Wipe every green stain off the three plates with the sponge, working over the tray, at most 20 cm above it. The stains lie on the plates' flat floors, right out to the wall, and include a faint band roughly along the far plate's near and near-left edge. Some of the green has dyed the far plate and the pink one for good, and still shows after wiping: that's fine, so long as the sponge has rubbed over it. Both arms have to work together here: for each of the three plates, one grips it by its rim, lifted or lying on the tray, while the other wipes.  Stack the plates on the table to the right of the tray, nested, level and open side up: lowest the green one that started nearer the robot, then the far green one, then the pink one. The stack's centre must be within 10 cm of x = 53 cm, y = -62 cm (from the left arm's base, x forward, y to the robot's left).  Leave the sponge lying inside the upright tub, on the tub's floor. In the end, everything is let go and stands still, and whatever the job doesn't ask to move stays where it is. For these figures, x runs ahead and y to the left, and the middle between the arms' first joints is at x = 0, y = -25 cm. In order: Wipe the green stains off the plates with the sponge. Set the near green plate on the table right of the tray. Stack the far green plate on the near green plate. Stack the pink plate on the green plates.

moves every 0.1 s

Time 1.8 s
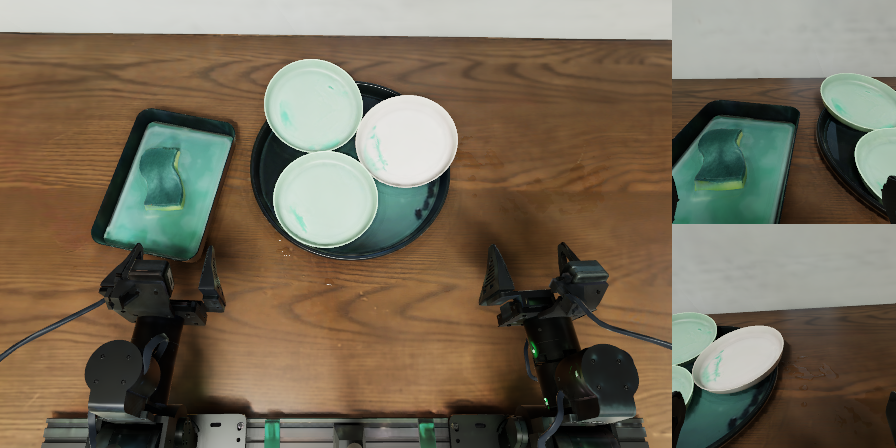C570 R571648299493512599599509506095 L452651299504514599600498496095

R492491504493497504492 L495486507492497500500
R484482507487494507492 L489473513485495500500
R477474514483493510490 L484465525482493499500
R475468519485493511494 L482463534484491499500
R483478515490496509500 L489478525490494499500
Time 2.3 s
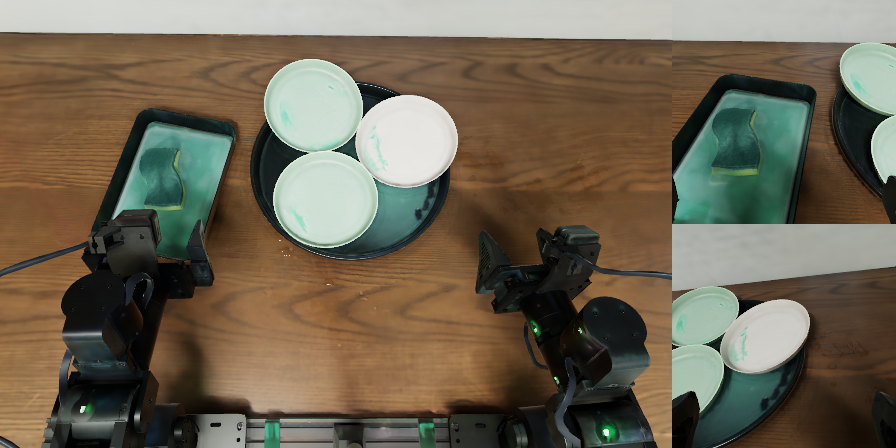C570 R564644303484533593598518510082 L448647307499540592600497503095

R483485516490497508494 L488489526490494499500
R479489519488497508494 L484496530489493499500
R481488519489497507500 L485493530491494499500
R481492520489498507493 L485502528490494499500
R478496521488498506493 L484506529489494499500
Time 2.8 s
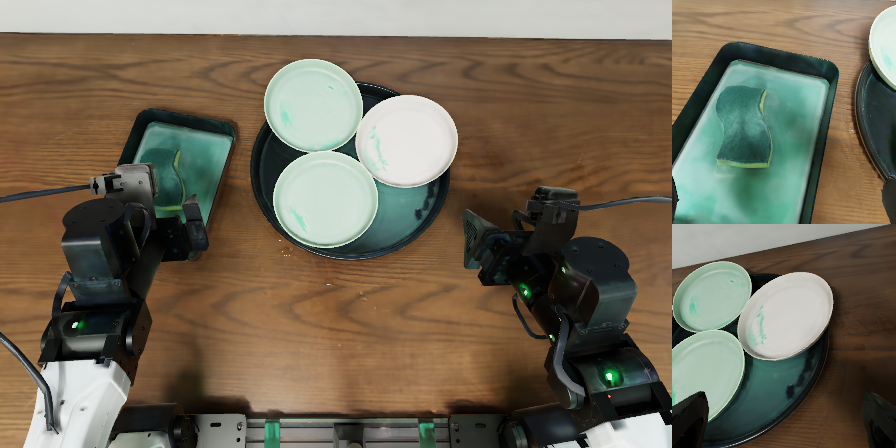C570 R558645310478549584596527509072 L444652318495559580600497508095

R477497522489498506500 L485506530490494500500
R477502521488498505494 L484512528490494500500
R477505520488499505494 L484516526490494500500
R475504522488499505500 L483520526489494499500
R474510520488499504494 L483523523489494499500
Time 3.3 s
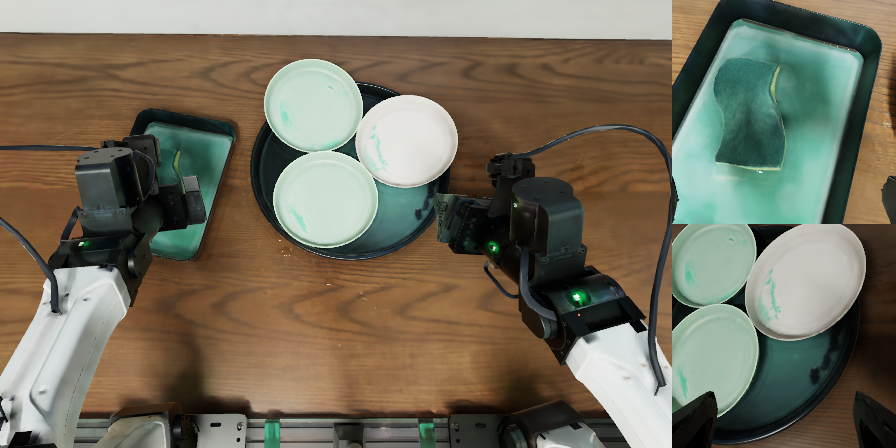C570 R550651317474565571595532505065 L440662326492574567599498513095

R474514519487499503494 L483525521489494499500
R474517518487499503500 L484527519489494500500
R474520517487500503495 L488515515494495500500
R473523515487500502495 L491501511499496501500
R474523512488500502500 L492491509503497501500
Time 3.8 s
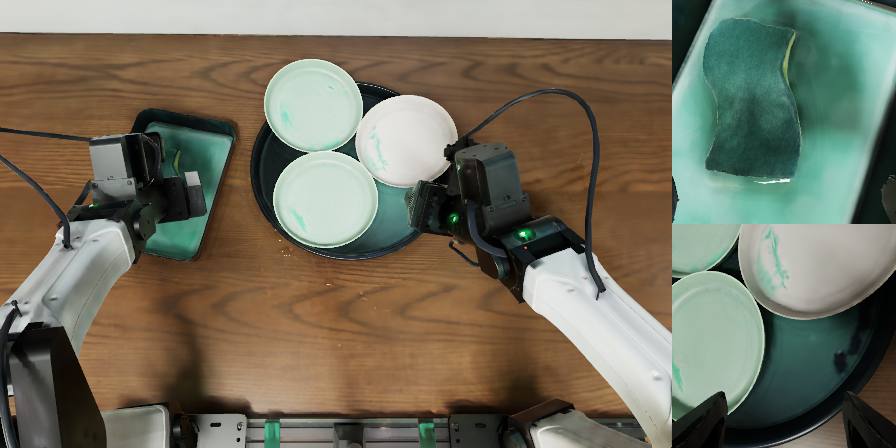C570 R540665323473580553595532499055 L437675330491584554598499517095

R481513510492500502500 L493489509503497501500
R484510508494500502494 L493490508503497501500
R485508508495500502494 L494490508503498501500
R484510506495500501500 L495493506502498501500
R486509505495500501500 L496496504
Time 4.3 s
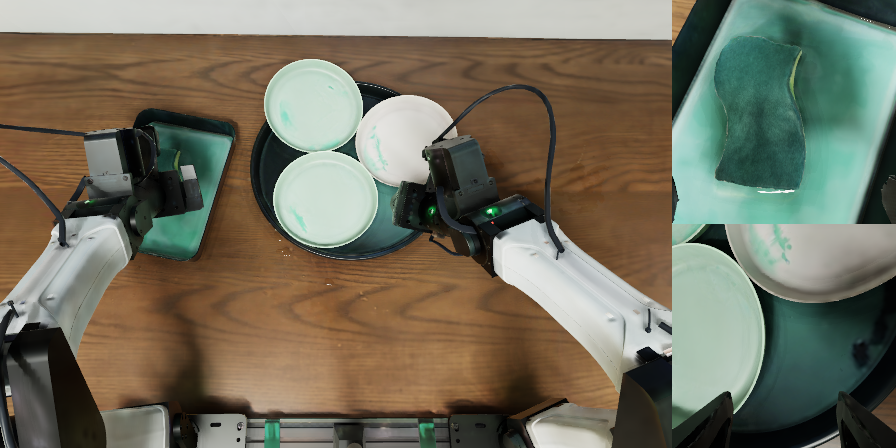C570 R535673323474586544595532495049 L435672332490582556598499519095

R488506506496500501500 L498498502
R490503507
R490502506498500501500
R489502505
R489502506498500501500
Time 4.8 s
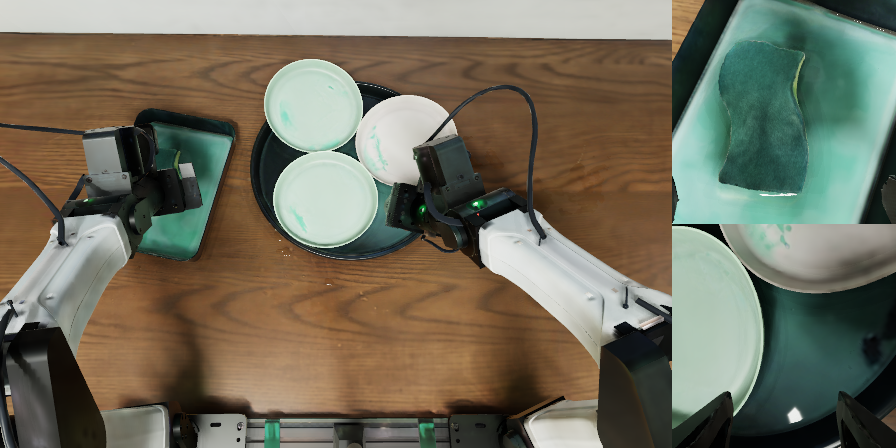C570 R533676323475588540595531493049 L435672332489582556598499520095

R490502506
R492500507
R493497506
R493496506
R493495506
R493495506
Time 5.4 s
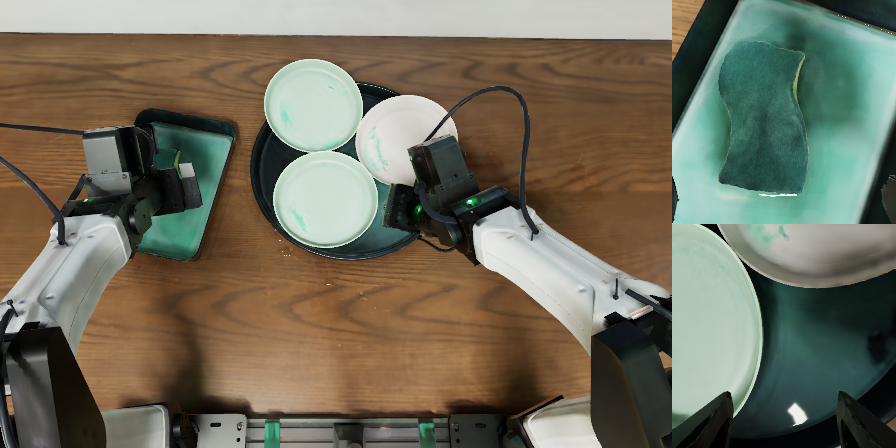C570 R533678324475589538595530492049 L435672332489582556598499520095

R493495506
R495496505
R497498503
R498499502
hold
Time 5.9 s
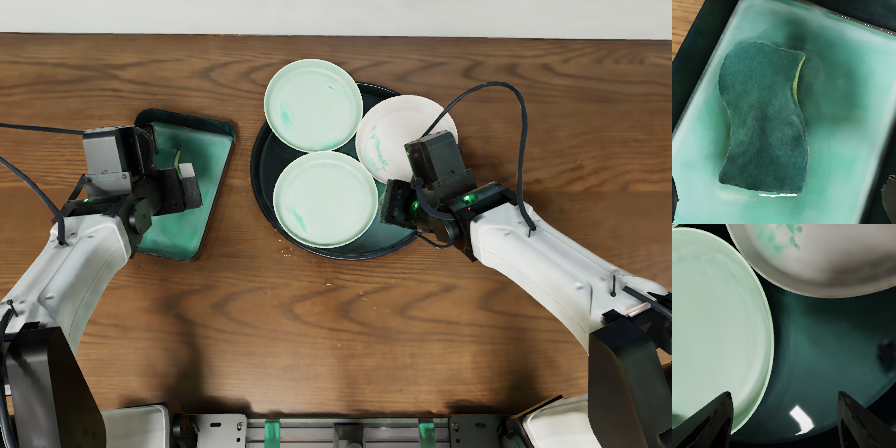C570 R531677325474588539595531493049 L435672332489582556598499520095

hold
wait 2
R498507501 L495512508
R496514501500500501500 L489524515
R497517500 L488527516
R497522500 L493527511
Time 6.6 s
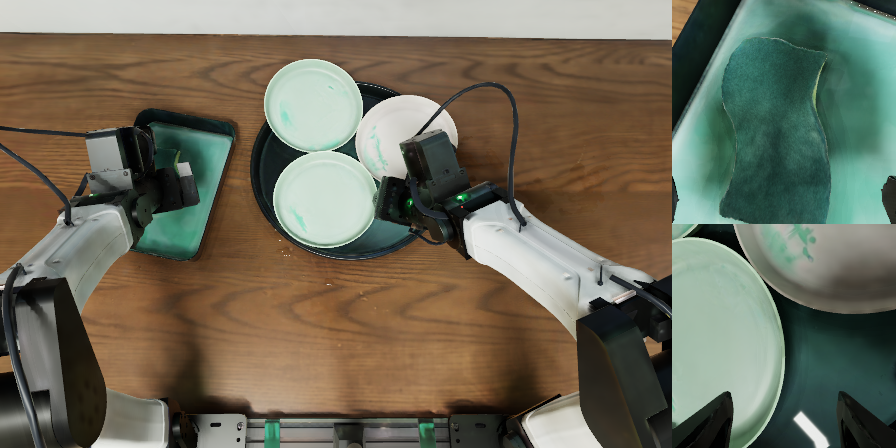C570 R529678328472587541594533494049 L431680336488583555597500523095

R496526501 L497522510501503500500
R497524499497500499500 L500517507501504500500
R498521501 L501518503500503500500
R498516503 L502516502500503500500
R498514502 L503515499500503500500
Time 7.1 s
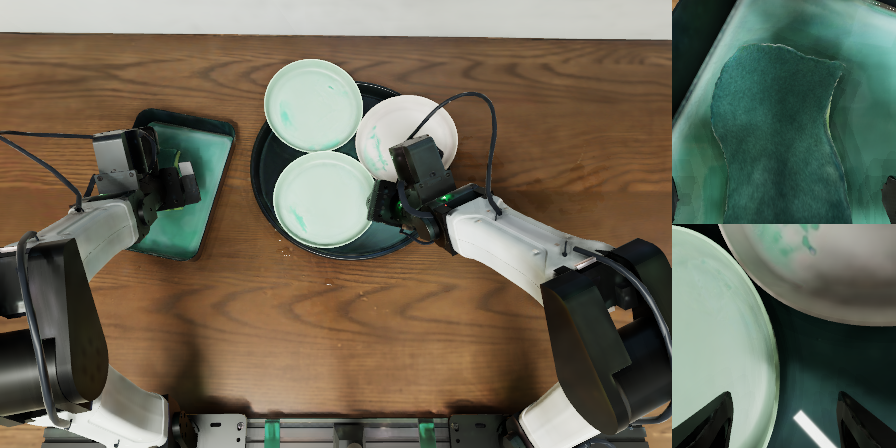C570 R527686329472588540594533493049 L430686340487582556597500522095

R498511503 L503515497499503500500
R497507505 L503515496499503500500
R498505505 L504516494498503500500
R498505504 L504513493498503500500
R498506505 L504510492498503500500
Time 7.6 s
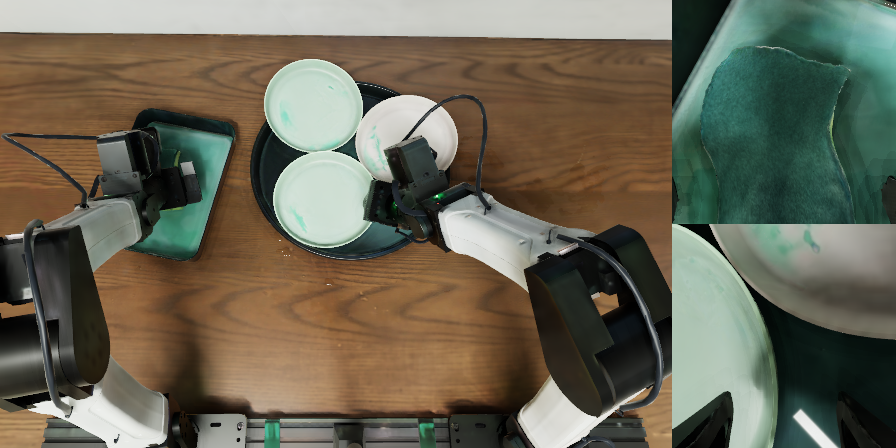C570 R526690331472588539594533493049 L429688341487581557598500522095

R497504507500500500483 L504509492498503499468
R497502507500500500483 L504509491498503499468
R499500505500500500492 L504509491498503499485
L503508492498502500500
R501502499 L503506494
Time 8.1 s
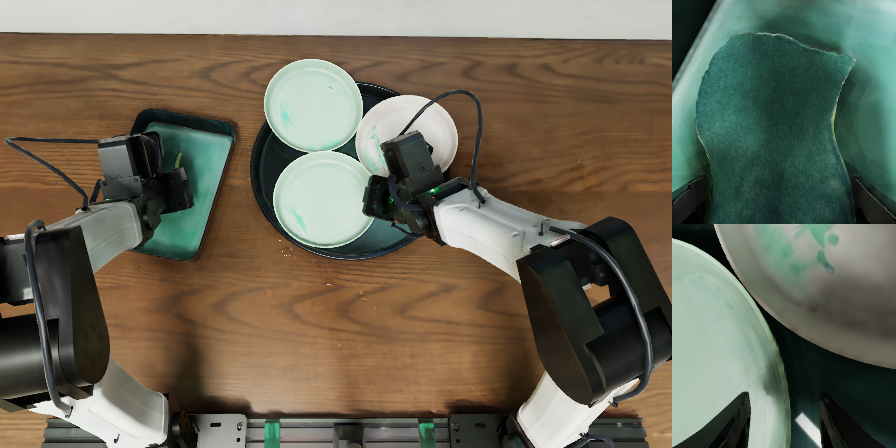C570 R525690333472587540594533493033 L430690340488581557598500520064

R502503498 L502504497
R502503498 L501502498
R502502499
R502502499
R502502499
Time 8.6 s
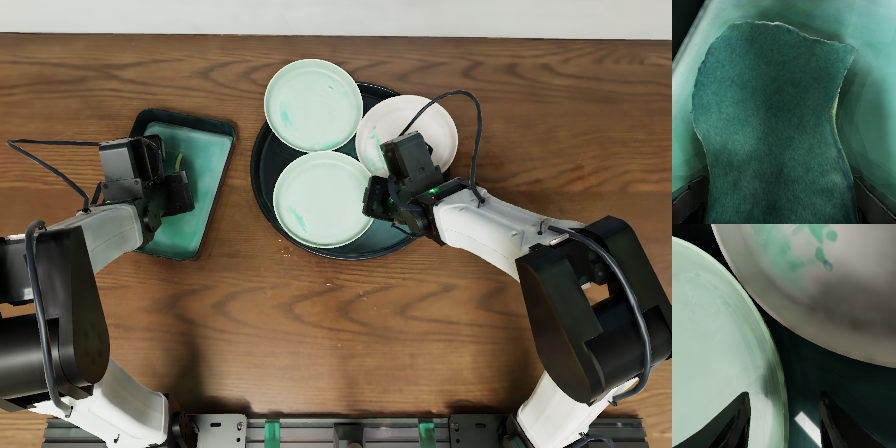C570 R525690333472588539594533493033 L430691339488582556598500520064

hold
hold
R501501499500500500467
R500501499500500500467
R501501499500500500490
hold
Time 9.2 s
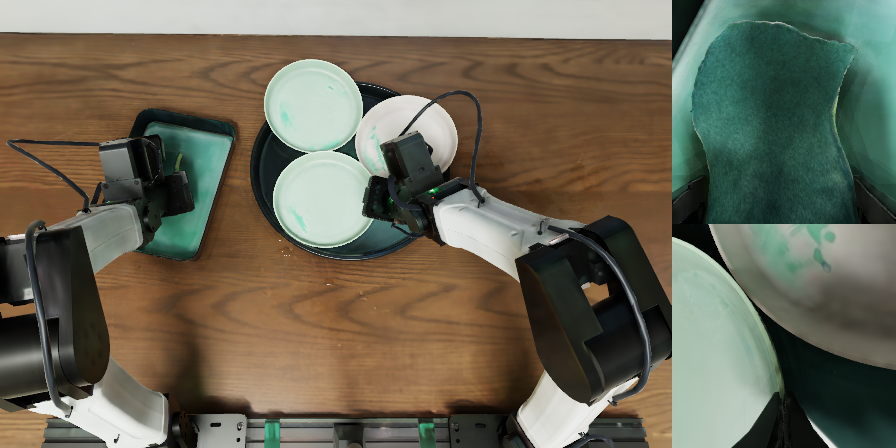C570 R525690333472588539594533493003 L430691339488582556598500520064

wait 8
L500500501500500500495
L500500501500500500495
L500500501500500500491
L500499501500500500491
L500499501500500500491
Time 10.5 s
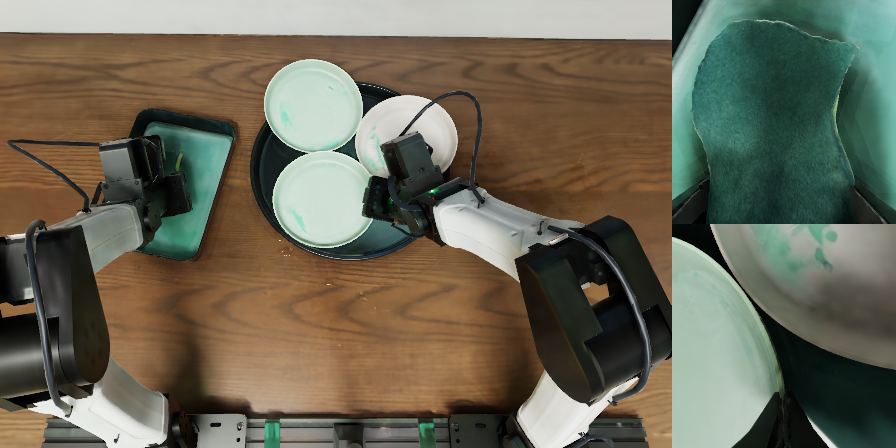C570 R525690333472588539594533493003 L430691339488582556598500520056

L500499501500500500491
L500499501500500500495
L500499501500500500495
L499482502500500500495
L499466504500500500506
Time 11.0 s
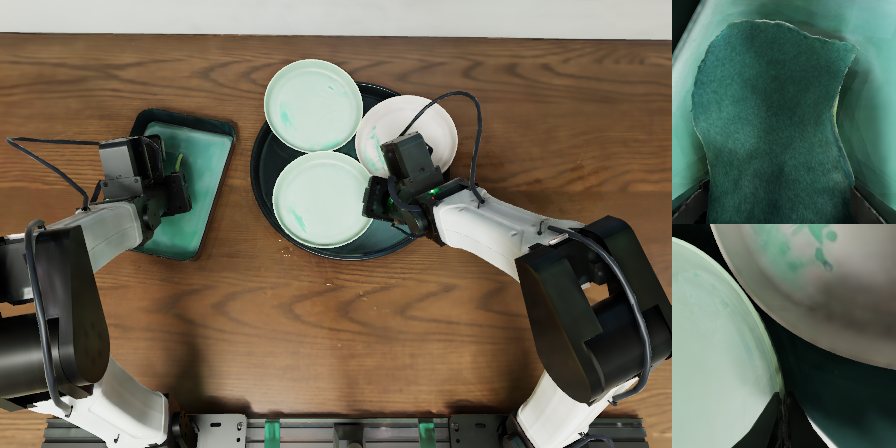C570 R525690333472588539594533493003 L430691339489583555598500520056

L501445506502505500500
L502426512505510500500
L517422516509515501500
L532429515510519501500
L543453506508519501500
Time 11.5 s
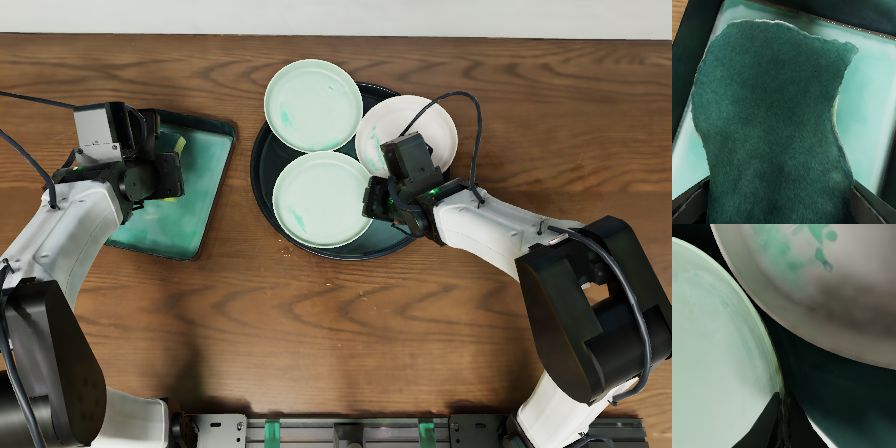C570 R525690333472588539594533493003 L436672338497586551600499507056

L549471502506518501500
L546480498505516501500
L544484495504515500500
L544487492503514500500
L544490490502514500500
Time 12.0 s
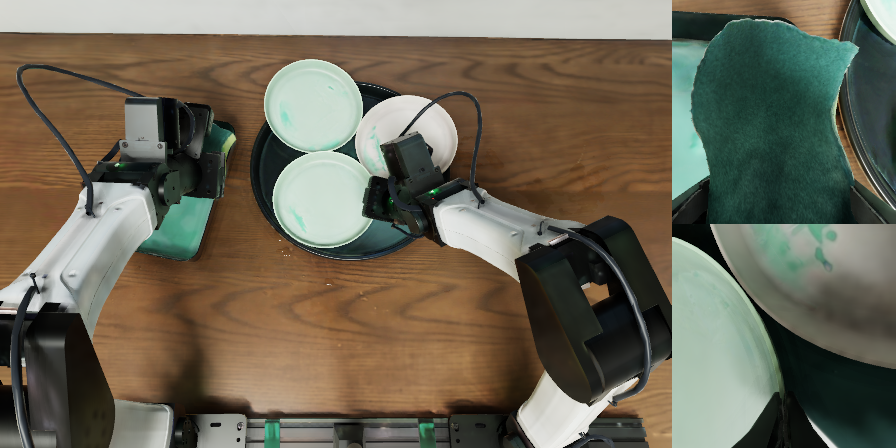C570 R525690333472588539594533493003 L456668338508584553599499486056

L544492489502514500500
L544492489502514500500
L543491489502513500500
L544491490502513500500
L543491490502513500500
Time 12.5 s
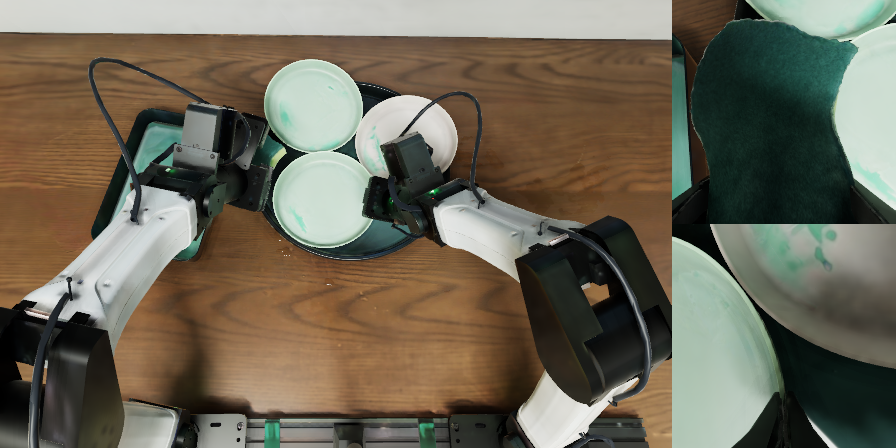C570 R525690333472588539594533493003 L474669334518585549595499468056

L543491492502513500500
L541496491502513499500
L541500491502514499500
L538503491502513499500
L531516493502510499500
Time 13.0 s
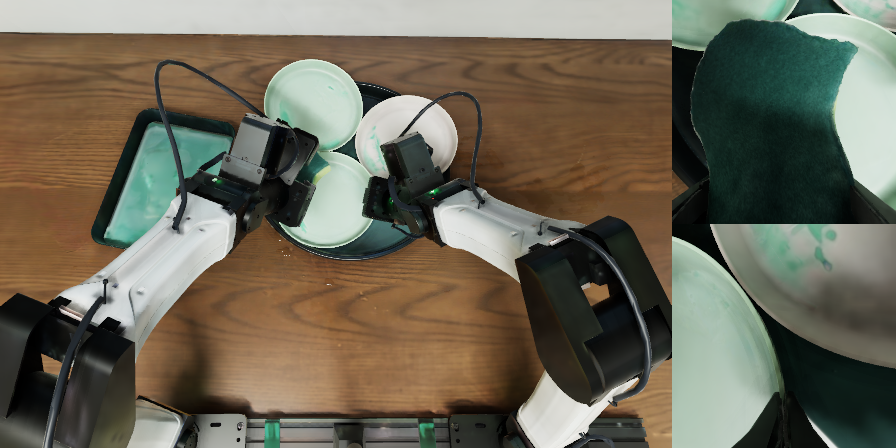C570 R525690333472588539594533493003 L489670330526585546588498453056

L523527494501506500500
L515538490499504501500
L509540489498502501500
L506532493
L503526495
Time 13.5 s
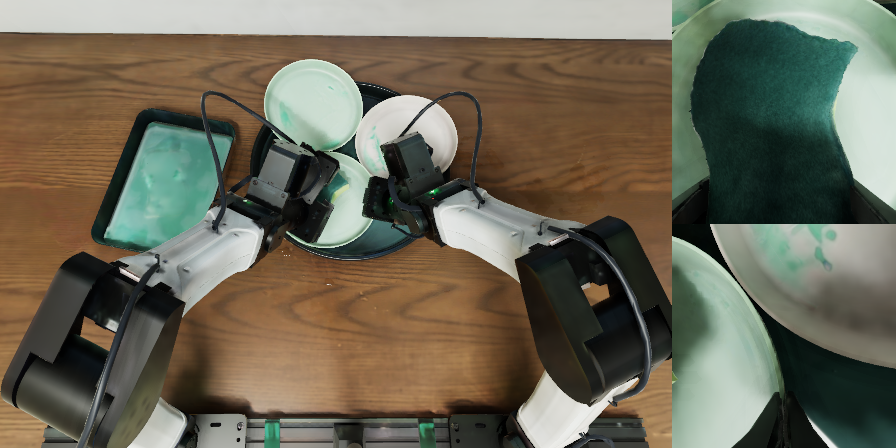C570 R525690333472588539594533493003 L497684328530584545585498447056

L503520496
L503516498
L504512501
L503509502
L503507504
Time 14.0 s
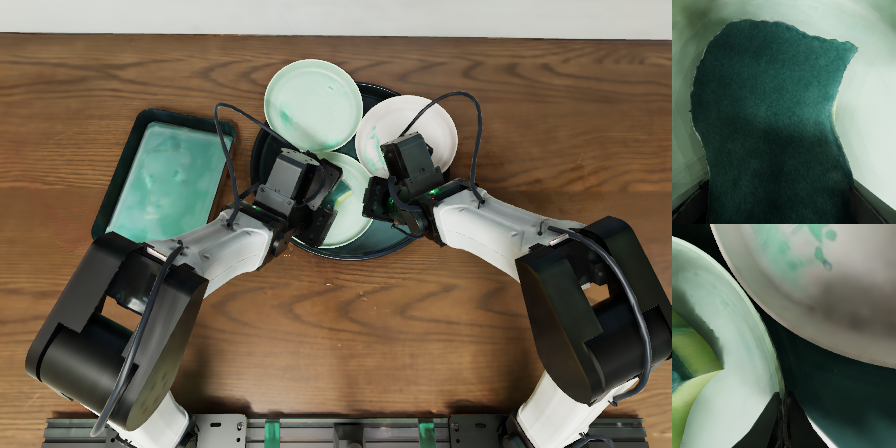C570 R525690333472588539594533493003 L498690329530584544585497447056

L504506504
L505507505
L505509504
L503508502
L501508499
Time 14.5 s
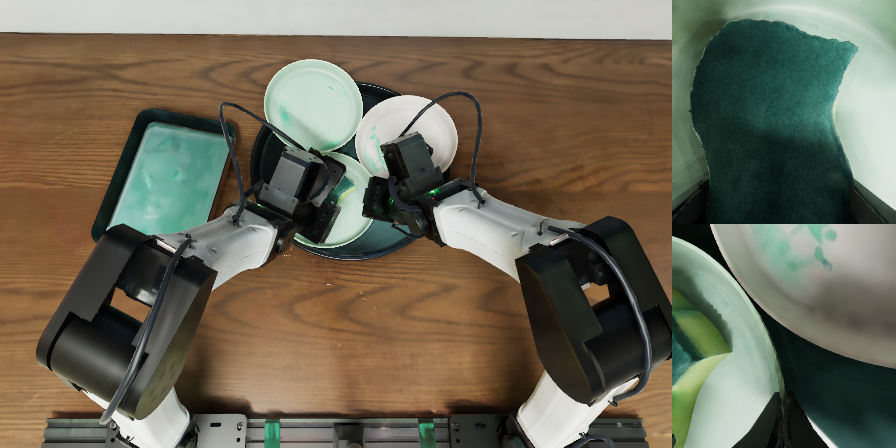C570 R525690333472588539594533493003 L500690331531583546585498447056

L500508498
L500507498
L500507498
L500507497
L499507497
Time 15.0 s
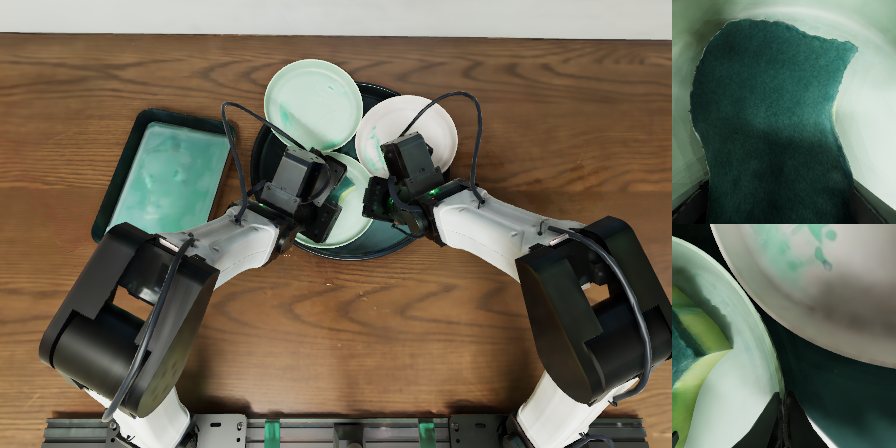C570 R525690333472588539594533493003 L500690331530583546585498447056

L499506497
L499506496
L499506496
L499506496
L499506496
L499506496
L490505502
L482504508
L492504507498505501500
L502505505498509502500
L507505501499512503500
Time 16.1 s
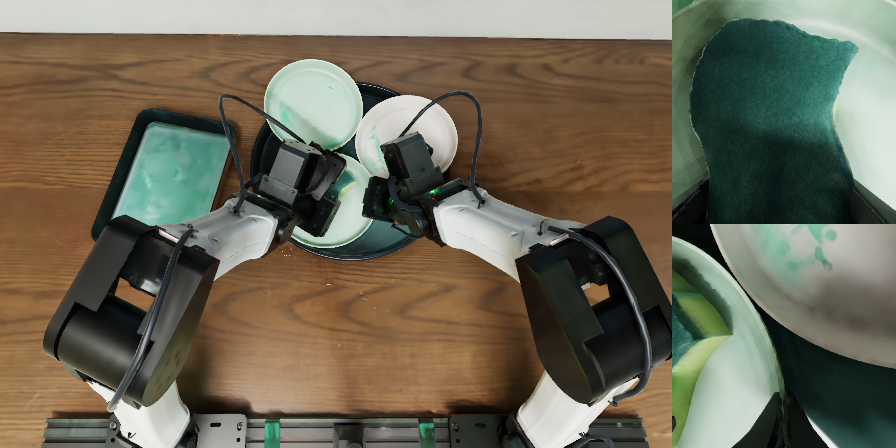C570 R525690333472588539594533493003 L500690334532584545583498445055

L509505498499514502500
L510504492499517501500
L511504487499519500500
L509504481499521500500
L507504474498523500500
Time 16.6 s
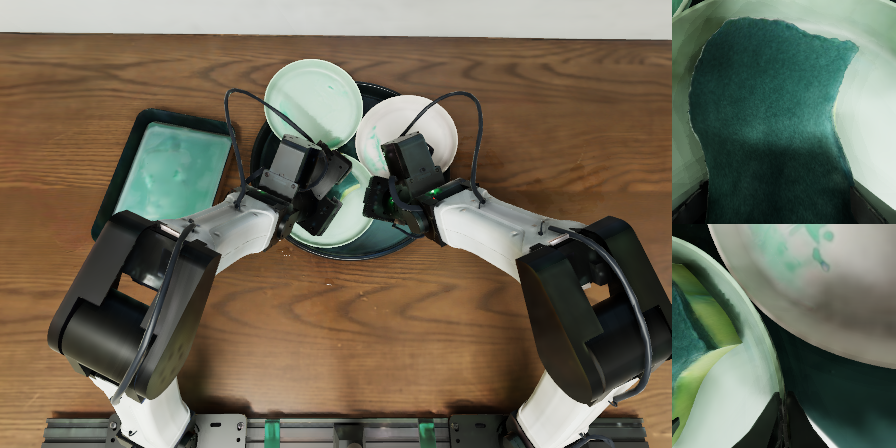C570 R525690333472588539594533493003 L501690334535584542576501435055

L498505477497523499500
L489504481496523499500
L485504485496522499500
L483504491497521501500
L481504499499519502500
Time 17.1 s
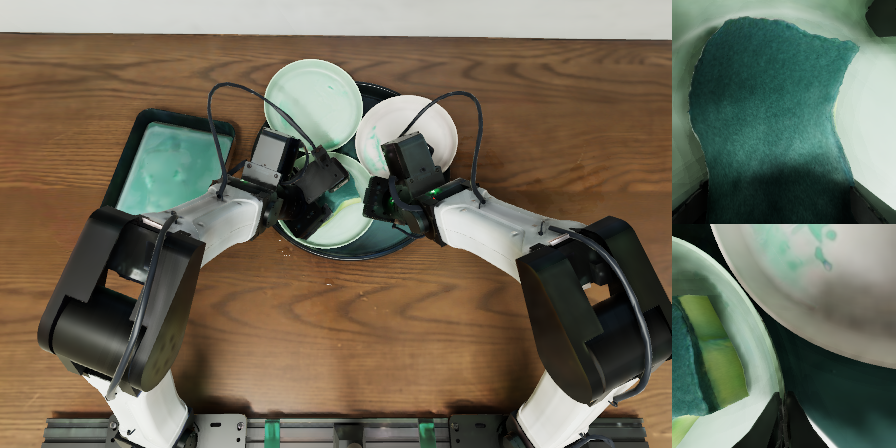C570 R525690333472588539594533494003 L500690331547583529558496418055

L481504507500518502500
L487504515501518502500
L494504521502517502500
L502505513503516503500
L508506502504516503500
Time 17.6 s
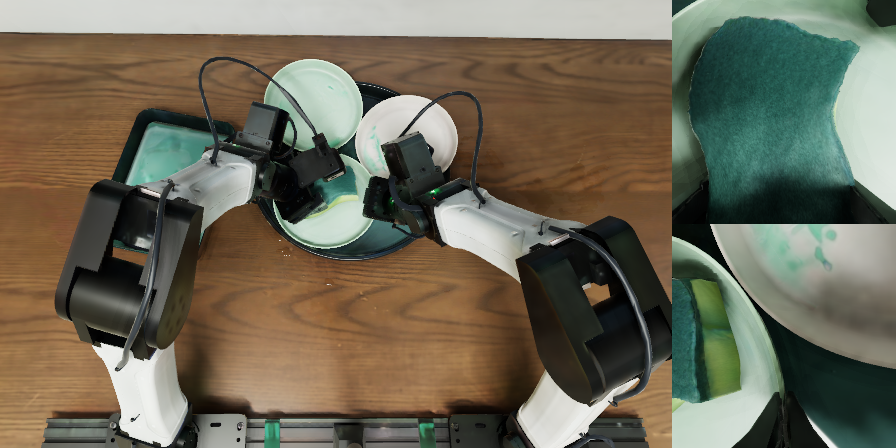C570 R525690333472588539594533494003 L499690335552584518542493409055

L508506493503516502500
L508505490502517502500
L508505483501519501500
L509505479500520500500
L503505475499520500500
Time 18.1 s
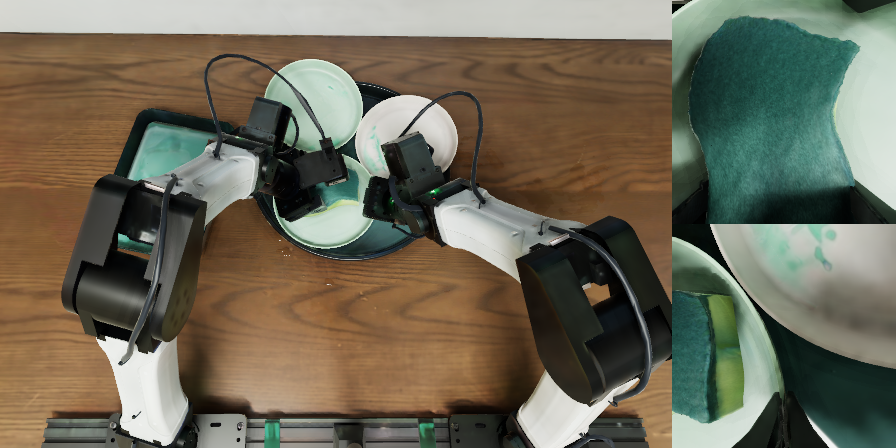C570 R525690333472588539594533494003 L500690335552585513526499403055

L496505473498521499500
L491505483498521499500
L486506495499520500500
L486506505500519500500
L486505510502518500500
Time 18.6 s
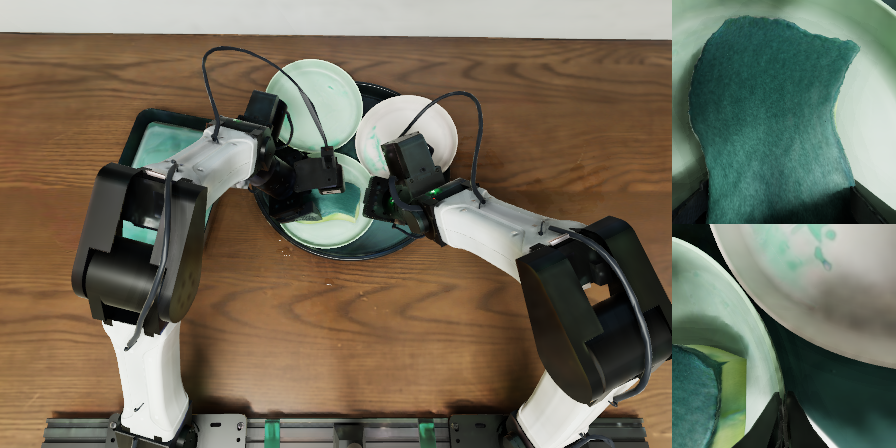C570 R525690333472588539594533494003 L499690331555584495503492400055

L487505517504517501500
L488506523505517501500
L497506526506517501500
L505507526507517501500
L505507510507516501500
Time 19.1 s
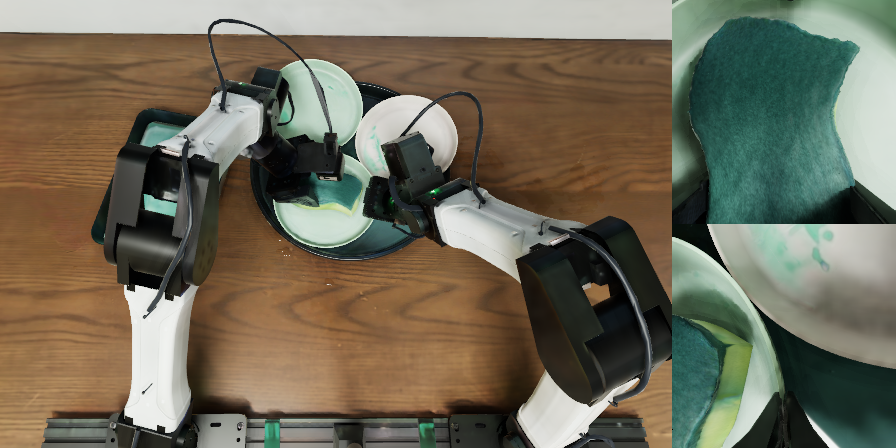C570 R525690333472588539594534493003 L500690337554583484485491402055

L502507493506516501500
L500506487504517501500
L498506486502519502500
L498506484501519502500
L498507484502519502500
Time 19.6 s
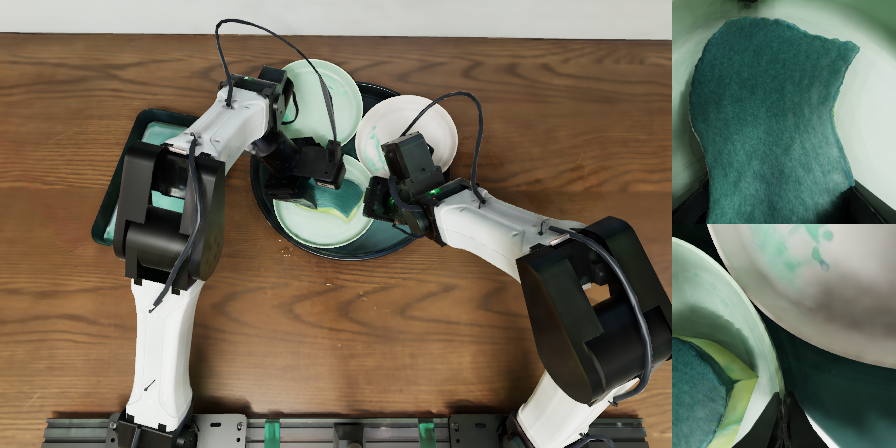C570 R525690333472588539594534493003 L500690335551583478468495405055

L491506485502519502500
L485506486501519502500
L486491493501515501500
L488477500502510502500
L492475506504506501500
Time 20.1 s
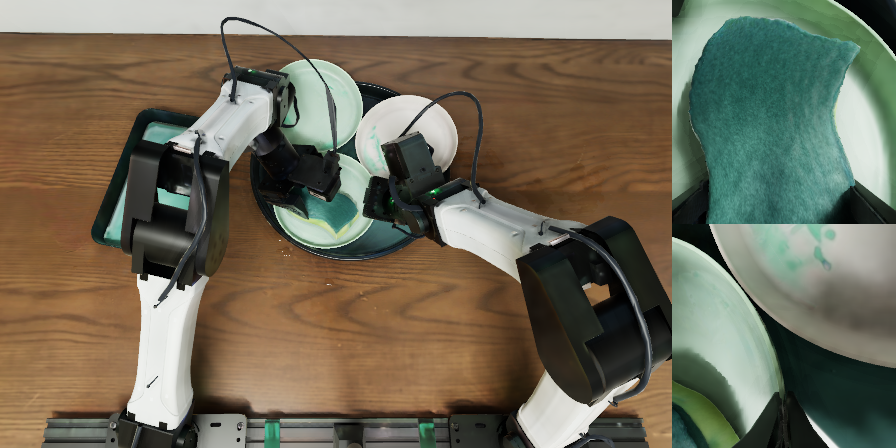C570 R525690333472588539594534493003 L497688330544583467453490412055

L495465513506500499500
L497456515506495498500
L496447516505491497500
R499497503 L487443520506488497500
R499494506 L479441523507486496500
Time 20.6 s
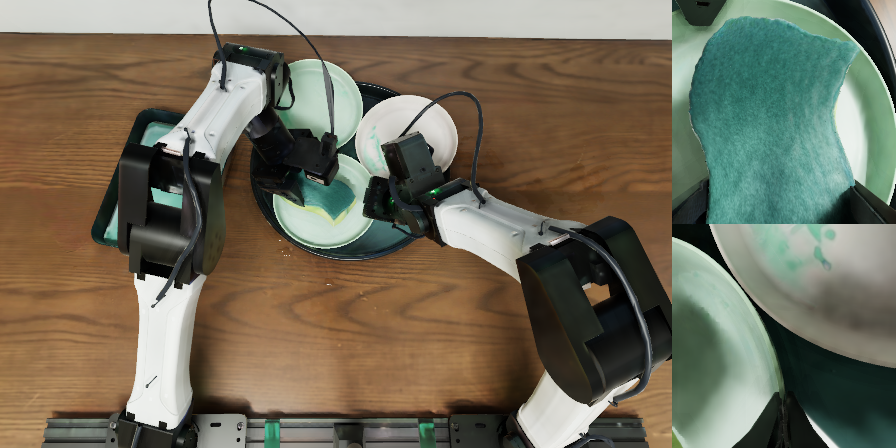C570 R525690333472588539594533493003 L495679333544584468458488410055

R497490511 L474441524508485496500
R497486512 L469448523508485496500
R496482513 L465456522509486496500
R497479514503500501498 L462463520508486496500
R497472515504500502498 L459466519508486496500
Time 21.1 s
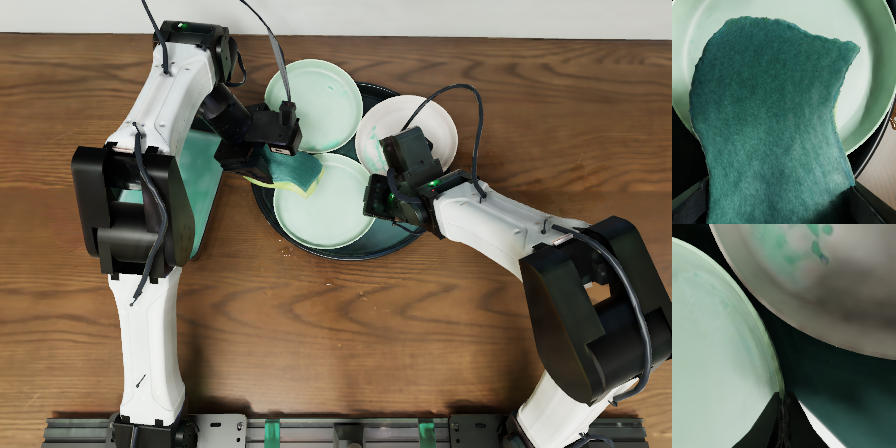C570 R525689332473590534595531492003 L480673340548585478476488404055

R497466515505500502498 L459466519508486496500
R497461516506500502498 L463467518508487496500
R496462518508500503498 L475468515508491496500
R495457520509500504498 L480471512507492496500
R494452521510500505498 L483473511507493496500
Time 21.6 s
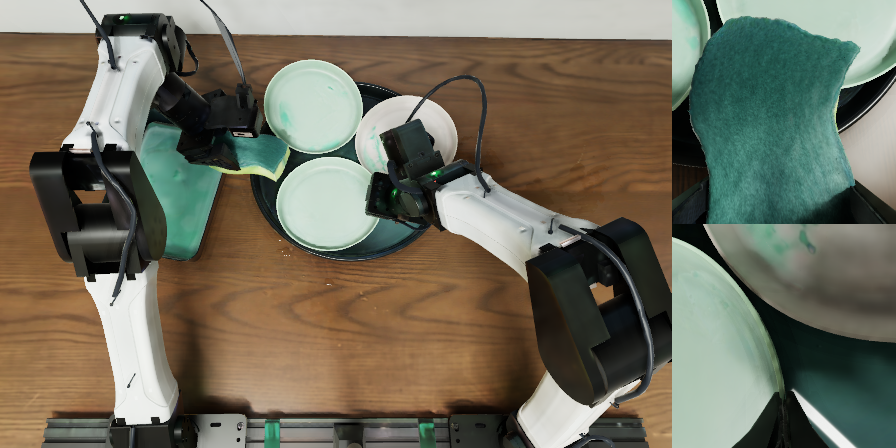C570 R527687330476593529596528491003 L467671345551585487490491401055

R493449523511500505498 L482475510506493496500
R492449525512501506498 L483476510506494496500
R492450525513501506498 L486478509505495496500
R493453524512501506498 L490481508505495496500
R493454523512501506498 L491485507504496496500
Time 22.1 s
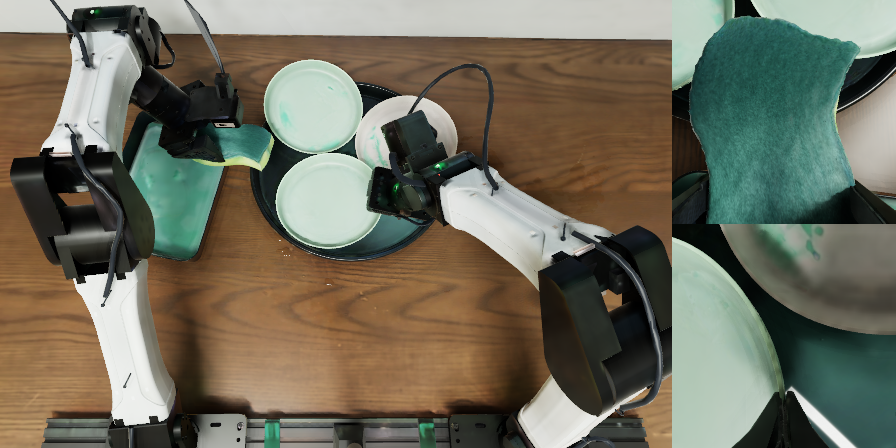C570 R527683330476593529596527491003 L461668347551585491495493400055

R493454524512501506498 L491486506504496497500
R494454523511502506498 L491486507504496497500
R494454523512502506498 L491486507504496497500
R493456523512502506498 L493486506504496497500
R493458523512502506498 L495487505503497496500
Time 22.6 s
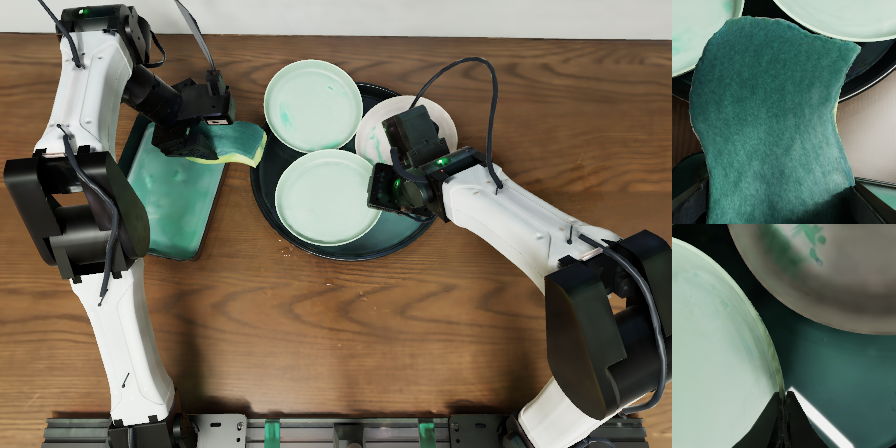C570 R527680331476593529596527492003 L458668348551586493499493400055

R494460522511502506498 L498487504503498496500
R494461522511502505498 L498487504503498496500
R494461522511502506498 L499486503503498497500
R493461522512502506498 L499485504504498497500
R495467518510501505498 L499487503504499497500
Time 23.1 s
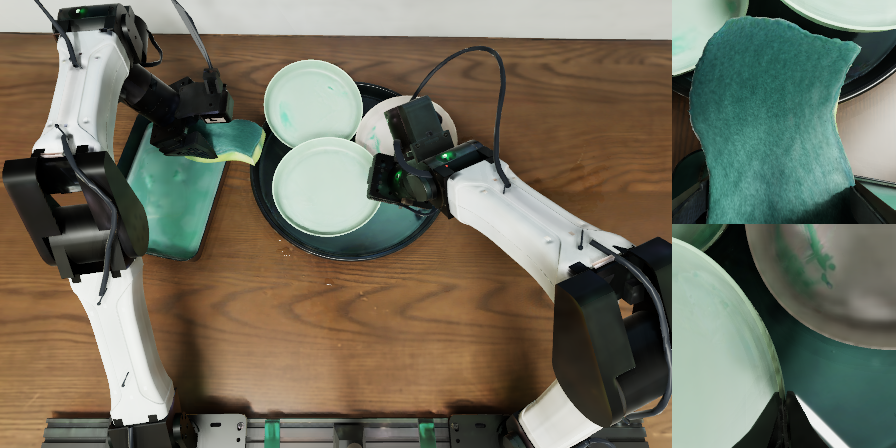C570 R526674334474590535595530493003 L457668349553585494500493400055

R496480512506501503498 L500488502503499498500
R499493506 L500489502503500499500
L501491501
L500493500
L500494500
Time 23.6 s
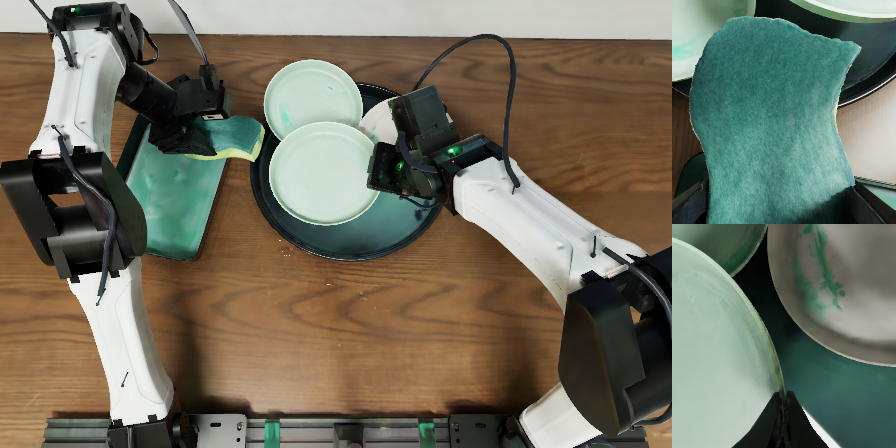C570 R525670336473588538594532494003 L457666350554584496501494400055

R499502500 L500494500
R499502500 L500495500
R499502500 L500496500
R499502500
hold
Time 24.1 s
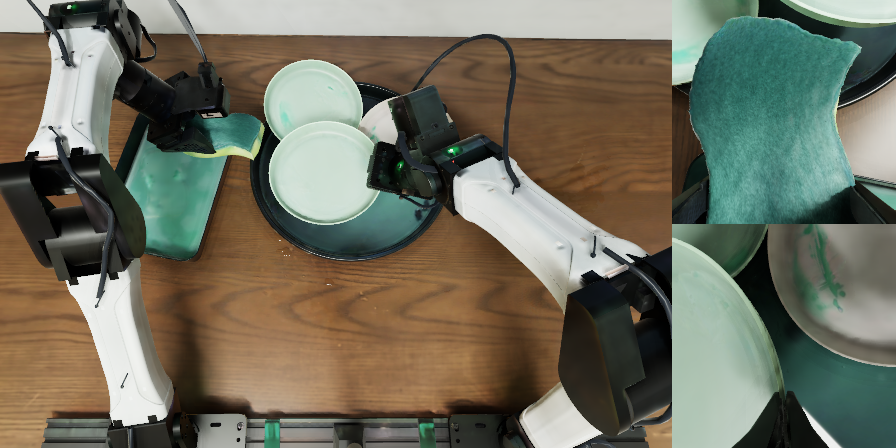C570 R525670336472588539594532493003 L457665350554584497501496400055

R500502500
R500502499
R515502502 L502501500501495500500
R529502505 L504502500501489500500
R541502507500501500498 L506502498500484499500
R529502501 L507502495497487498500
R527503497 L508504495495486497500
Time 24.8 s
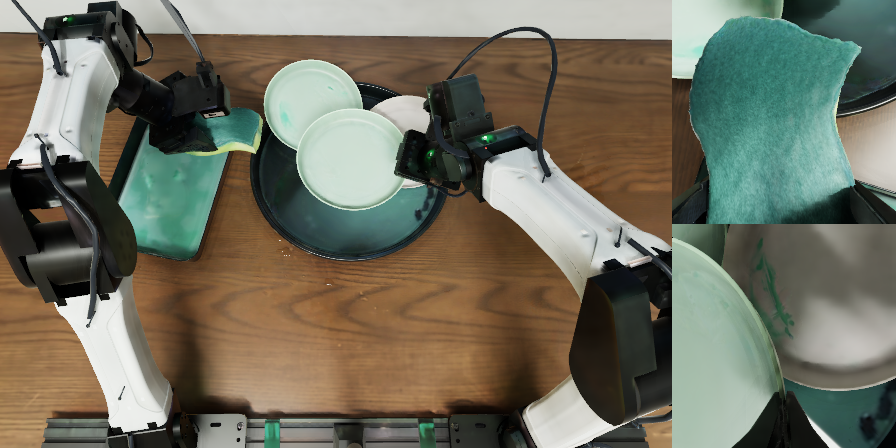C570 R536670341474588541594533489003 L457664351553584508512502401055

R531503496499496499498 L509507497496484497500
R540503497499497499498 L510507497497482497500
R544503496 L512505495496481497500
R541503494498497499498 L513505495496480497500
R539503495498496500498 L512507495496480497500
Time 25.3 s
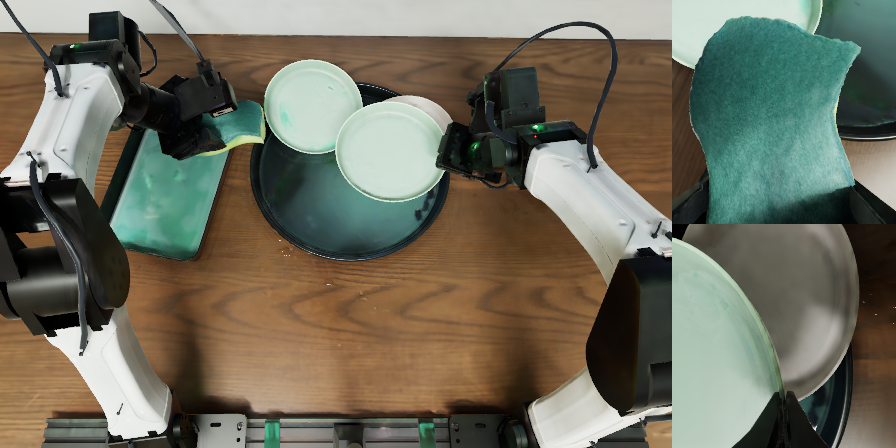C570 R554670344475588541593533486003 L460663352552582524532507406055

R524502494499496500498 L509508494494485497500
R524501496499495500498 L507509494494484498500
R527501498499495500498 L506511497496483499500
R536501502499497501498 L508511496496481499500
R525501503500497500498 L506510495495485499500
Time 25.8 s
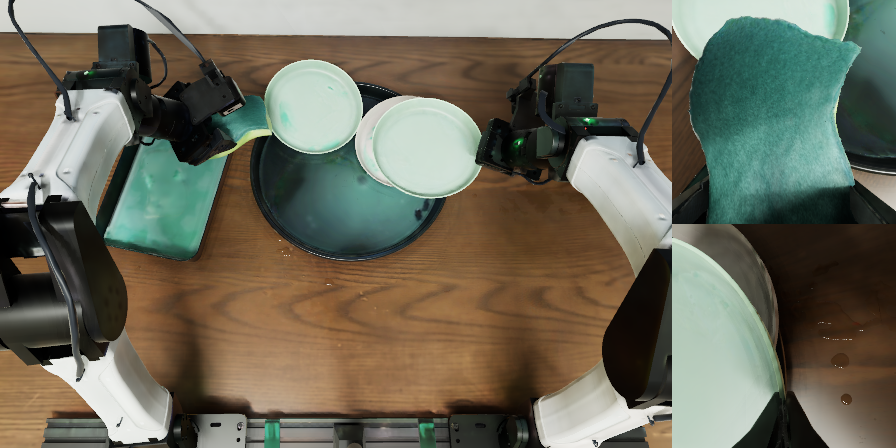C570 R568669346476587542593533485003 L463663352549580534550506413055

R524506501498496500498 L505510495495484499500
R526508500497496501498 L505511497496483500500
R535508503498496501498 L506511496497481500500
R540507504498497501498 L506511497497480500500
R538507504498496501498 L505511496496478499500
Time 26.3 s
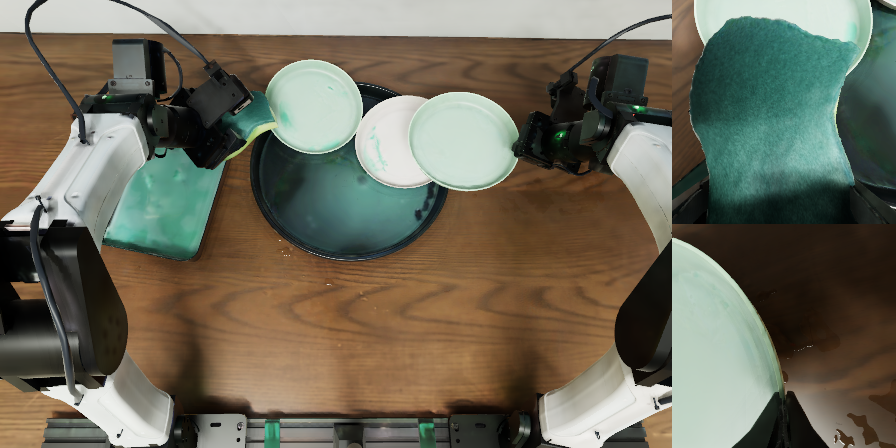C570 R584669348477588542593532483003 L465663352543579544565508424055

R536506504499496501498 L504512497496478499500
R521507502499496501498 L501513497496483500500
R521507501499496501498 L500512497497483500500
R525507502498496502498 L501512498498481500500
R535507504498497502498 L503512497498479500500
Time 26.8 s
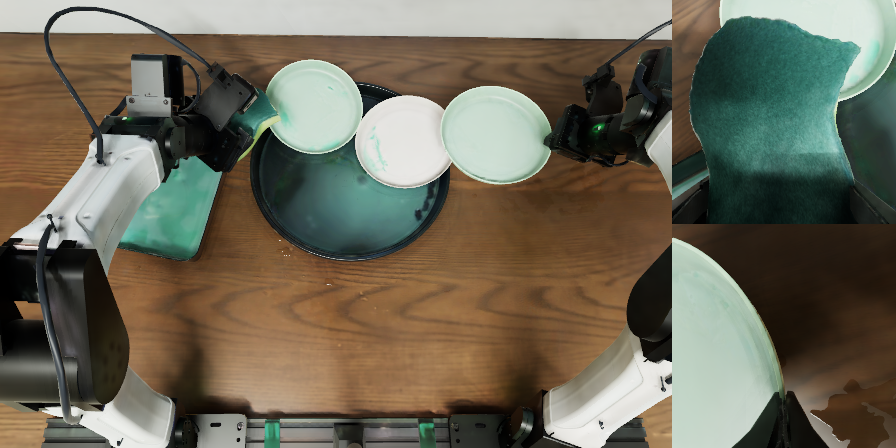C570 R598669351478588542593532482003 L467663352535577553578507438055

R525508501498497502498 L501511497497484501500
R523508502499496502498 L499512498497483501500
R524507503498496502498 L499511500499481501500
R533507505499497502498 L502511499500479500500
R538511504499498502498 L501511498499477500500
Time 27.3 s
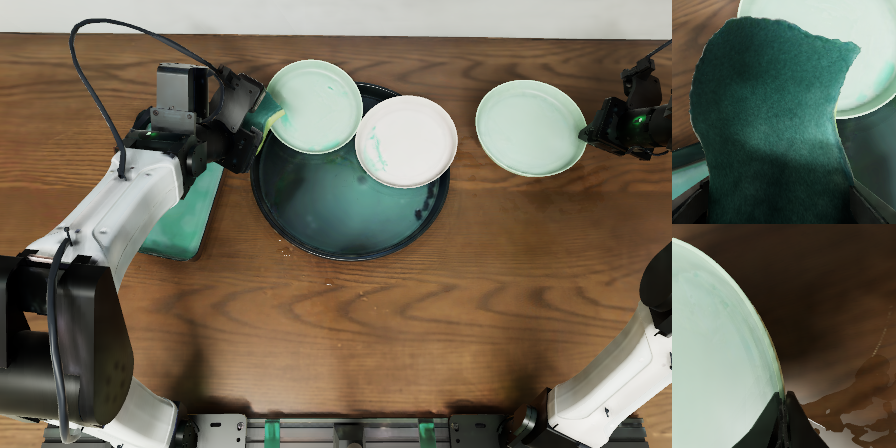C570 R613669354479588542593532481003 L470664352526576559588506453055

R537515505499497502498 L499511498499476500500
R534517505499496502498 L498511499500476501500
R522529505499496502498 L498510499501474501500
R512540505499496502498 L498510499501472501500
R502538503498496503498 L496509499501475501500
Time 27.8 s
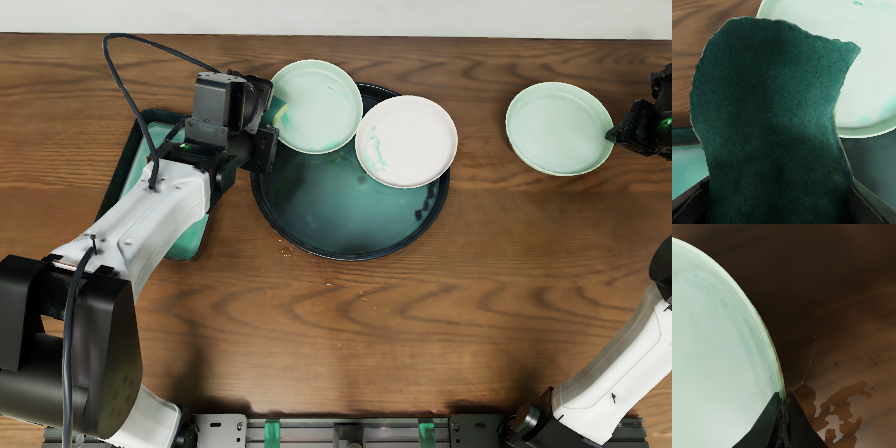C570 R626676357479588542593531480003 L474665352512575564597506476055

R498537502498496503498 L495509499502473501500
R498533502499496503498 L495510500502471501500
R497529501500497503498 L495510499502476501500
R495530498499497503498 L492511500501483502500
R494527496498498504498 L490512501500488503500
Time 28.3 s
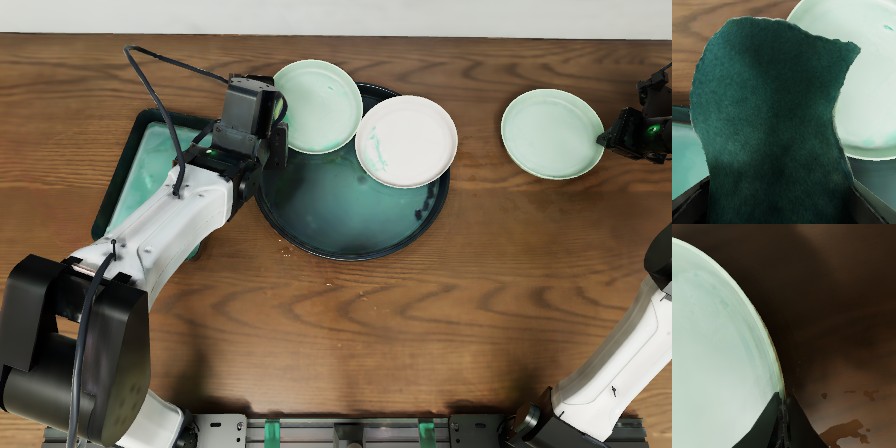C570 R628684361480587544594530483003 L475664352498573568600504498055

R492528492496498504498 L492512501499492503500
R491527490495498505498 L494513501499494503500
R491523489495498505498 L495513501499495503500
R491520489496498505524 L496513500498497503500
R491518490496498504524 L498511500498498502500
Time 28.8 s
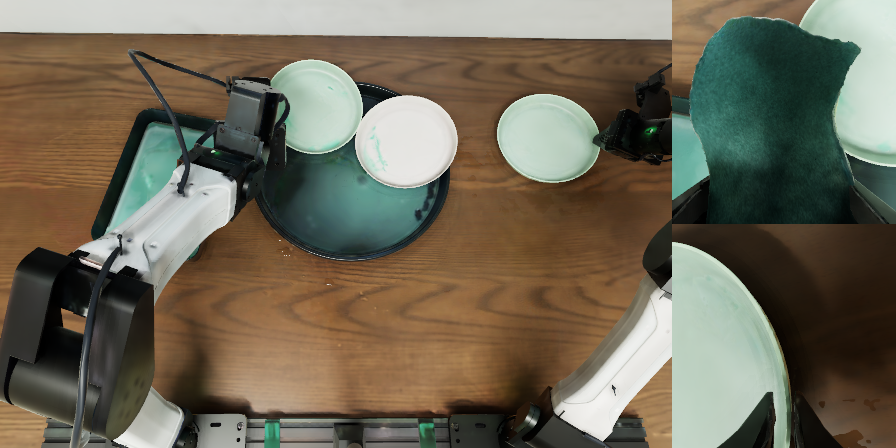C570 R628686361480587544594531483010 L473665352494574568600506503055

R492516490496498504520 L499506500
R493515491496498504505 L500503500
R494508494496498504500
R495502497496498504500
R497492501497498503500
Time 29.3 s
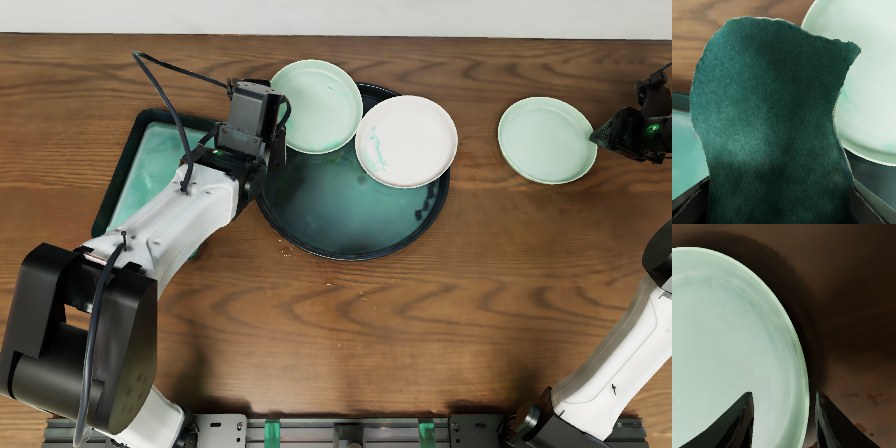C570 R628683361478588543593532482029 L473667352492574567600507504055

R498486502498498502500
R485485502498497503500
R472487502499495503500
R471493500498496503500
R461486502499493503500
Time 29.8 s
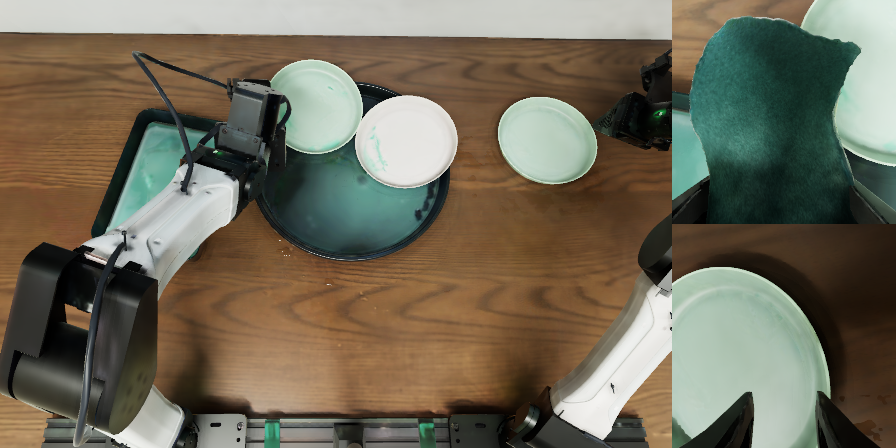C570 R625678363477588542593532484029 L473667352492574567600507504055

R455479501500493503500
R453472502502492503500
R449476502502492503500
R447486501501492503500
R446497500500492503500
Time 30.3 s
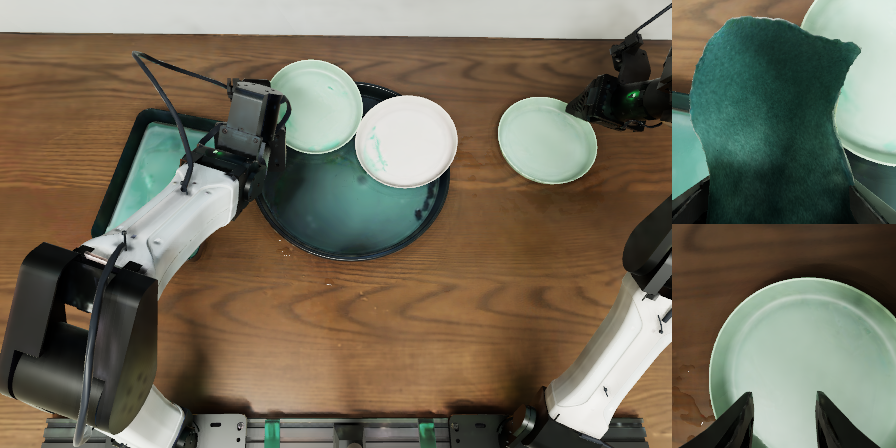C570 R609670367473586543594533495029 L473667352492574567600507504055

R446502499500492503500
R447502499500492503500
R448500499501492503500
R448499499501493503500
R448500498501493503500
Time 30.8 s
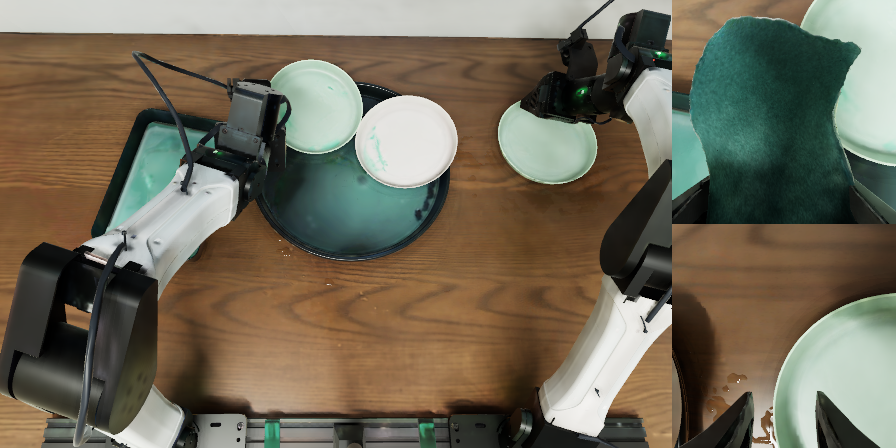C570 R590672371468584543594533505029 L473667352492574567600507504055

R448500498500493503500
R448501497500492503500
R449501497500492502500
R450502497500492502500
R450502497500493502500
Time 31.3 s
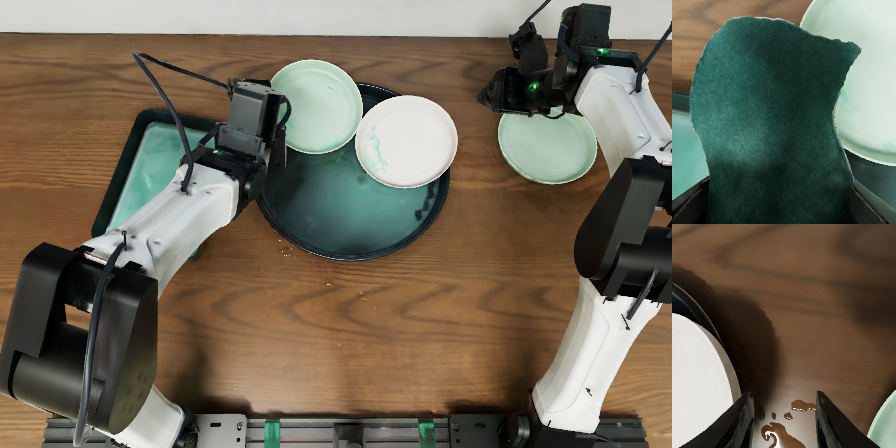C570 R572672375462582543593534516029 L473667352492574567600507504055

R450505497500493502500
R451508496499493502500
R451510496498493502500
R452513496497493501500
R453515499498493501500
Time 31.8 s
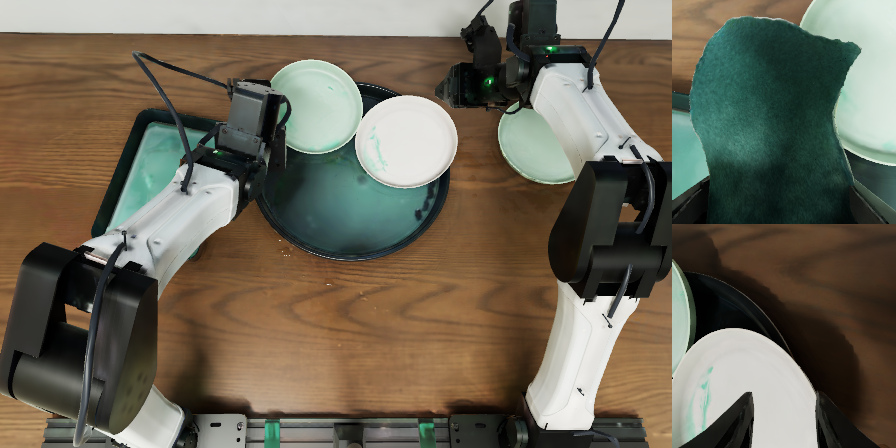C570 R553671377457579543590535527029 L473667352492574567600507504055

R453516502499493501500
R454518503499493500500
R457518502498493500500
R469517501498495500500
R474516500498496499500
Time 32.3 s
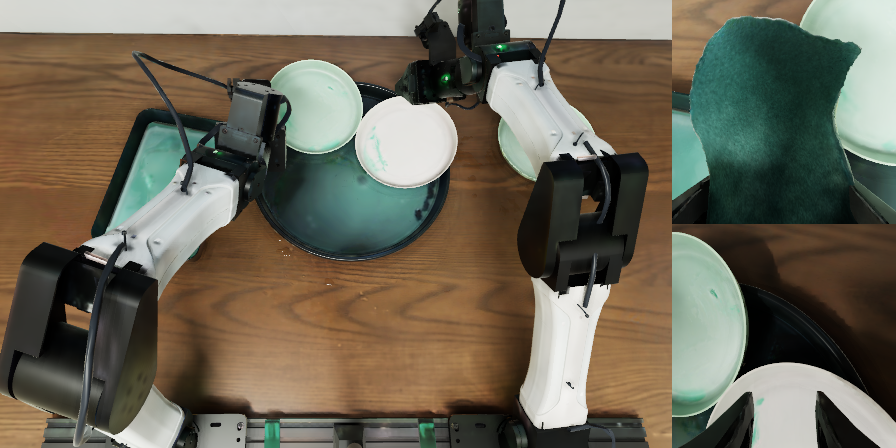C570 R537672379452578541587535536029 L473667352492574567600507504055

R478516500498497499500
R478516500498497499500
R478517498497497499500
R481517498497497499500
R485516497497498499500
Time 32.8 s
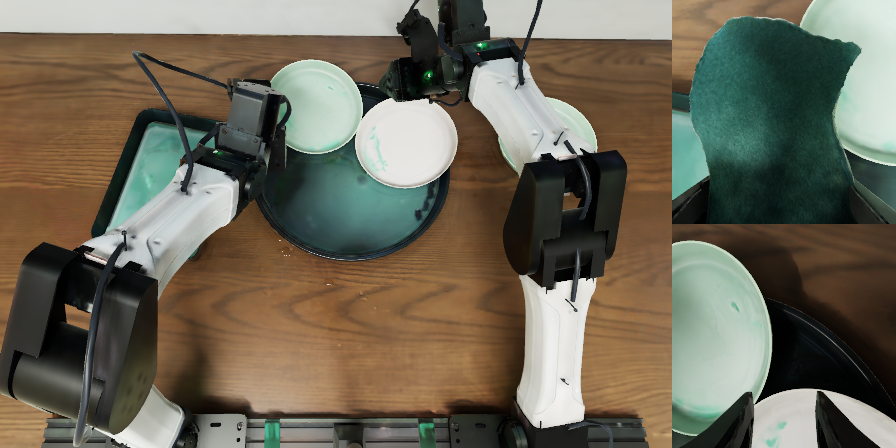C570 R530672381450576541585535539029 L473667352492574567600507504055

R487517496497498499500
R487517496497498498500
R486517497497498498500
R487517497497498498500
R490517495496498498500
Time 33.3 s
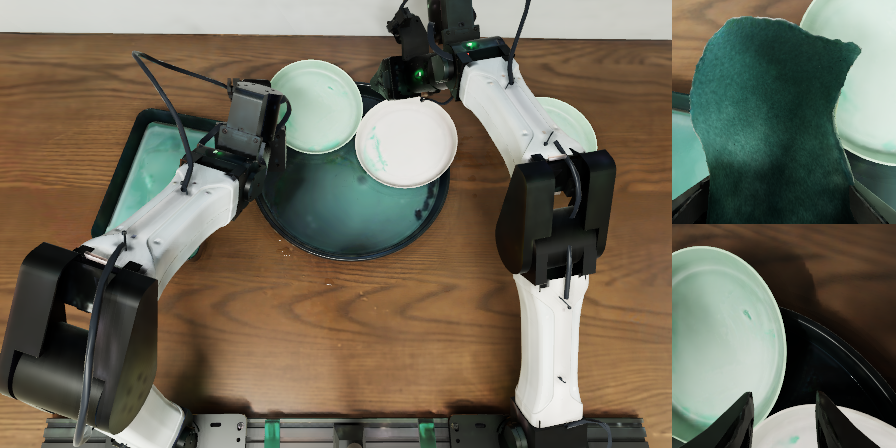C570 R526672382449576541584535541029 L473667352492574567600507504055

R494518494496499498500
R496518494496499498500
R496518493495499498500
R496518493496499498500
R496518494496499498500
R496516494496499499500
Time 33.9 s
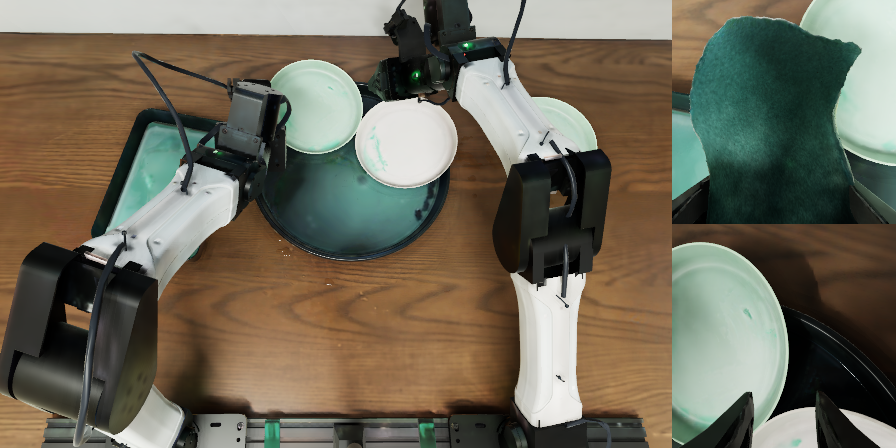C570 R525674382449577540584535541029 L473667352492574567600507504055

R498513495497499499500
R500507496
R500503498
R500502498
R500502498
R500502498
R500502498
R500502498
R500501498
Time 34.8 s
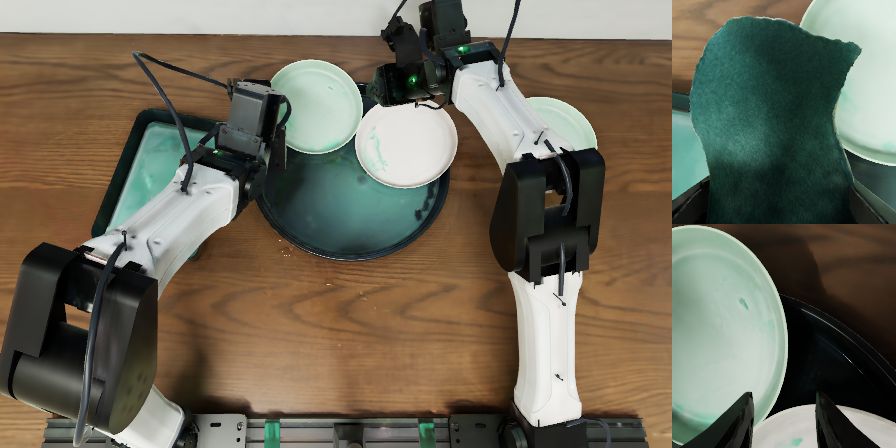C570 R525676381450578538584535541029 L473667352492574567600507504055

hold
hold
hold
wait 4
R497505502 L510501509501499500500
R493512503502500501500 L521502517
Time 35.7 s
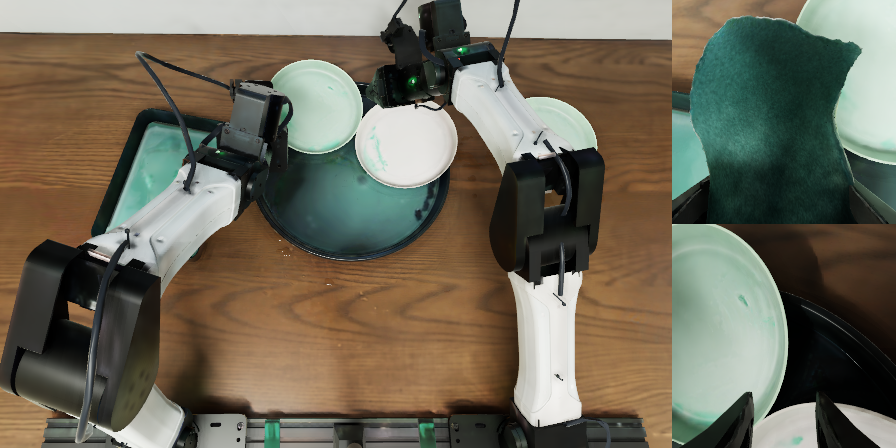C570 R524677381449578538584535541029 L475669352493575566600507503055

R489519508 L529501526502497500500
R487525510 L530495530504495500500
R488525513 L527493531504493500500
R489517517 L525494530504492500500
R491505518503502502500 L523494529504492500500
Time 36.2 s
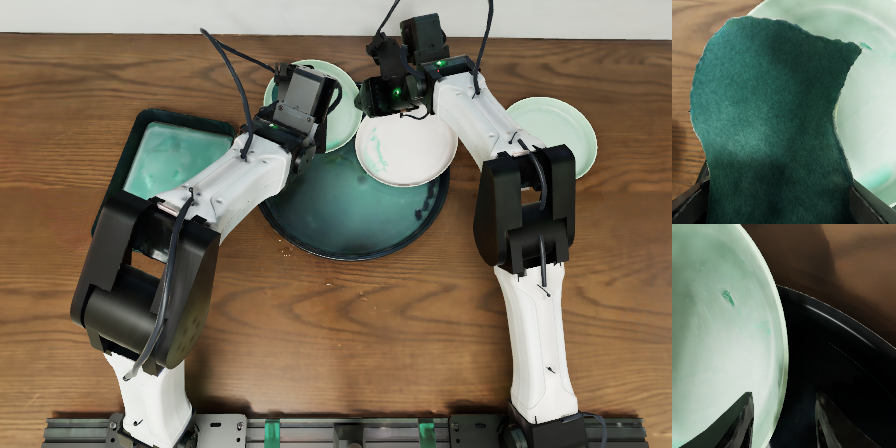C570 R520686382449578536584535542029 L489671363492574566600507504055

R494500516503502502500 L519494526504493500500
R496500514503502501500 L515494522504493500500
R497501511502502501500 L507492515504494500500
R497500510 L505495512503495500500
R497500510 L504497511502496501500
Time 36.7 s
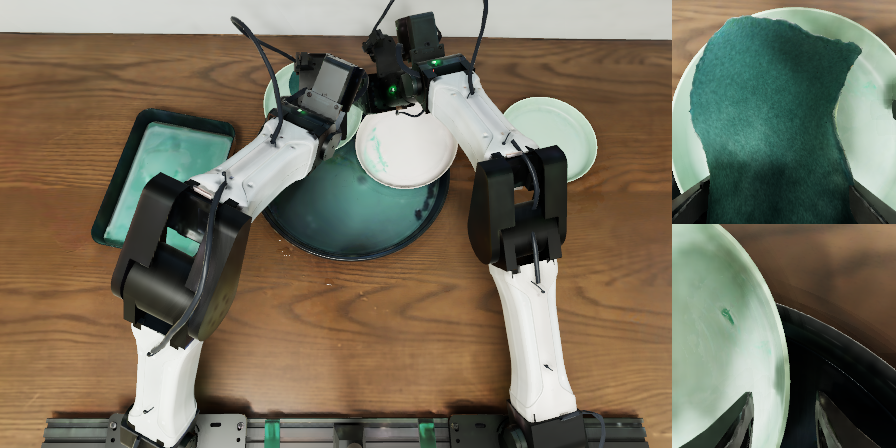C570 R518687384449577537584535542029 L496673369490573567599507508055

R498500510 L505499511502497501500
R498501509 L504500509502497501500
R498500508 L503498509502497501500
R498501508 L503497510502497500500
R499501507 L502495509502497500500
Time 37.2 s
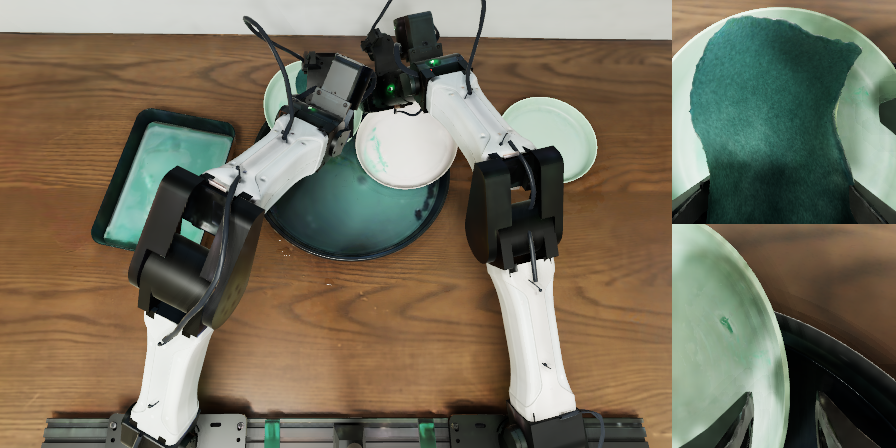C570 R518687385449577538584535542029 L498675371489573567599507508055

R498500509501502501494 L500494506502498500500
R498500511501502501494 L499494505502498501500
R498500510 L499493504502498501500
R498500508 L499493504502498501500
R499498507 L499493504502498501500
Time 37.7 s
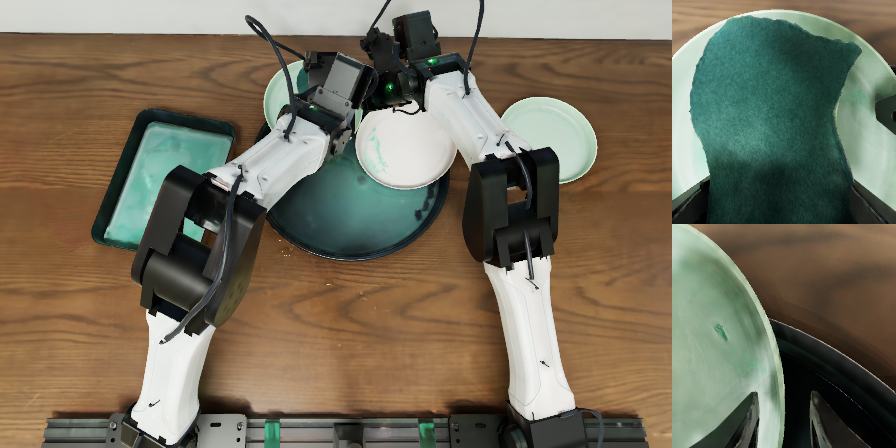C570 R517688387449577538584535542024 L498675372489573568599507509055

R499497507 L498494504
R499498507 L498496502
R499498506 L499499501
R500499505
R500499503
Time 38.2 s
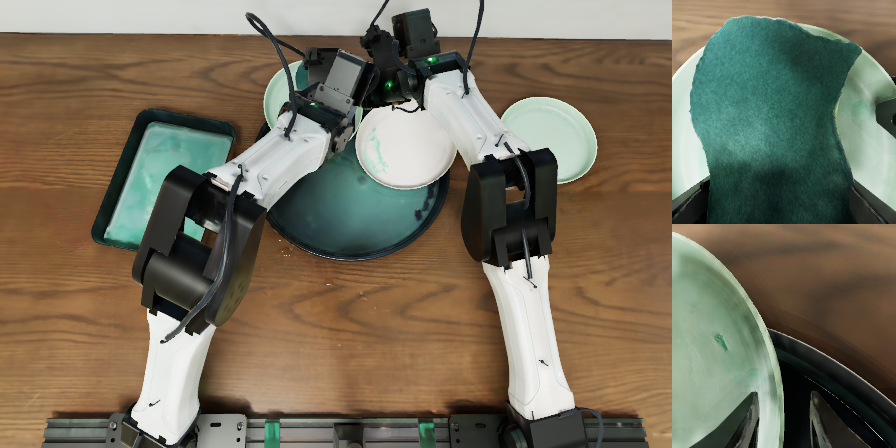C570 R517688388449577539584535541024 L498674372487572568599508510055

R500499502
hold
hold
R500500501500500500475 L497509496
R500500500500500500475 L494518493
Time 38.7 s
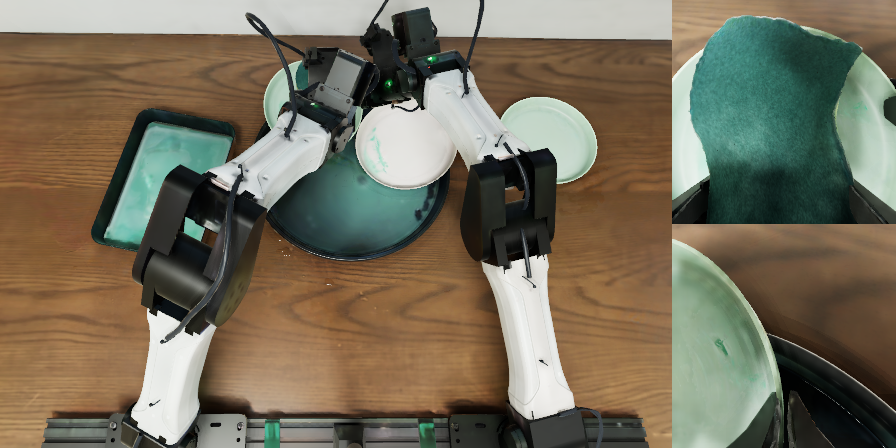C570 R517687388449576539584535541004 L498674373488571569599507510055

R500501500500500500494 L492529493
L491533493
R501502499 L493526496
R501502499 L493526497497500501500
R501502499 L493524497
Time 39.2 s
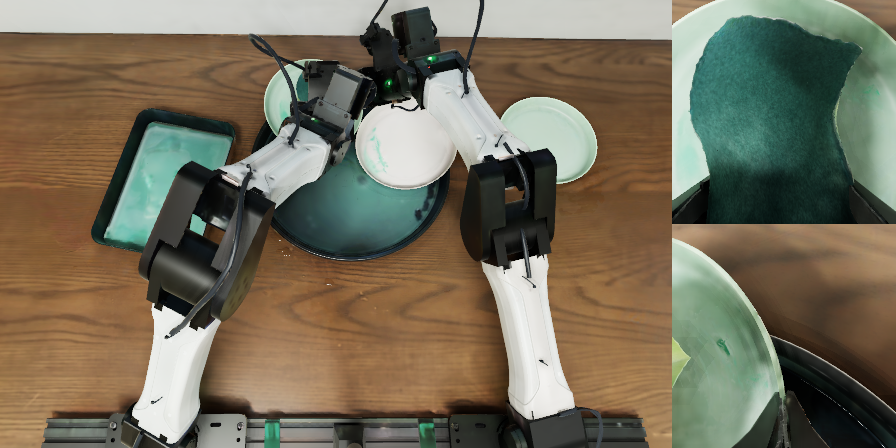C570 R517687388449576539584535541003 L498681373488571570599507510055

R501502499 L493523498
R501502499 L492520497
R501502499 L492517498
R501502499 L493515501
R501502499 L493514503
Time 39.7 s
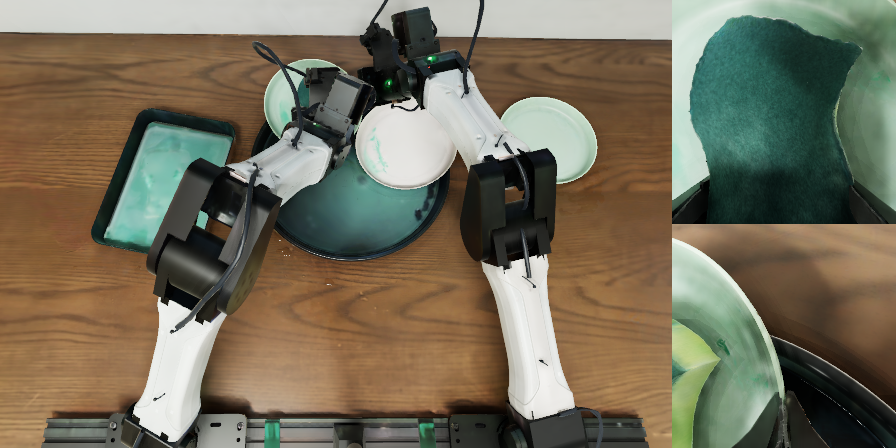C570 R517687388449576539584535541003 L498686373488572569599507510055

R501502499 L494513506
R501502499 L495508508
R501502499 L495508507
R501501499 L494508504
R501501499 L493508502
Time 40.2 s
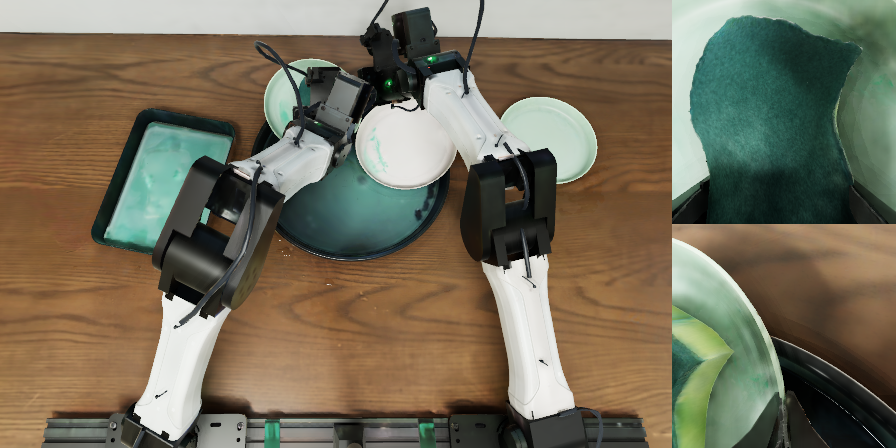C570 R517687389448576540584536541003 L499687374488571569599507510055

R500501499 L493508502
R500501499 L493508502
R501501499 L493508502
R501501499 L494508501
L494508500
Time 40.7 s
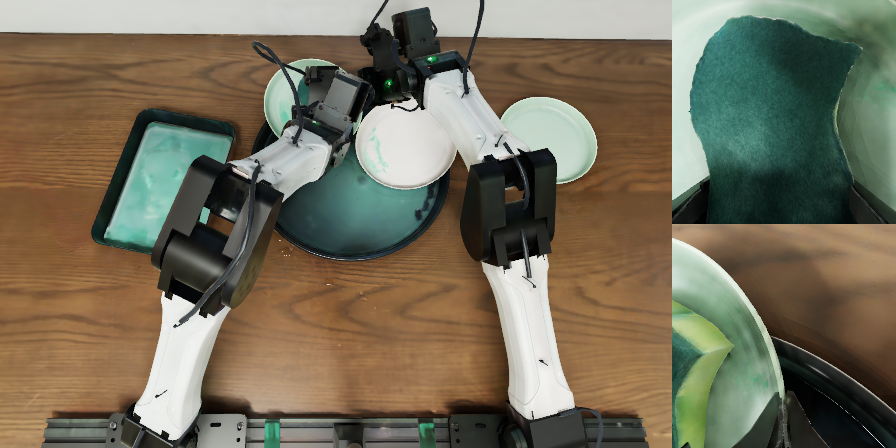C570 R517687389448576540584536541003 L498687375488571569599506510055

L495507499
L496507498
L496507498
L496506498
L497506498
L497506498
L497506498
L497505498
L497505498
L497505498
L497505498
L497505498
L497505498
L497505498
L497505498
L497505498
L503505497
R500500500 L509506497
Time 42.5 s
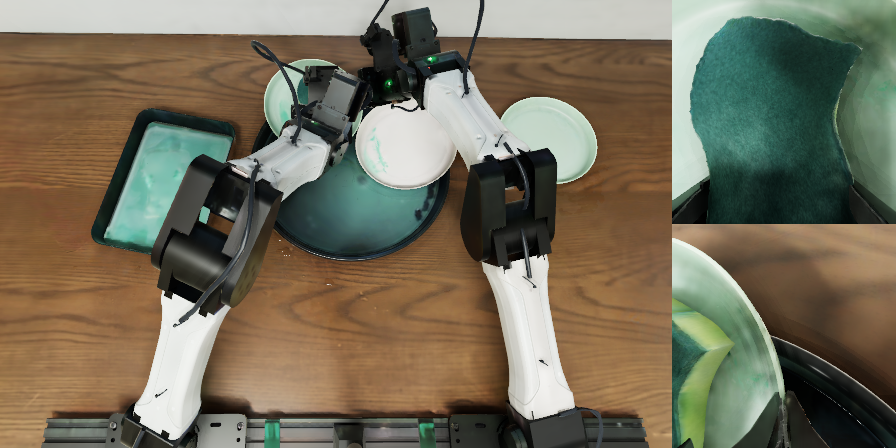C570 R517687388448576540584536541003 L498687376489571569599507510055

L507506496500492499500
L505506494501484497500
L501506491501487497500
L498506487501493498500
L491506486499505500500
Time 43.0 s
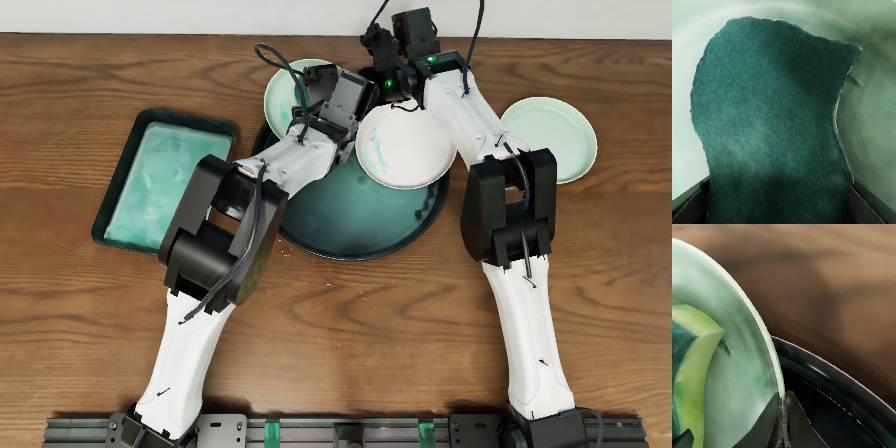C570 R517687388448576540584536541003 L498687376483569570598504519055

L483505484497513503500
L478504491493516505500
L473503501492516506500
L486502508494515506500
L498502510495514506500
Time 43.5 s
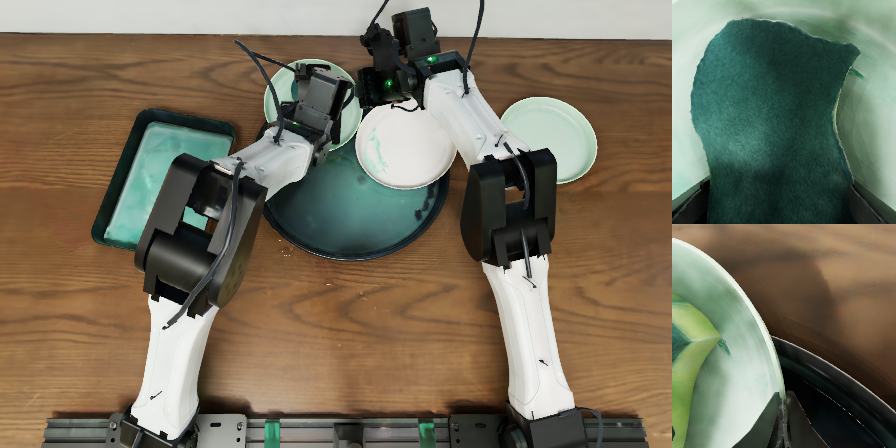C570 R517687388448576540584536541003 L494687377495571570600507500055

L504503510496514506500
L511503509497514505500
L518505502497516503500
L524507497497517503500
L520509487497518502500
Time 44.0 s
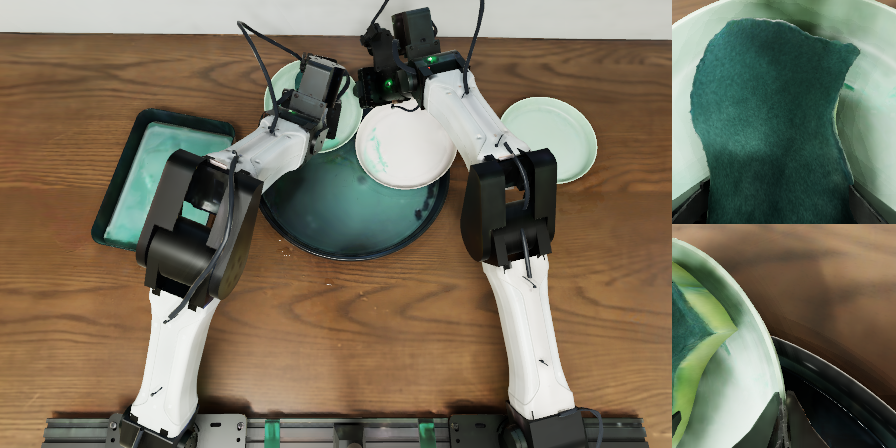C570 R517687389448576540584536541003 L495686380499572569598514487055

L517510477496519502500
L509511474495521502500
L499510473493521503500
L492509477493521504500
L487507481493520505500
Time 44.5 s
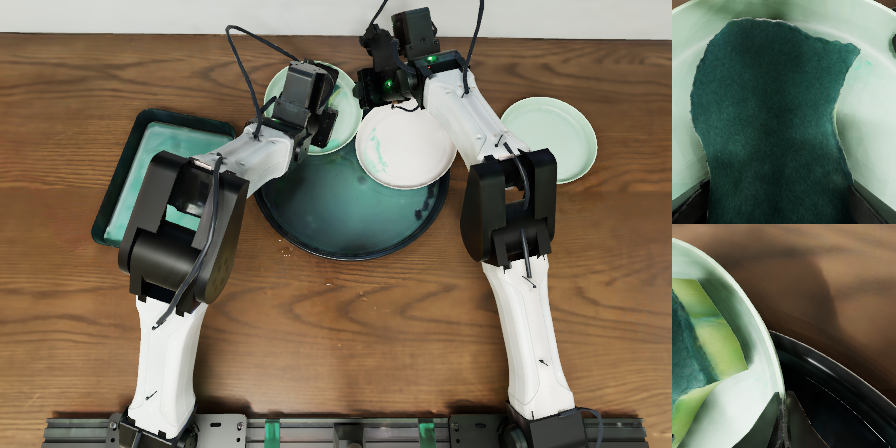C570 R517687388448576539584535542003 L495687377515572567593513466055

L482504490494518506500
L478502498494517506500
L485501507495515506500
L493500515497513506500
L504503512499512506500
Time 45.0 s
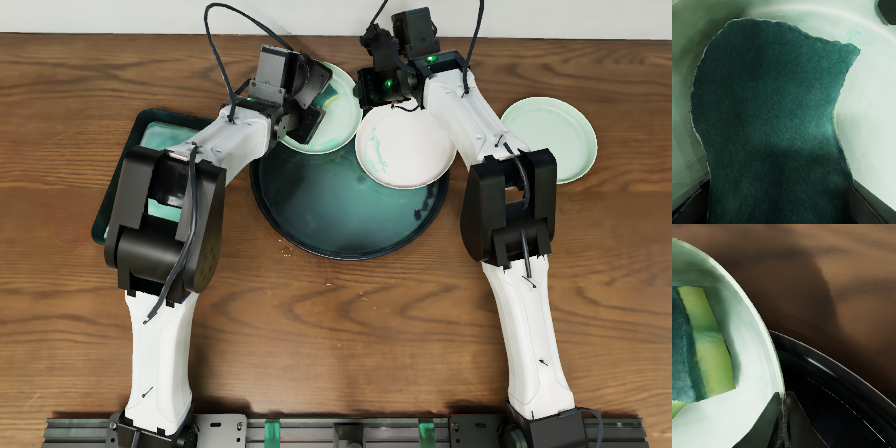C570 R517687388449576539584535541003 L492686378526578557582513445055

L511504507500513506500
L515505498499514505500
L519506493499515504500
L521508484498516503500
L522510476497518503500
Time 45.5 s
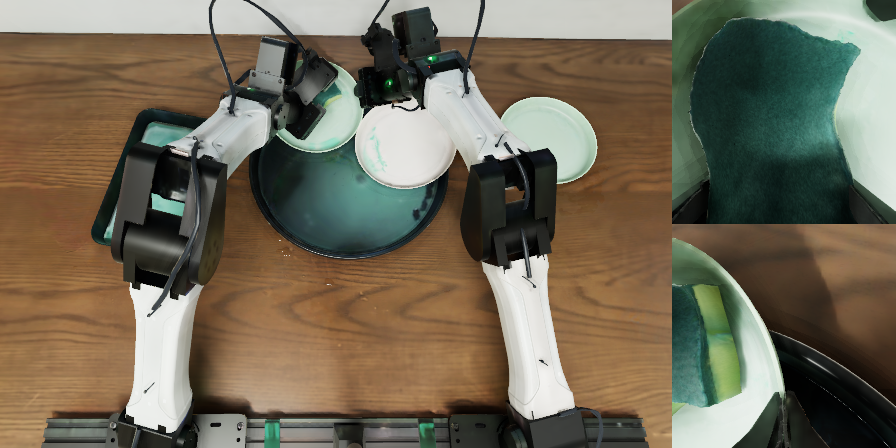C570 R517687389449577540585536540003 L493686380528579555574519436055

L511509475496519503500
L500508474495520503500
L494506479494520503500
L489505484494519504500
L485503495496517505500
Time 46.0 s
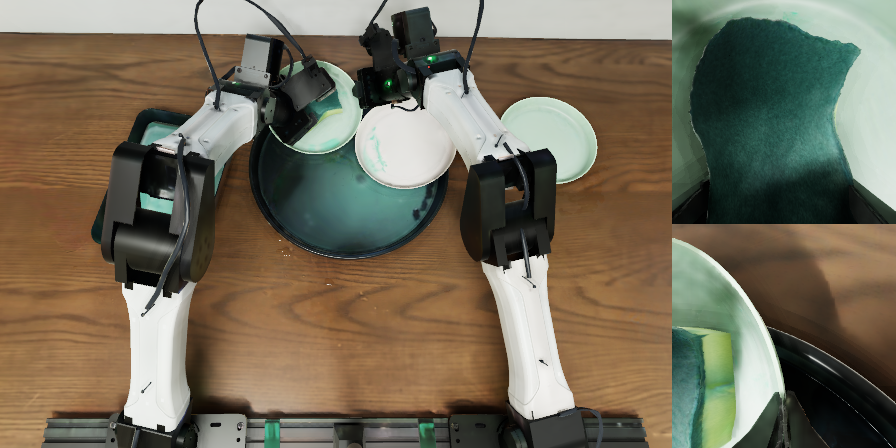C570 R516687388448576539584535542003 L492686376539581544557517420055

L484501505498516505500
L490499517499515505500
L493498527500514506500
L504500522503513506500
L515505511504513506500
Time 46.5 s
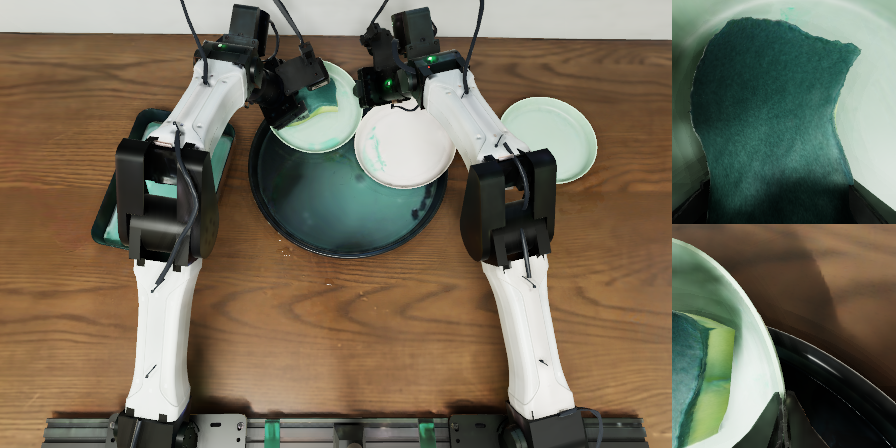C570 R517687389449576540584536540003 L490686380544584531540513409055

L517507498503514506500
L518507491502515506500
L518508485501516505500
L518509481499517505500
L512508477498518504500
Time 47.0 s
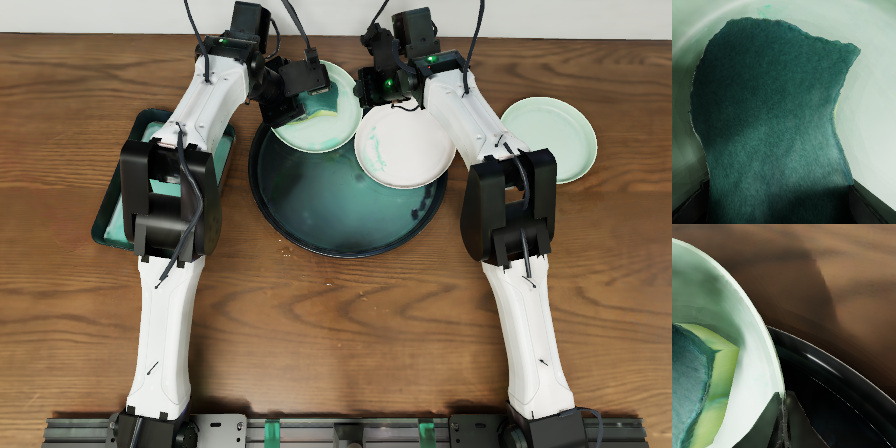C570 R517687389449576539584536541003 L490686380544585528526518405055

L506509473497518504500
L506494478497514503500
L507478483497510503500
L507475491499506502500
R501499502 L508461501503500500500
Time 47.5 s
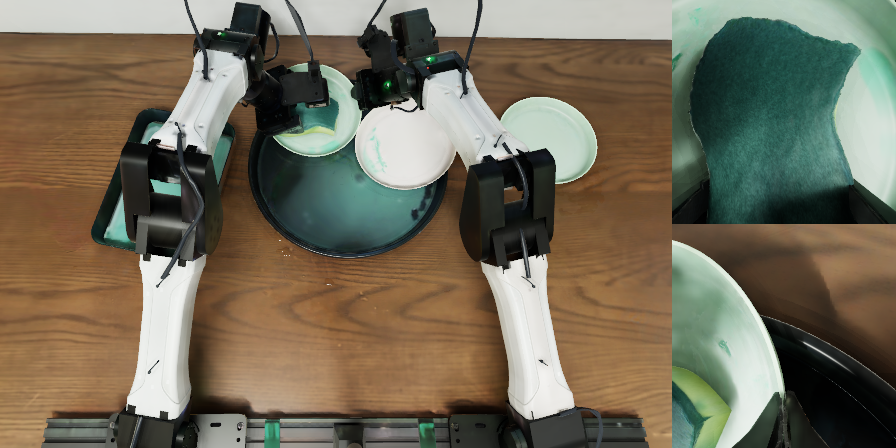C570 R516688388447576538583536543003 L490686373544588516513511401055

R501499502 L508448504504495498500
R502499502 L508435506505492496500
R502499502 L508433496506488495500
R501499502 L507433484507486494500
L508430474506486494500
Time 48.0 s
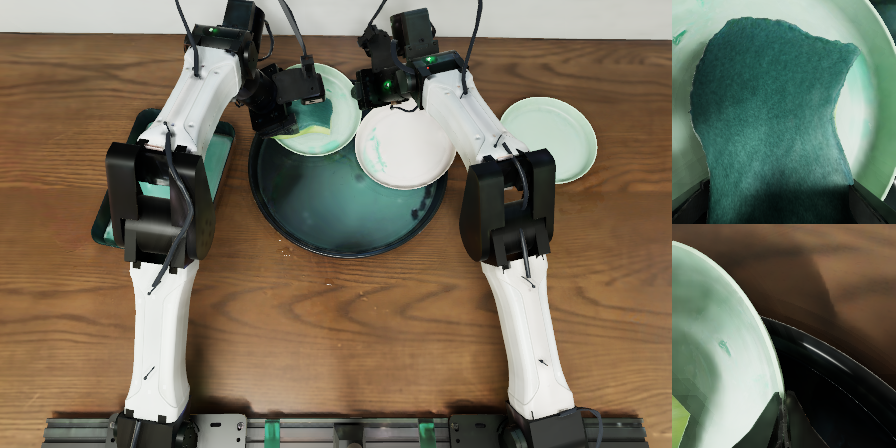C570 R516688388447576538583536543003 L487680368541590516524507403055

L512431483508491494500
R499495503 L513440480509491493500
R497492505 L513453469507490493500
R496488507 L512459457504488493500
R495483503 L512455458506487493500
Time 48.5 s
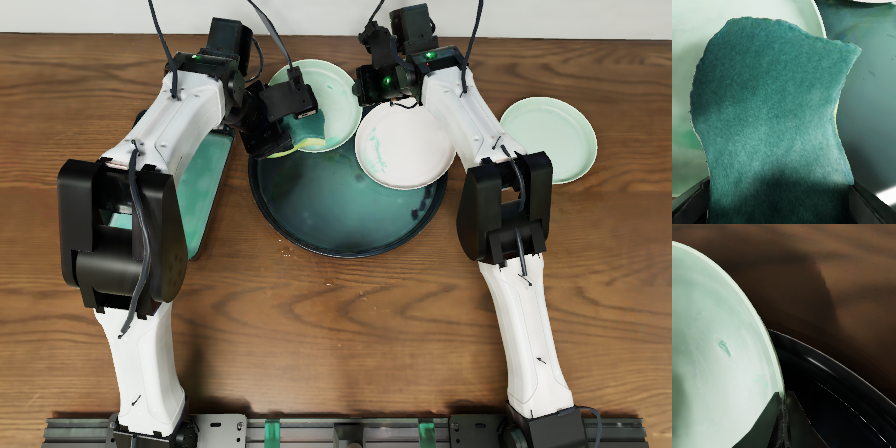C570 R516687389449577539584535541003 L484675356540589523538506408055

R493477499 L513454459507487493500
R491474496 L514456460506488493500
R490472497 L515460472506491494500
R488465495503498501498 L515463478506493494500
R486460493503497501498 L515465480507494494500
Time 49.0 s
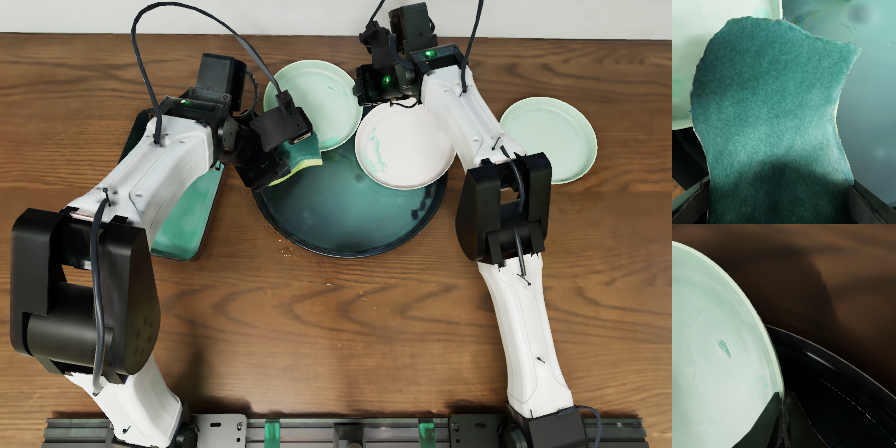C570 R517687388451579537585536538003 L483672342538588528551505414055

R485457492503497502498 L515465479507494494500
R485454494505497502498 L515464483508495494500
R486452496506497503498 L515464487508496494500
R488452496506497503498 L515466489508497495500
R489453495505497504498 L515467490508498495500
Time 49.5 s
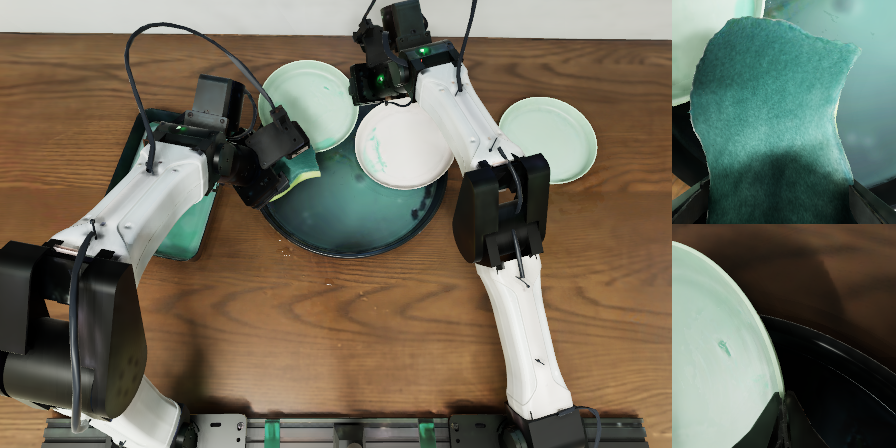C570 R515684387453580537586533538003 L482671336537588530557504418055

R490455494504497504498 L515467491508499495500
R490457492503497504498 L515466492508499495500
R489458492503497504498 L516467492508499495500
R489459494504497504498 L516467495508500495500
R489461494504497505498 L516468497508501495500
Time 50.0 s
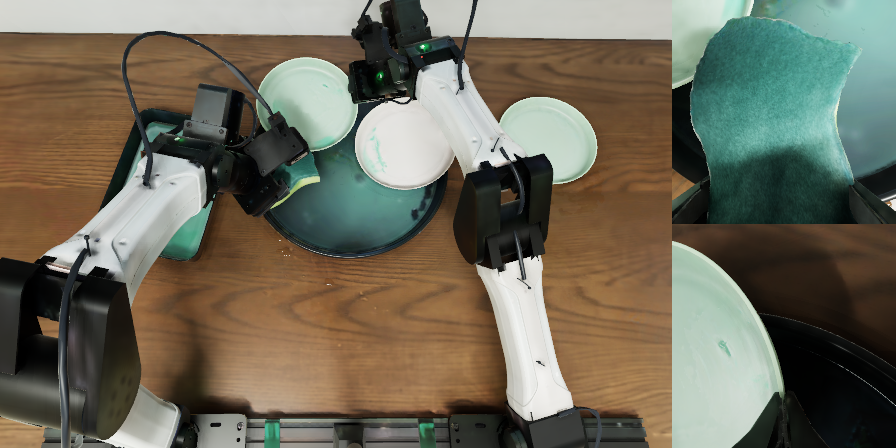C570 R514681386453580537586533538003 L482671333537588531560503420055

R491463495503498505498 L516468499509501495500
R491463496504498505498 L516468499509501495500
R490463497504497505498 L515468499508501496500
R490462497504497505498 L516467499508502496500
R491464498504497505498 L513471500508502496500
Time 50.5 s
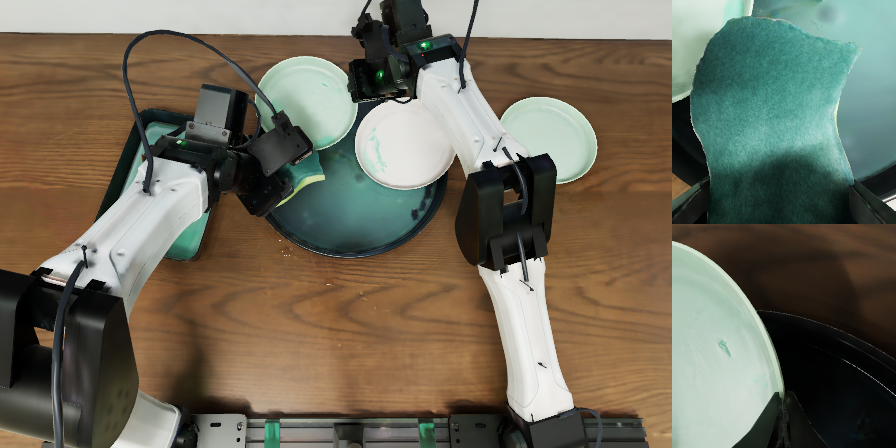C570 R514678385452579538586534539003 L485667333538586534559505420055

R492471499504498504498 L508478501506501497500
R494482499502498503498 L504487501503500498500
R497495499 L503495500
R499504499 L502498500
R500505501 L502498500
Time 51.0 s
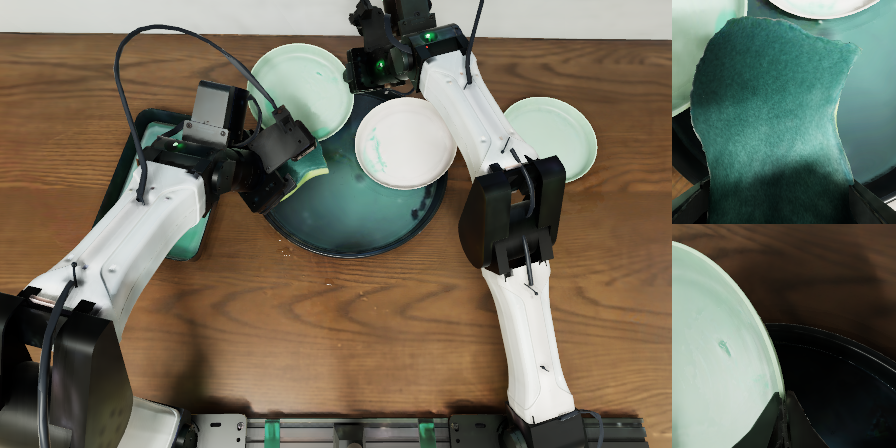C570 R512671384448576539584536541003 L486663333539584537560507420055

R501505501 L502498500
R501505502 L501498500
R501505501 L501498501
R501505501 L500498501
R501508500 L500498501
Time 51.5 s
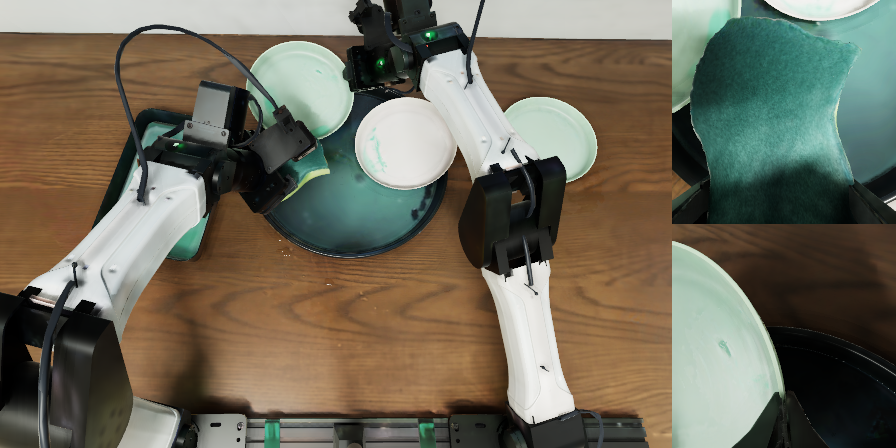C570 R511670385448576539584535542003 L486663333540584537560507420055

R501508500 L500498501
R501508500
R501508500 L500498501
R501508500 L500498501
R501507500
R501504500
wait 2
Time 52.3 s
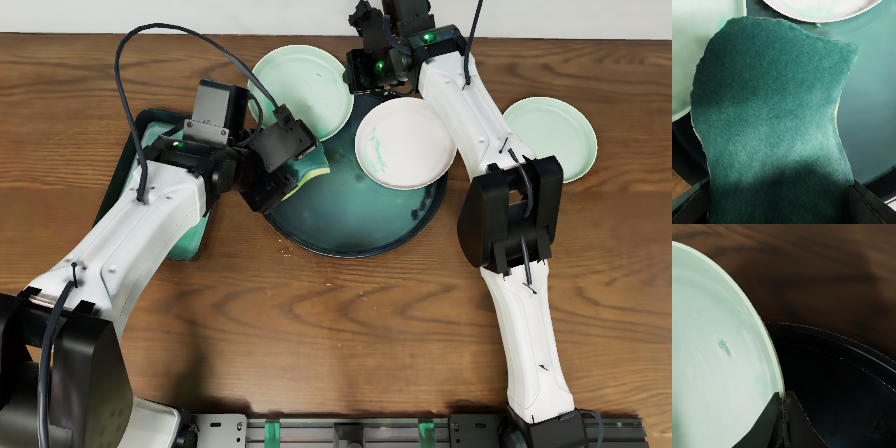C570 R511672385448577538584536541003 L486663333540584537560507420055

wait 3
R515500497500503499498 L504500501500495498500
R530500493499505499498 L509501501500490497500
R541498488497507499498 L513502501499485496500
R550482492500508499498 L511508498497482497500
R552470495503509500498 L507514496494480497500
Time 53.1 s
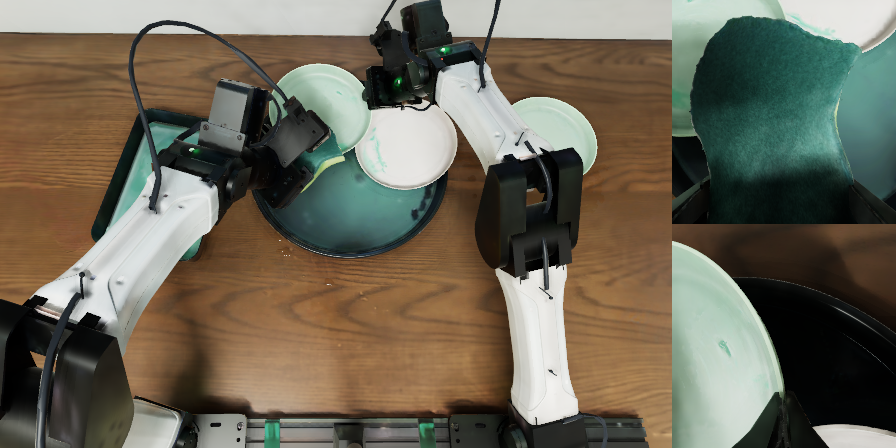C570 R523679381452580536587537533003 L493660334541580543568505426055

R548469494504508500498 L505516497494479498500
R546474491502507500498 L504515498495478498500
R545481489501507499498 L504516498495478498500
R545484488501506499498 L503517498495478498500
R546483488501506499498 L503516498495477498500
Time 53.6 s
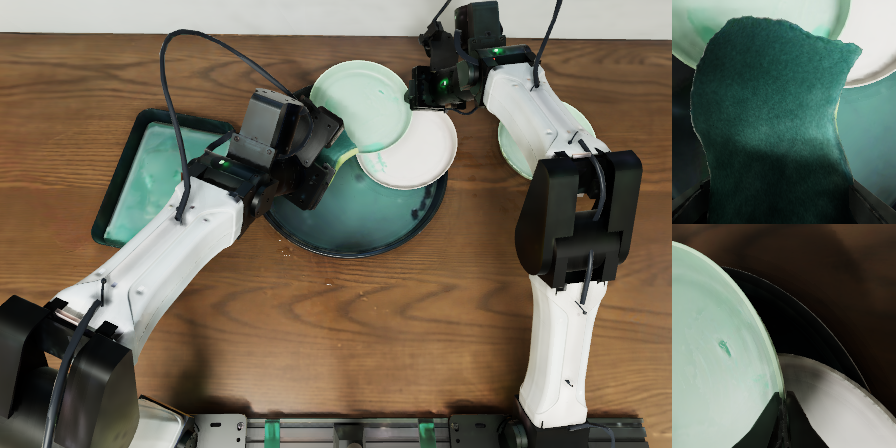C570 R541677377457582538590537522003 L499660334537579549581498442055

R546481489502506499498 L503517499495477498500
R545480488502506499498 L502519499495477498500
R545481487502505499498 L502520501495477499500
R544482487502505499498 L502521501495477499500
R544484485501505499498 L503522502495477499500
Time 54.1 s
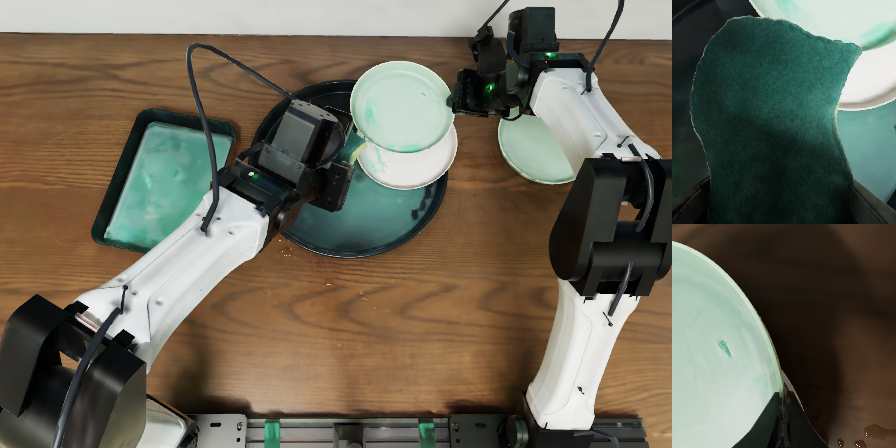C570 R560676375463583541593536512003 L504660333530579553592491461055

R544485484500505499498 L504520505496477499500
R543485483500505499498 L505516507497477499500
R542485484501505499498 L505513508498477499500
R542485483501505500498 L505513508498477499500
R542485483500505500498 L504515507497477499500
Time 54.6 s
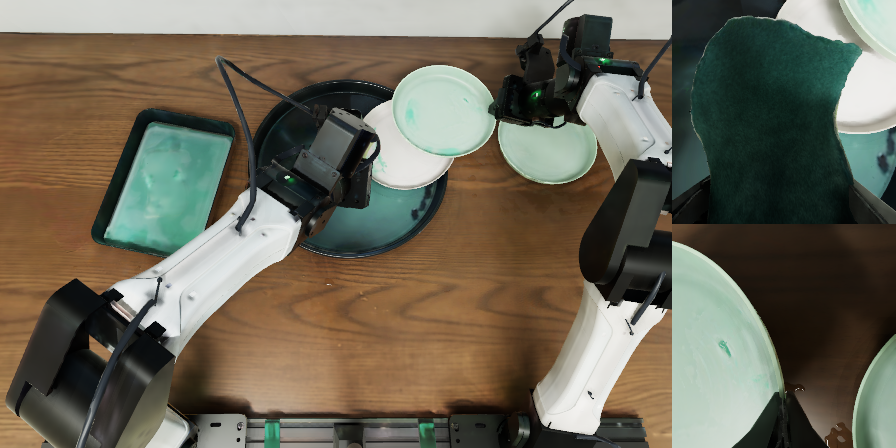C570 R578676370468585541594535501003 L510661334523579556597484483055

R542485483500505499498 L503516506497477499500
R541485484501504499498 L503516506498477499500
R541483486501504499498 L504515506498477499500
R542482486501504499498 L504516506498477500500
R543480489503505498498 L499515506499482501500
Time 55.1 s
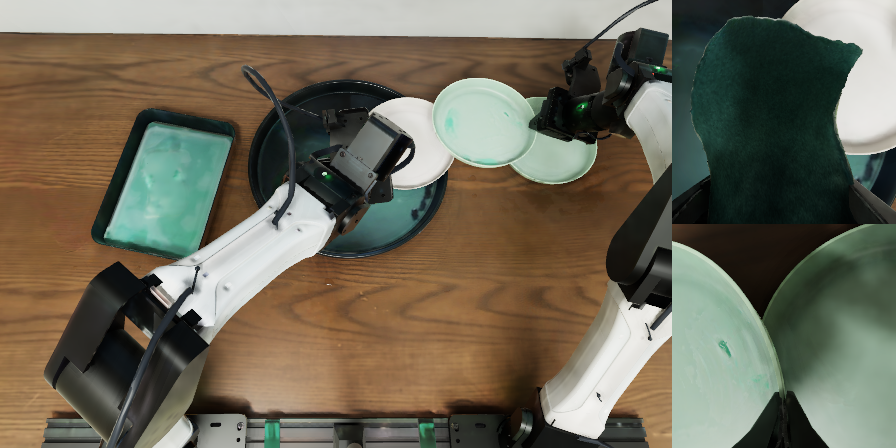C570 R596677364472588539593535489003 L516662334515581557598478505055

R544479493504505498498 L495514506500487502500
R542482492503505498498 L491514505500491504500
R543483493503503498498 L492514504500494505500
R542489492502501498498 L492515504500495505500
R538494492502500499498 L493516503499496506500
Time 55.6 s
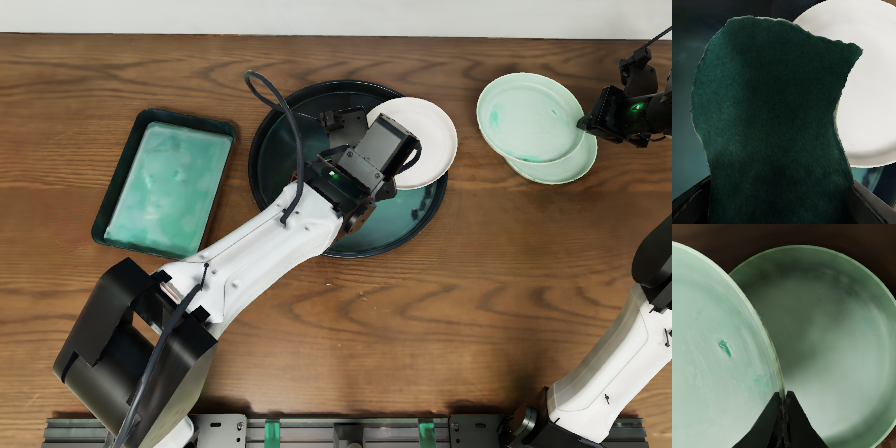C570 R614671361477588542593533482003 L515663335511580558597478512055

R528501493 L494513502499497505500
R517510494 L496507502500498503500
R510513497 L498501502
R507515498 L500499501
R507514498
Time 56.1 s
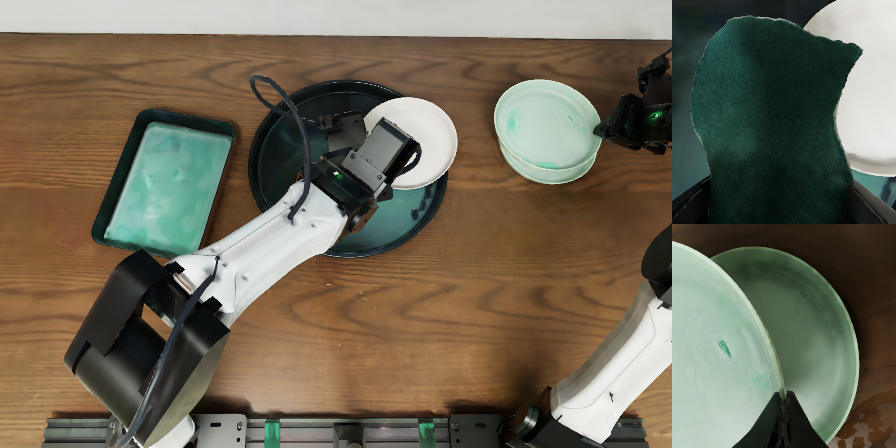C570 R621674359477588542593532482003 L514666335506581558597482515055

R506514496
R505513495
R504514494
R503516493
R503518493
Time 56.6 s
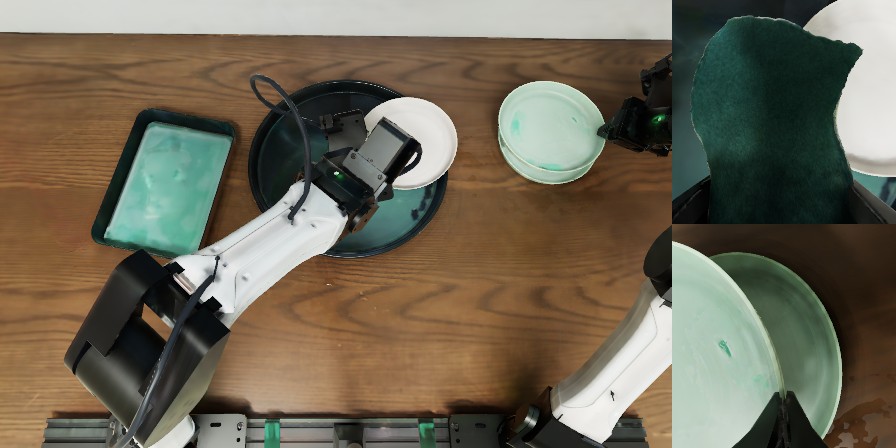C570 R624676360478587544593532483003 L514666335506581559597481515055

R502517492
R500515492498499502498
R499512493
R498511493
R498510493
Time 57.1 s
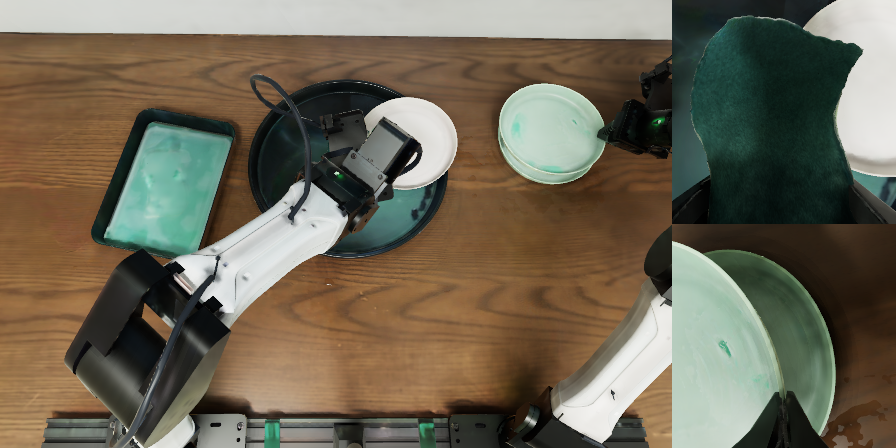C570 R624678360478587543593532483003 L514666335506581559597482515055

R498510493
R499508494
R500504497
R500502499
hold
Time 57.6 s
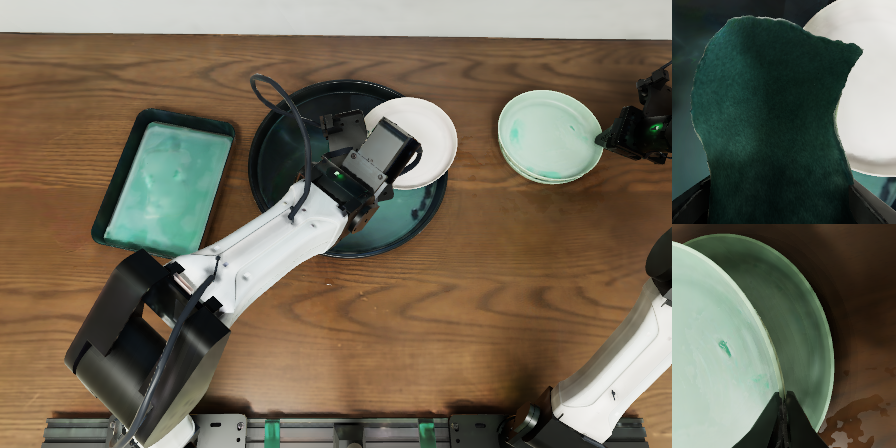C570 R624680358477588542593533483003 L514666335506581559597482515055

hold
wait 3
R507502506
R514503512
R516505514
R514502513
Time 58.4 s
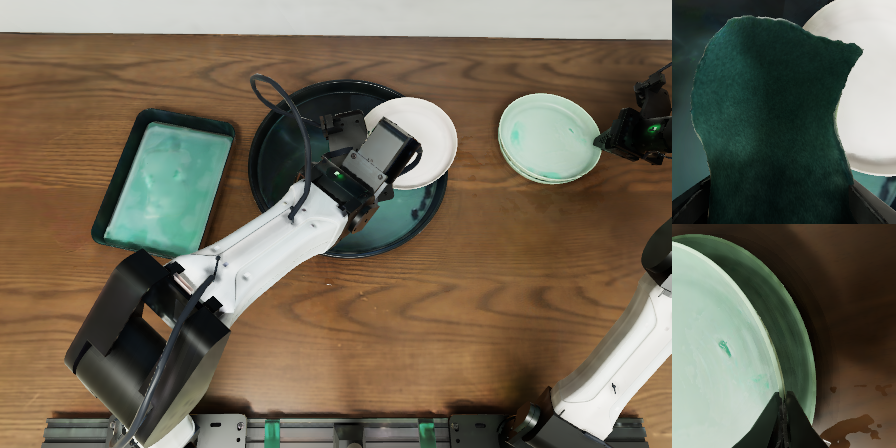C570 R627685360475588540592534482003 L514666335507581558597481515055

R508499509503500498498
R505498508503500498498
R505497507503500498498
R503499505
R502499504
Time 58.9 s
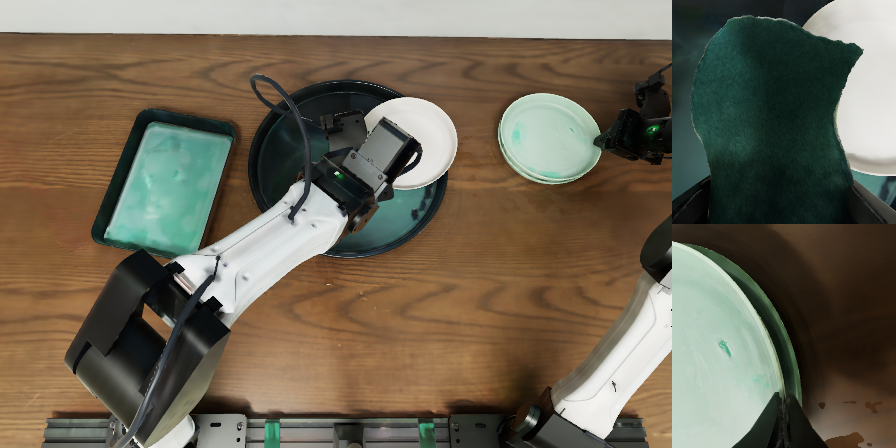C570 R628687361476588541593534483003 L514666335507581558597481515055

R502498504
R502495503501500499524
R502494503501500499524
R503492504501500499520
R503491505501500499505
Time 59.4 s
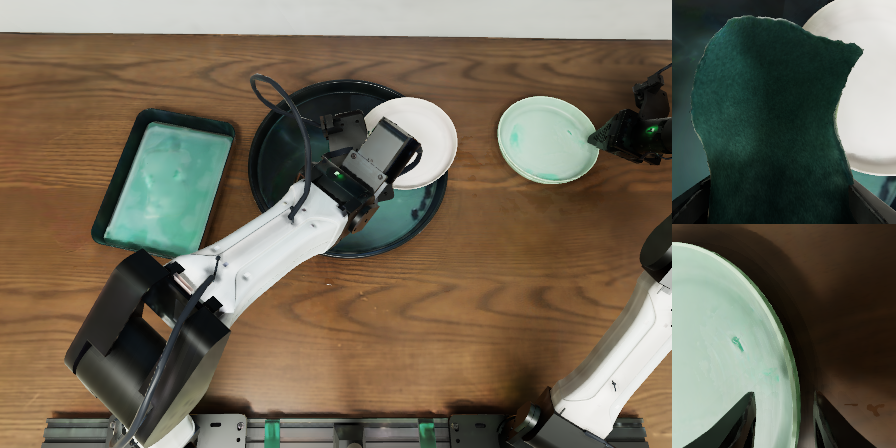C570 R628687361475588541592534483028 L514666335507581558597481515055

R505484508
R506478510
R507470512
R507466512502500498500
R493465510503497497500
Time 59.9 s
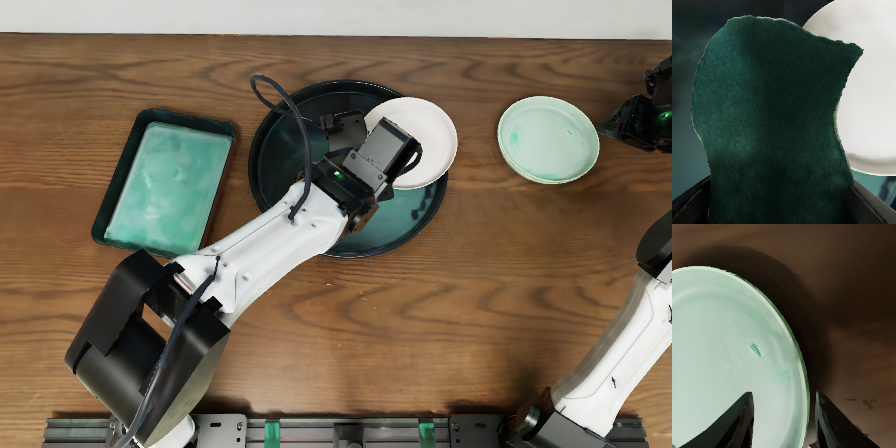C570 R629680364474588541592535483029 L514666335507581558597481515055

R479467507504494496500
R465470503503491496506
R454465504505488494506
R456460507507487493500
R457463506508487493505
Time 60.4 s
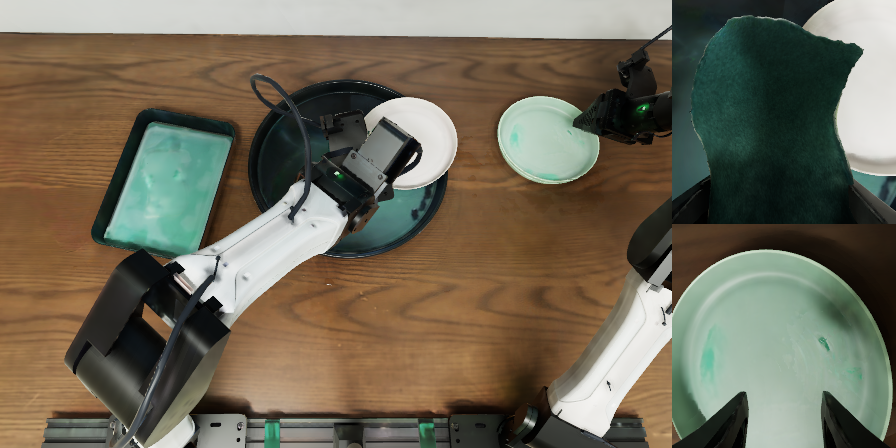C570 R617677364471588538594534492035 L514666335507581558597481515055

R459471504508488493505
R460477501506488494500
R456479501505488494505
R456478502506487493505
R458476502507488493500
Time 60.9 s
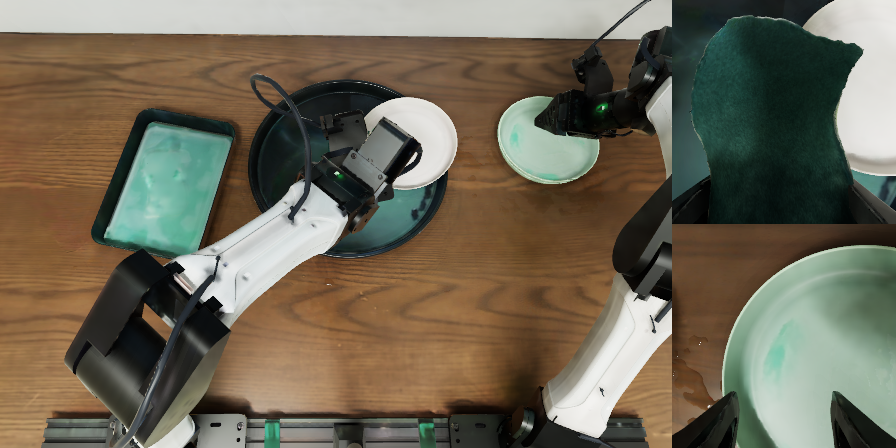C570 R599676364467587537594531511044 L514666335507581558597481515055

R459476502507488493505
R459477502507488493505
R461478502507489493500
R460479502507488493500
R461479501507489492500
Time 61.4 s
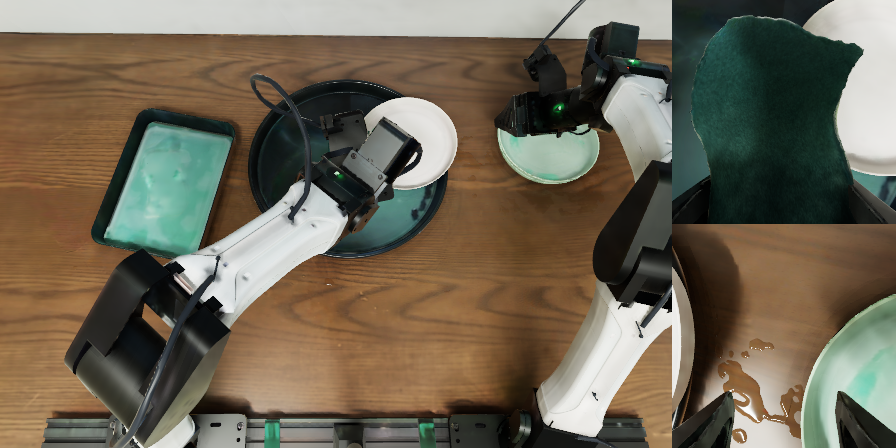C570 R581676365464587535592527527048 L514666335507581558597481515055

R463479501507490493500
R475478501506493494500
R480478502506494494500
R483479502506495494500
R483479502506495494500
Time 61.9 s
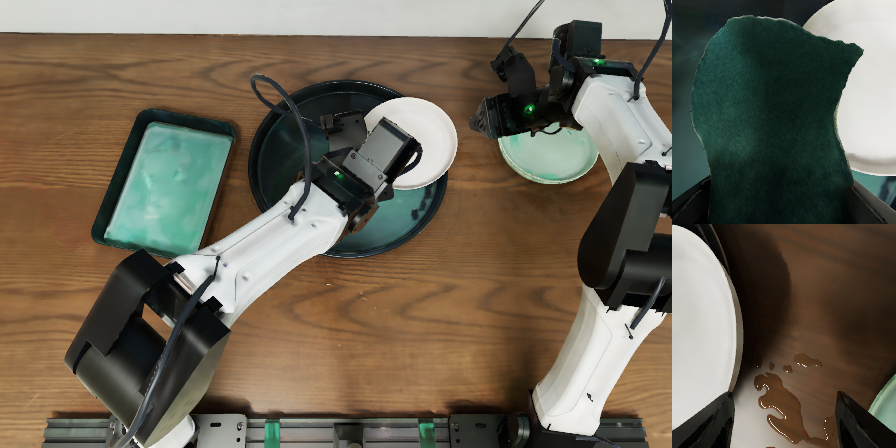C570 R571676365463587533590524537048 L514666335507581558597481515055

R482478502506495495500
R486478502506496495500
R489478502506497495500
R490478502506497495500
R490478502506497496500
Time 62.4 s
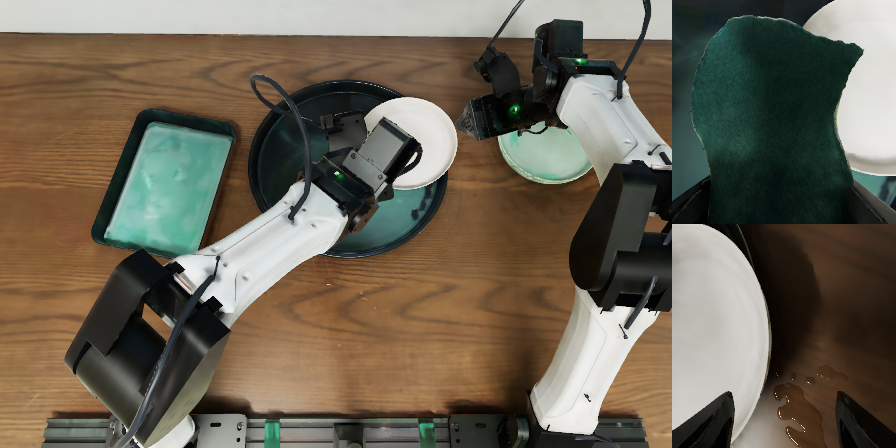C570 R566676365463587532588522542048 L514666335507581558597481515055

R489477502506497496500
R491477502506497496500
R493477502505498496500
R496477502505499496500
R498477503505499496500
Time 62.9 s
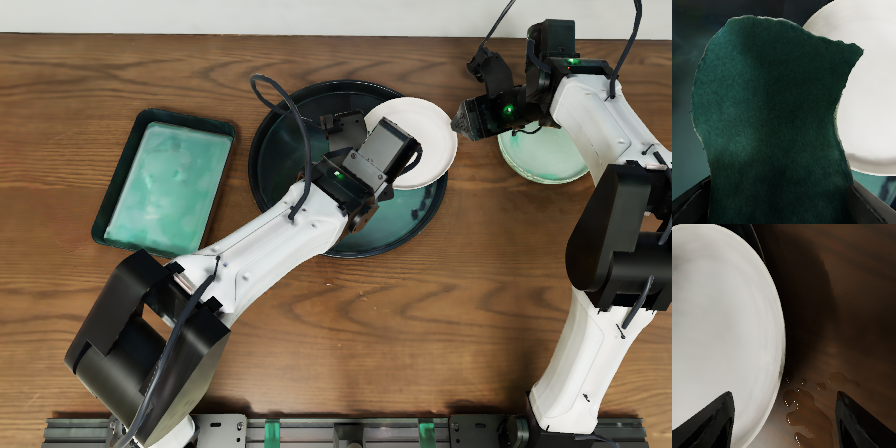C570 R564676364463587531587522544048 L514666335507581558597481515055

R498477503505499496500
R498477503505499496500
R498479503505500497500
R499484503504500498500
R501492502
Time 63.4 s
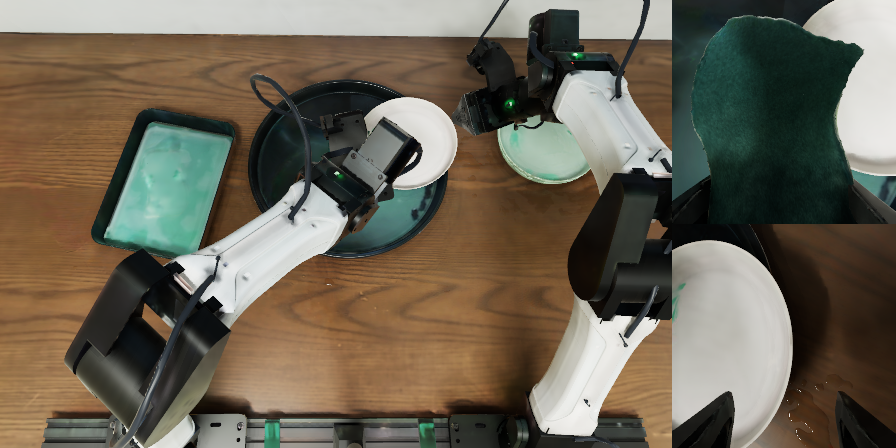C570 R563670365465587535587517546048 L514666335507581558597481515055

hold
hold
hold
hold
R497510501 L509502509
R495520500 L518504518
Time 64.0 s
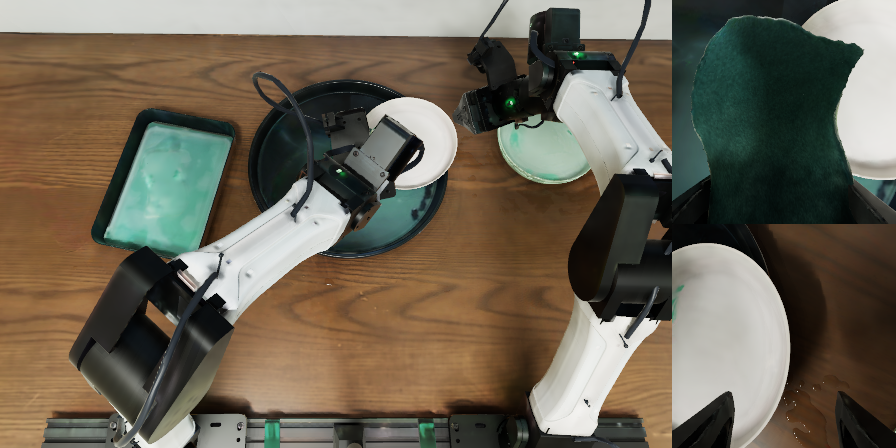C570 R563670365466587536588516545048 L515666336507581559597481515055

R492528503500500501500 L525507523
R490538500496500502500 L526508523
R491541501495501502500 L526507524
R491545500493501502500 L526505525
R493543498492502501500 L524505523501499501500
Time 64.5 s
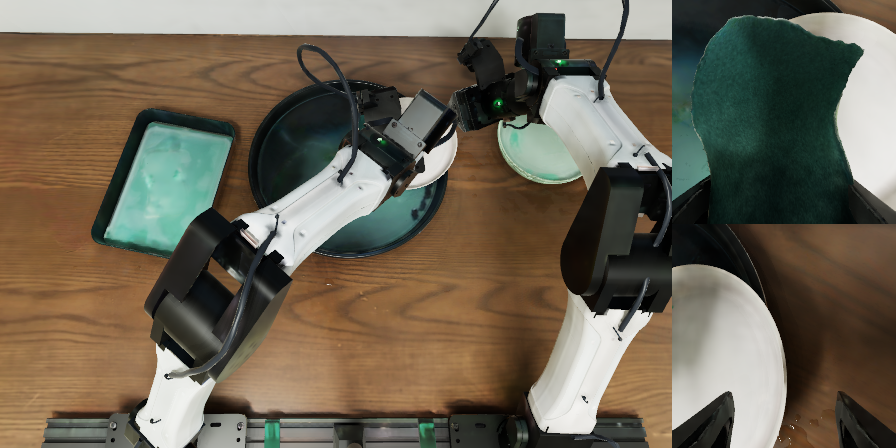C570 R560675370465585540587514548048 L528669348508581558597481514055

R494536498493502501500 L521505520
R496529500495502501500 L516505516
R497525500496501501500 L510506513
R498524500496501501500 L506508510
R498522501496501501500 L504509508
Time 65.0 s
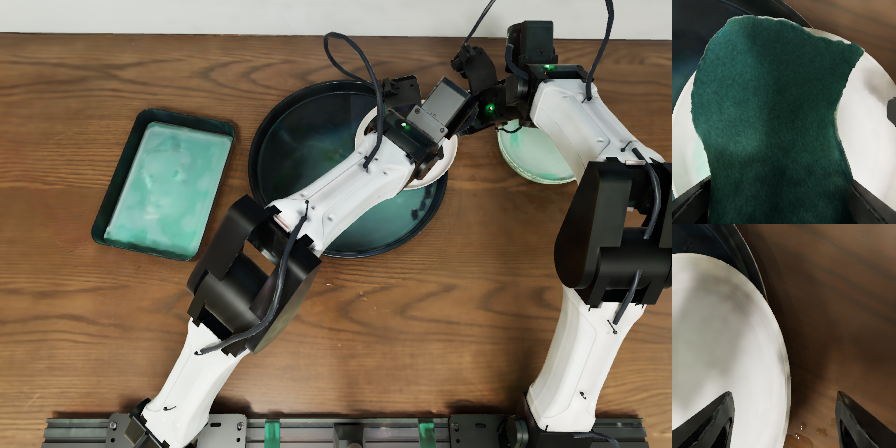C570 R559679370465585538587515547048 L535671354508581559597481513055

R497521501496501501500 L502509506
R497519501497501501500 L502508505
R497519501497501501500 L502506505
R498519500496502501500 L500504503
R498519503496502501484 L499503501
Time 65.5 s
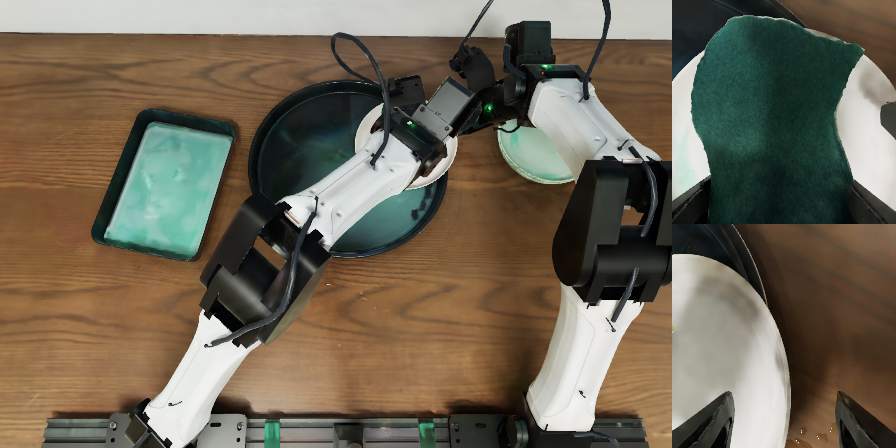C570 R559679371465585538587515547044 L537674356508581559597481513055

R498519505496502501484 L497502501
R498519503496501501492 L497502501
R498520499496501501500 L497502500
R498520497495501501500 L497503500
R498520497495501501500 L498502500
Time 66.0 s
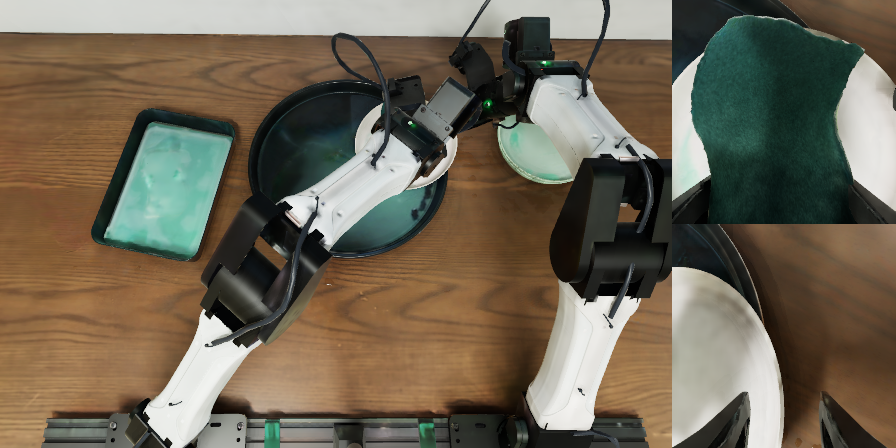C570 R559679373465585539587514547033 L537674356507581559597482514055

R498520497495501501500
R498520497495501501500
R499517497496501501500
R499509498
R499503499
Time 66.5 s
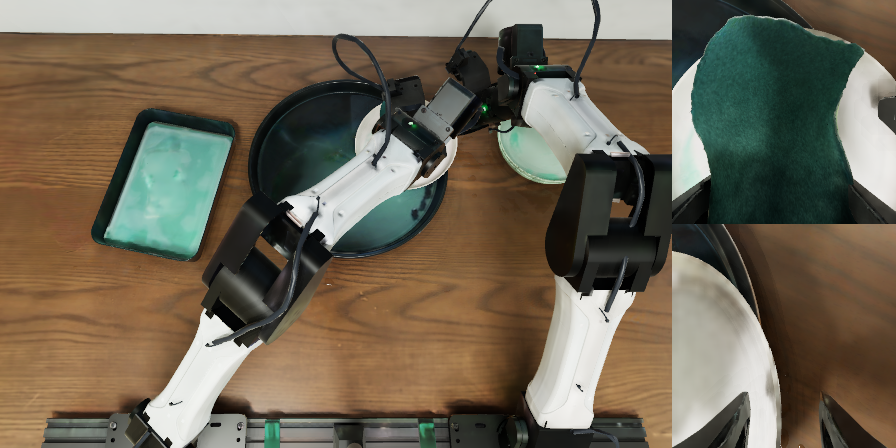C570 R558684372465586536587517546033 L536674356506581559597482515055

hold
hold
R500501499500500500466 L498510496
R500501499500500500466 L496519492
R500501499500500500491 L496529492
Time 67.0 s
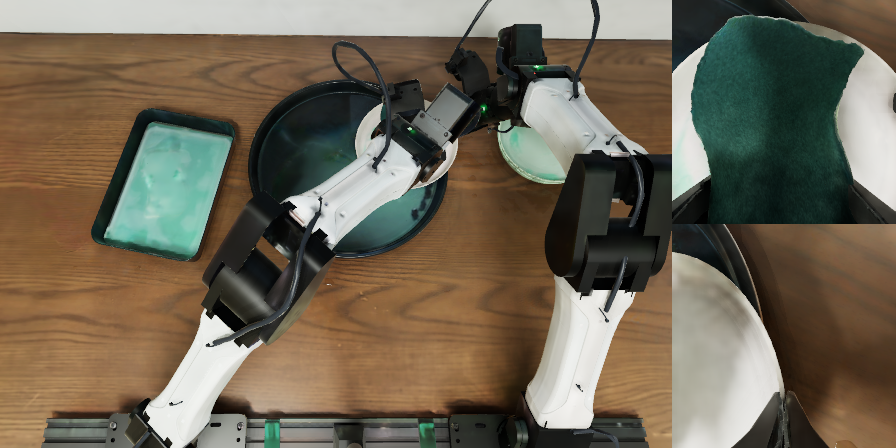C570 R558684372464586536587517545003 L537676356507580560597481514055

L496529492
L498518497
R501501499 L498522497
R501501499 L497525497
R501501499 L498525497
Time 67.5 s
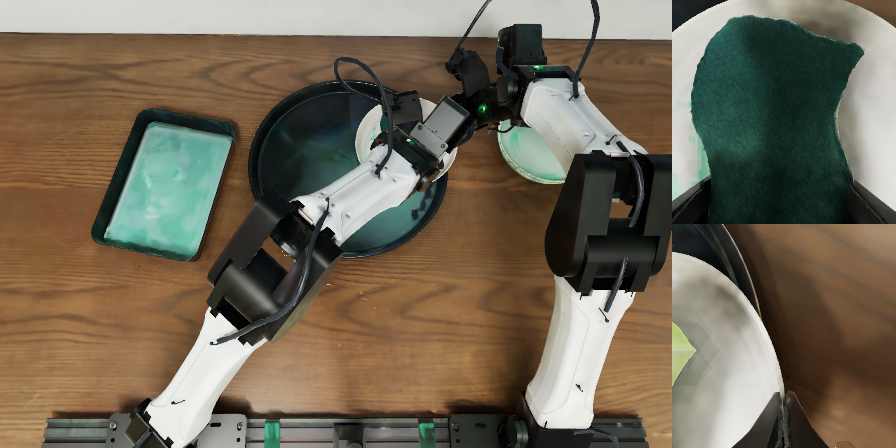C570 R558684372464586536587517545003 L537683356507580560597481514055

R501501499 L497520496
R501501499 L498516497
R501501499 L499514500
R501501499 L501514502
R500501499 L503512504
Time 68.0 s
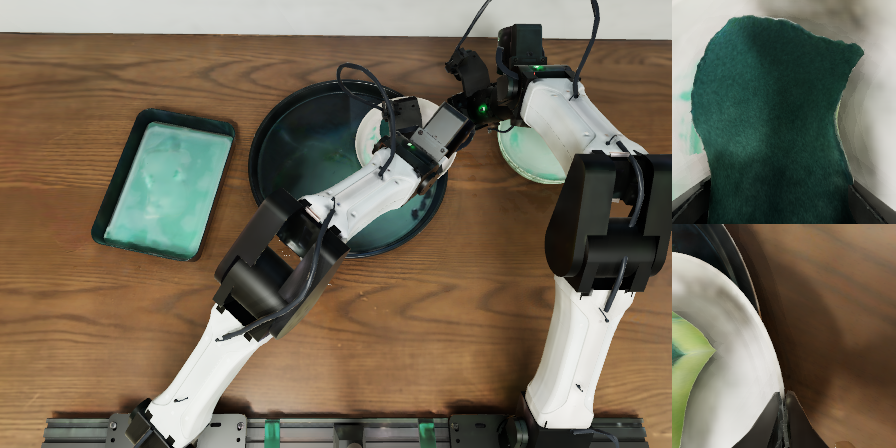C570 R558684372464586536587517545003 L538687356506580559597482515055

L504512504
L502512501
L500512499
L499512498
L499511498
L499511498
L499511497
L499510497
L499510497
L499510497
L499509497
L499509497
L499509497
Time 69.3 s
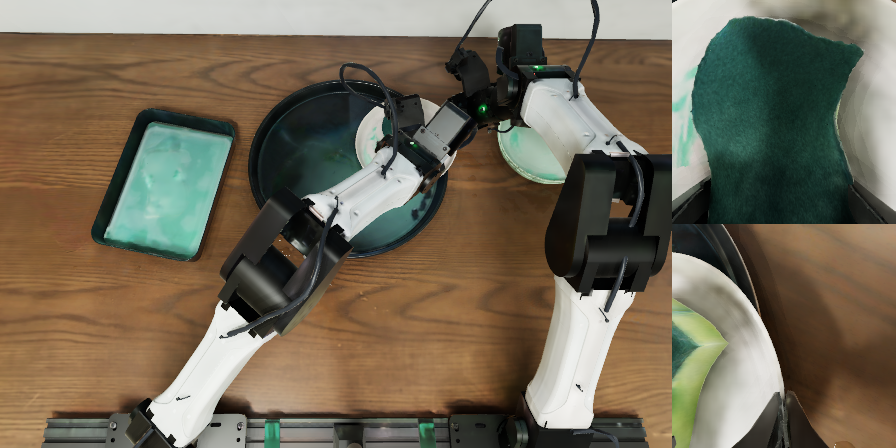C570 R558684372465586536588517545003 L539687358506579561597481515055

L499509497
L499508497
L499508497
L498508497
L498508497
L498508497
L498508497
L498508497
L498508497
L490508494
R500500500 L482507492
L490506497497501501500
L498505503496501503500
L503503507497508503500
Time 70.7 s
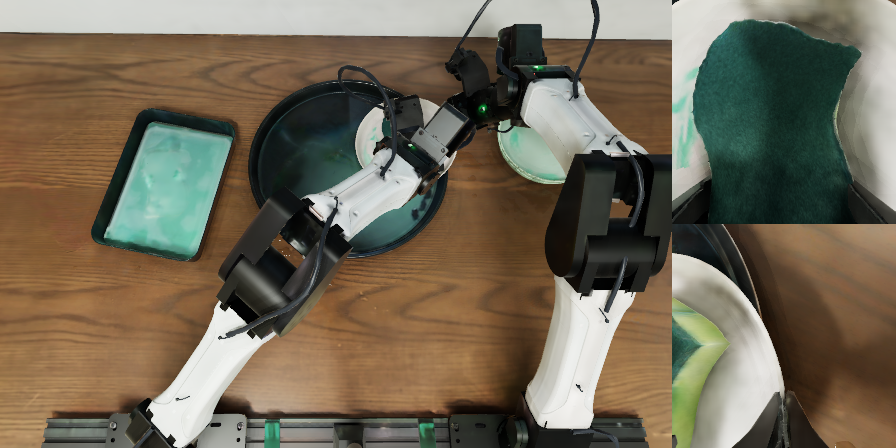C570 R558684372464586536588517545003 L539687358507579561597480514055

L507502508500515503500
L512502505501521502500
L517502502501524503500
L513504488500526504500
L509505477501527504500
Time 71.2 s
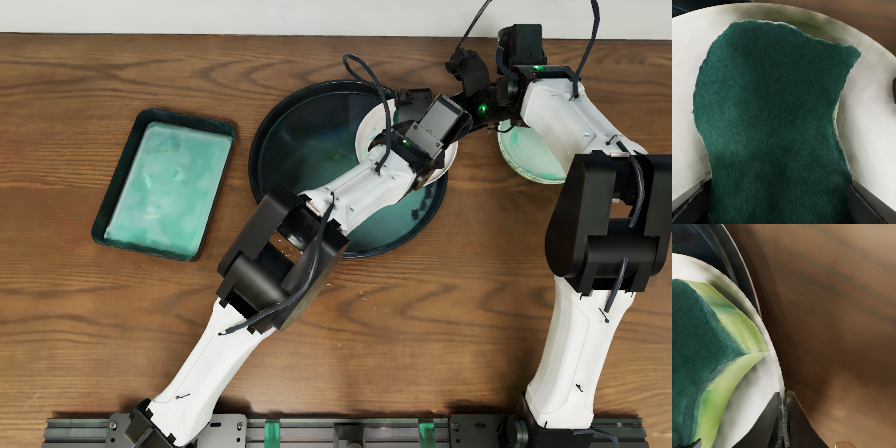C570 R558684372464586536588517545003 L542686362518575563598482494055

L497507473500528504500
L489510470498530506500
L483511474497531507500
R501499503 L479512480498530507500
R501499503 L473512489499529507500
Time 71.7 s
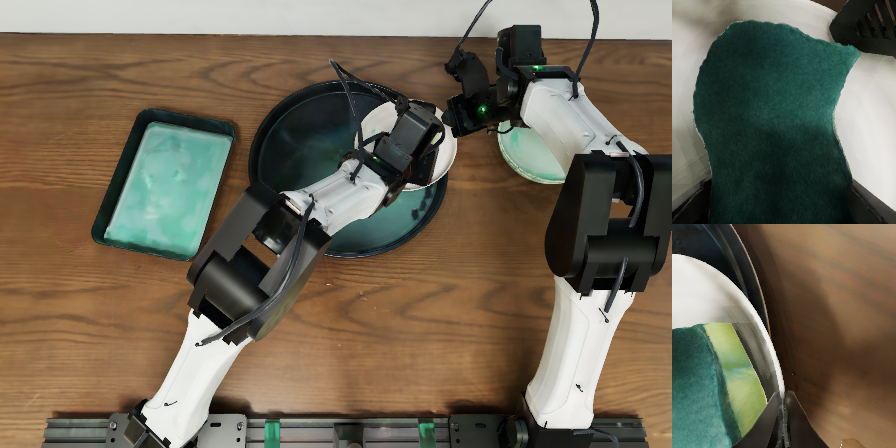C570 R558684371464586535587518545003 L543686356537572558591482464055

R501499503 L466512496499527508500
R501499503 L467511510500525508500
R501499503 L469510522502524509500
R501499503 L487507518504524508500
R501499502 L504506508505524507500
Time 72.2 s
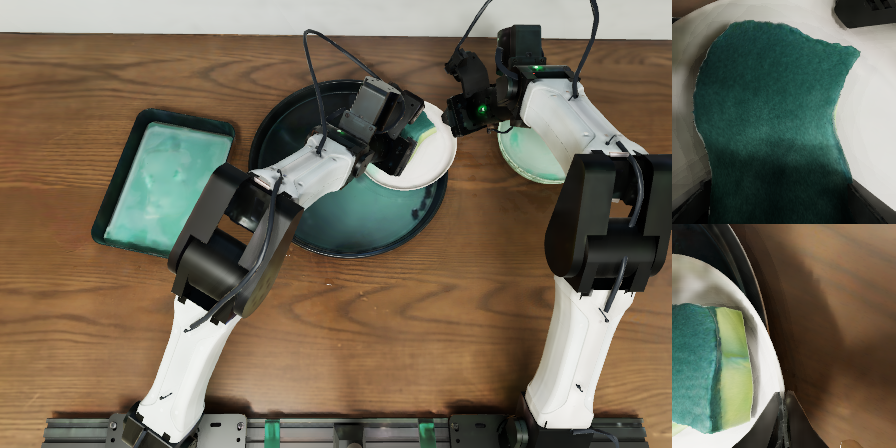C570 R558684372464586535587518545003 L536687360552573544575485436055

R501499502 L510505497505525506500
R501499502 L512504491505526504500
L510504485504527503500
L509504479504529503500
L505504473504530503500
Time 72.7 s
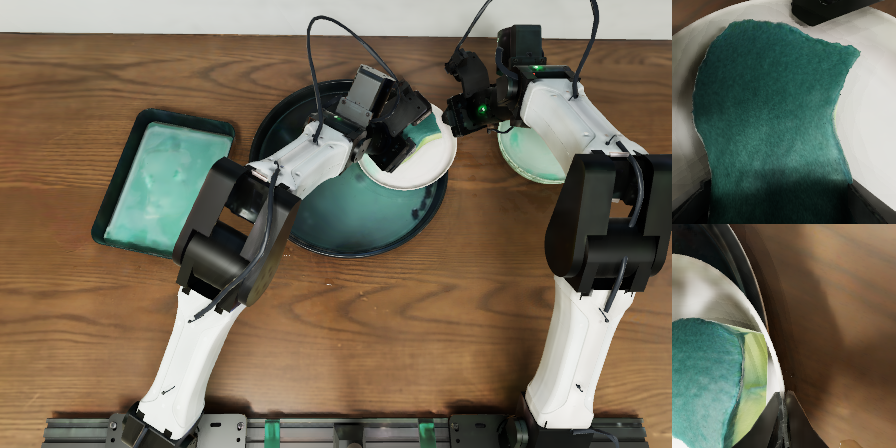C570 R558684372464586536587518545003 L538687361559573534555495417055

L501506468503531503500
L492507478503531503500
L484508488502530503500
L484508499503530502500
L484507507505529502500
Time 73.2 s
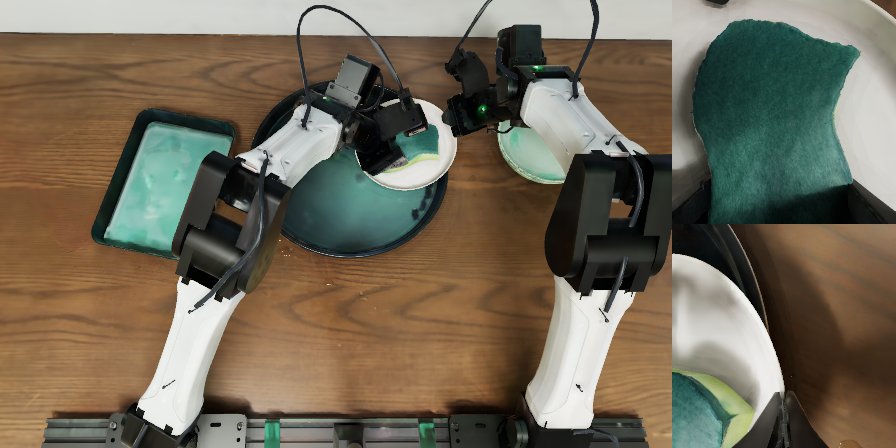C570 R558684372464586536587518545003 L537687357566574514526495404055

L486506514506522502500
L489505520508516502500
L497505517507510502500
L504504512507508502500
L505505502505506503500
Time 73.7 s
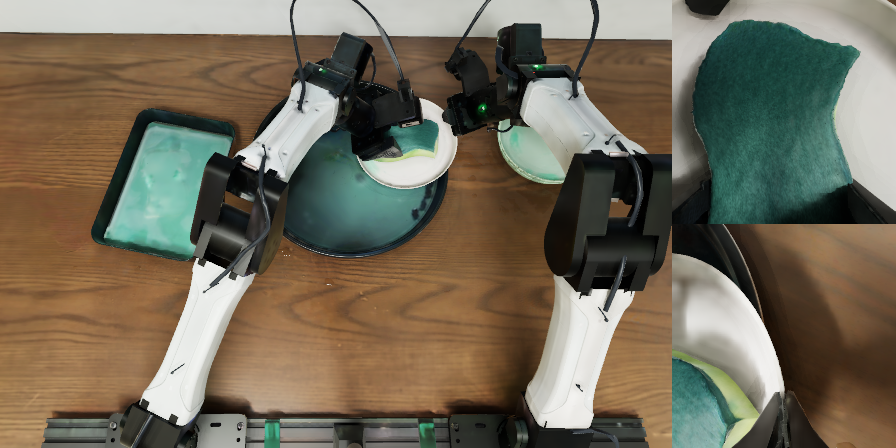C570 R558684372464586536588517545003 L536687361569572502506497400055

L504505496505506503500
L503506494504506504500
L504506492504507504500
L507505486503507504500
L511505479503508504500
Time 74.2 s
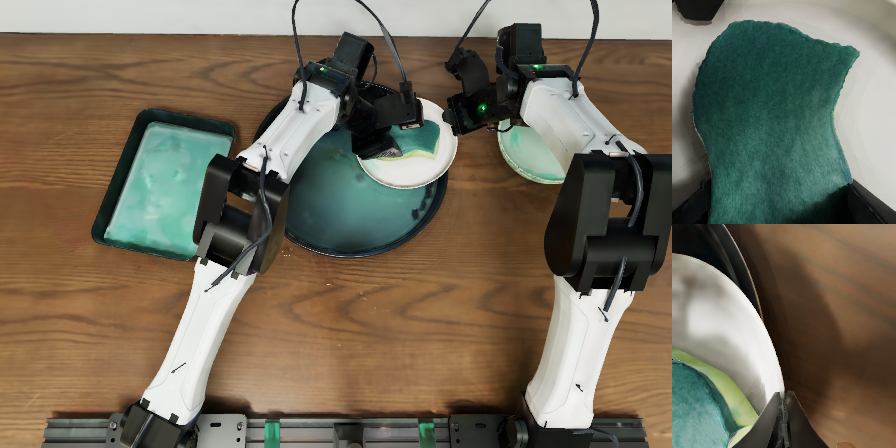C570 R558684372464586536588517545003 L536687361569573502501501400055

L503506476502508504500
L495507473501509504500
L494493479500508504500
L494478487499506504500
L496477493500504503500
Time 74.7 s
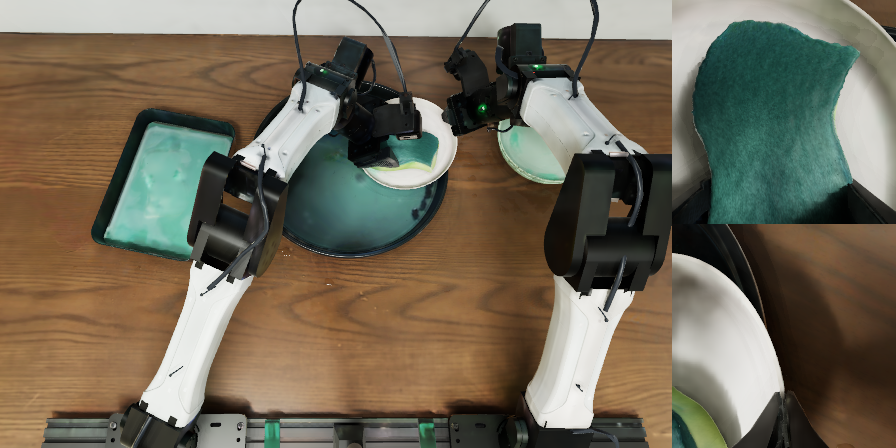C570 R558684372464586536587517546003 L535687356567574496494500400055

L497465505504500501500
L497452511505497500500
L496441513505495500500
L487439513506492498500
L477443510505489498500
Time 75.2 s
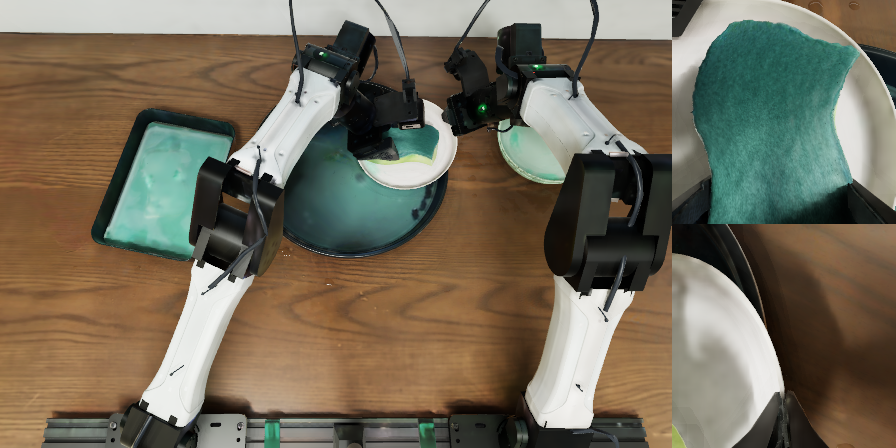C570 R558684372464586536587517546003 L532681355563577495498495400055

L469444506504488499500
L462438506507487498500
L460437504509487497500
L459444499507488498500
R500497502 L458452497506488499500
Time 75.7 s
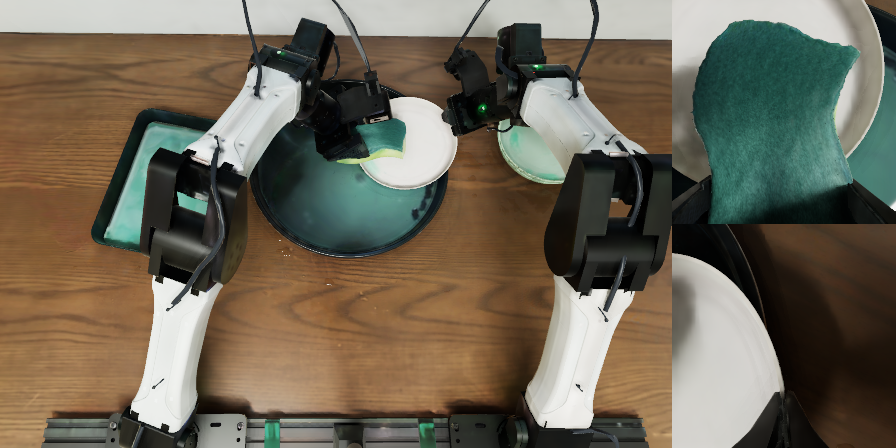C570 R558684372464586536587517546003 L519676354562578502512493401055

R499493505 L457458496506488499500
R499490508 L458459496506488499500
R499484511 L457458497506488499500
R498480510 L458457497507488499500
R497477509502499502498 L461459497508489499500
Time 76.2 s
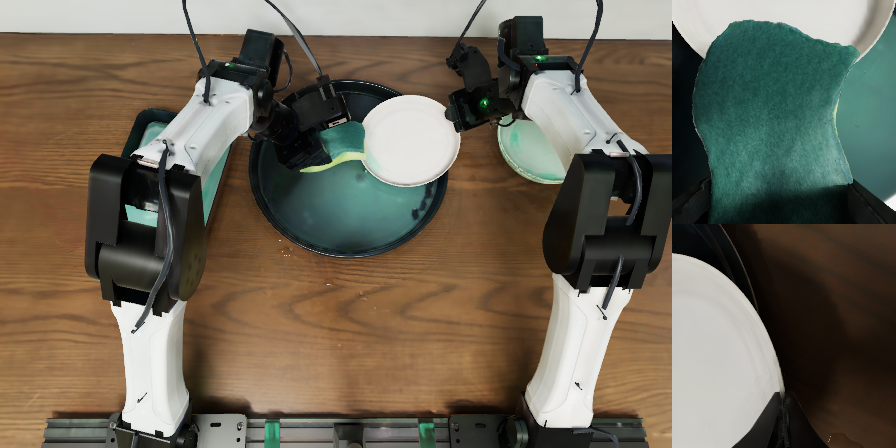C570 R559682372466588534588516545003 L500675350559580509529490405055

R496480508503499502498 L472459499508492499500
R496479508503499502498 L477461500508493499500
R496478507503499502498 L480463500508494499500
R496475508503499502498 L479463500508494499500
R496476508504499502498 L480462501508495499500
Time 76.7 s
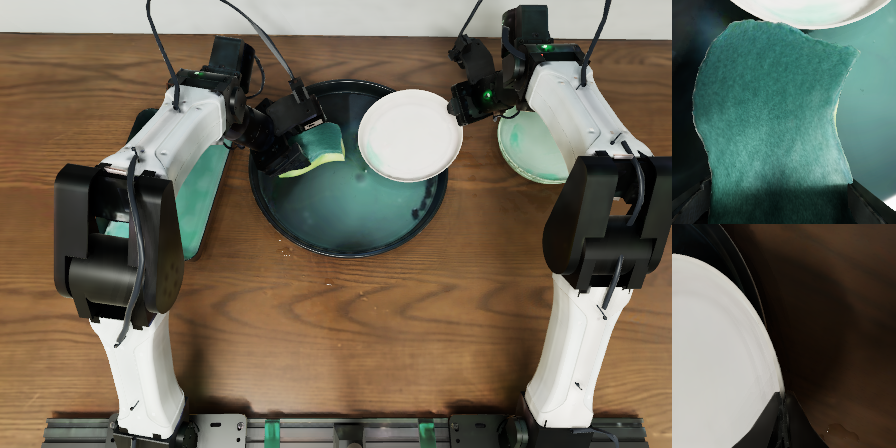C570 R559678373467588533588517544003 L492675349557581512536489407055

R496478507504499502498 L483462502509496499500
R496479506503499502498 L486462502509496499500
R496477507504499502498 L488463501509496499500
R496476508505499502498 L488463502509497499500
R496478507504499503498 L487464502509497499500
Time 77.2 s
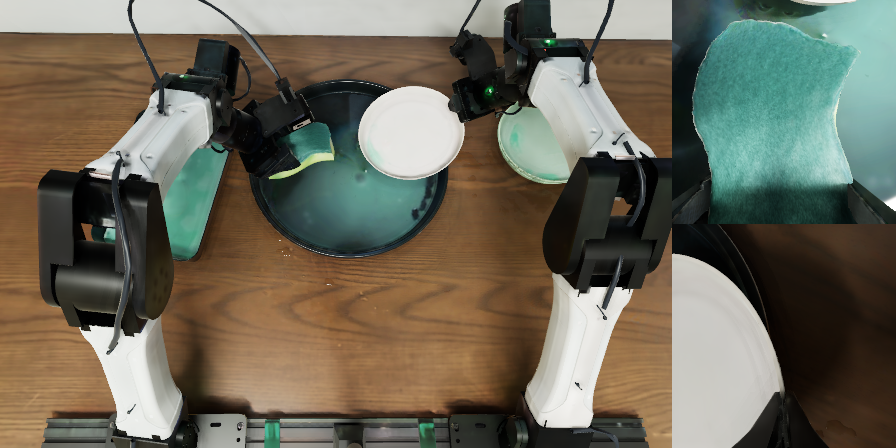C570 R559676373467588533588517544003 L487674348556581515540488409055

R496477507504499503498 L488464502509497499500
R496478508504499503498 L491464502509498499500
R495481507504499503498 L495463504509498499500
R495483506504499503498 L496464504509499499500
R495484506504499503498 L496464504509499499500
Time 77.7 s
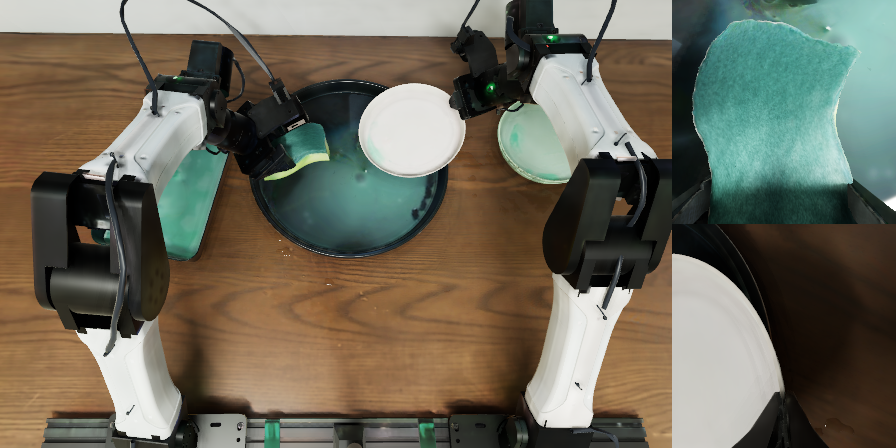C570 R559674373467588533588516544003 L486674347556581515542488410055

R495484505504499502498 L496464504509499499500
R496485505504499502498 L497467504509499499500
R496487504503499502498 L498474502507499499500
R497489502502499502498 L499485500504500500500
R497491502 L500495500
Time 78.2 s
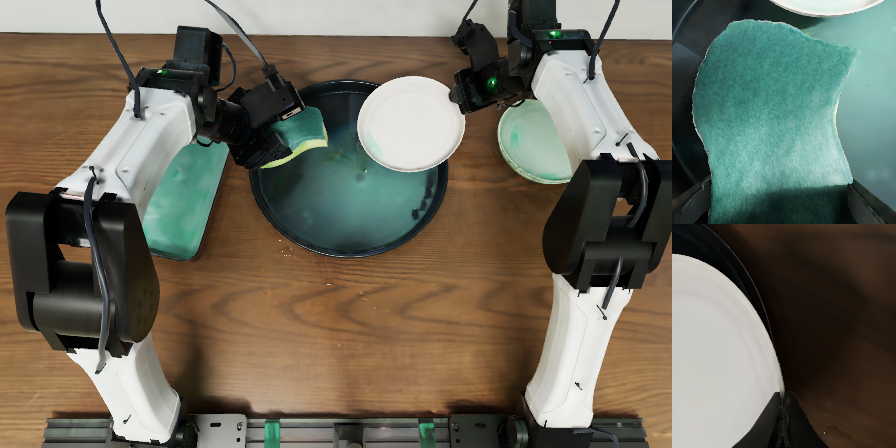C570 R558672375465587535588517545003 L485665349557579523542495410055

R499495499
R499496499
R500497499
R500497499
R500497500
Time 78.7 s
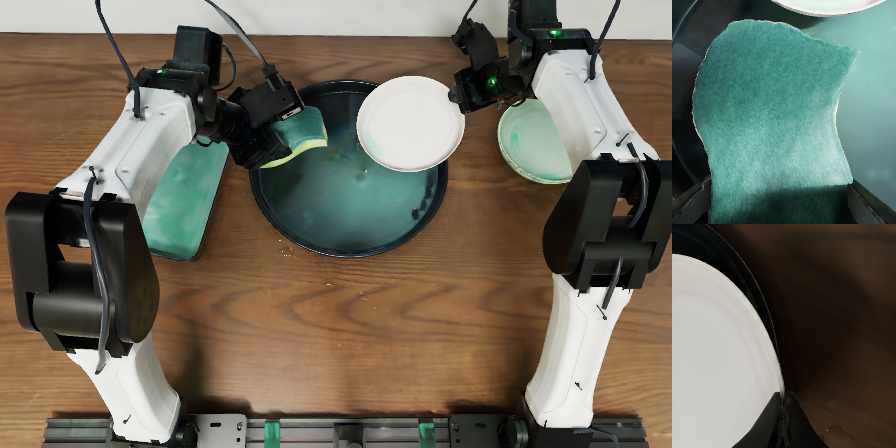C570 R558671375464587535587517546003 L485665349557579523542496410055

R500497500
R500497500
R500497500
R500497500
R500498500
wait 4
R515501497500505501498 L489500497499495500500
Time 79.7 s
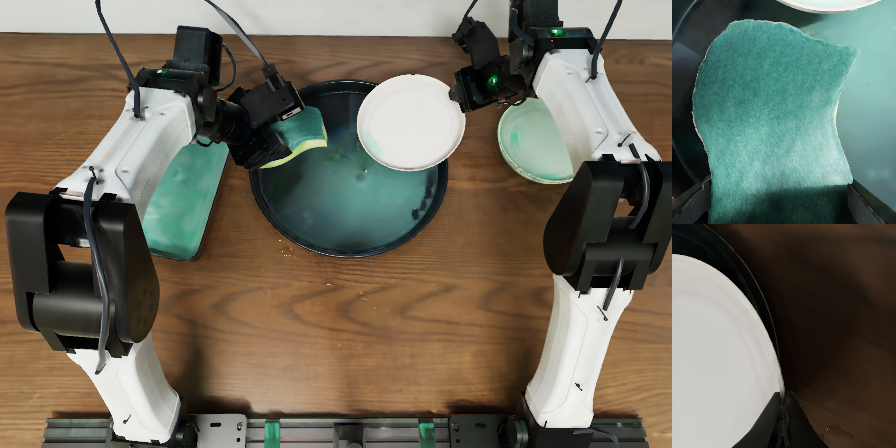C570 R558670375464586536587517546003 L485665349556579523543495410055

R530501494500509502498 L477500493499489500500
R538502491499512503498 L468499491499485501500
R548506489498515504498 L464495491500483501500
R549510488497516504498 L465493492500482501500
R544511486496515505498 L467496491499483501500
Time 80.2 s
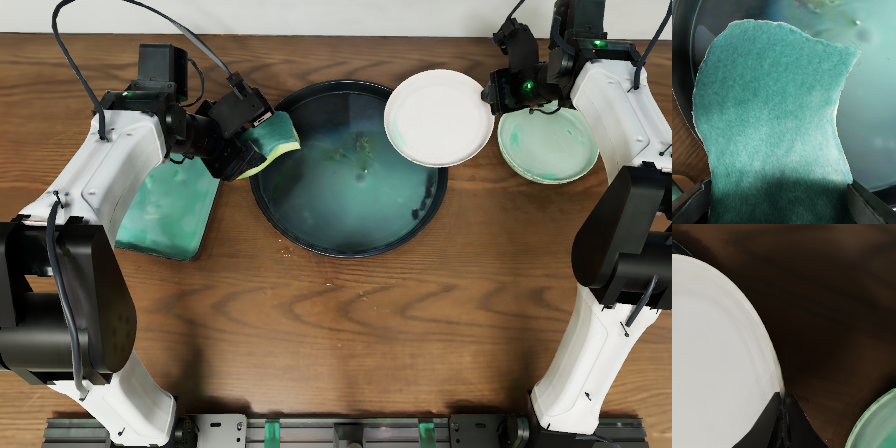C570 R573668372468585543593518532003 L473665345550581531558495419055

R542510487497514505498 L466498491499482501500
R543509487498514505498 L465498491499482501500
R542508487498514505498 L465498491499482501500
R543509486497515505498 L465497491499482501500
R543509487497515505498 L465498491499482501500
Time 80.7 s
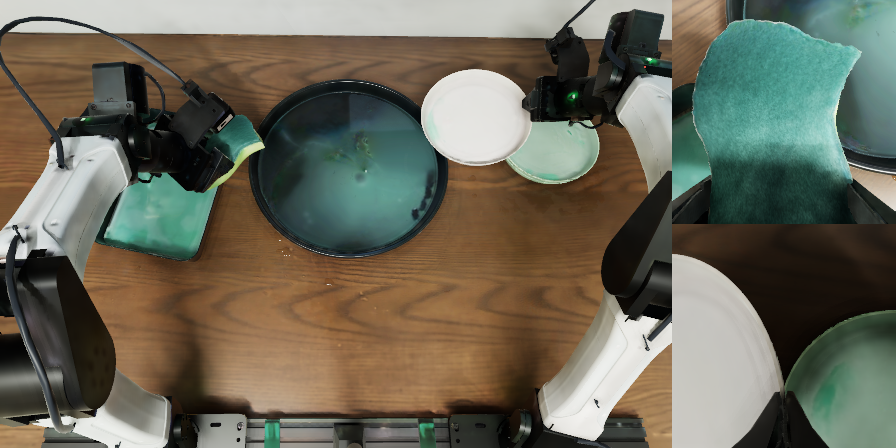C570 R590668369473584548596522515003 L459664341541582540575494434055

R542509487497514506498 L466499491499483502500
R542510487498514506498 L465500491499483502500
R543509487498515506498 L465501491499482502500
R541510486498514505498 L465501491500482502500
R541509486498514505498 L467507492500482502500
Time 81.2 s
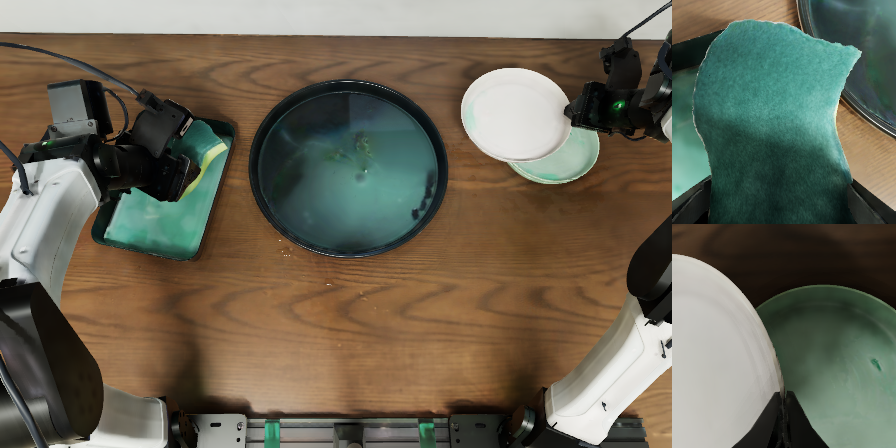C570 R608668365479583552596527497003 L445664337530583547588495452055

R541510486498514505498 L469513493499482501500
R538510488498513505498 L472518493498483501500
R528510491499510505498 L480514494498487501500
R518516494499506504498 L485516496499491501500
R512522496499503503498 L488517499500495501500
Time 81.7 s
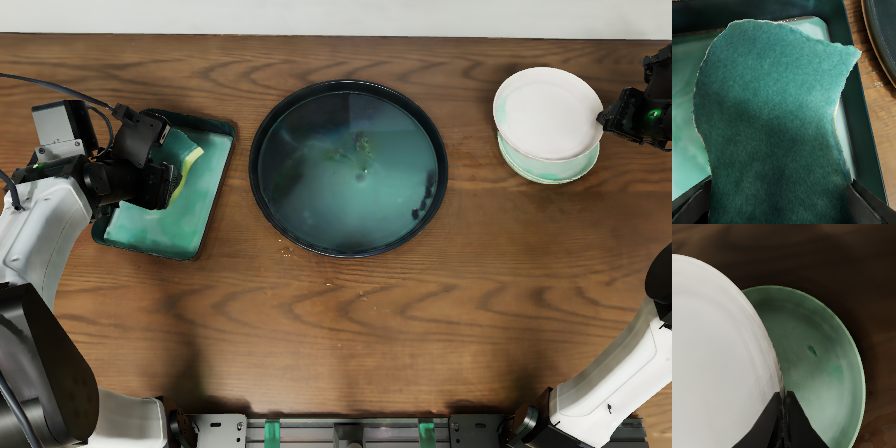C570 R620667362484582555594529485003 L437669336521584550594497466055

R509527496498501503498 L489519498499496500500
R509532493496501503498 L490521497498497500500
R508536492495501504498 L492522497497498500500
R507538492495501504498 L494523496497498499500
R505541492495500504498 L494521497
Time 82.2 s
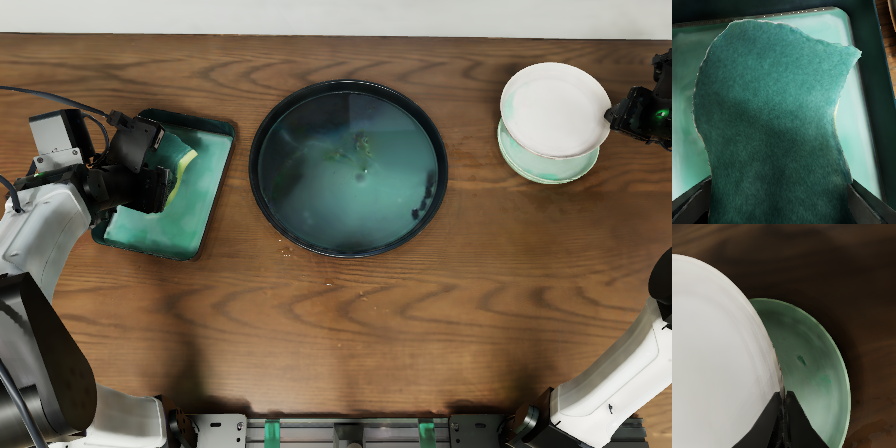C570 R623667363485580558594529485003 L434673336519583552595497469055

R504543491494500504498 L495520497
R504544490493500504498 L495520497
R504542490493500504498 L497519497
R504539491494500504498 L498516496
R503537491494500503498 L499513496
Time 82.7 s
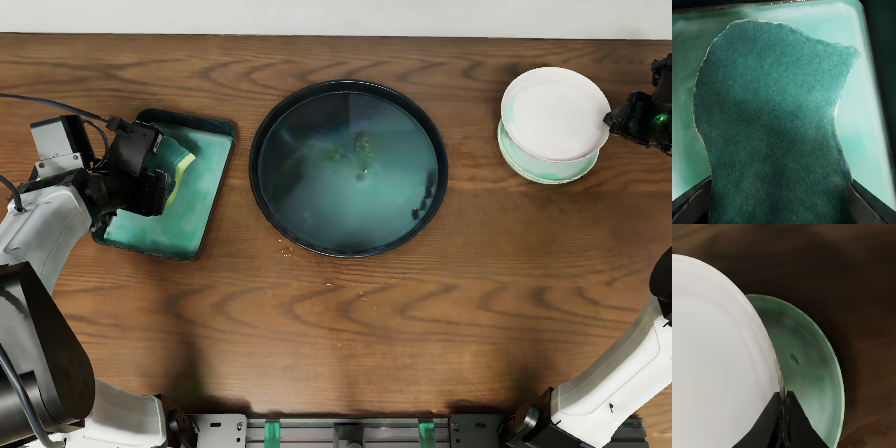C570 R624669363484580558594529485003 L433676336519583552595497470055

R502536491494500503498 L499511497
R501536491494500504498 L499511497
R501535492494500504498 L499511497
R501531492495500503498 L500509497
R500518495497500502498 L501505499
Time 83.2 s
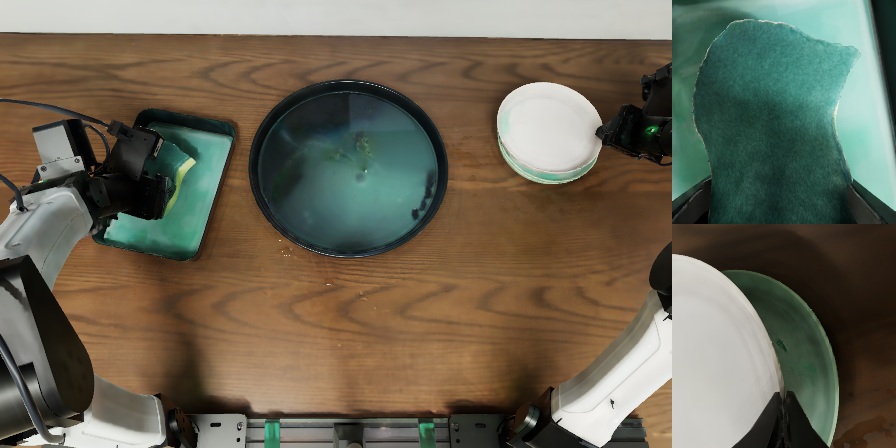C570 R624678360482582554593531483003 L432678335519584550595496470055

R500505499
R500498501
R501498501
R501498501
R501498501
R501498501
R501498501
R501498501
R501498501
R501498501
R500498501
R508500503 L500512500
R515503504 L500523500
R515507505 L501529497
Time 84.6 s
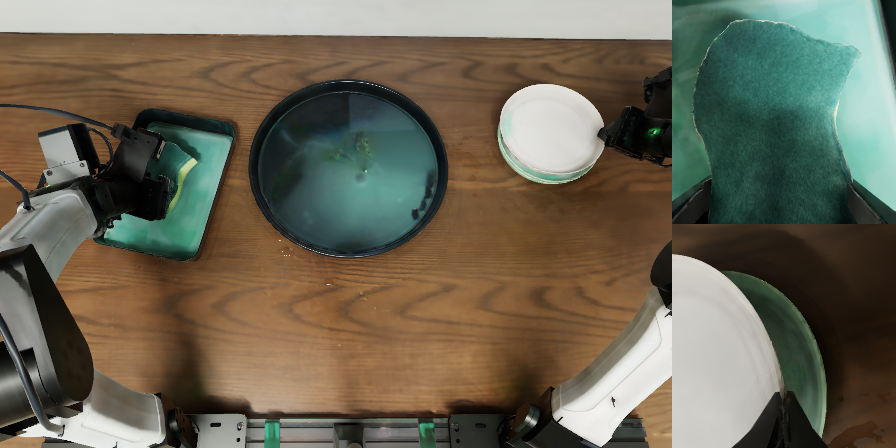C570 R627679361482582554593532483003 L432683336519583552595497470055

R510512503 L501527495
R503512502 L501518497
R500509504 L500514498
R500505504 L500511498
R500505503 L500510498
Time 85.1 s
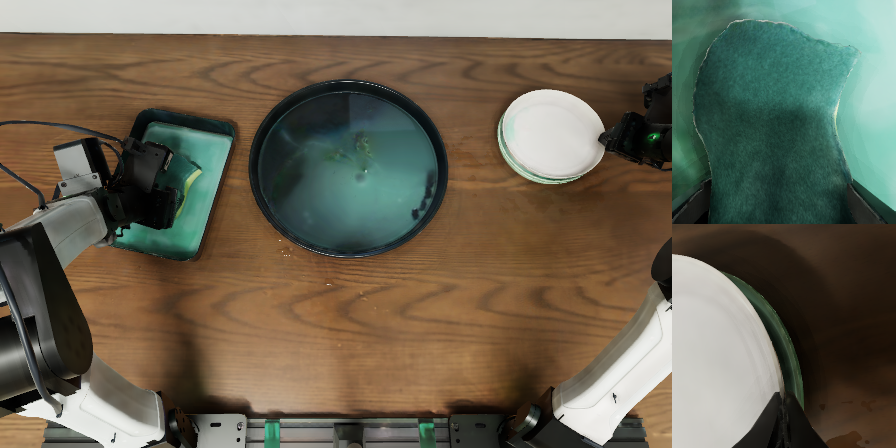C570 R628683361482582554593532482003 L432690335520584551595496470055

R499505502 L500506498
R499505501 L500504498
R498503501499499500524 L500503498499500500524
R498502501500499500524 L500503498499500500524
R499500502500500500520 L500491497499500500512
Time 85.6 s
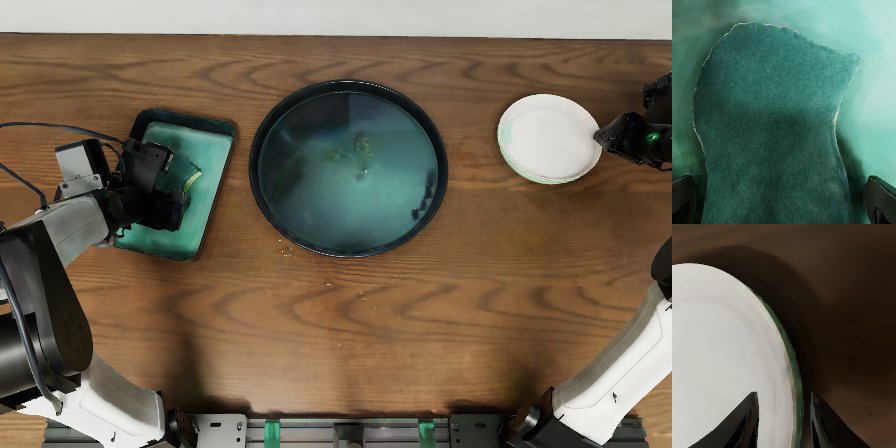C570 R628684362482582554593532483026 L433690335520584551595496470078

R500498503499500500505 L500478497
R501493504 L499462496
R502489506 L496444502504499502500
R502489506 L494439507508499504500
R501487506 L493440504508499504500
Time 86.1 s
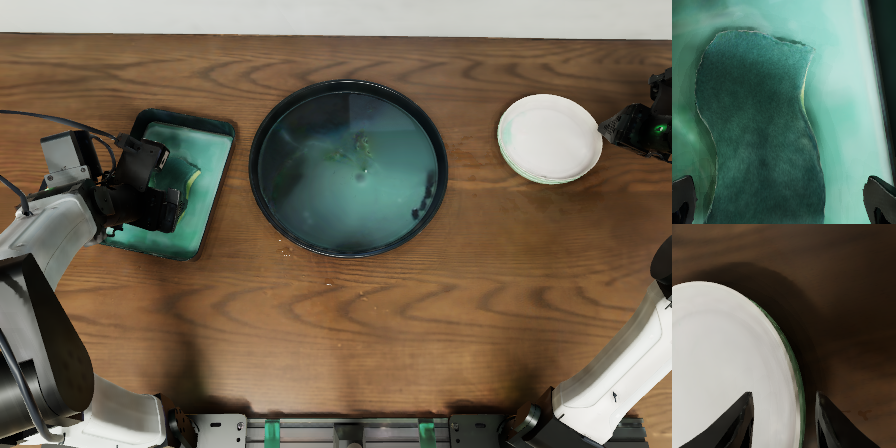C570 R629679363482582554593532483029 L434680330521586546595492470078

R500486505 L494443497506499503500
R500484505 L493444495506500503500
R500476501 L493455502507500503500
R500472497 L494469506507500503500
R500474497 L496480505504500502500
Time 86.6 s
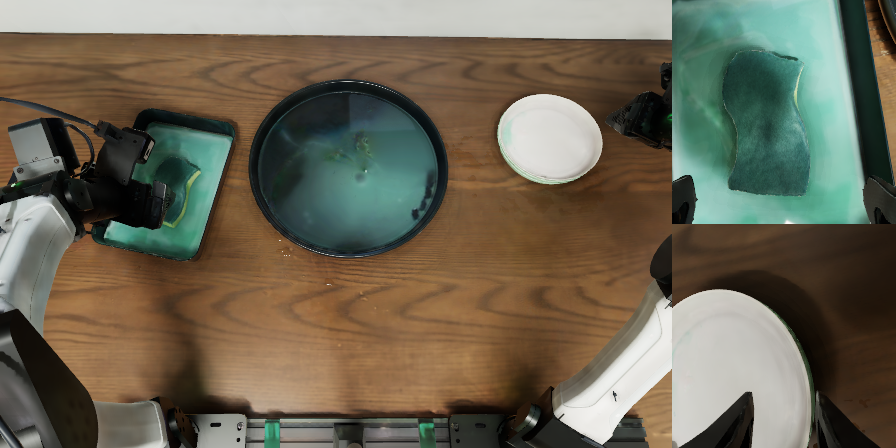C570 R629673363480583552593533482029 L433669328520585548595494470078

R502472494 L497483504503500501500
R504472490503500498500 L497483505504500502500
R504471487503500497500 L496483506505500502500
R502469486503500497500 L497486504504500501500
R499473486 L498489503
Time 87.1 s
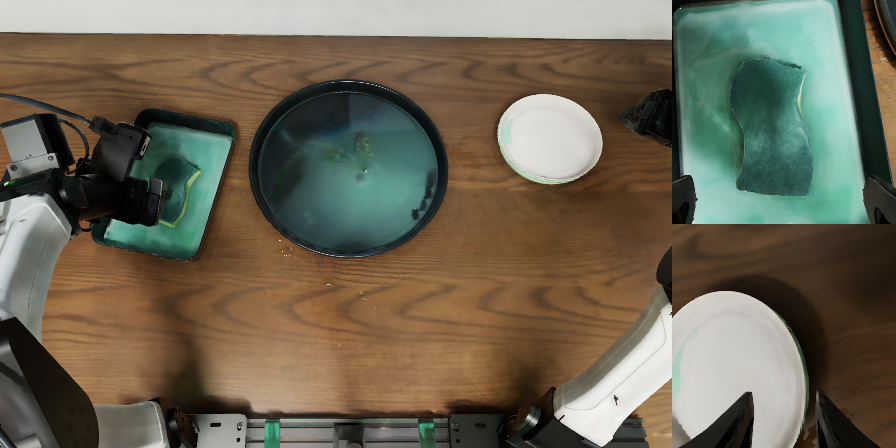C570 R631668361481582554593533482029 L433666328520585550595496470078

R497479487 L499494501
R497483487
R498484486
R498482486
R498482488
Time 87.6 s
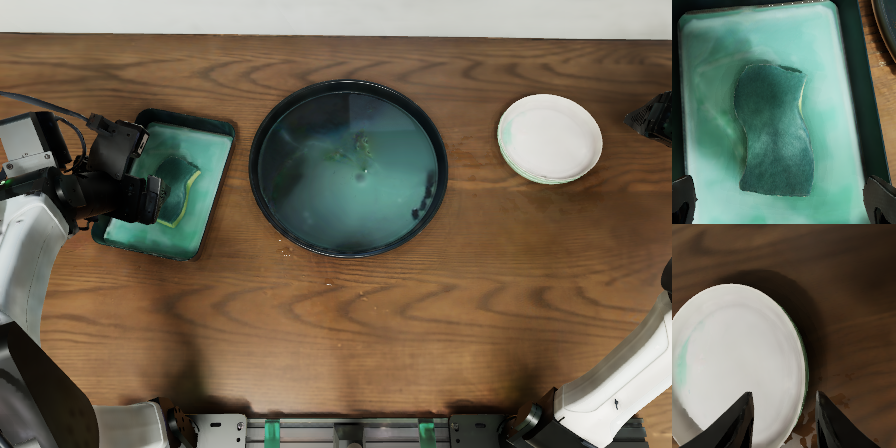C570 R632665358481582554593533483029 L432665329520584550595496470078

R497483491
R496486492
R496488493
R496488493
R497488493
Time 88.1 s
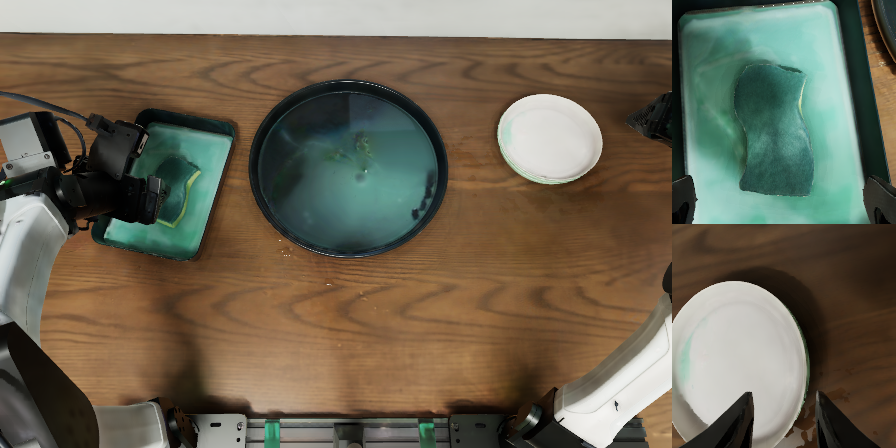C570 R631664357481582554593533483029 L432665329520584550595496470078

R498489495
R499493497
R500499498
R500503498
R500503499
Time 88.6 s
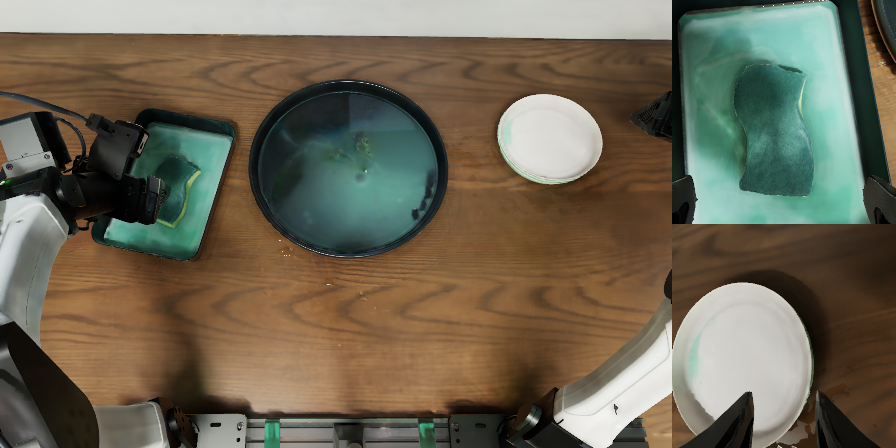C570 R631661356482582554593532483029 L432665329520584550595496470078

R501503499
hold
hold
hold
hold
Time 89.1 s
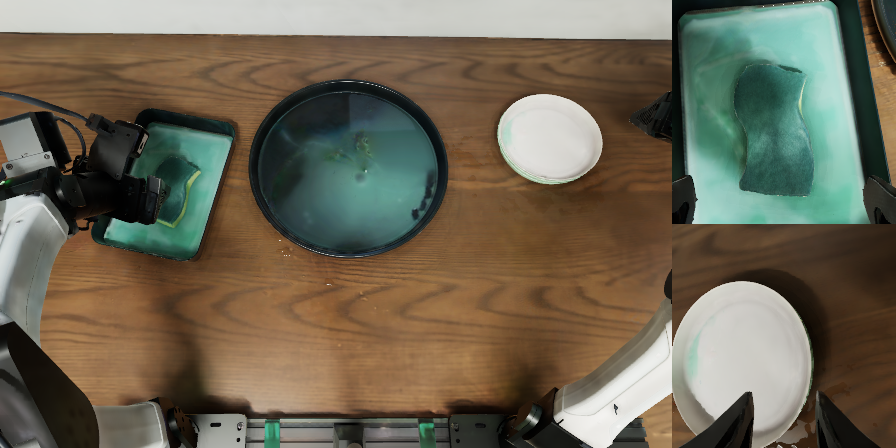C570 R631661356482582554593532483029 L432665329520584550595496470078

hold
hold
hold
hold
hold
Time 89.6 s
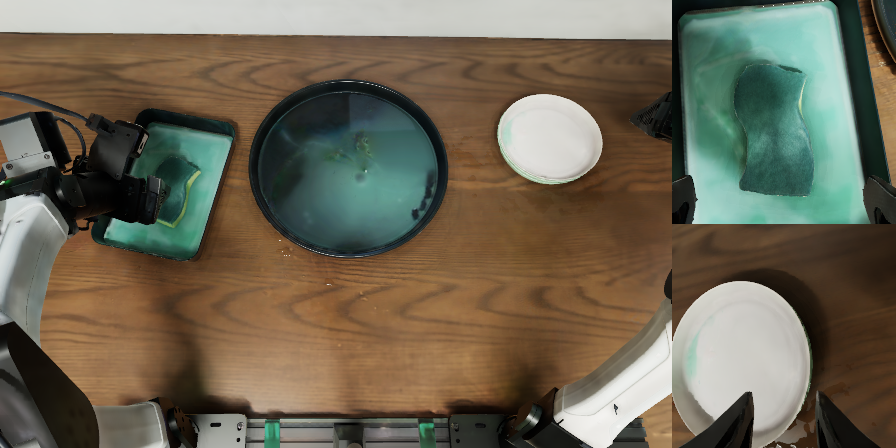C570 R631661356482582554593532483029 L432665329520584550595496470078

hold
hold
hold
hold
hold
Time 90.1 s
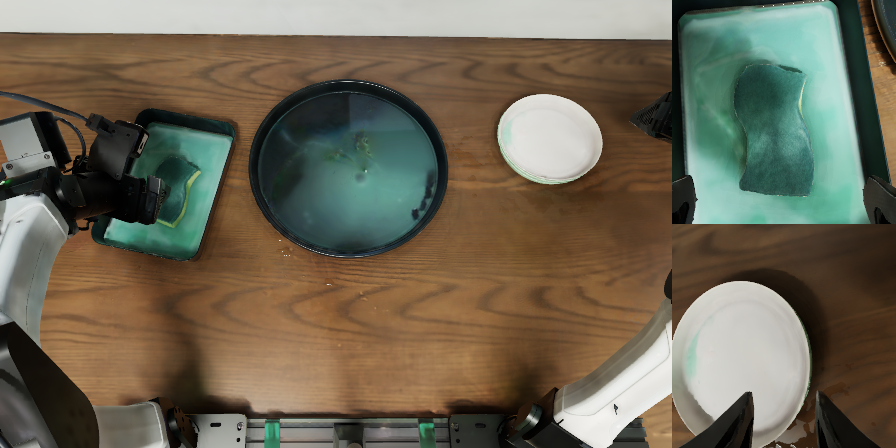C570 R631661356482582554593532483029 L432665329520584550595496470078

done
